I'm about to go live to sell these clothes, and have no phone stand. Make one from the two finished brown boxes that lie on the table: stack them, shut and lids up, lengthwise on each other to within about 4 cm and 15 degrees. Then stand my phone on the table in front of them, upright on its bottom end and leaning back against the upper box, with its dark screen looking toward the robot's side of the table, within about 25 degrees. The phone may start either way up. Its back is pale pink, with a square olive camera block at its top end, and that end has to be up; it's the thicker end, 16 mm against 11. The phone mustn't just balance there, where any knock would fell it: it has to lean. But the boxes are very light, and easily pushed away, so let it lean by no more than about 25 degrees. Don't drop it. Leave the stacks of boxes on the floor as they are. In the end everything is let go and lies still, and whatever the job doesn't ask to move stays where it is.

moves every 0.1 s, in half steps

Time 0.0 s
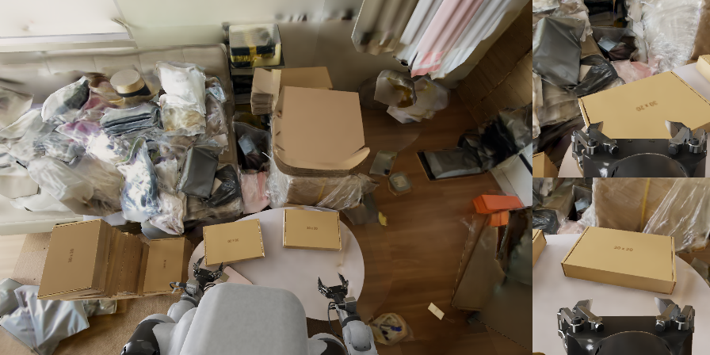C561 R575811293485562577598497522088e581718158 L446809315524556579596496474089e401732173

R486502512499492496472 L495502505499506504471
R470504521499484492472 L490504508499512508471
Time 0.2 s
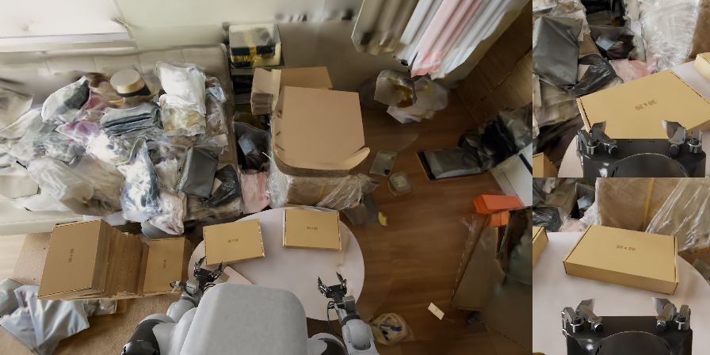C561 R574812294483563576597495525073e582718160 L446809315526557578596497471073e399732174

R453502534500474490480 L483506517498518512480
R442506540498468487494 L480508519497522516495
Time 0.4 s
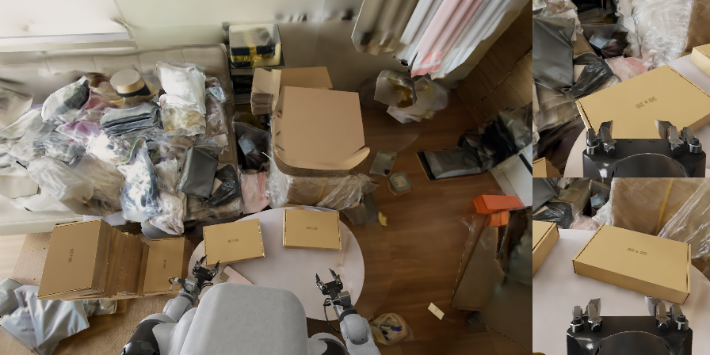C561 R569812298478564574593491535061e586720163 L445810316528559576593501464061e395732176

R464502528499480492500 L483502515500514510500
R463504526499480492500 L485502516498514510500
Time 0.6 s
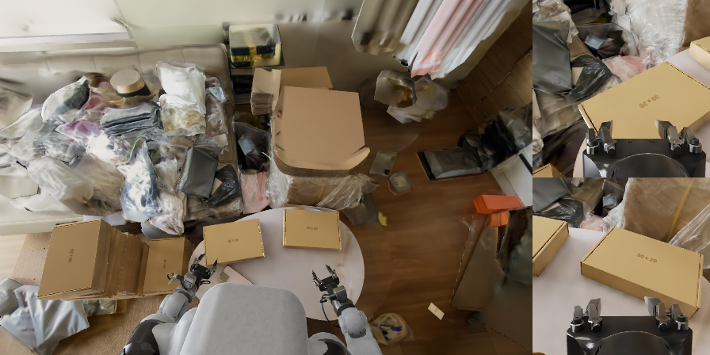C561 R565812301475565572590488542060e590721168 L443811317530560574591504459061e390732180

R449508533498472487500 L485508516496520513500
R464500528499480492500 L485502518500514510500
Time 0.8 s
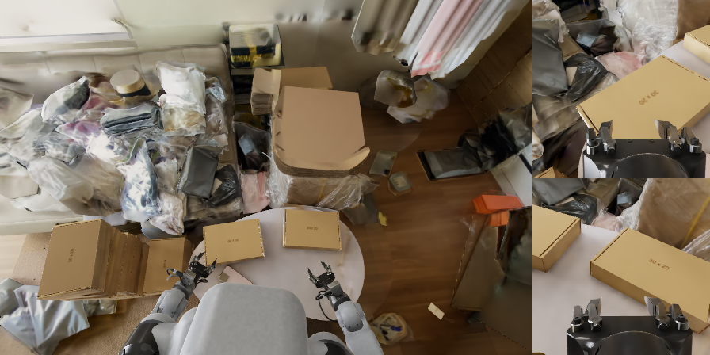C561 R561812305471566570586485550060e593723172 L442811319532562571588508453061e386732183

R465504526499480492500 L485504516500514510500
R447508533498472487500 L483510515498520512500
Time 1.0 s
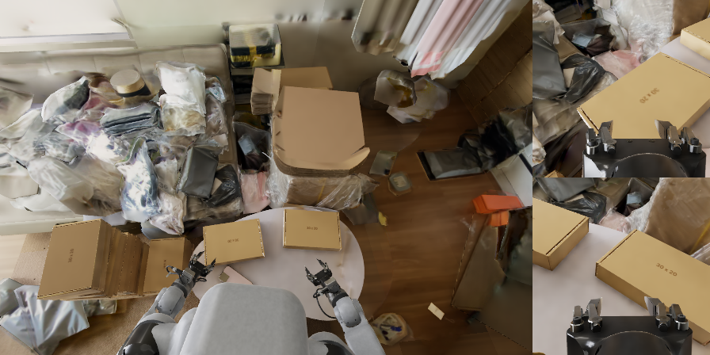C561 R557813307468568567581482556060e595724176 L441812320535564569585510448061e383732186

R464502528500480490500 L485504516498514510500
R465502526500480490500 L483506515498514512500e460490539
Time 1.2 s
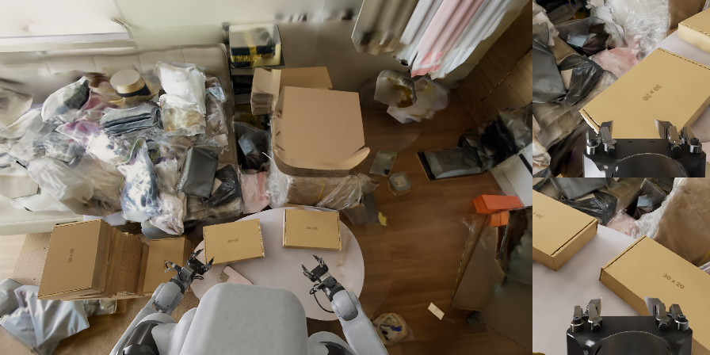C561 R554813310467568565577480561060e597726180 L440813321535565567583512445061e380732189

R450510531496472487500 L485508516497522514500
R464502528499480492500 L485504514498514510500
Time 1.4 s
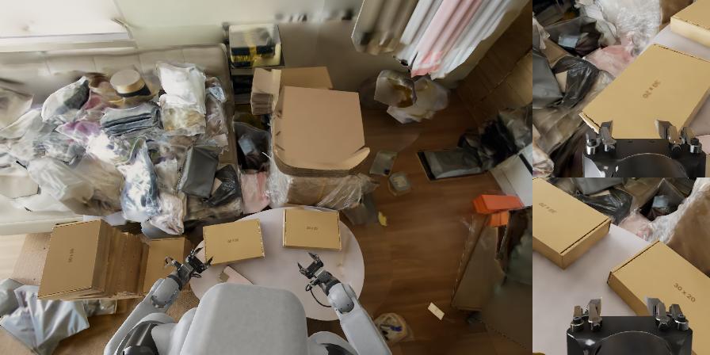C561 R549814313464571561570477568060e600728186 L439813322537567564577515439061e375730194

R466502528499480492500 L486506512498514510500
R451512532498472487500 L485510514496520511500
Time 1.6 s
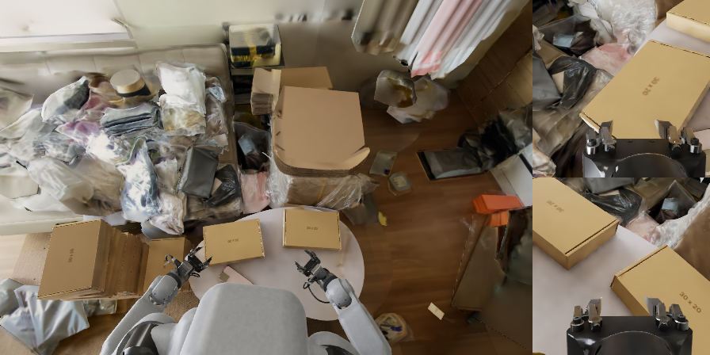C561 R544814317461572557562475575060e601730192 L438814323538570560573517434061e372729198

R468502531499482492500 L485506516498514510500
R467506526499482492500 L485508516498514510500
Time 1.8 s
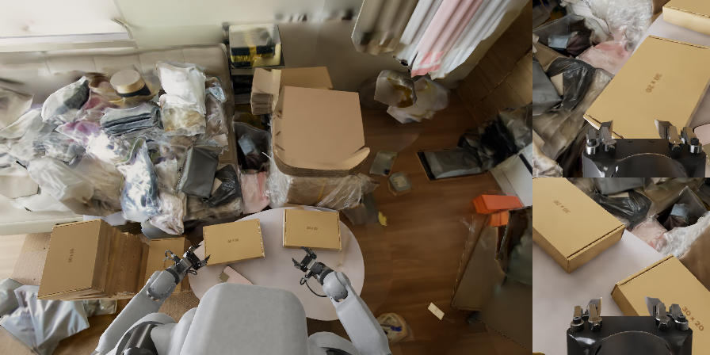C561 R541815320459574554556473579060e602733198 L436815324539571558569519430061e369728202

R451512532498472487500 L486514512498520512500
R466504528499480492500 L483508515500514510500
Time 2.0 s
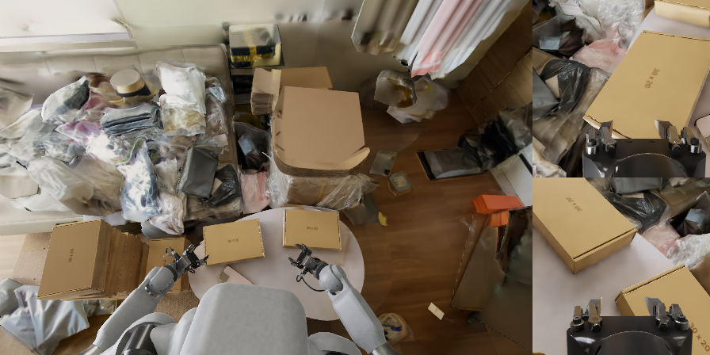C561 R536815323457576550547471583060e602735204 L435816326540573555563522426061e366727206

R468506531500480490500 L488510512498514510500
R453516532499472486500 L485514514496520513500
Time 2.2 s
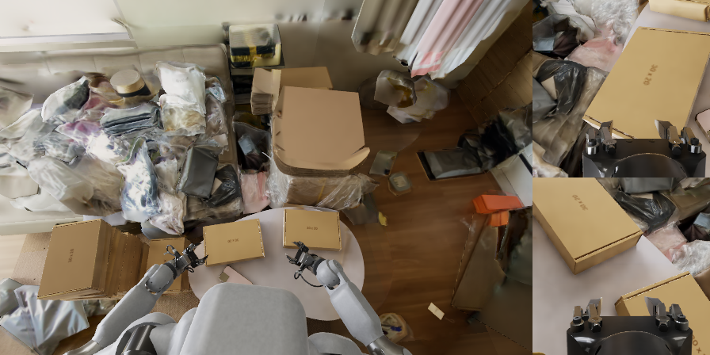C561 R533816326457578546539470587060e602737210 L434817326540575552558523422061e365726209

R464506530499482492500 L485508516498514510500
R466510528498482491500 L485510516498514510500
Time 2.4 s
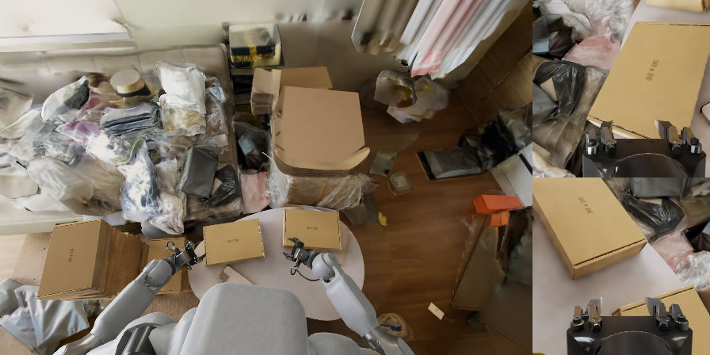C561 R529817329456579542532469590060e600740217 L432818327540577549553524419061e362725214

R453518532498472487500 L486518512496520513500
R464508530499480492500 L485510516498514510500
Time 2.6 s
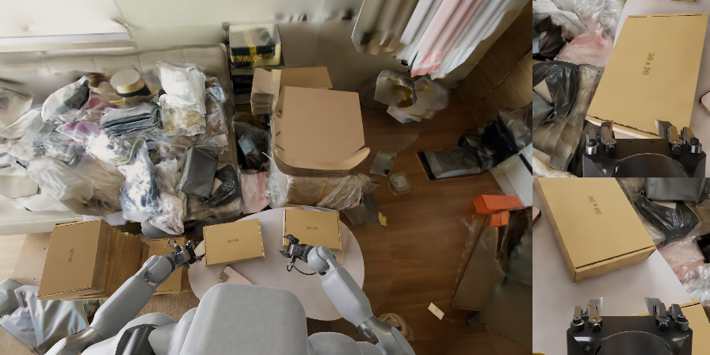C561 R524818333456581538522469592060e599742224 L431820329540579546546526415061e361724218

R468512529499482492500 L485510516499514508500
R457520533498474487500 L483518513498520512500
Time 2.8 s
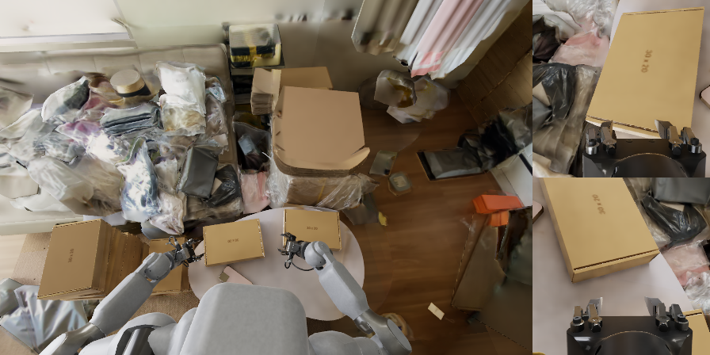C561 R520820335456583534514468594060e597743229 L430821329540581543540526412061e360724221

R462510528499480492500 L483512515498514510500
R471510527499484492500 L488512512498512510500
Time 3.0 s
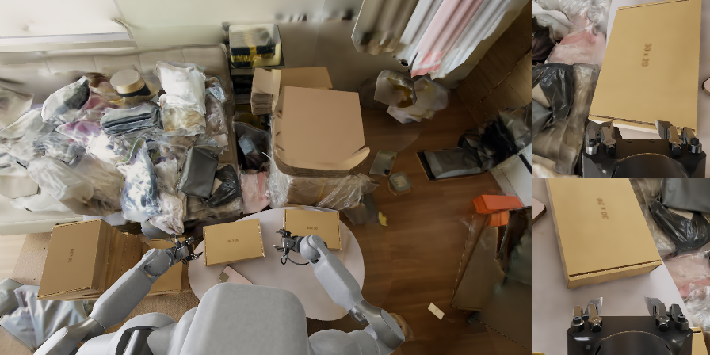C561 R517820339456584531506468595060e595745236 L428823331539583540535527410061e359723224

R467518524498480489500 L488514512498516510500
R460512527499480492500 L487514514498516510500
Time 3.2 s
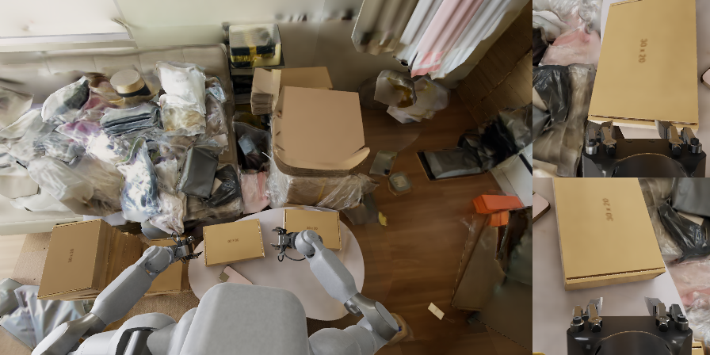C561 R513821341457586528500468595060e593745241 L428824331539584538530527409061e359723226

R485510516499488494500 L488508510499508506500
R488510512499490494500 L493506507499506504500
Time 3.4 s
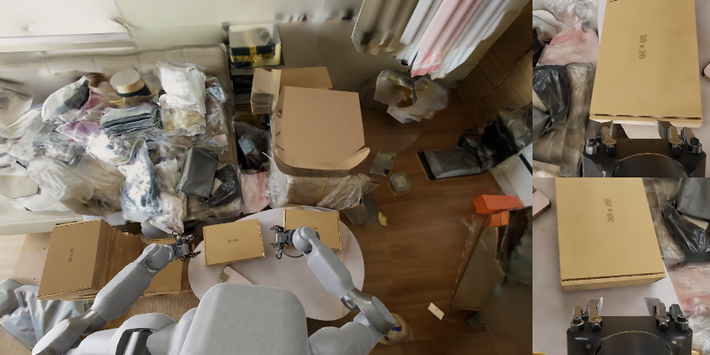C561 R511822343458587526493469595060e590746245 L426825332538585536526528407061e358723229

R485510514499490494500 L493508505499506506500
R479506512499490496500 L493508507499506506500
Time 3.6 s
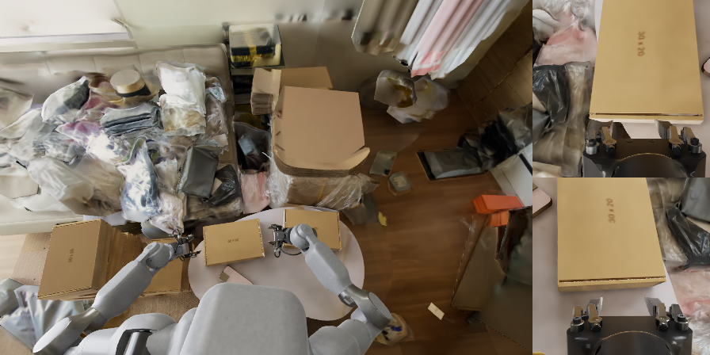C561 R509823345458588524489469594060e589746248 L426826333537586535523528407061e359723230

R488508510499492496500 L495506505499506504500
R488506508499494496500 L493506505499506504500
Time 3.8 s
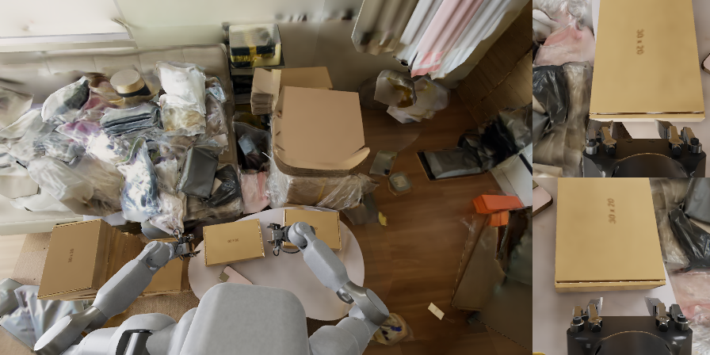C561 R507824346459588523487470594060e588746251 L426826333537587534521528406061e359723231

R491506506498494498500 L493506503499506504500
R491506506500494498500 L495504505
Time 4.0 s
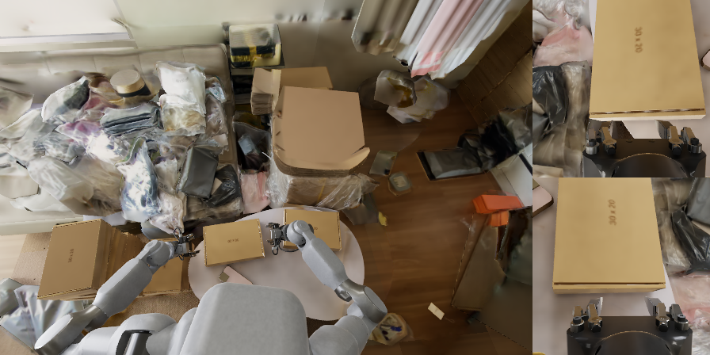C561 R506824346459589522485470594060e587746252 L425827333537587533519528406061e359724232

R493508507501494496500 L495504505498504502500
R489506504498494498500 L495504503
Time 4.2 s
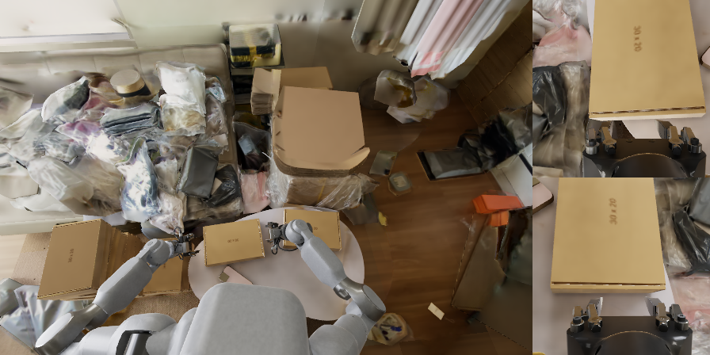C561 R505824347460589521482470594060e586746254 L425827334537587532517527405061e359724233

R493502503 L495502503
hold
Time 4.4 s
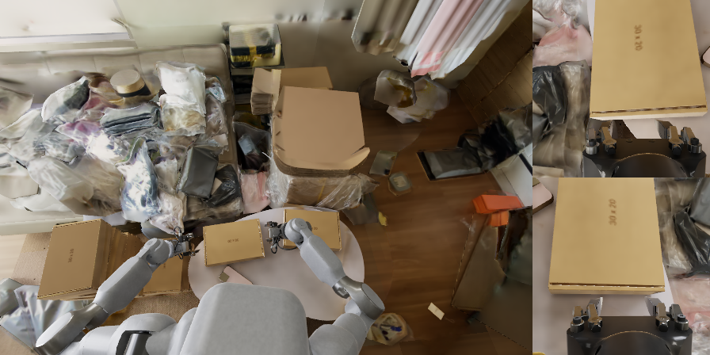C561 R505825348460589520481470594060e585746255 L424827334537587532517527405061e359724233

hold
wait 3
R500508498 L500508500502500502500
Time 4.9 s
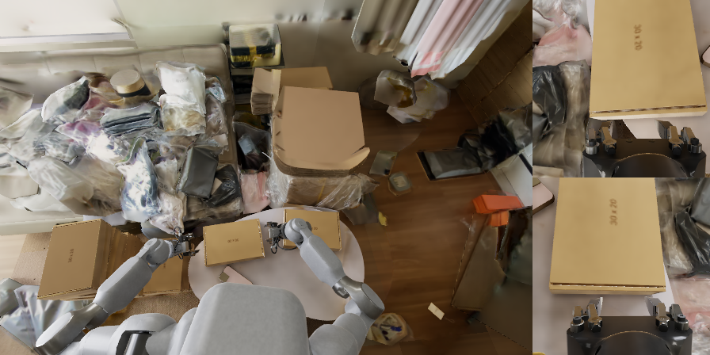C561 R505825347460589520481470594060e585746255 L424828334536588532517528405061e359724233

R500514498 L500516498
R500520498 L505518497
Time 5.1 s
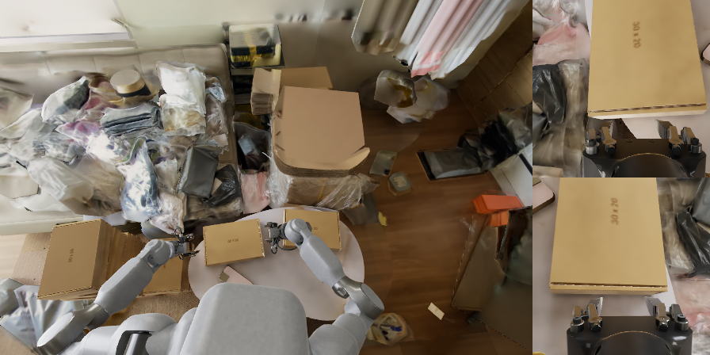C561 R505826347459589520481471594060e585747255 L424829334536588532516528405061e359725233

R500520498 L502518498
R500520498 L502518500
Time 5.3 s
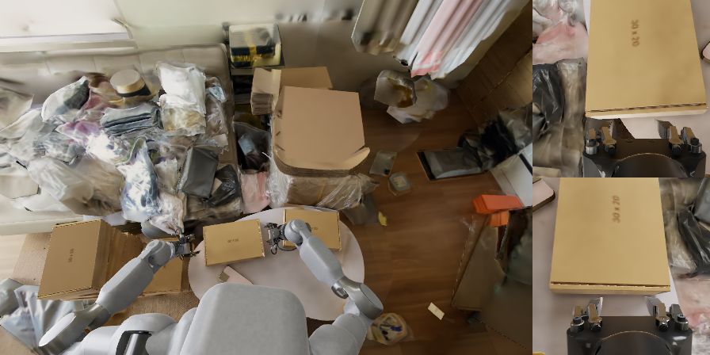C561 R505828347459589520481471594060e584747255 L424831333536588532516528405061e360726233

R500520498 L502518500
R500520498 L502518500
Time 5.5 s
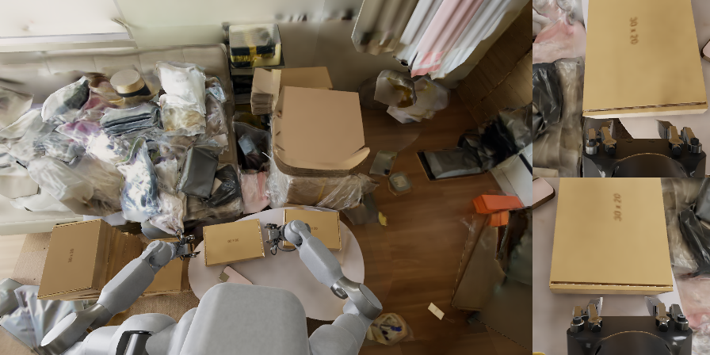C561 R505830347459589520481471594060e584748254 L424833333536588532516528405061e360727233

R502520500 L502518500
R502520500 L502518500
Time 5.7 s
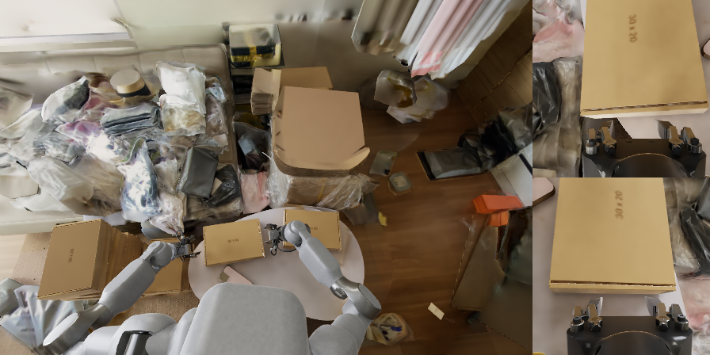C561 R505831347459589520481471594060e583748254 L424834333536588532516528405061e361727233

R502520500 L502518502
R500520500 L502518502
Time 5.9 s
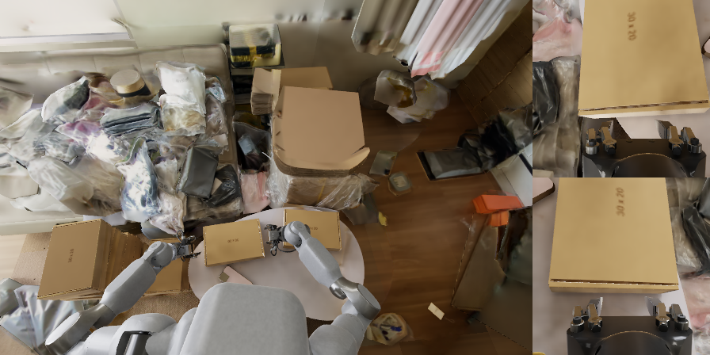C561 R505834347459589520481471594060e582748254 L424837333536588532516528405061e362729233

R500518500 L502518500
R500520500 L502518500
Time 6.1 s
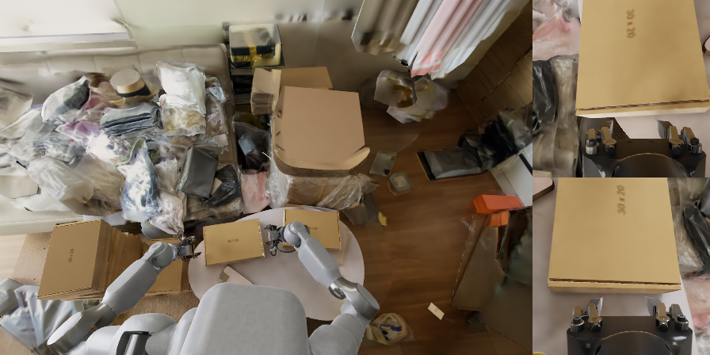C561 R504835347459589520481471594060e582749254 L424838333536588532516528405061e362730233

R502520500 L502518500
R500520498 L502518502
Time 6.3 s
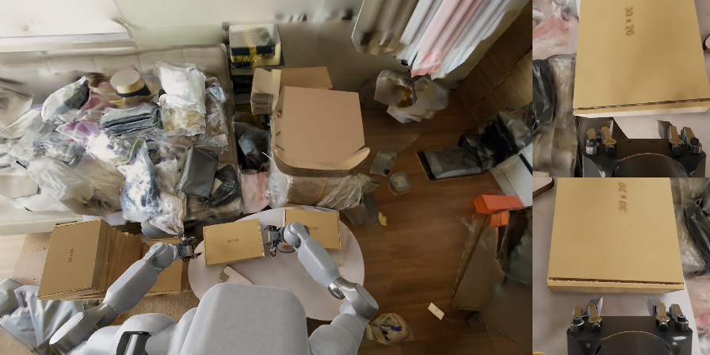C561 R504837347459589520481471594060e581749254 L424840333536588532516528405061e363731233

R502520500 L502518502
R500512500 L502510502
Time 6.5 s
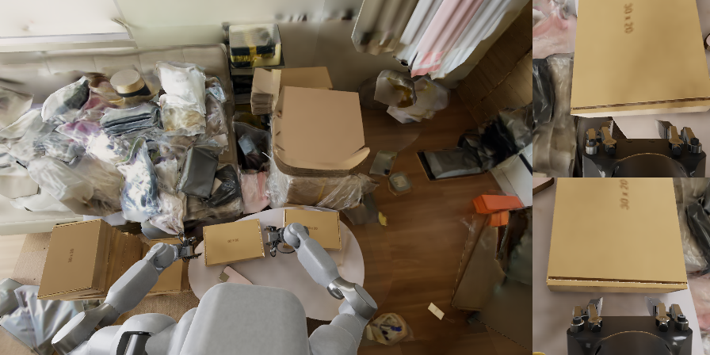C561 R504839347459589520481471594060e581750254 L425842333536588532516528405061e364732234

R498508500 L506506501
R492508499 L512506502
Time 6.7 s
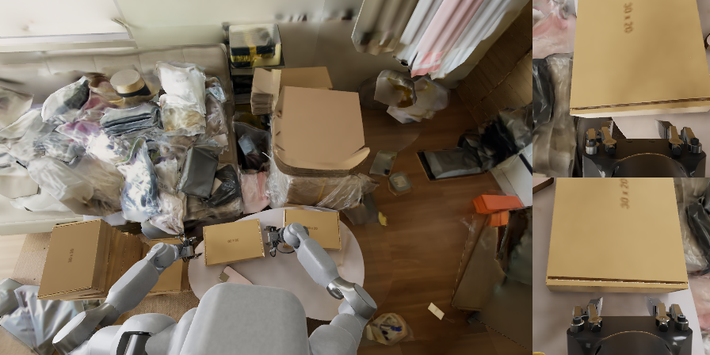C561 R504839347459589520481471594060e580750254 L425842334536588532516528405061e364732234

R492508499 L510508502
R492506499 L512504502
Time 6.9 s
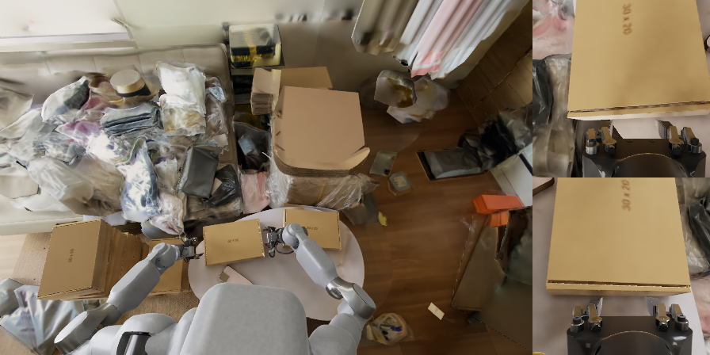C561 R503840347459589520481471594060e579750255 L426843334536588532516528405061e365733234

R490504498 L511502504
R488502498 L516500503
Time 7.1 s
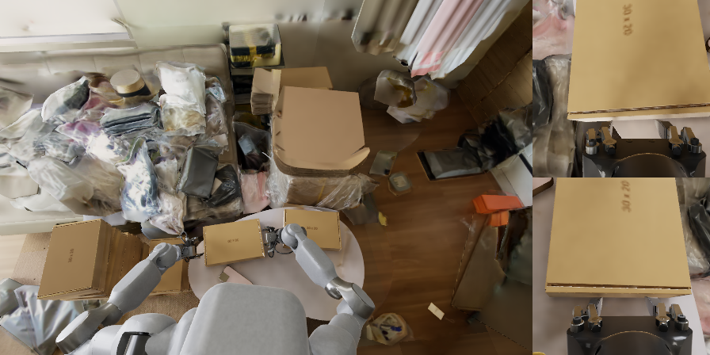C561 R502840346460589520481471594060e579750255 L427843334535588532517528405061e365734234

R494502499 L510498502
L508498499
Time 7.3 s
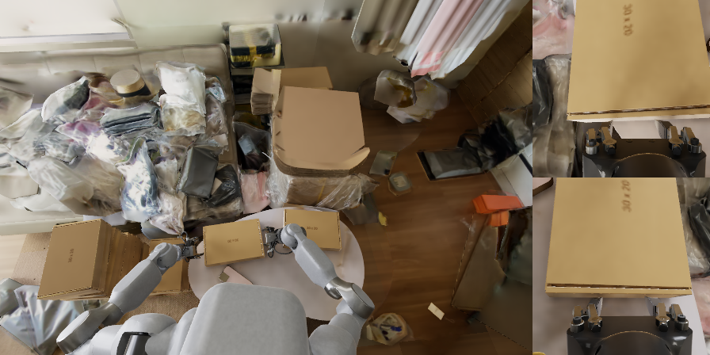C561 R502840347460589520481471594060e579751255 L427843334535588532517528405061e365734234

L508498499
L508498499
L508498499
L508498499
L508498499
L508498499
L506498499
R494500499 L508498501
R492500499 L510498502
R492474497 L510474500
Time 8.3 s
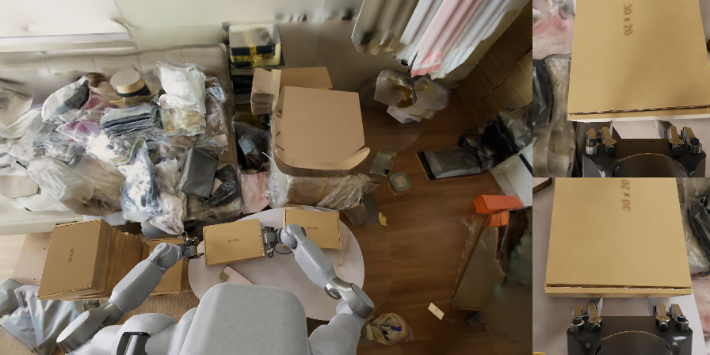C561 R502840346460590520481471594060e579751255 L427843334535588532517528405061e365733234

R492450497 L510450500
R490416500 L509416504
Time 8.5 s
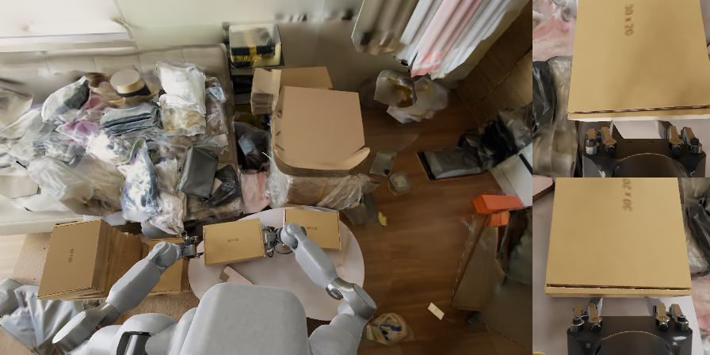C561 R502837346461590520481471594060e580750254 L427839334535588532517528405061e364732234

R489396504 L509400504
R519404508 L537410511502506500500
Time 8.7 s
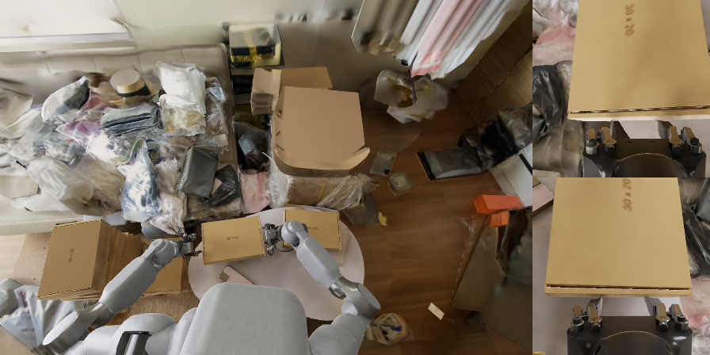C561 R502828346461590520482472594060e583748255 L427830334535588532517527405061e361727234

R547422509504500503500 L565430514502508500500
R568460506502504500500 L584458517503506496500
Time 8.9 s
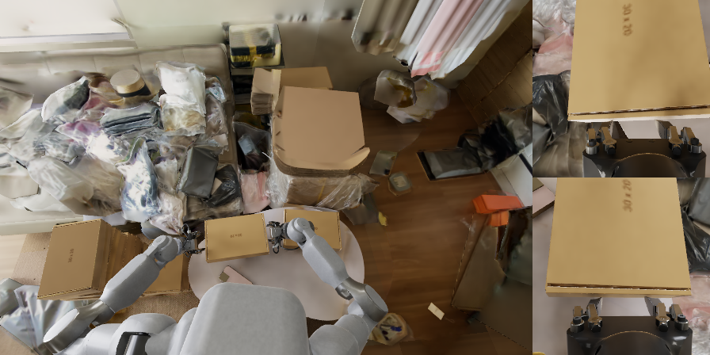C561 R509820347461590521482470594060e588745253 L434822336534588532515528405061e361728237

R566482506 L582484517501506496500
R558496503500502502500 L575496512498506498500
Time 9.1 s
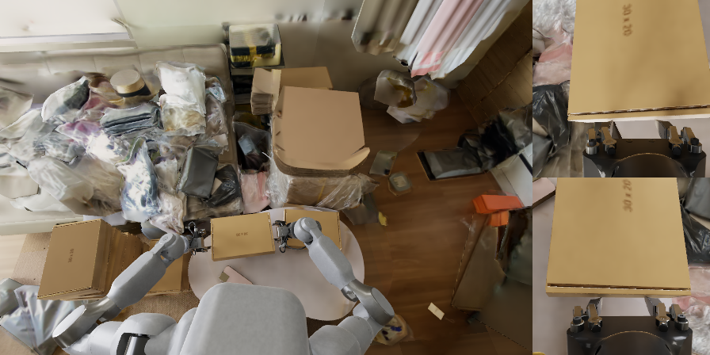C561 R517819347461590521483470594060e591743251 L441822337535588531513528405061e364732240

R558496505500504502500 L574496516
R562496505 L578496516500506498500
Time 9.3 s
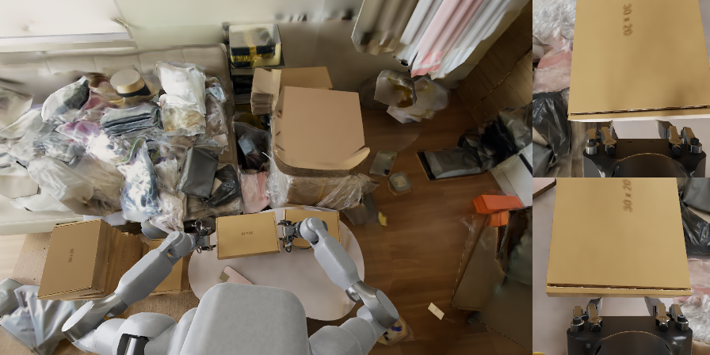C561 R523819348461590522485470594060e594741249 L448822339535589530512528405061e367735243

R558496505500504502500 L577496514501506496500
R558494505 L574496516501506496500e544544524
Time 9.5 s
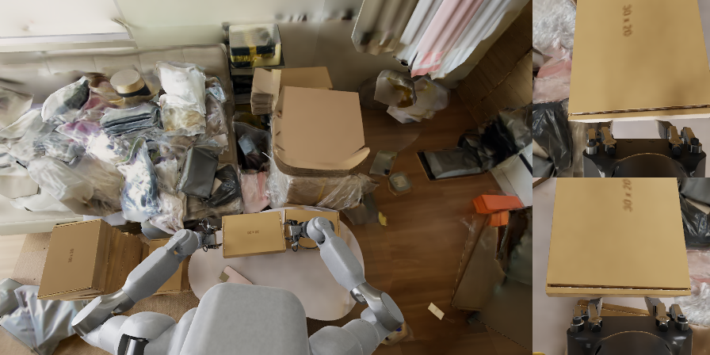C561 R530819348462590522486470595060e596740247 L454821340536588530510528405061e371739246

R560494503500504502500 L577498514e550548525
R560496505 L577496514500504498500
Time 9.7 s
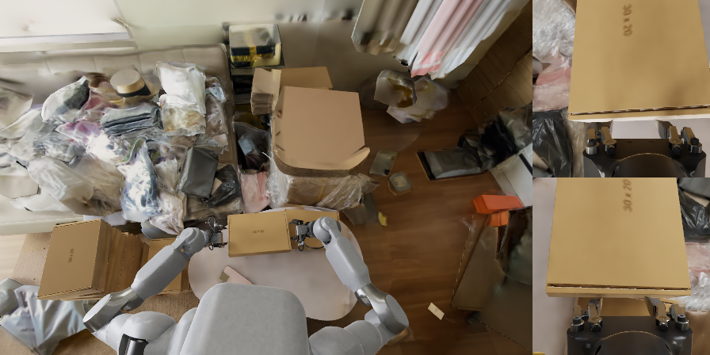C561 R535819349462590523487471595060e598738246 L460822341537588530510528405061e375743248

R558496505502504502500 L575496514500506498500
R560496505 L579498514500506498500
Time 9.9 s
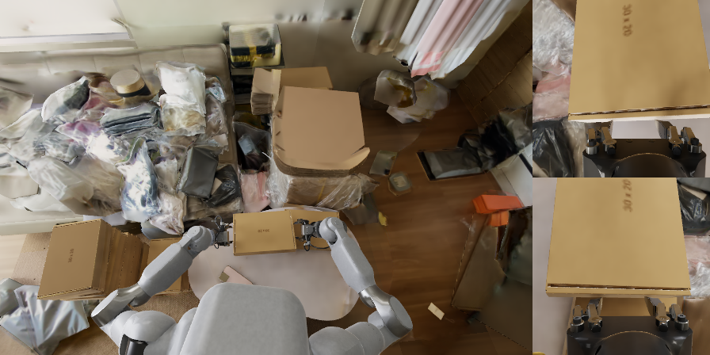C561 R544819349463590524489470595060e601737244 L468821343537588529508528404061e380747252

R558496505500504502500 L575498512e556538527
R558496507 L575496514498506498500e561538523
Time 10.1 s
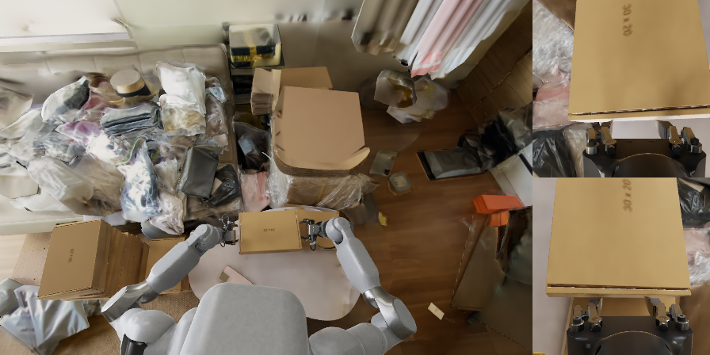C561 R550819350463590524490470595060e602735243 L475821345537588529506528404061e385750255

R562494505500504502500 L579498512498506498500
R558494507 L575496514
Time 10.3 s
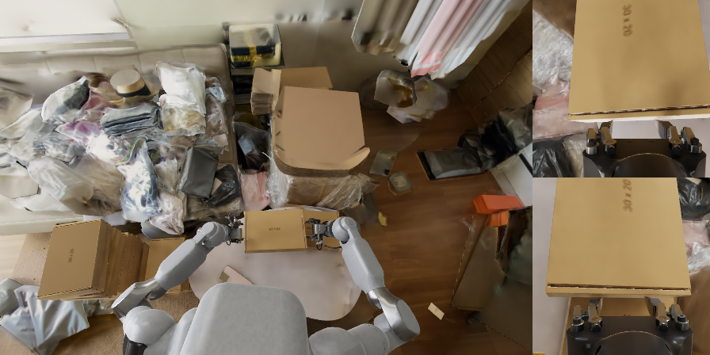C561 R557819350463590525492470595060e604734242 L482821346538588528505528404061e390753258

R558496505500502502500 L575498512498504498500
R560496505500504502500 L577498512498506498500e569530521
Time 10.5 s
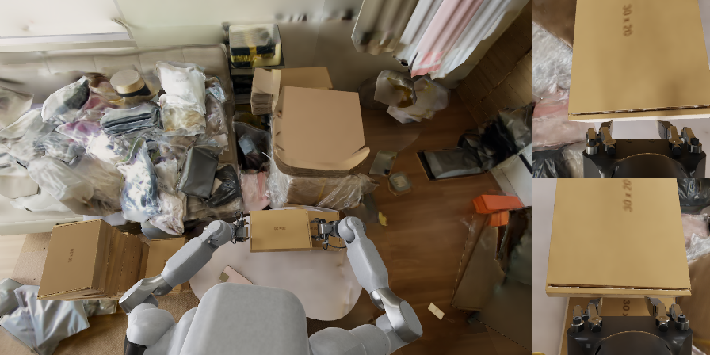C561 R564819351464590525493470595060e605732241 L488821348538588527504528404061e396755261

R558494507 L575496514500506498500e573532513
R558494507502504502500 L575498512
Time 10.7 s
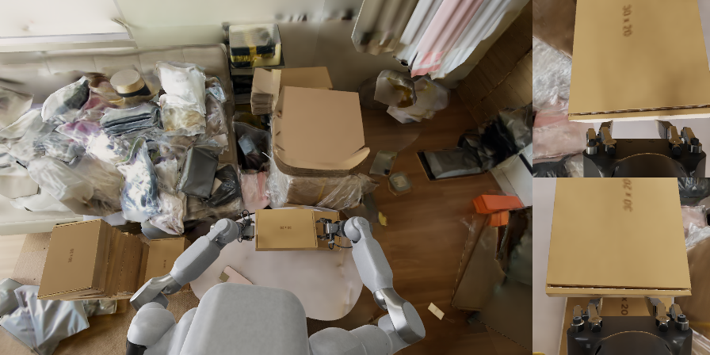C561 R571819351464590526494471595060e606731241 L495821349538588527503528404061e403758262

R560492507 L577498514498504498500
R558494507500504502500 L577498512498506498500
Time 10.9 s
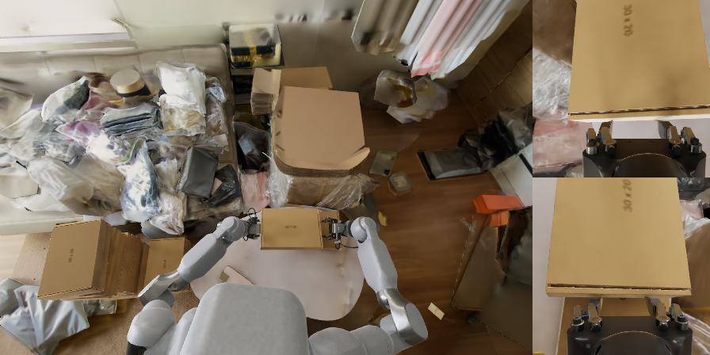C561 R578819351465590526496470595060e607730241 L502821351539588526501528404061e408759265

R558494507 L575498512500506498500e570514517
R559494509502502502500 L577498512500506498500e575514514
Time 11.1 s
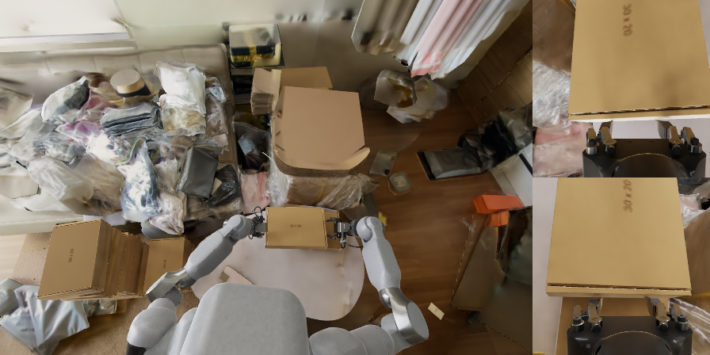C561 R584819352465590527497470595060e607729241 L508821352539588526500529404061e414760267

R560496507502504500500 L578496508499504496500
R555494508500504502500 L573498511498504498500
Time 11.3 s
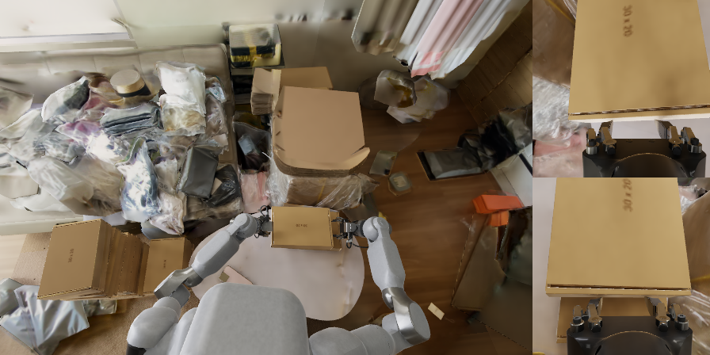C561 R591819352466590527498471596060e608728242 L515821353540588525499528404061e421760269

R557494509502504502500 L575498514498506500500
R555494510 L573496513
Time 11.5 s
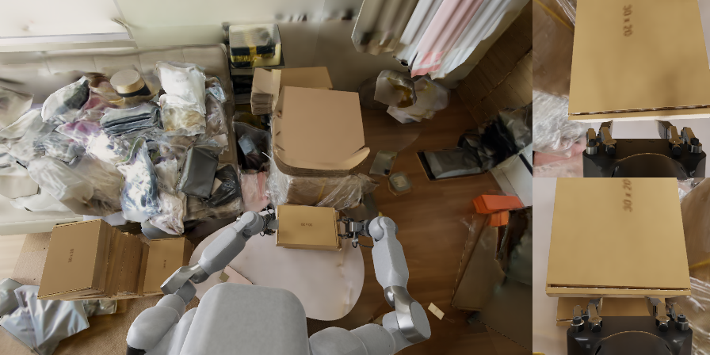C561 R596819352466590528499470596060e608728242 L520821354540588525498528404061e425760271

R529494507 L546498506
R515506507 L534510504
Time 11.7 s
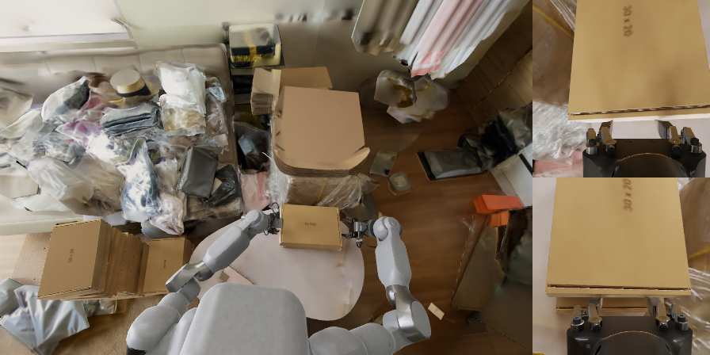C561 R601819353466590528500470595060e608727243 L525822356540588524497528404061e429759274

R511516506500500502500 L530522503500502498500
R513520504 L530522501
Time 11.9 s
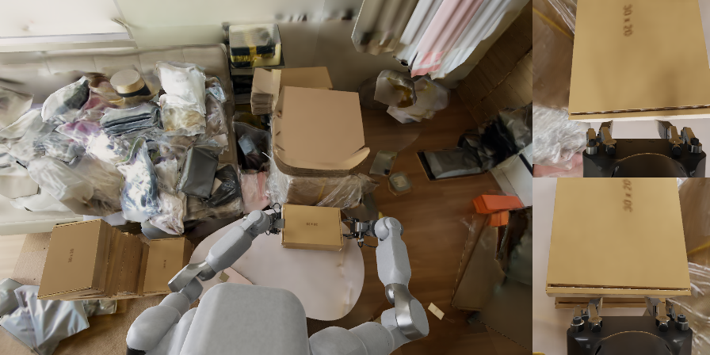C561 R603821353466590528501471596060e607728245 L528824356541588524496528404061e431759274

R507516505 L525516498
R505512505 L523512498
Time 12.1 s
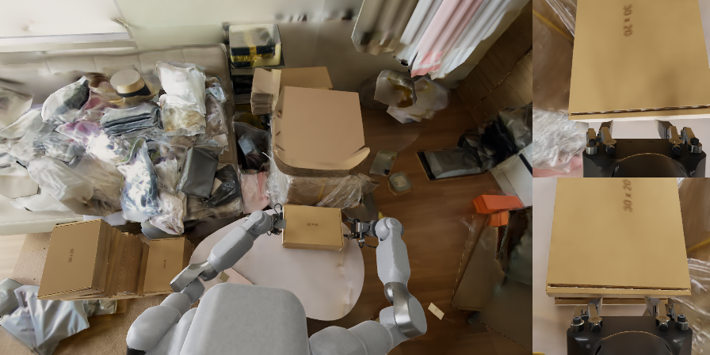C561 R605823353466590528501471596060e606728246 L529826356541588524496528404061e432759274

R503508505502500502500 L520508500500504500500
R501506504 L520508500
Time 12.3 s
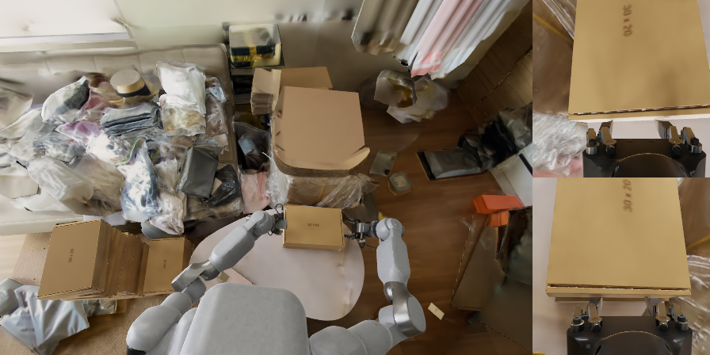C561 R606824353466590528501471596060e606729246 L530827357541588524496528404061e434759274

R499504506 L518506499
R497506506 L513508498
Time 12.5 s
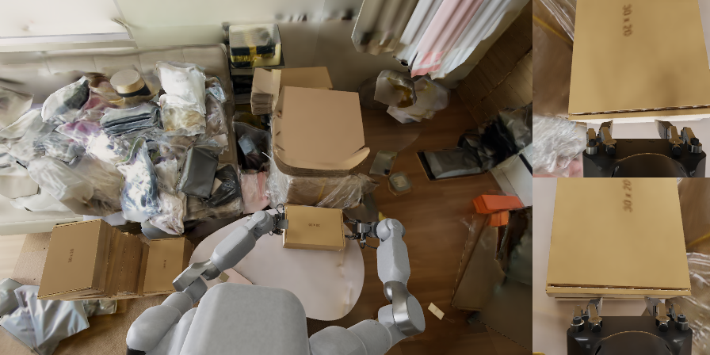C561 R607825353466590528502471596060e605729247 L531828357540588524495528404061e435759274

R493508507 L509510498
R491506504 L509508498
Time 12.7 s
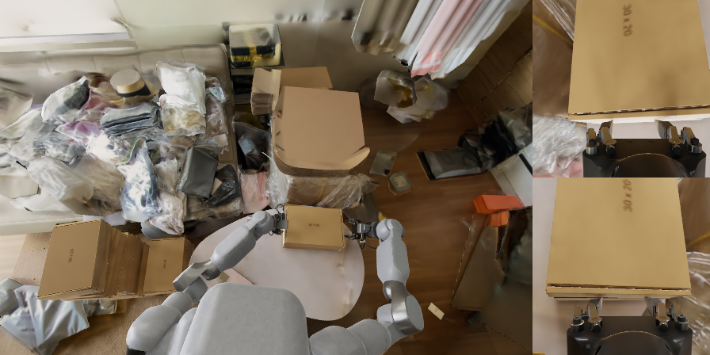C561 R607826353466590528502470596060e605729248 L531829357540588524495528404061e435759274

R491502504 L509504496e494496509
R491498504 L509500494e492496509
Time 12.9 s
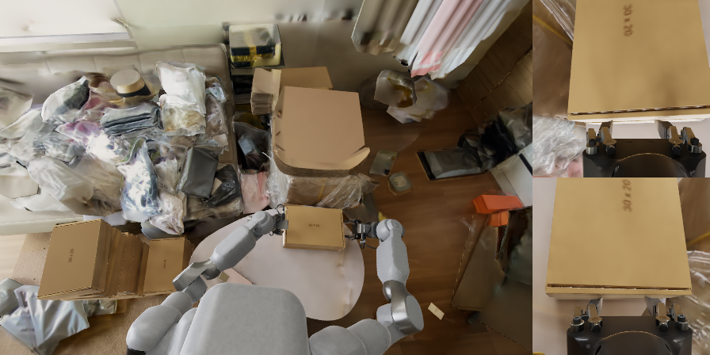C561 R607826353466590528502471596060e605729248 L532829357541588524495528404061e434759275

R489498504 L507498497
R489498504 L507498497
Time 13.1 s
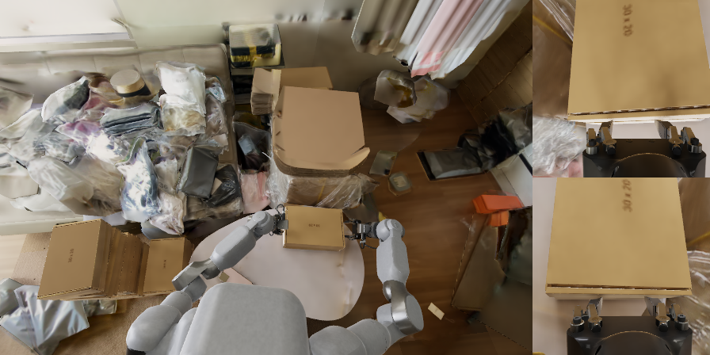C561 R607826353466590528502471596060e605729248 L532829357541588524495528404061e434759275

R489498504 L507498497
R489498504 L507498495
R489498504 L507500495
R489498504 L507498495
R497498504 L498498498
R506498503 L490498498
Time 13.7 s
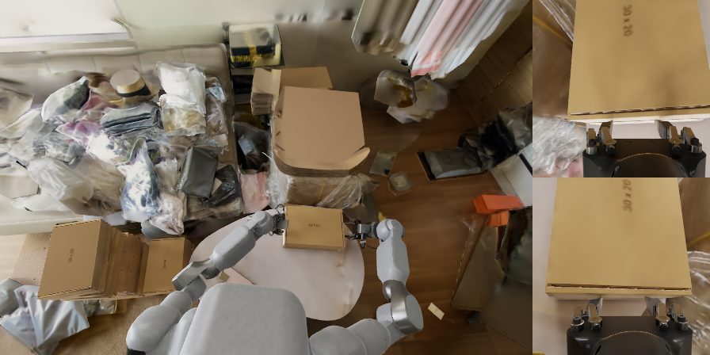C561 R607826353466590528501470595060e605729248 L531829357541588524495528404061e433759275

R528464491 L469476492
R551430479 L447456488
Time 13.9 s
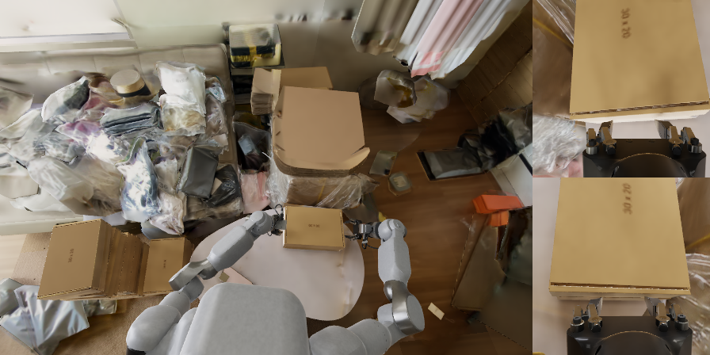C561 R609823352464589528501471596060e606728247 L529826355542588523494528404061e430759275

R534422472498494498500 L444456484500500500500
R490436468496486499500 L456468476498502502500
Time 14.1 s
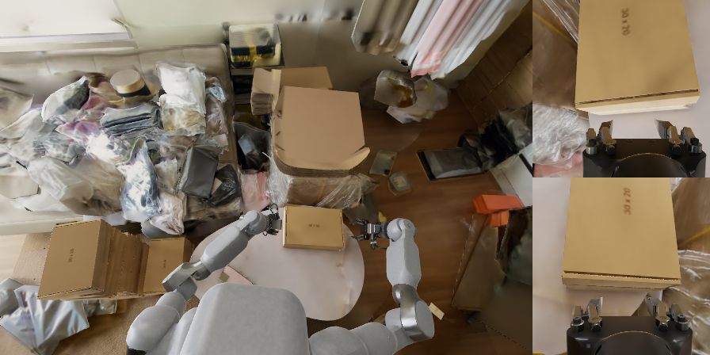C561 R611815348464590526498472596060e610724243 L524821353542588522493528404061e425758274

R463444469496480501500 L463476469495504503500
R465448469496480501485 L460490464497506504527
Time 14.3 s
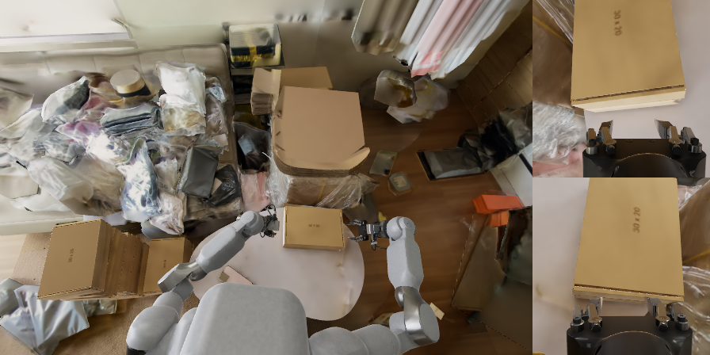C561 R607810345461590521491473596058e611723241 L521818350542589521491526404064e421758274

R457454470496478501485 L455508459495508505527
R453460469494476501490 L455518455493508505519
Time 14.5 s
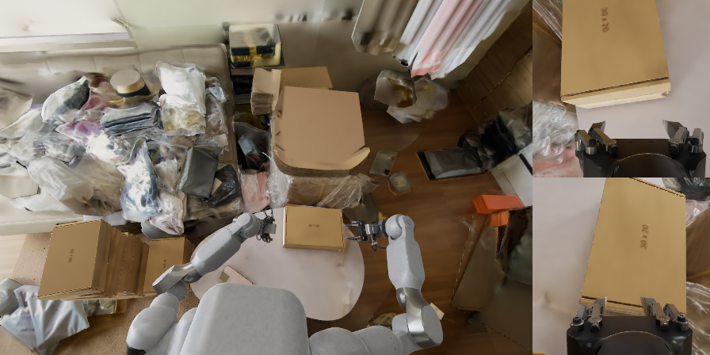C561 R601807342459590516484475596048e612721240 L517819345541589517488524404084e417758272

R453460467494476501500e516470499 L457518459495508505505e471506470
R453460469494476501500e518464501 L455522455495508505500e472508466
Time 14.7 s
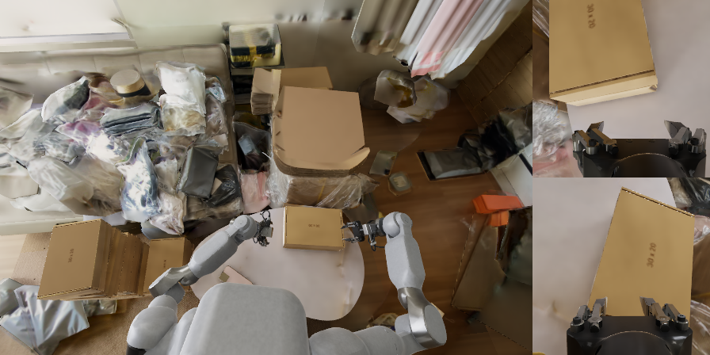C561 R595803339457590510476478594047e614719240 L513820341540590515484523404087e414758270

R459462468494476499500 L457522458493506505500
R453464469494476499500 L453520459495506505500
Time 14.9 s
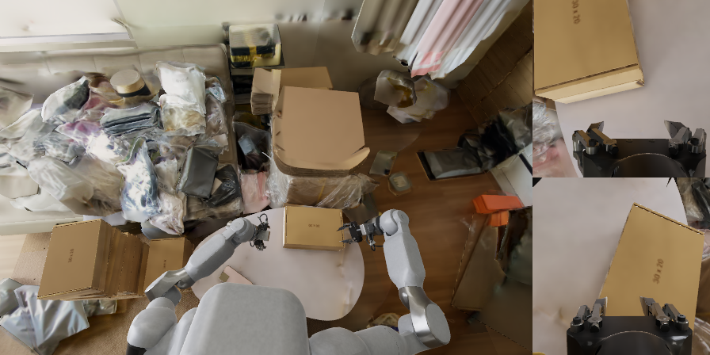C561 R590800335456590504468480592047e615716241 L510822336540591512481521404087e411759267

R451464467494474501500 L453520457495508505500
R452466471494476501500e510470510 L455522455493508505500
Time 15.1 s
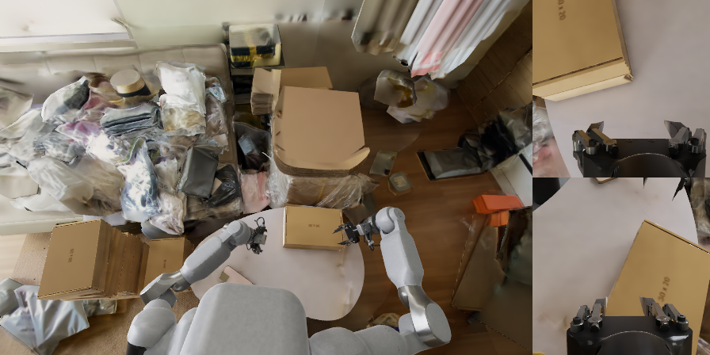C561 R584797332455589498459482590047e615715241 L506824332539592509477519404087e407758265

R452474471494476501500e512466514 L455522457493508507500
R454478465494474499500 L454522453495510507500
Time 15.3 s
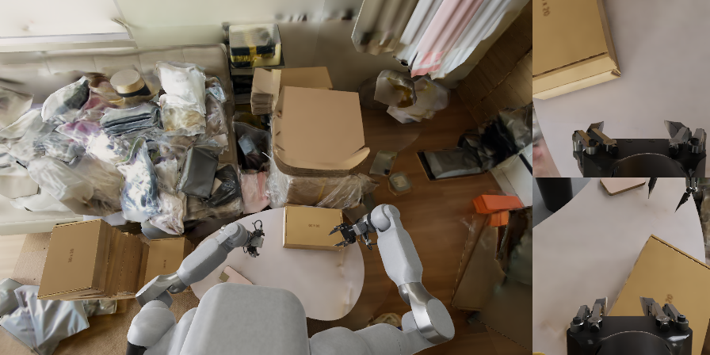C561 R578794329455589491452484586047e616712243 L502825327538593506474517405087e404758263

R457482468494478499500 L459520458495508505500
R452484471496476501500 L455522455493508505500
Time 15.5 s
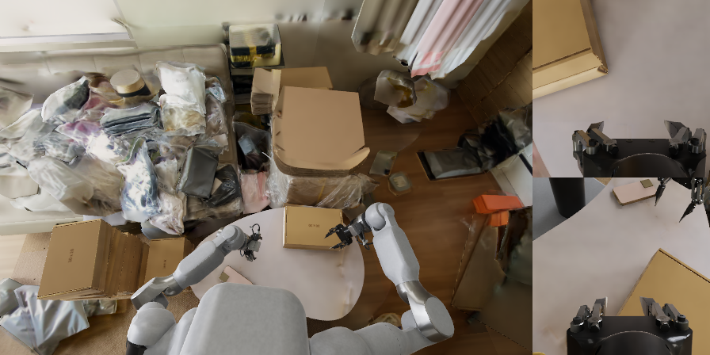C561 R573793326456589486445486582047e616712244 L498827323537593503470515406087e400757261

R447486466494474501500e502482523 L452524453493510507500
R452490471494478501500e504474525 L455522459495508507500
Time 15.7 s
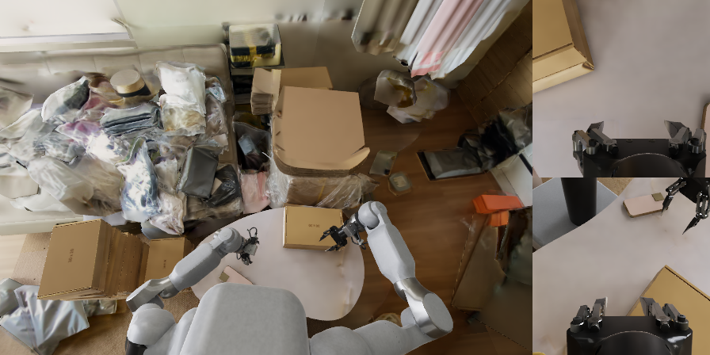C561 R567792322456588479437487577047e615711247 L494829318535594500466512407087e397756260

R456490472494478501500 L459520458495508505500
R451490467494474501500 L454522451493508505500
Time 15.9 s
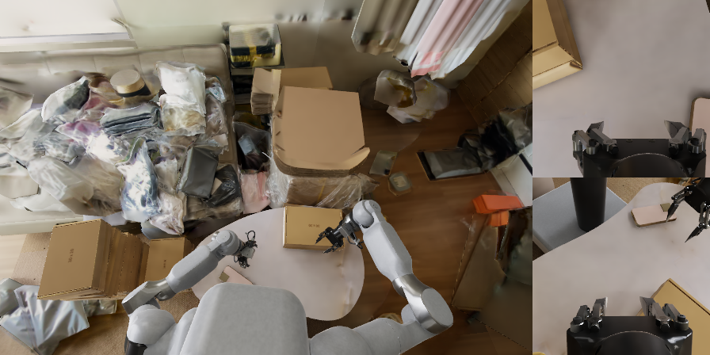C561 R561792319458587474431488572047e615709249 L491830314534594497463510408087e394755258

R454490471496476501500 L455522455493506507500
R456490472494476501500 L455520457495508507500
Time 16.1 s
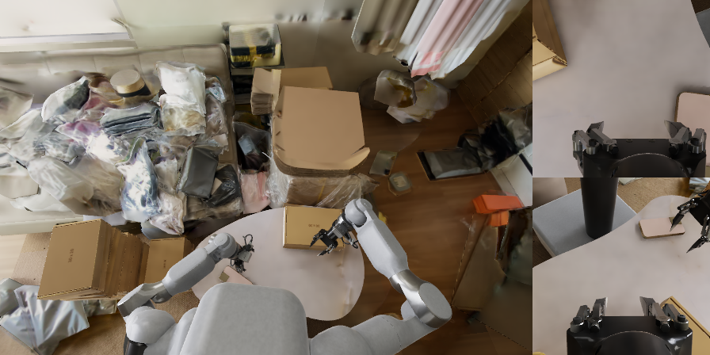C561 R556791316459586468426489566047e615707253 L487832309532595494460508408087e391754256

R451490467492474501500e494464544 L454520453495510505500
R454490471494476499500 L455522457493508505500e460474497
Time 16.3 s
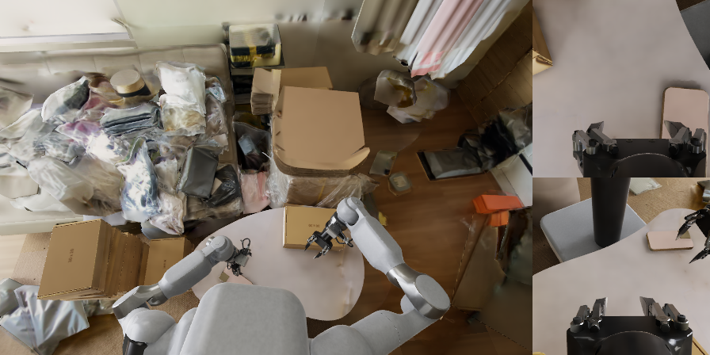C561 R550790312462584462420491559047e614704257 L483834304531595491457505410087e388752255

R458490472496478499500 L457522458493508505500e461472501
R455490469494478501500 L454520461497508508500
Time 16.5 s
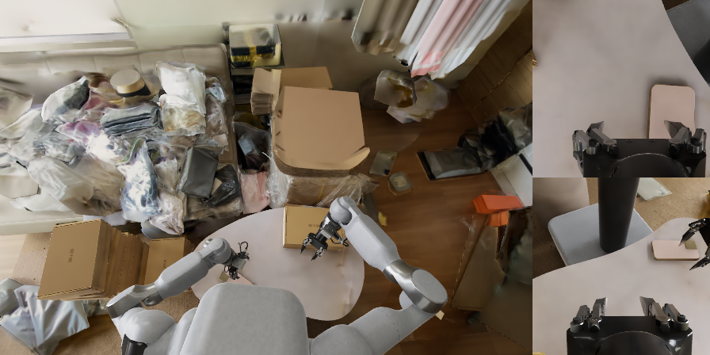C561 R545790309465583457415491553047e613702261 L480835300529595488454503411087e385750254

R456492472494478501500 L458518462497508508500
R480494486498486500500 L474512475497504504500
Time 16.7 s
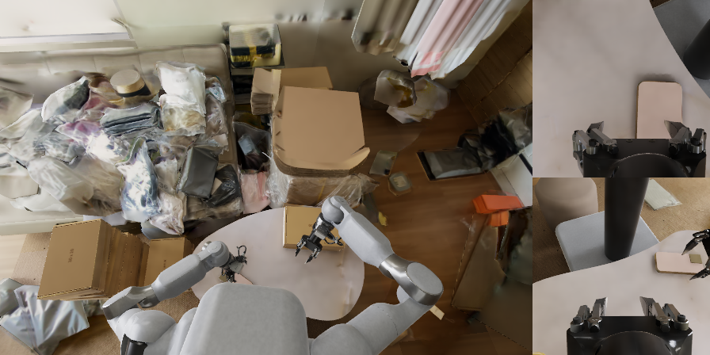C561 R540789306468582453412492547047e611701265 L477837296527595486451501413087e382748254

R486494489498490500500 L475510483497502504500e479482506
R484494487498490500500e493472525 L475510481497504504500e478480510
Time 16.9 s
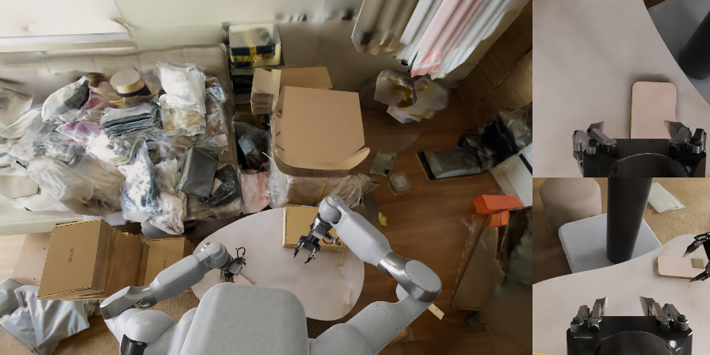C561 R538789305469582451410492544047e610699267 L475837294527595485450500413087e381747254

R480494486498488500500e491468529 L472512485497504504500
R487496492498492500500 L478510486
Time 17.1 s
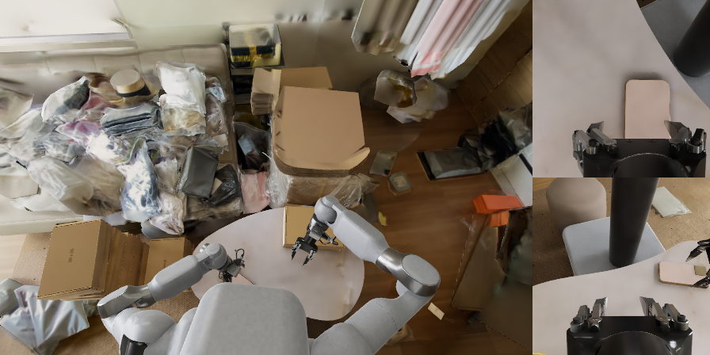C561 R536788303471581449409492540047e609697270 L474838292526595484449500414087e379746254

R489496494498494500500 L479510490499502504500
R493496495500494500500 L481508490e488488508
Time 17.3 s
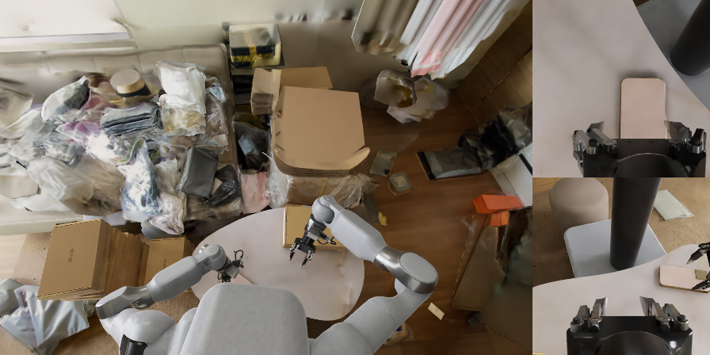C561 R534788302472581448408492538047e609696271 L472838291526595483448499414087e378745254

R492496497e494466521 L483506491497502504500e488486512
R494498497500496500500e491458525 L481506494
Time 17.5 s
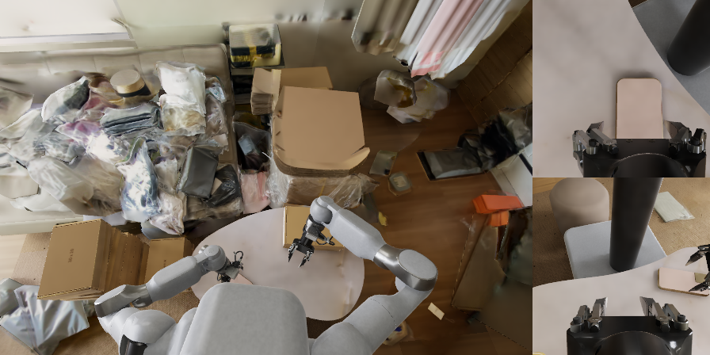C561 R532788302472581448407492537047e608694273 L472839290525595482447498415087e377744255

R497496495498494498500 L483506495
R496498497 L483506495
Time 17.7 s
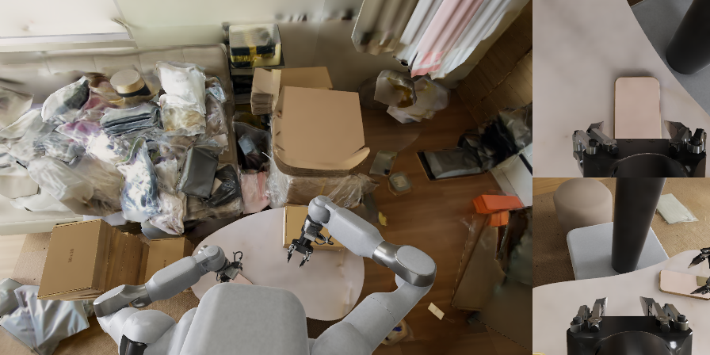C561 R531788301474580447407492535047e607692275 L471839289525595482447498415087e377743255

L489506496
R506498503e499484506 L492506501e497494508
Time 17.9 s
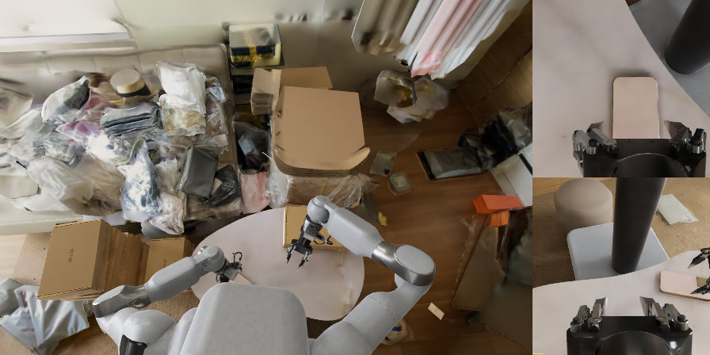C561 R531788301474580446407493535047e607692275 L470839289525595482447498415087e377743254

R506498503e499484506 L492504501e497494508
R505496505 L489504504
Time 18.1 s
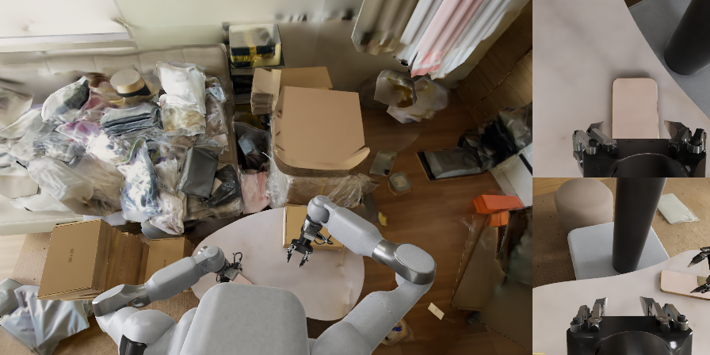C561 R532788301474580447407493535047e607690276 L471839288525595482447498415087e376743255

L489504504
L491504502
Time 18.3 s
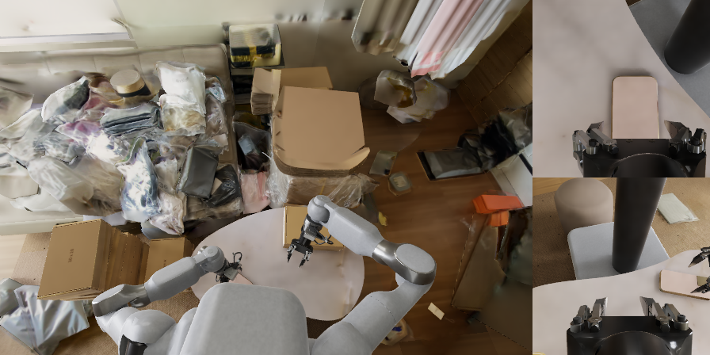C561 R532788301474580447407493535047e607690275 L470839289524595482447498415087e376743255

L494502501
hold
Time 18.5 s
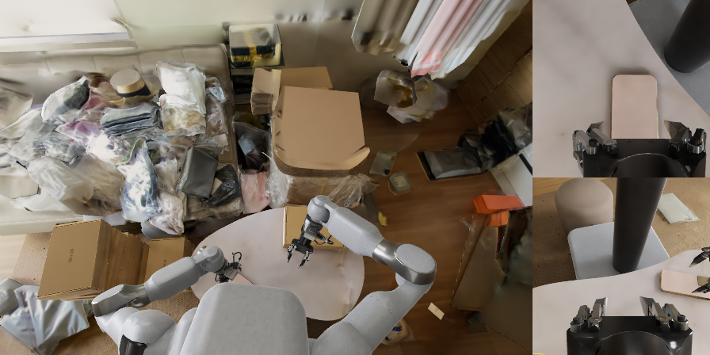C561 R532788301474581447407493535047e607690275 L469839289524595482448497415087e376742255

hold
hold
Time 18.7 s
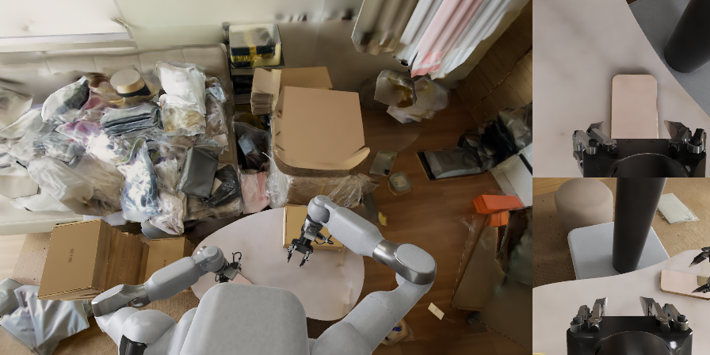C561 R532788301474581447407493535047e607690276 L469839289524595482448497415087e376742255

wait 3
L502506500500502500500
L504512499
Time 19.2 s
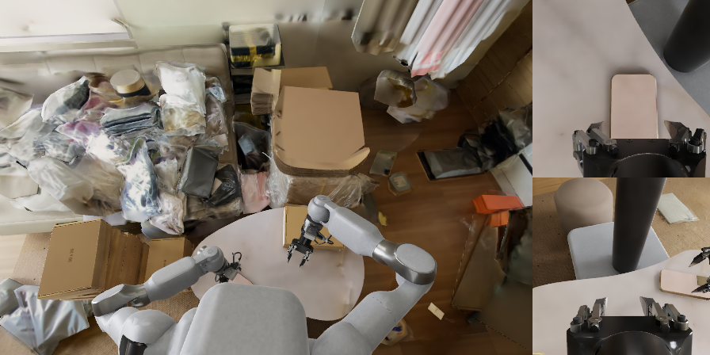C561 R532788301474581447407493535047e607690276 L469840289524595482447497415087e376742255

L505510497
L505510497
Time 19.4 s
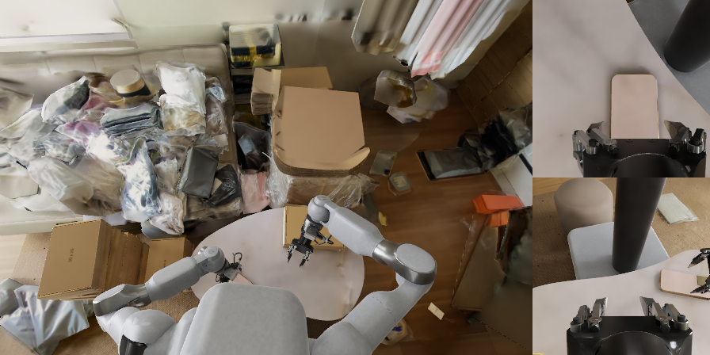C561 R532788301474581447407493535047e607690276 L470841289524595482447497415087e377743255

L505512497500502502500
L503512494
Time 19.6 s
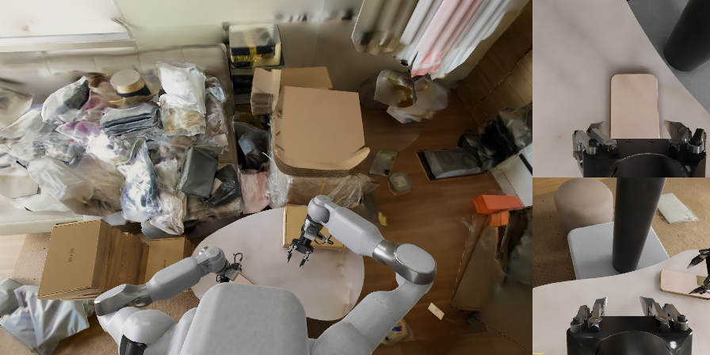C561 R532788301474581447407493535047e607690276 L470842288523596482447497415087e377744255

L505510495
L505512497e502498509
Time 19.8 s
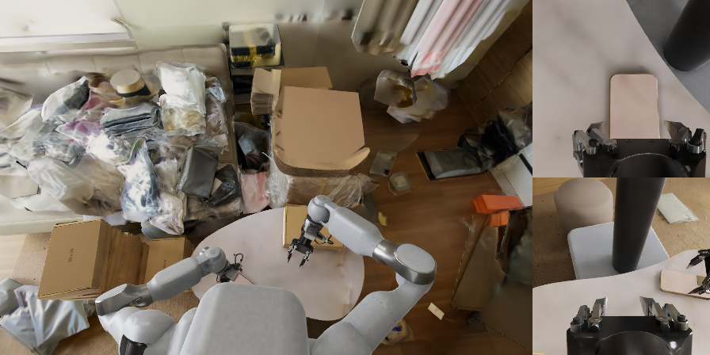C561 R532788301474581447407493535047e607690276 L470843288523596482447497415087e378744256

L505510497e502498511
L503512496
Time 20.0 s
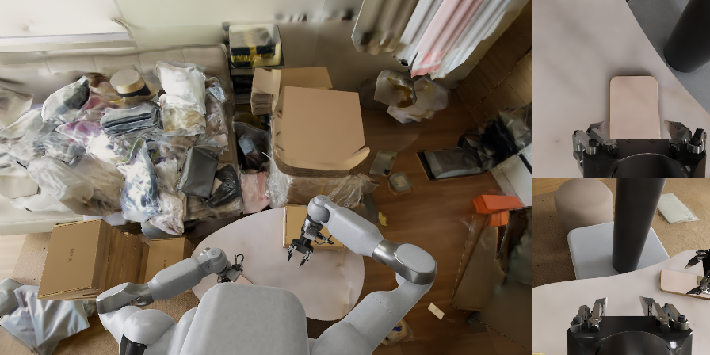C561 R532788301474581447407493535047e607690276 L471844288523596482447497416087e378744257

L500514498500502500500
L503510496
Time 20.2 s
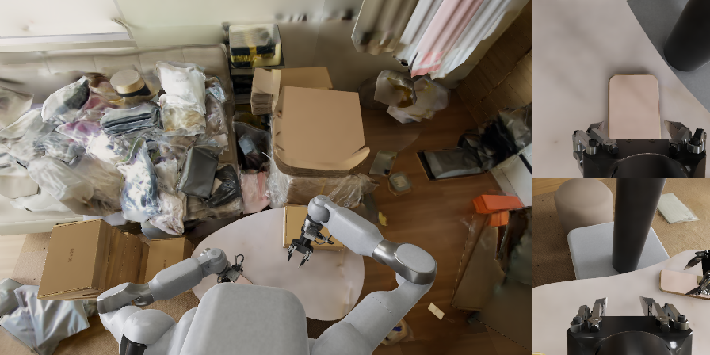C561 R532788301474581447407493535047e607690276 L471846288523596482446497416087e378744257

L503512496
L507514497
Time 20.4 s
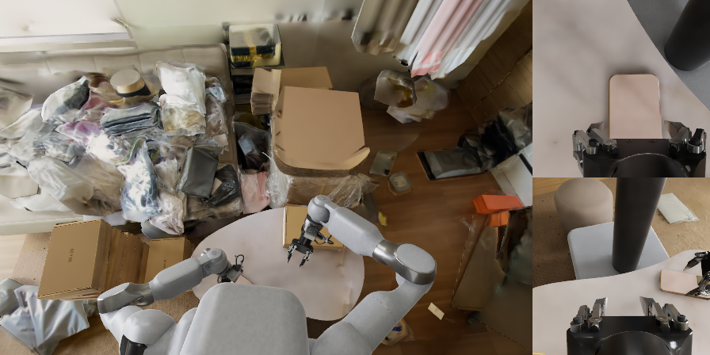C561 R532788301474581447407493535047e607690276 L471847288523596482446497416087e379744257

L505512495
L505512495
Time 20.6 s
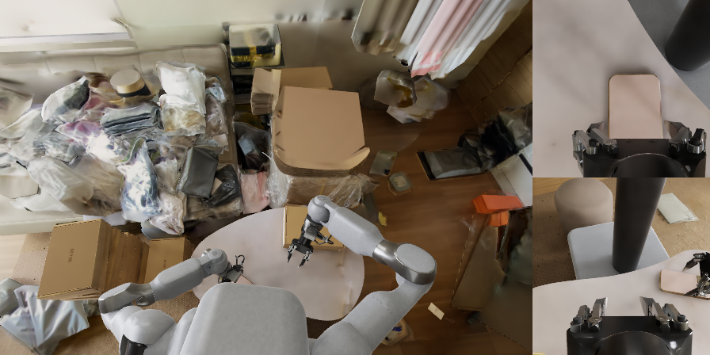C561 R532788301474581447407493535047e607690276 L471848288523596482446497416087e379745257

L503514494
L503514494
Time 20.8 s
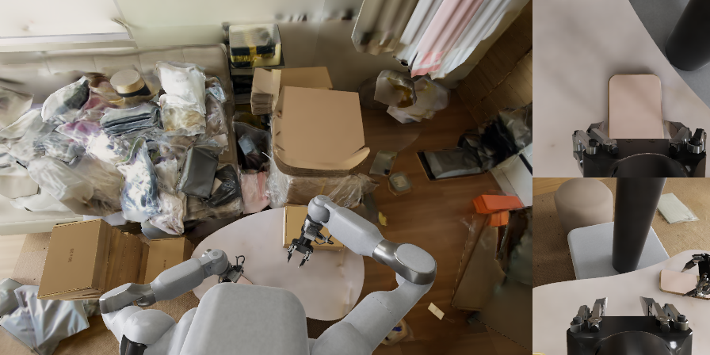C561 R532788301474581447407493535047e607690276 L471849287523596482446497416087e380745257

L503514494
L505514495
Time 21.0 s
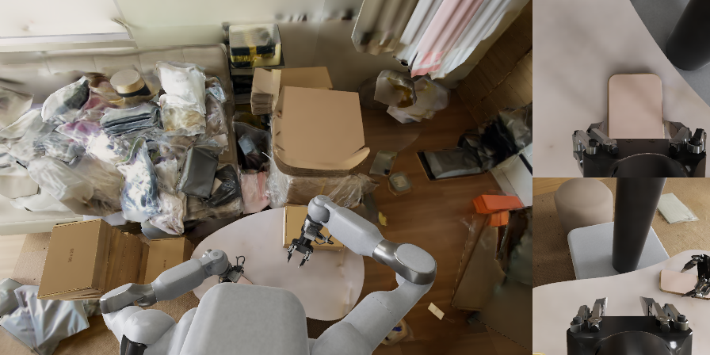C561 R532788301474581447407493535047e607690276 L472850287523596482446497416087e380746256

L505512495
L503508494
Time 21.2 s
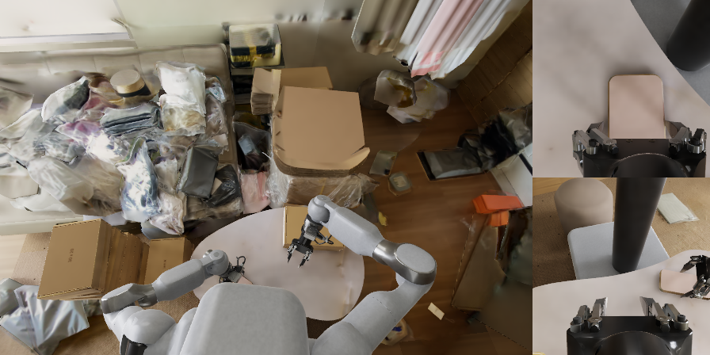C561 R532788301474581447407493535047e607690276 L472851287523596482446497416087e380746256

L501506496
L499506496
L500500500
hold
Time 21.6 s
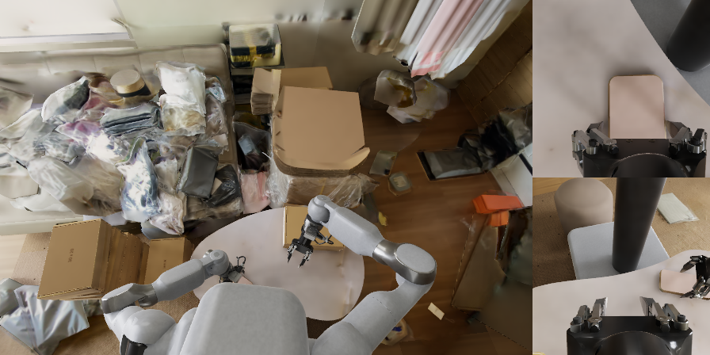C561 R532788301474581447407493535047e607690276 L472851287523596482446497416088e381746256

hold
hold
hold
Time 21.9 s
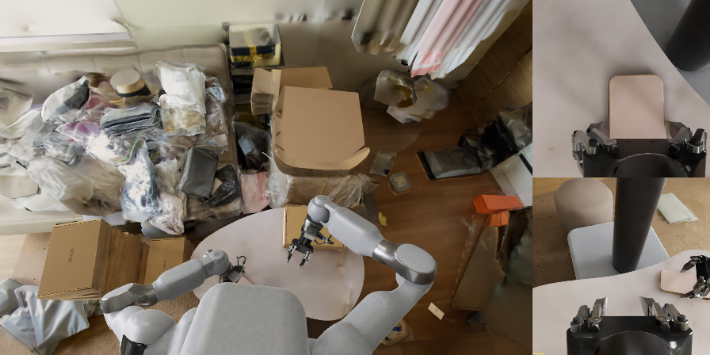C561 R532788301474581447407493535047e607690276 L472851287523596482446497416088e381746257

L500500498500500500460
L500498500500500500460
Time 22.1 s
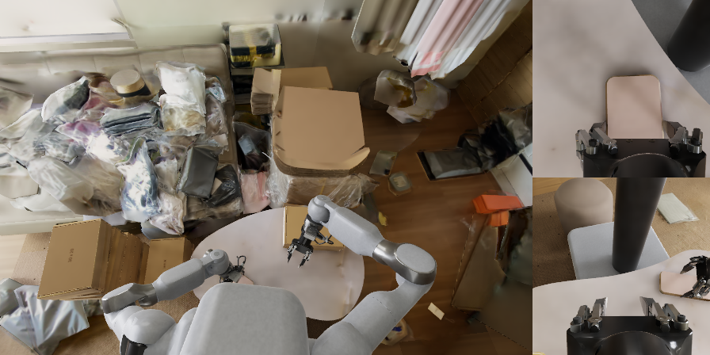C561 R532788301474581447407493535047e607690276 L473850288523596482446497416081e381746257

L499474496500502500460
L501446496502502498460
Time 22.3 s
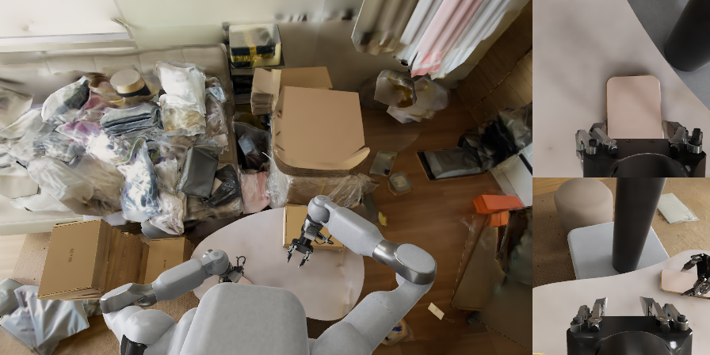C561 R532788301474581447407493535047e607690276 L472850287522596481446496416081e380746257

L518436503512512490460
L531440506519524483490
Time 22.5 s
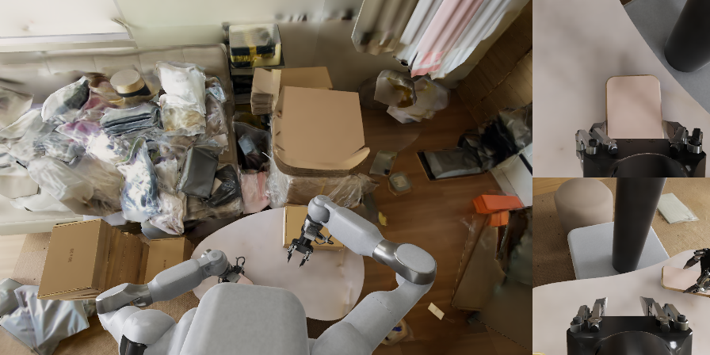C561 R532788301474581447407493535047e607690276 L473842287525596485441503419081e377743256

L535460500522528482490
L533476496520528481490
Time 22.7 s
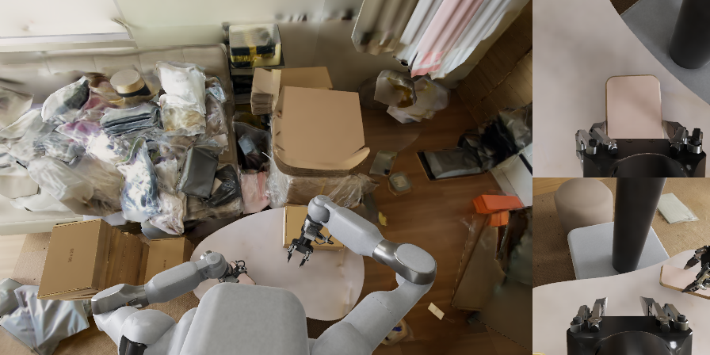C561 R532788301474581447407493535047e607690276 L477839288530595490433513427081e375741256

L530484493519526483490
L529486495519526483490
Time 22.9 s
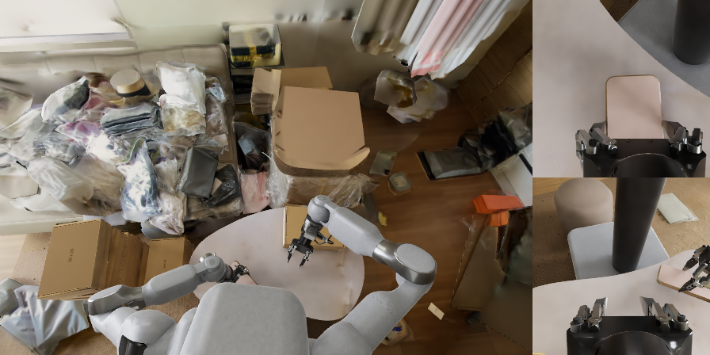C561 R532788301474581447407493535047e607690276 L480838288535594493428522434081e373739255

L532484494519528483490
L531484496519526483490
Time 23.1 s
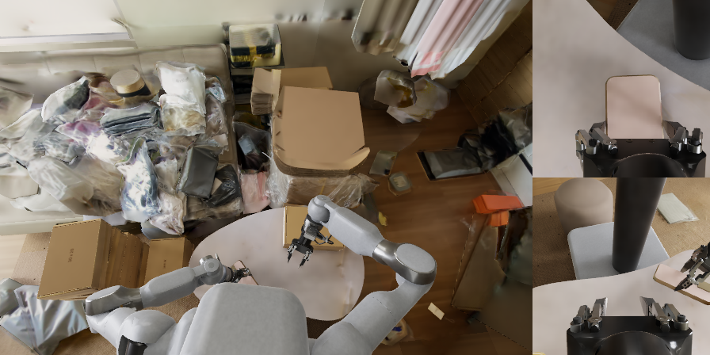C561 R532788301474581447407493535047e607690276 L482837287538592496424529441081e372738254

L531484496519526483490
L530484493519526483490
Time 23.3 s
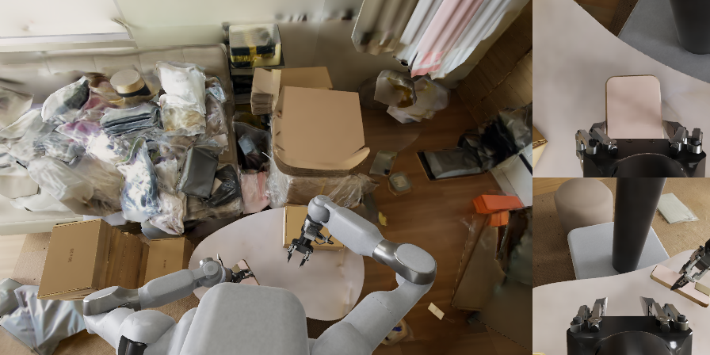C561 R532788301474581447407493535047e607690276 L485836288545590499420539454081e370737254

L529484495519526483490
L532486494519528483490
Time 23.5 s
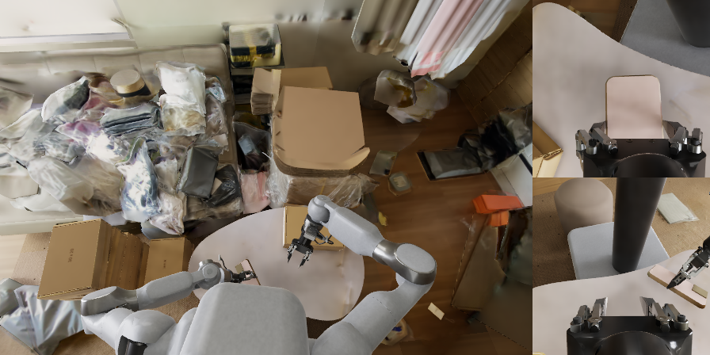C561 R532788301474581447407493535047e607690276 L489834287550587501419547465081e369736254

L531486496521528484490
L529486499521526484490
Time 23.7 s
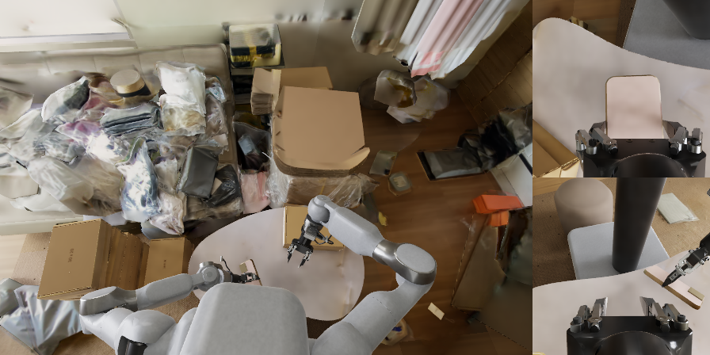C561 R532788301474581447407493535047e607690276 L491834287554584502419552474081e369735254

L529484499519526483490
L529486499519526483490
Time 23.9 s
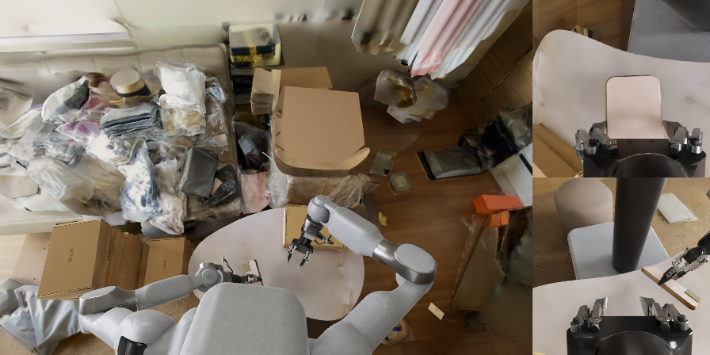C561 R532788301474581447407493535047e607690276 L494832286559581502420559486081e368734254

L528486501519526483490
L527486499519526483490
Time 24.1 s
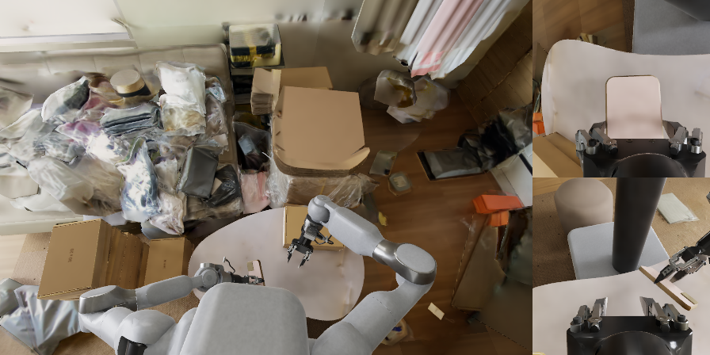C561 R532788301474581447407493535047e607690276 L498831286565576502424565501081e368734255

L529484499521526484490
L529486499519526483490
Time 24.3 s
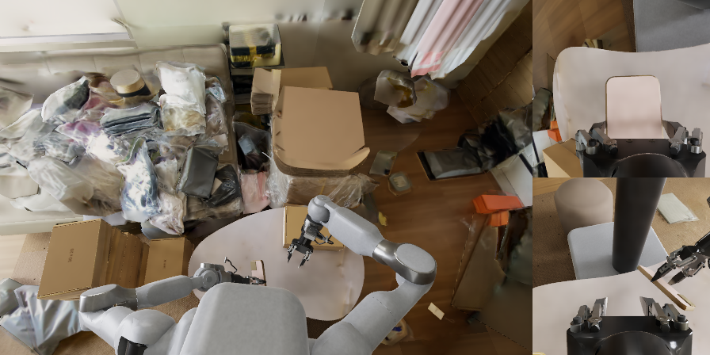C561 R532788301474581447407493535047e607690276 L500830286570572501429569514081e368734256

L531486500519526483490
L530484501521526484490
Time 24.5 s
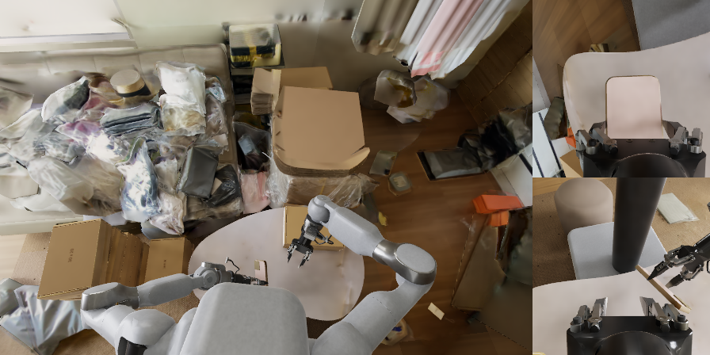C561 R532788301474581447407493535047e607690276 L502829286573569500433571523081e369734257

L531484500520526481490
L531484500520526481490
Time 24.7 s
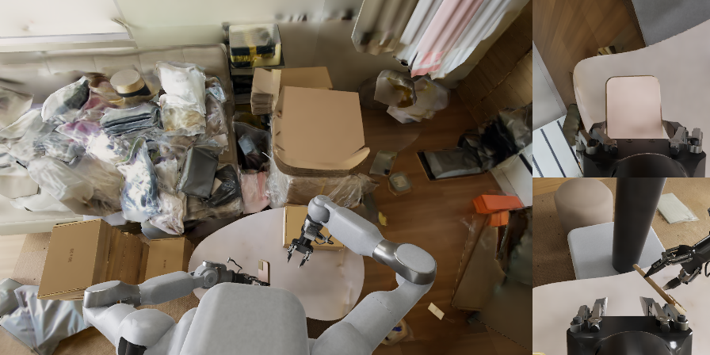C561 R532788301474581447407493535047e607690276 L505827286577564497441573534081e370734259

L530486501519526483490
L532484502519526483490
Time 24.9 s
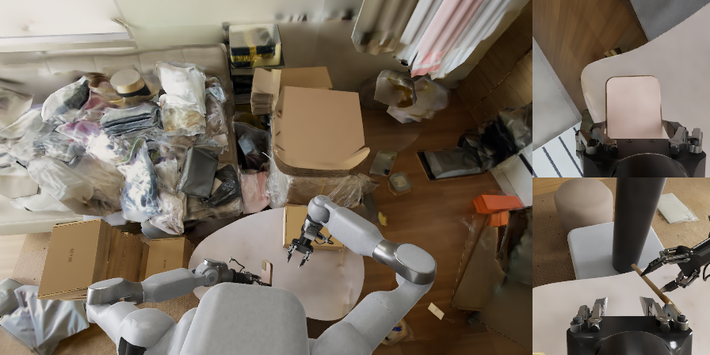C561 R532788301474581447407493535047e607690276 L509826285581559493451573547081e372735261

L532484502521526484490e521514518
L530484501521526484490e521514518
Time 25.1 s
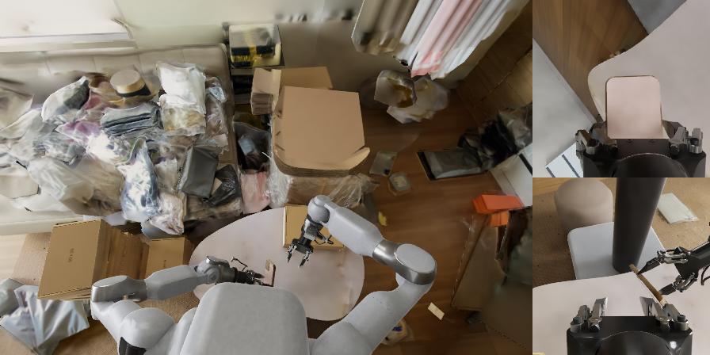C561 R532788301474581447407493535047e607690276 L512825285583555489460571558081e374737263

L532482502520526481490
L532482504520526481490
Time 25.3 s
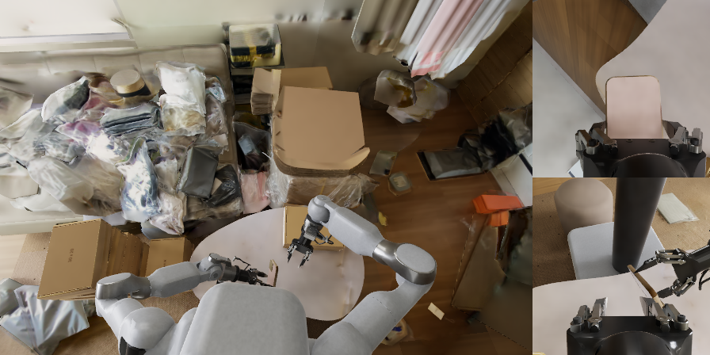C561 R532788301474581447407493535047e607690276 L514824285585551486468570564081e376738265

L530484501521526484490
L530484501521526484490
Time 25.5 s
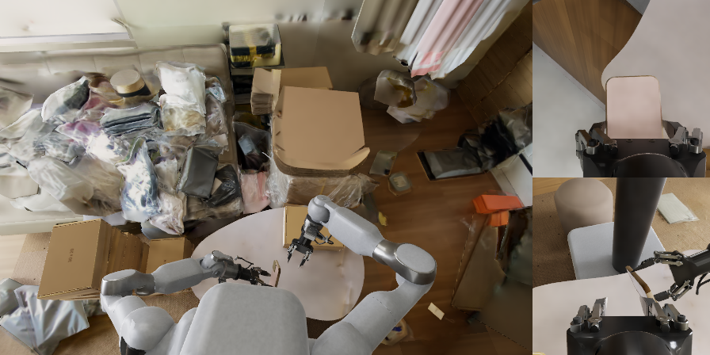C561 R532788301474581447407493535047e607690276 L518823284586547481482565574081e379739269

L532484502519526483490
L532484502519526483490
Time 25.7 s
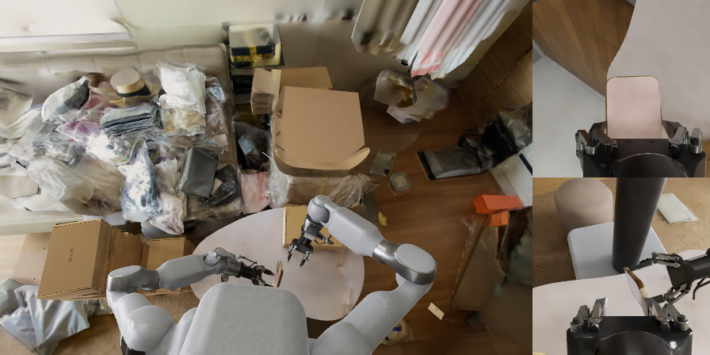C561 R532787301474581447407493535047e607690276 L521821284587543475493560579081e382740272

L530484501521526484490
L530484501521526484490
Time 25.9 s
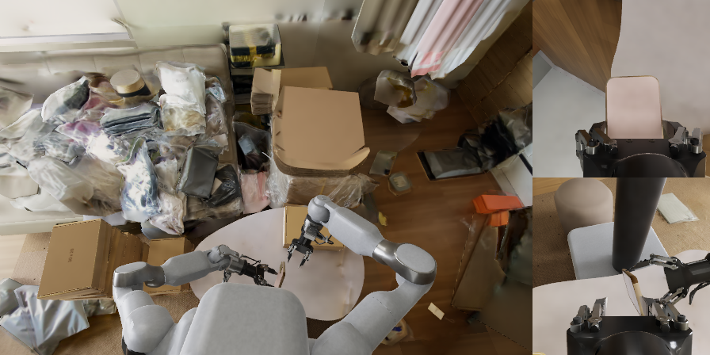C561 R532787301474581447407493535047e607690276 L523821284587541471501556583081e385741275

L520488502512516490490
L518488503510514490490
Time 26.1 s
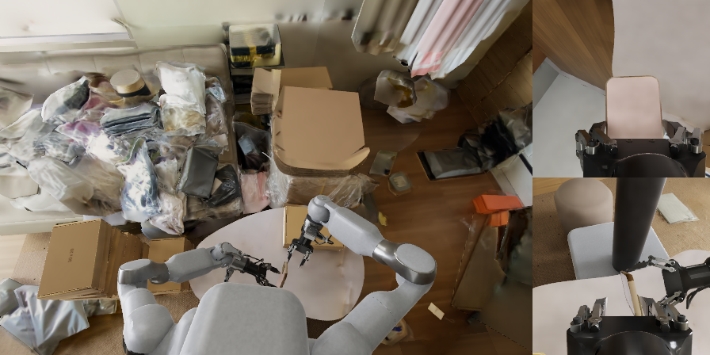C561 R532787301474581447407493535047e607690276 L525820284586539468509551585081e388741277

L516488499512518488490
L522486502512516490490
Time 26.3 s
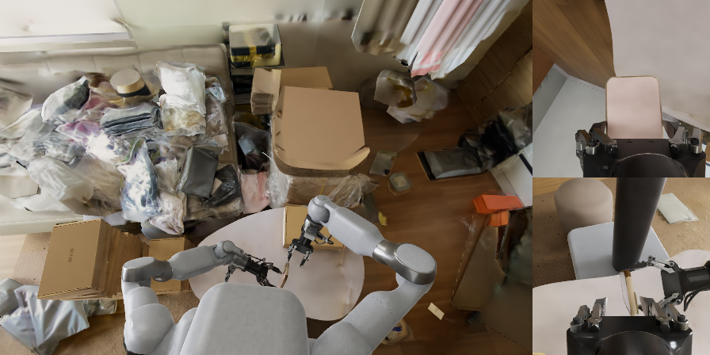C561 R532787301474581447407493535047e607690276 L526819283586537464516547587081e391742279

L514490503507508493490
L512490500505508493490
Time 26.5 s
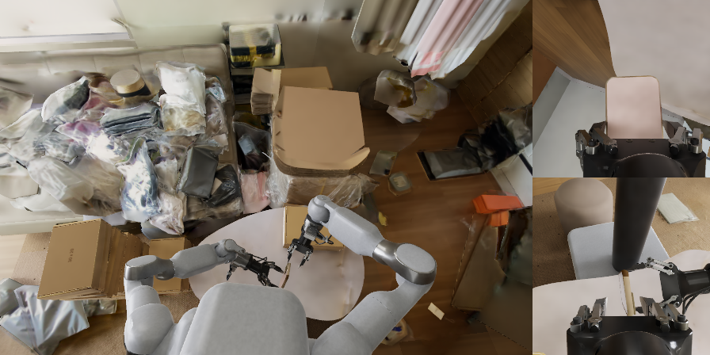C561 R532787301474581447407493535047e607690276 L528818284585536462521543588081e393742281

L513490496508512491490
L518486499510514490490
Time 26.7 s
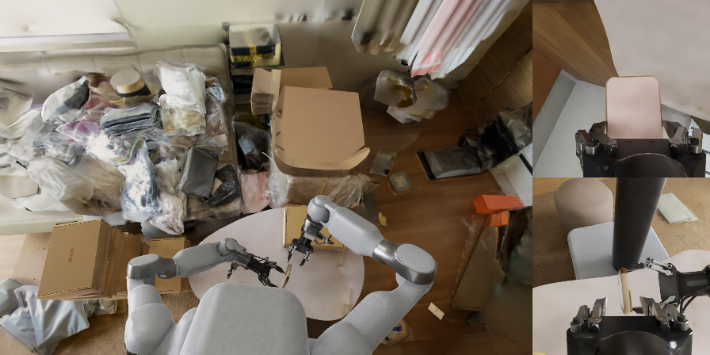C561 R532787301474581447407493535047e607690276 L529818283584535459526540588081e395743282

L518488501510514492490
L512492502507508495490
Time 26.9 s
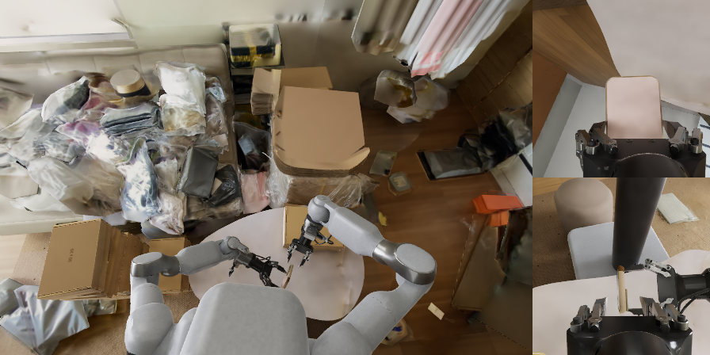C561 R532787301474581447407493535047e607690276 L530817283583535457531537588081e397743284

L508492501
L502494500
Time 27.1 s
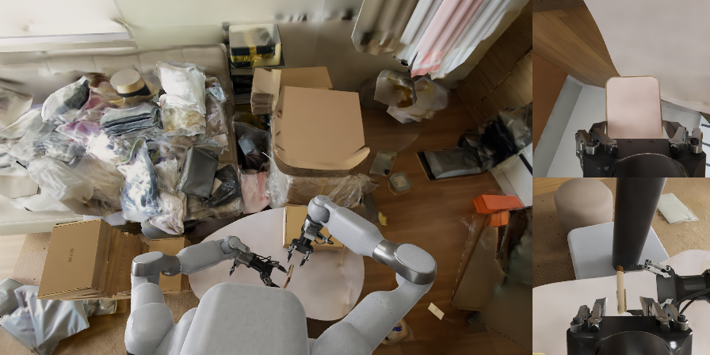C561 R532787301474581447407493535047e607690276 L530817283583535456531536588081e397743284

L502492500
L502492500
L502492500
L502494500
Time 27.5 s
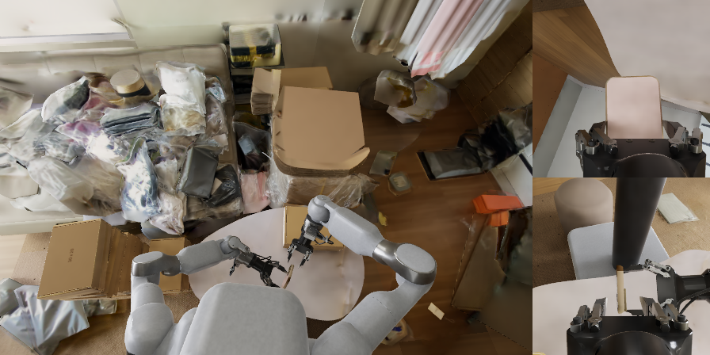C561 R532787301474581447407493535047e607690276 L530817283583535456531536588081e397743284

L502496500
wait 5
R494518489498498500500
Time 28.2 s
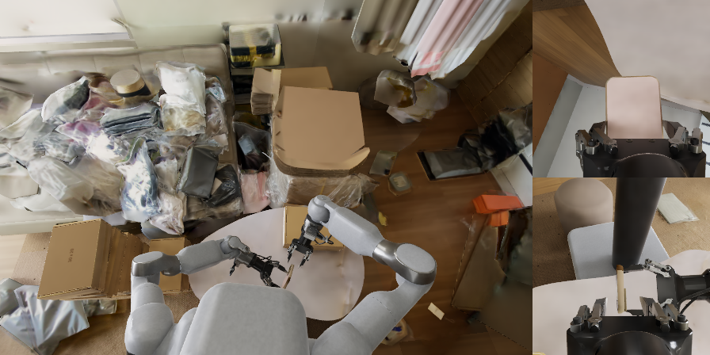C561 R532788301474581447407493535047e606690276 L531817283583534456531536588081e397743284

R490534478
R489538472498496500492
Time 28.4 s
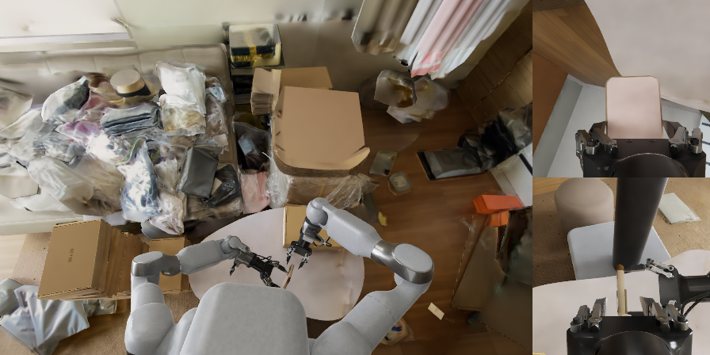C561 R531792299475580446406493534046e606691276 L531817283583534456531536588081e397743284

R490530476498498500492e492496513
R489522482498498500494e491488515
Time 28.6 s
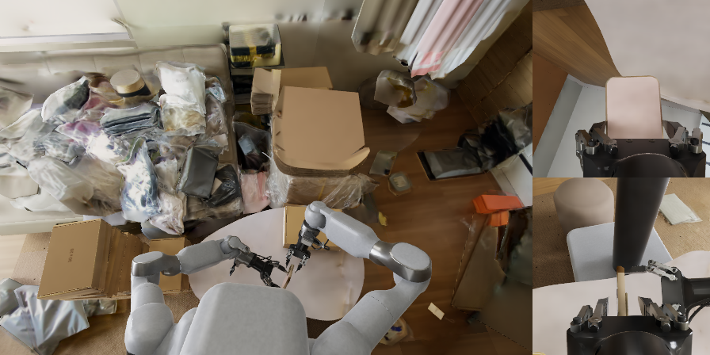C561 R530795297474580445406493534040e605691277 L531817283583534456531536588081e397743284

R498512489
R496510491500500500493
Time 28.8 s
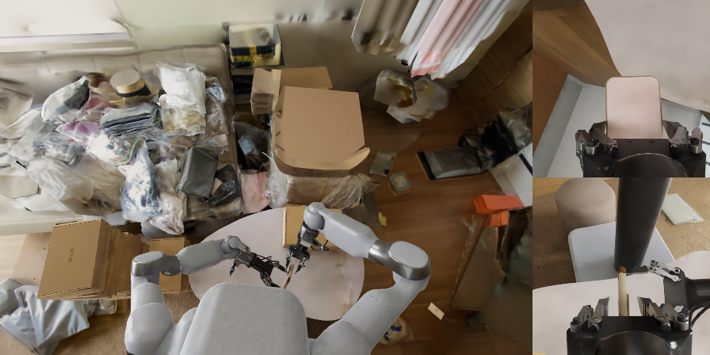C561 R530796296475580445406494534039e605691278 L531817283583534456531536588081e397743284

R494512491500500500493
R494514487500500500495
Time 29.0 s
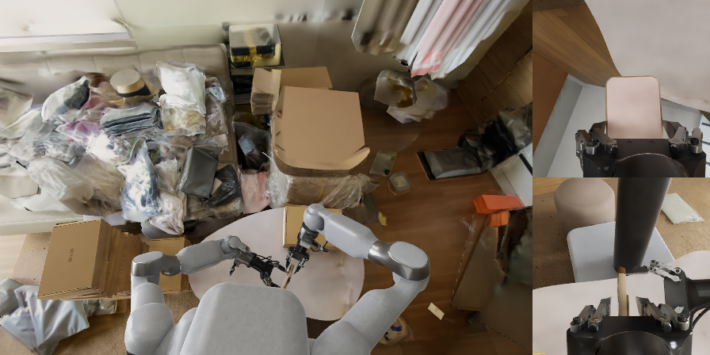C561 R529797295475580446406494534034e605691278 L531817283583534456531536588081e397743284

R494512489e495492507
R496512489e494490509
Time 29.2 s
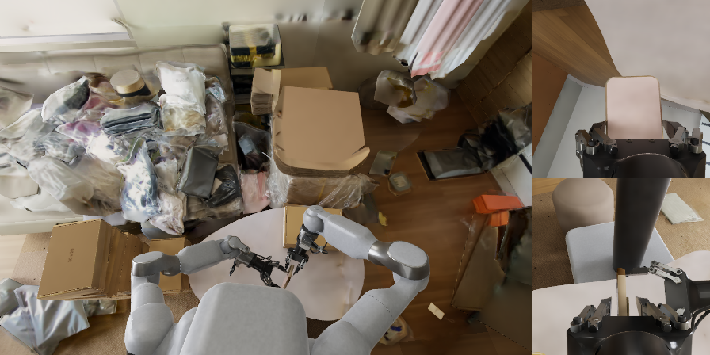C561 R528798294474580446406493534033e605691278 L531817283583534456531536588081e397743284

R498510491
R497508493
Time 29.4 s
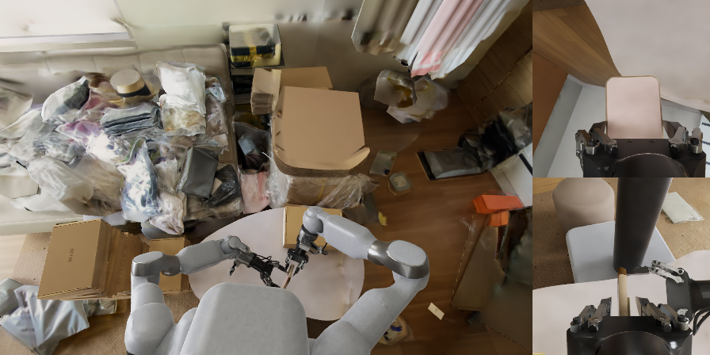C561 R528799294475580446406493534033e604691278 L531817283583534456531536588081e397743284

R497506495500498500466
R497504495500498498466
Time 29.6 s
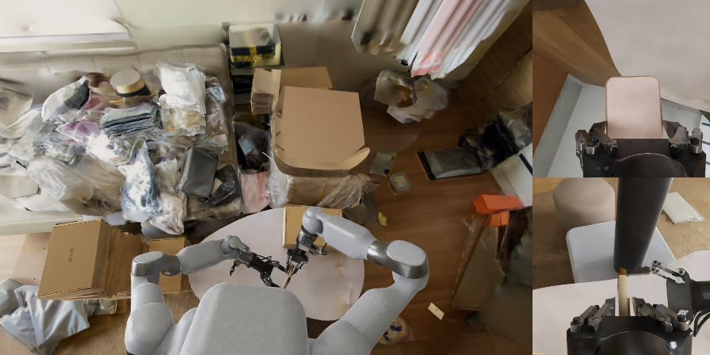C561 R528799294475580446406494534019e604691278 L531817283583534456532536588081e397743284

R498502498500500500477
R498500498500500500485
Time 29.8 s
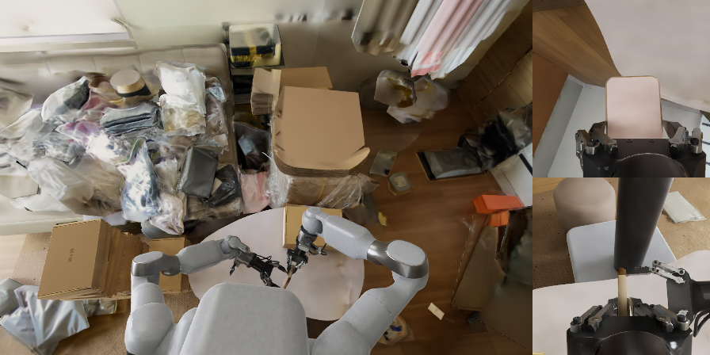C561 R528800293475580446406494534016e604691279 L531817283583534456532536588081e397743284

R498500498500500500485
R498500498500500500485
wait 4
L500500500500500500514
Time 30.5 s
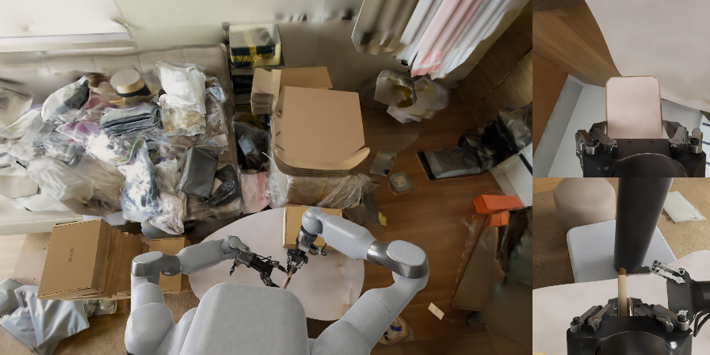C561 R528800293475580446406494534016e604691278 L531817283583534456532536588081e397743284

L500500500500500500507
L502500500500500500506
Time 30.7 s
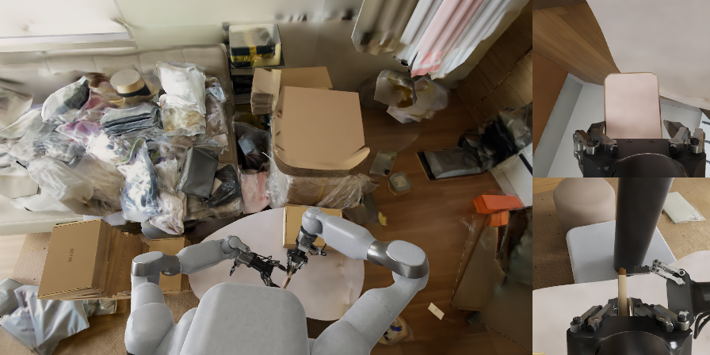C561 R528800293475580446406494534016e604691278 L531816283584533456532536588086e397743284

L496506499
L496506499
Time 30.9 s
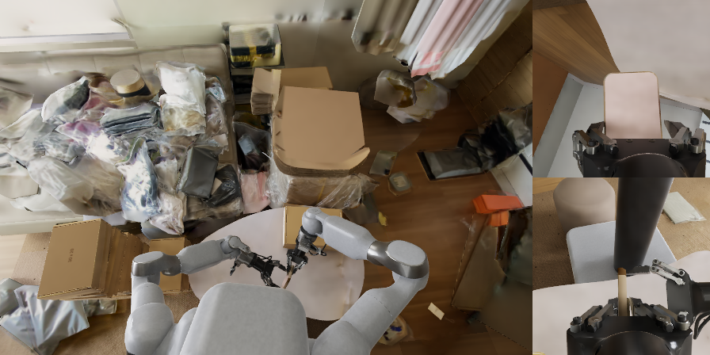C561 R528800293475580446406494534016e604691278 L531816283583534456532536588087e398743284

L496506499
L496504499
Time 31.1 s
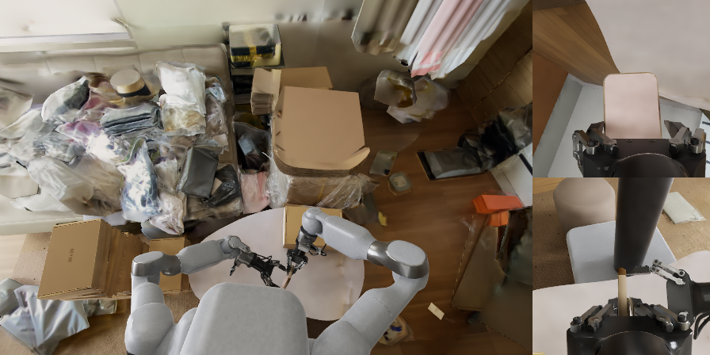C561 R528800293475580446406494534016e604691278 L531816284583534456532536588087e397743284

L478496510
L460490519
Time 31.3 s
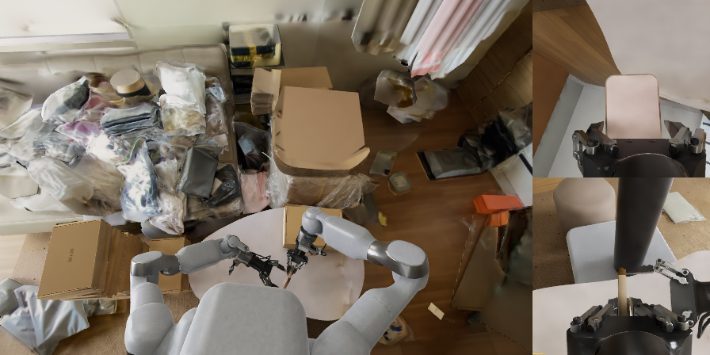C561 R528800293475580446406494534016e604691278 L528816284583534456532536588087e396742284

L448482531
L443474534
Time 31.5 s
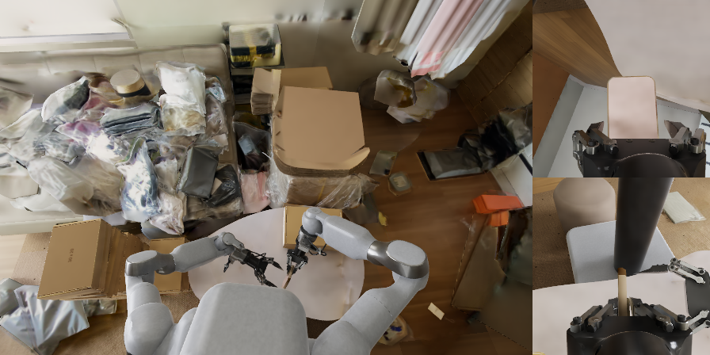C561 R528800293475580446406494534016e604691278 L523814287583534456532536588087e393739284

L452478530
R509502508499508496490 L456480527
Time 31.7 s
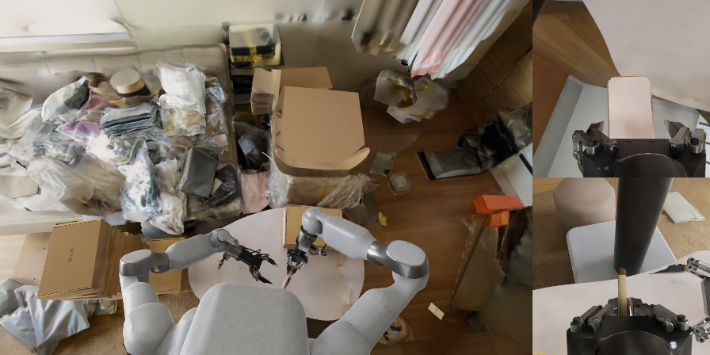C561 R528800293475580446406494535016e604691278 L518812290583534456532536588087e389737284

R518504515499518494490 L457478525
R532506526500528490490 L472486519
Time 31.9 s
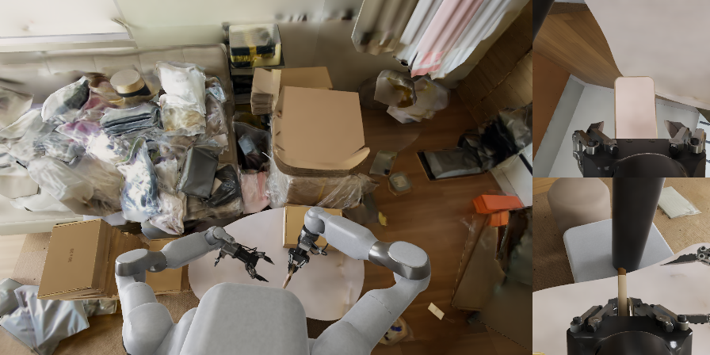C561 R531800295473581448409497542016e605690277 L513811293583534456532536588087e387735284

R537508529499534486490 L490494508
R539508532499534486490
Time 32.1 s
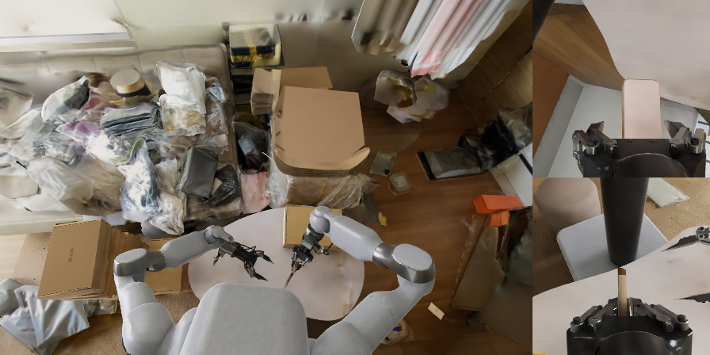C561 R535801298471582450415502553016e607689275 L513810293583535456531536588087e387735284

R539508530499534486490
R541508532499536486490
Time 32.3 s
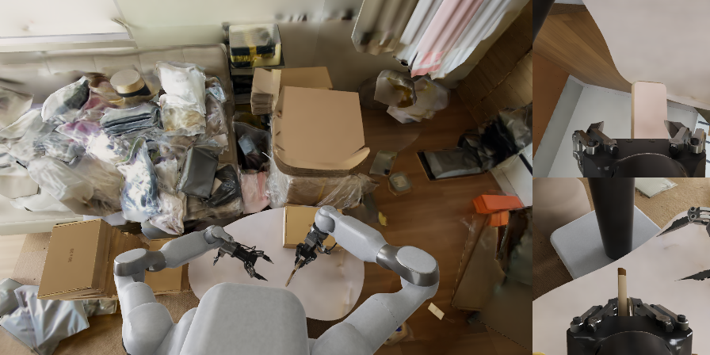C561 R539801301469583454422506563016e609689273 L513810293583534456531536588087e387735284

R541508532501536486490
R541508532501536486490
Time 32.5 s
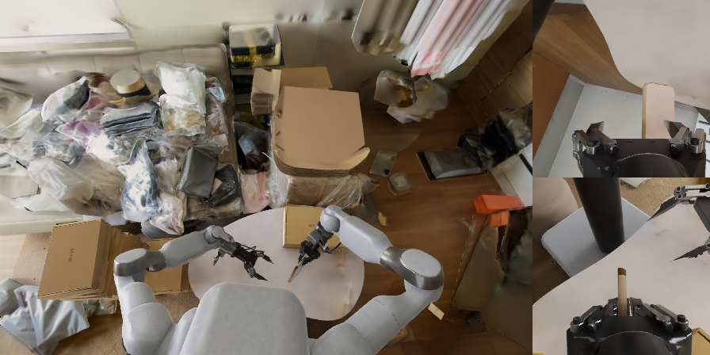C561 R543802305468585458432510572016e610688270 L513810293583534456532536588087e387735284

R539508530498534487490
R539508532498534487490
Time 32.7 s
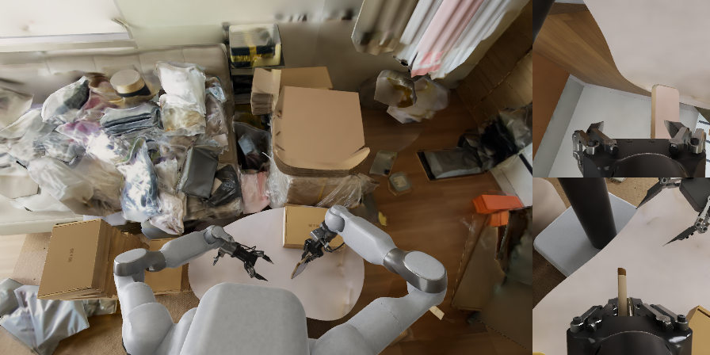C561 R547803308467586461442514580016e611687269 L513810293583534456532536588087e387735284

R541510532499536486490
R541508532499536486490
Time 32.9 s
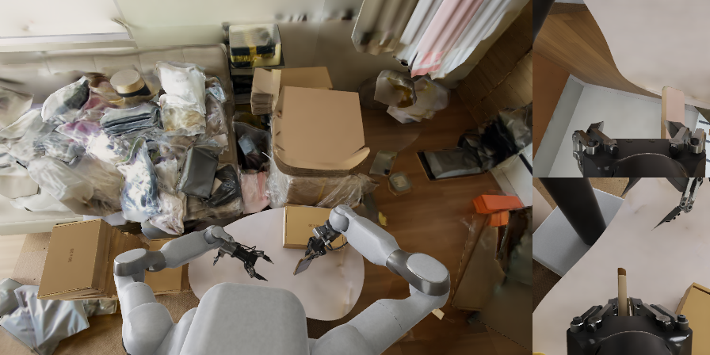C561 R552803311466587465453517587016e612687267 L513810293583534456532536588087e387735284

R539508530501534486490
R541508532501534486490
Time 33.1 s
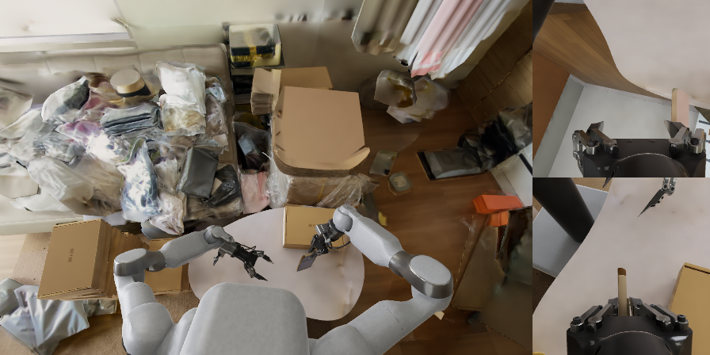C561 R556804314467589469466519592016e613686266 L513810293583534456532536588087e387735284

R541508530499536486490
R541510532499536486490
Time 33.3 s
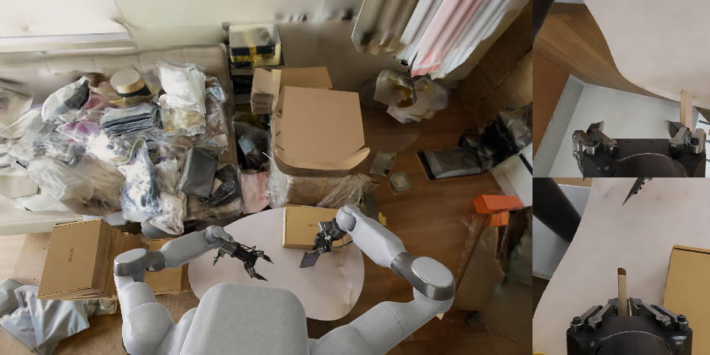C561 R559805316467590472476521595016e614686265 L513810293583534456532536588087e387735284

R541510532499534486490
R525506521499520492490
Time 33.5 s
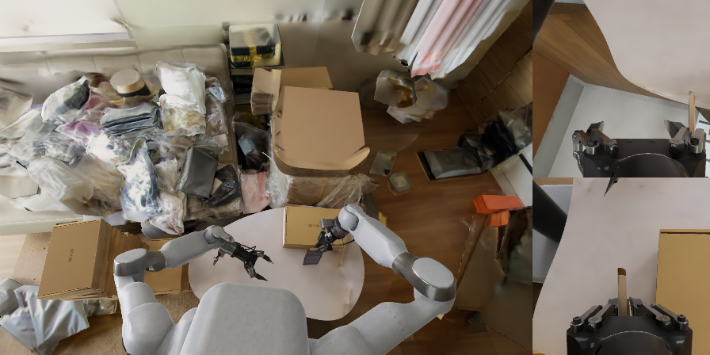C561 R563806319469592476490522597016e614686264 L513810293583534456532536588087e387735284

R514510521501510496490
R510516522501508496490
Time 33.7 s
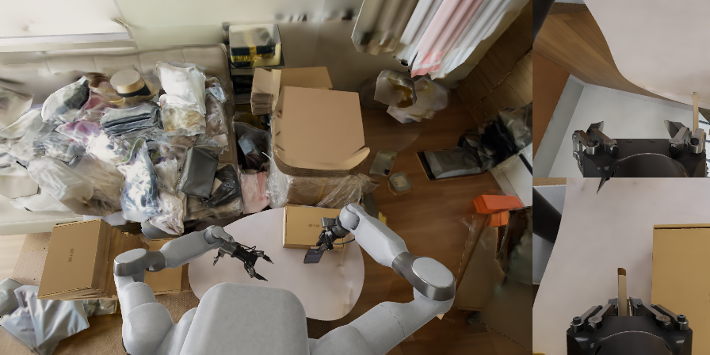C561 R565807321469592477493522597016e614687265 L513810293583534456532536588087e387735284

R512518523501508496490
R509516518500506498490
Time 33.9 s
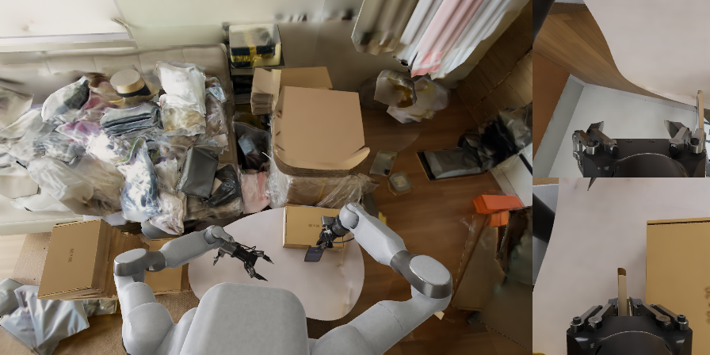C561 R566808323469593478496522597016e613687266 L513810293583534456532536588087e387735284

R509514516500504498490
R506510513500504498490
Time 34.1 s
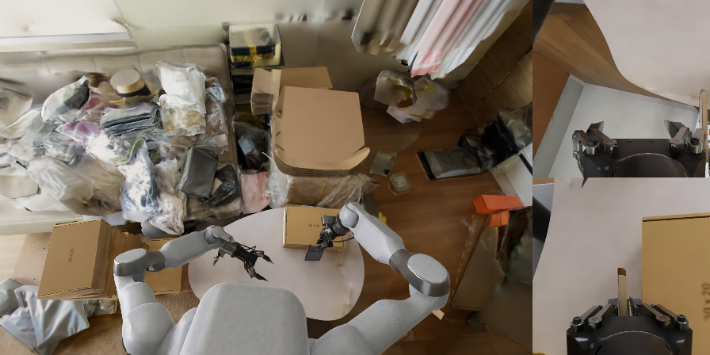C561 R566809324470593478497522597016e612688267 L513810293583534456532536588087e387735284

R506508513
R506510511500504498490
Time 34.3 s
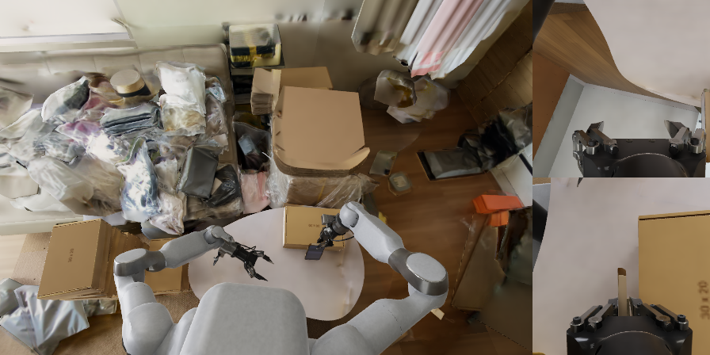C561 R567810325470593478498522597016e612688268 L513810293583534456532536588087e387735284

R504510511500504498490
R504508509
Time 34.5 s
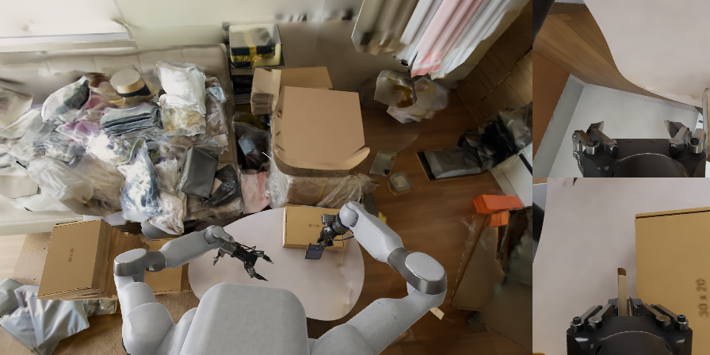C561 R567811326470593479499522597016e612689268 L513810293583534456532536588087e387735284

R503504507
R502502502
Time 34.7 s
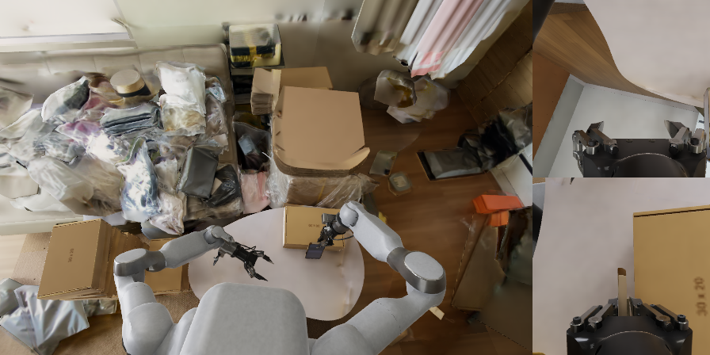C561 R567811327470593479500522597016e611689269 L513810293583534456532536588087e387735284

hold
hold
R499506504500502498490
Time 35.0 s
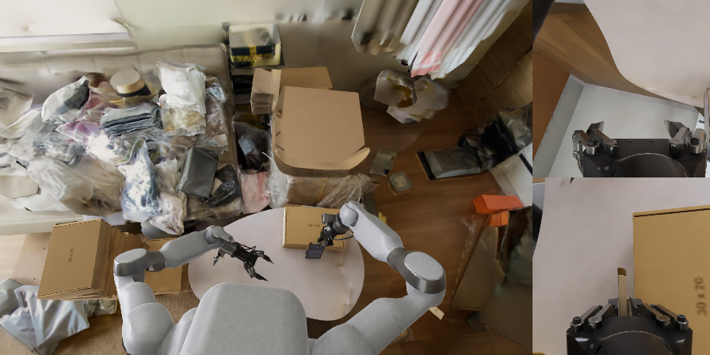C561 R567811327470593479500522598016e611689269 L513810293583534456532536588087e387735284

R499510506
R501510506
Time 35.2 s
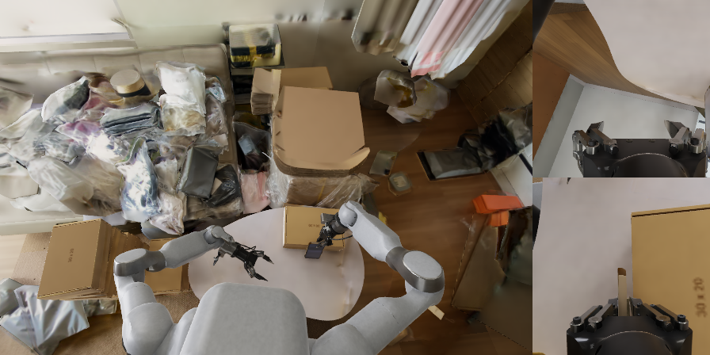C561 R567812327471593479501522598016e611690269 L513810293583534456532536588087e387735284

R503510507
R502512509
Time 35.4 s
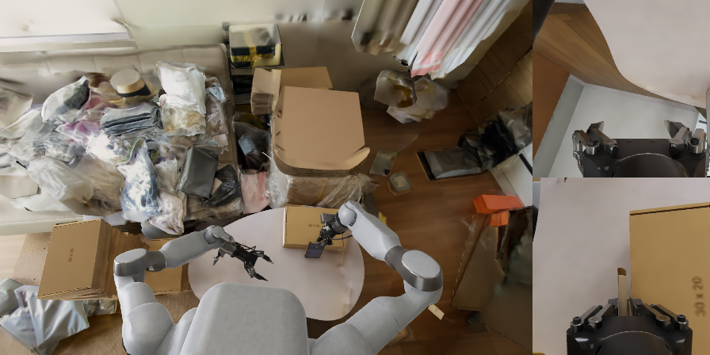C561 R567813328471593479501522598016e610690270 L513810293583534456532536588087e387735284

R501510506
R503508505
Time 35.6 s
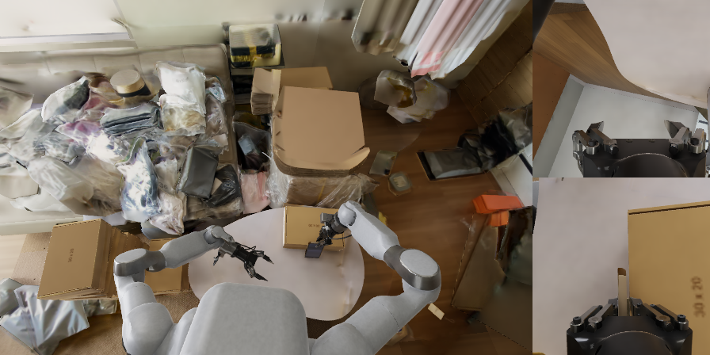C561 R567814328471593479501522598016e610691271 L513810293583534456532536588087e387735284

R502506502
R502508500
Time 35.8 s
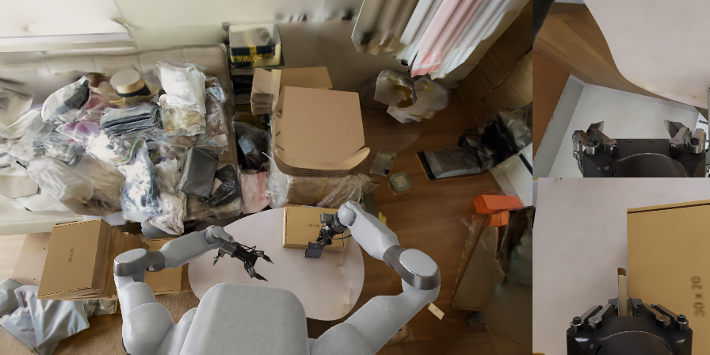C561 R567815329471593479501522598016e610691271 L513810293583534456532536588087e387735284

R502508500
R500500500
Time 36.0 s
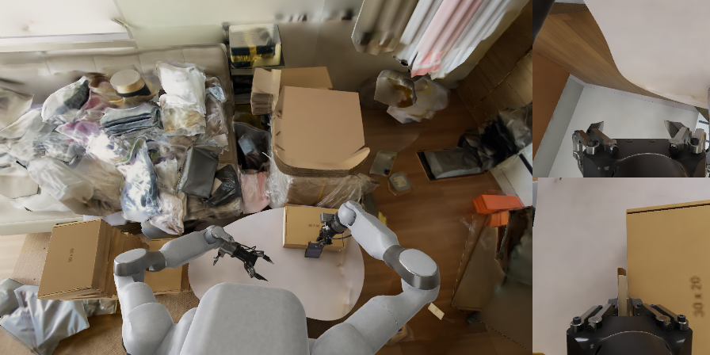C561 R567815329470593479501522598016e609691271 L513810293583534456532536588087e387735284

hold
hold
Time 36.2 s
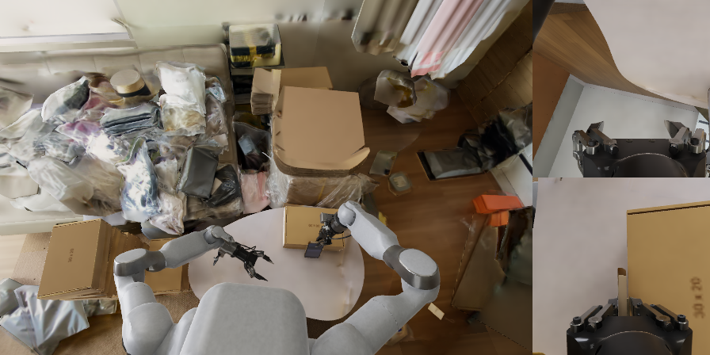C561 R567815329470593479501522598016e609691271 L513810293583534456532536588087e387735284

hold
hold
R502500500500500500525
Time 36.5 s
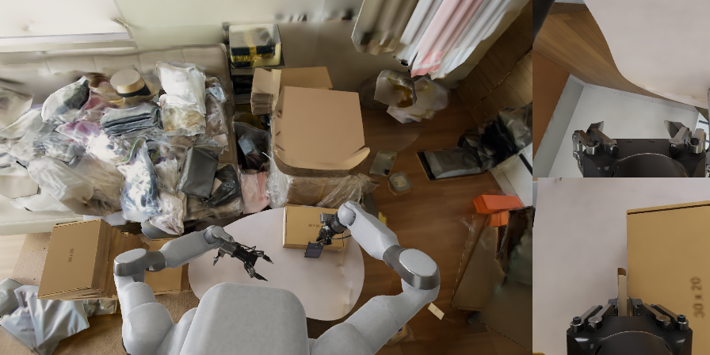C561 R567815329470593479501522598017e609691271 L513810293583534456532536588087e387735284

R502500500500500500525
R502500500500500500521
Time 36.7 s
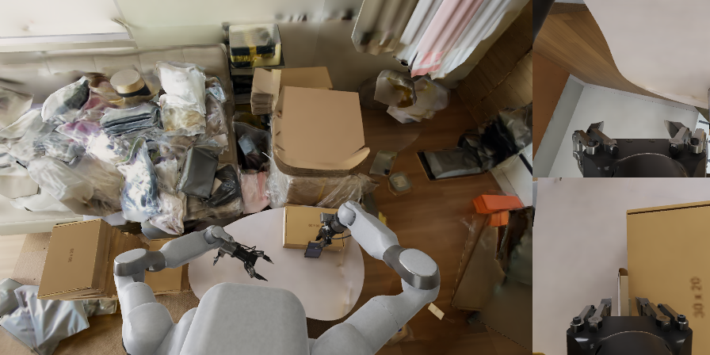C561 R567815329470593479501522598033e609691271 L513810293583534456532536588087e387735284

R502502500500500500507
hold
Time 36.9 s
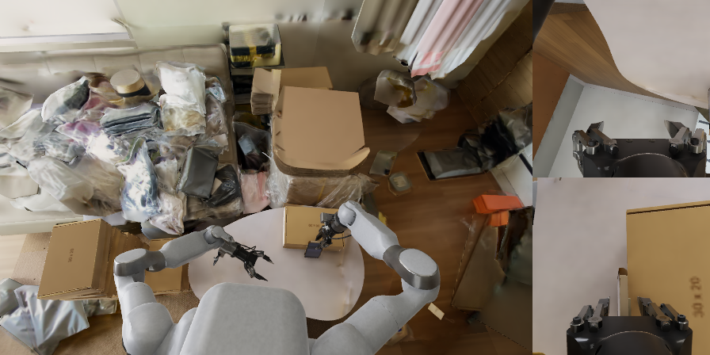C561 R567815329470593479501522598039e609691271 L513810293583534456532536588087e387735284

hold
hold
R504484501
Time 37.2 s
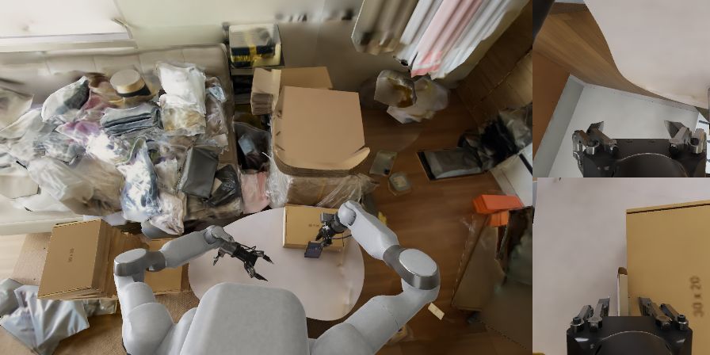C561 R567815329470593479501522598039e610691271 L513810293583534456532536588087e387735284

R509466504
R520438512
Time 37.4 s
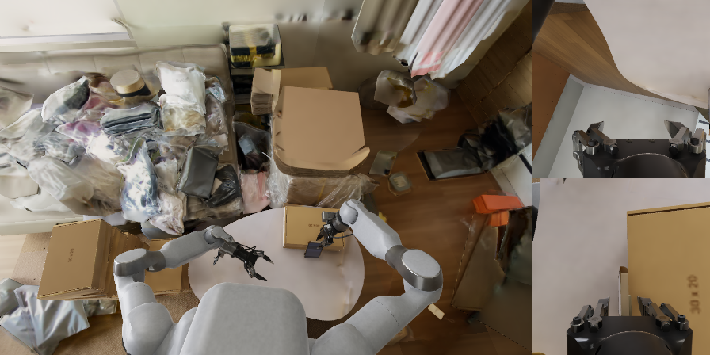C561 R569810329470593479501522597039e611689270 L513810293583534456532536588087e387735284

R523420516
R523398520
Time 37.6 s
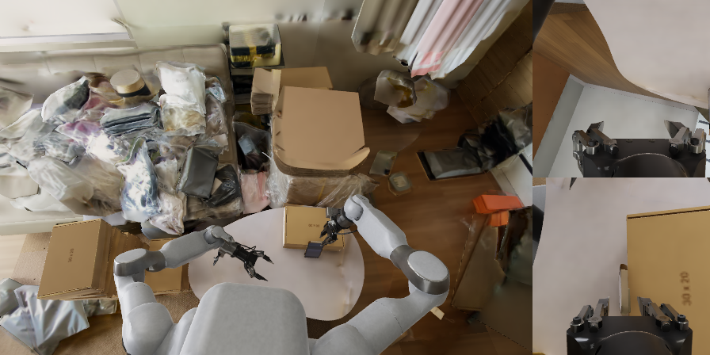C561 R571801331470593479501523597039e612685268 L513810293583534456532536588087e387735284

R519388518
R510430512
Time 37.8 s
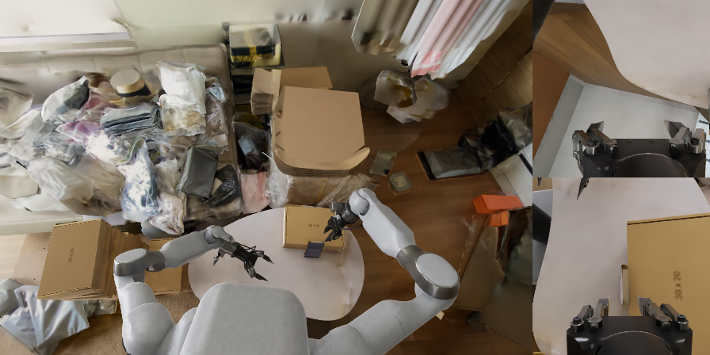C561 R573791332470593479501522598039e613681266 L513810293583534456532536588087e387735284

R503478507
R499502496
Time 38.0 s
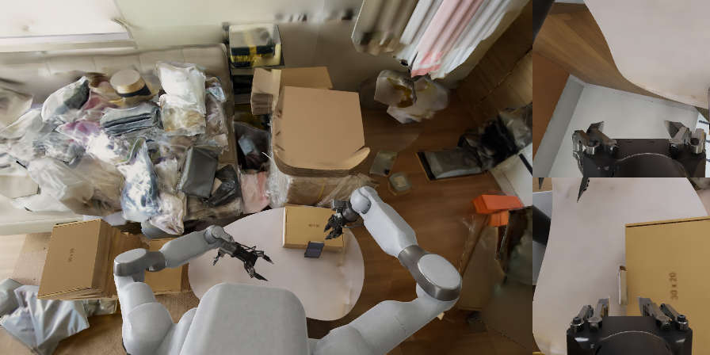C561 R573790333470593480501521598039e614681265 L513810293583534456532536588087e387735284

R501502496
hold
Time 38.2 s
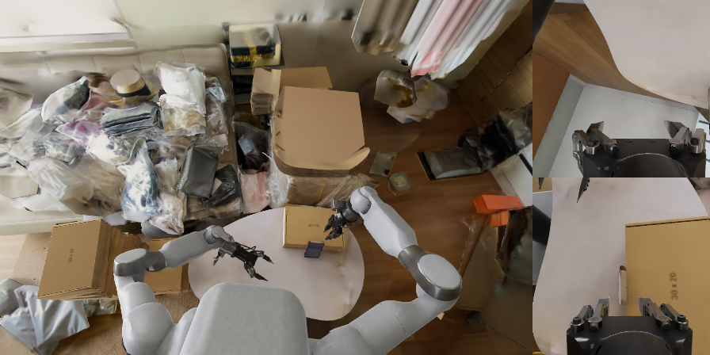C561 R573790333470593480501522598039e614681265 L513810293583534456532536588087e387735284

hold
hold
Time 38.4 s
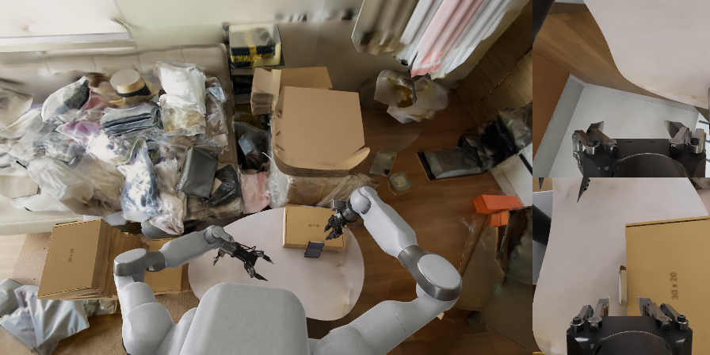C561 R573790333470593480501522598039e614681265 L513810293583534456532536588087e387735284

hold
hold
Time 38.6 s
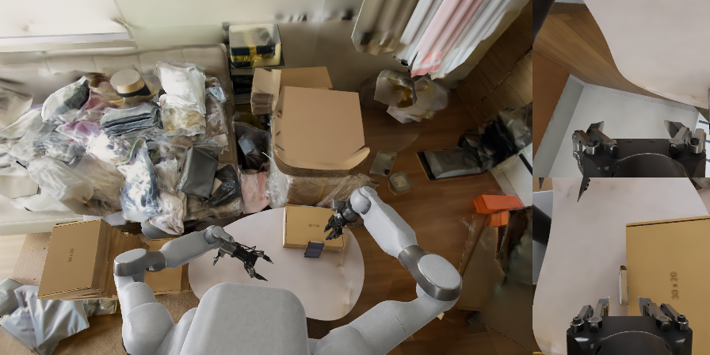C561 R573790332470593479501522598039e614681265 L513810293583534456532536588087e387735284

hold
hold
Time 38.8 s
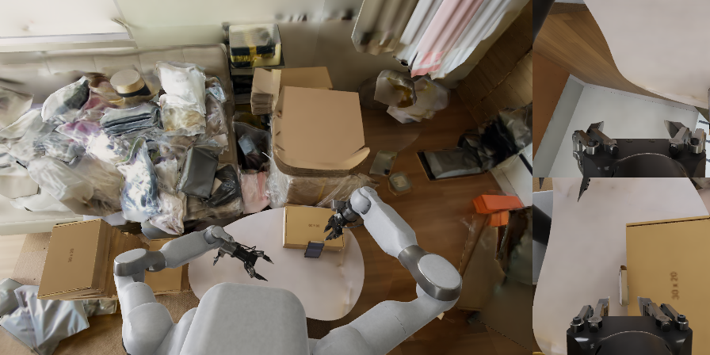C561 R573790332470593479501522598039e614681265 L513810293583534456532536588087e387735284

hold
hold
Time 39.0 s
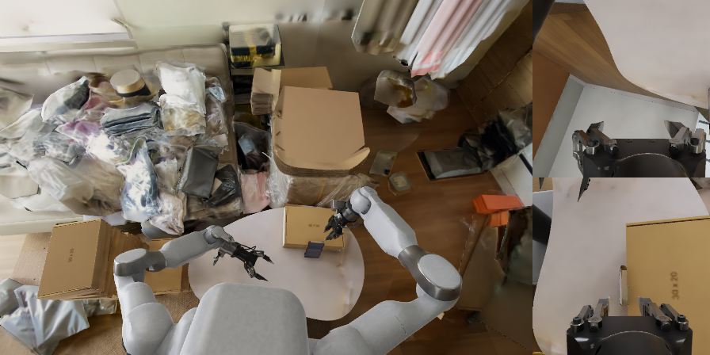C561 R573790332470593479501522598039e614681265 L513810293583534456532536588087e387735284

done
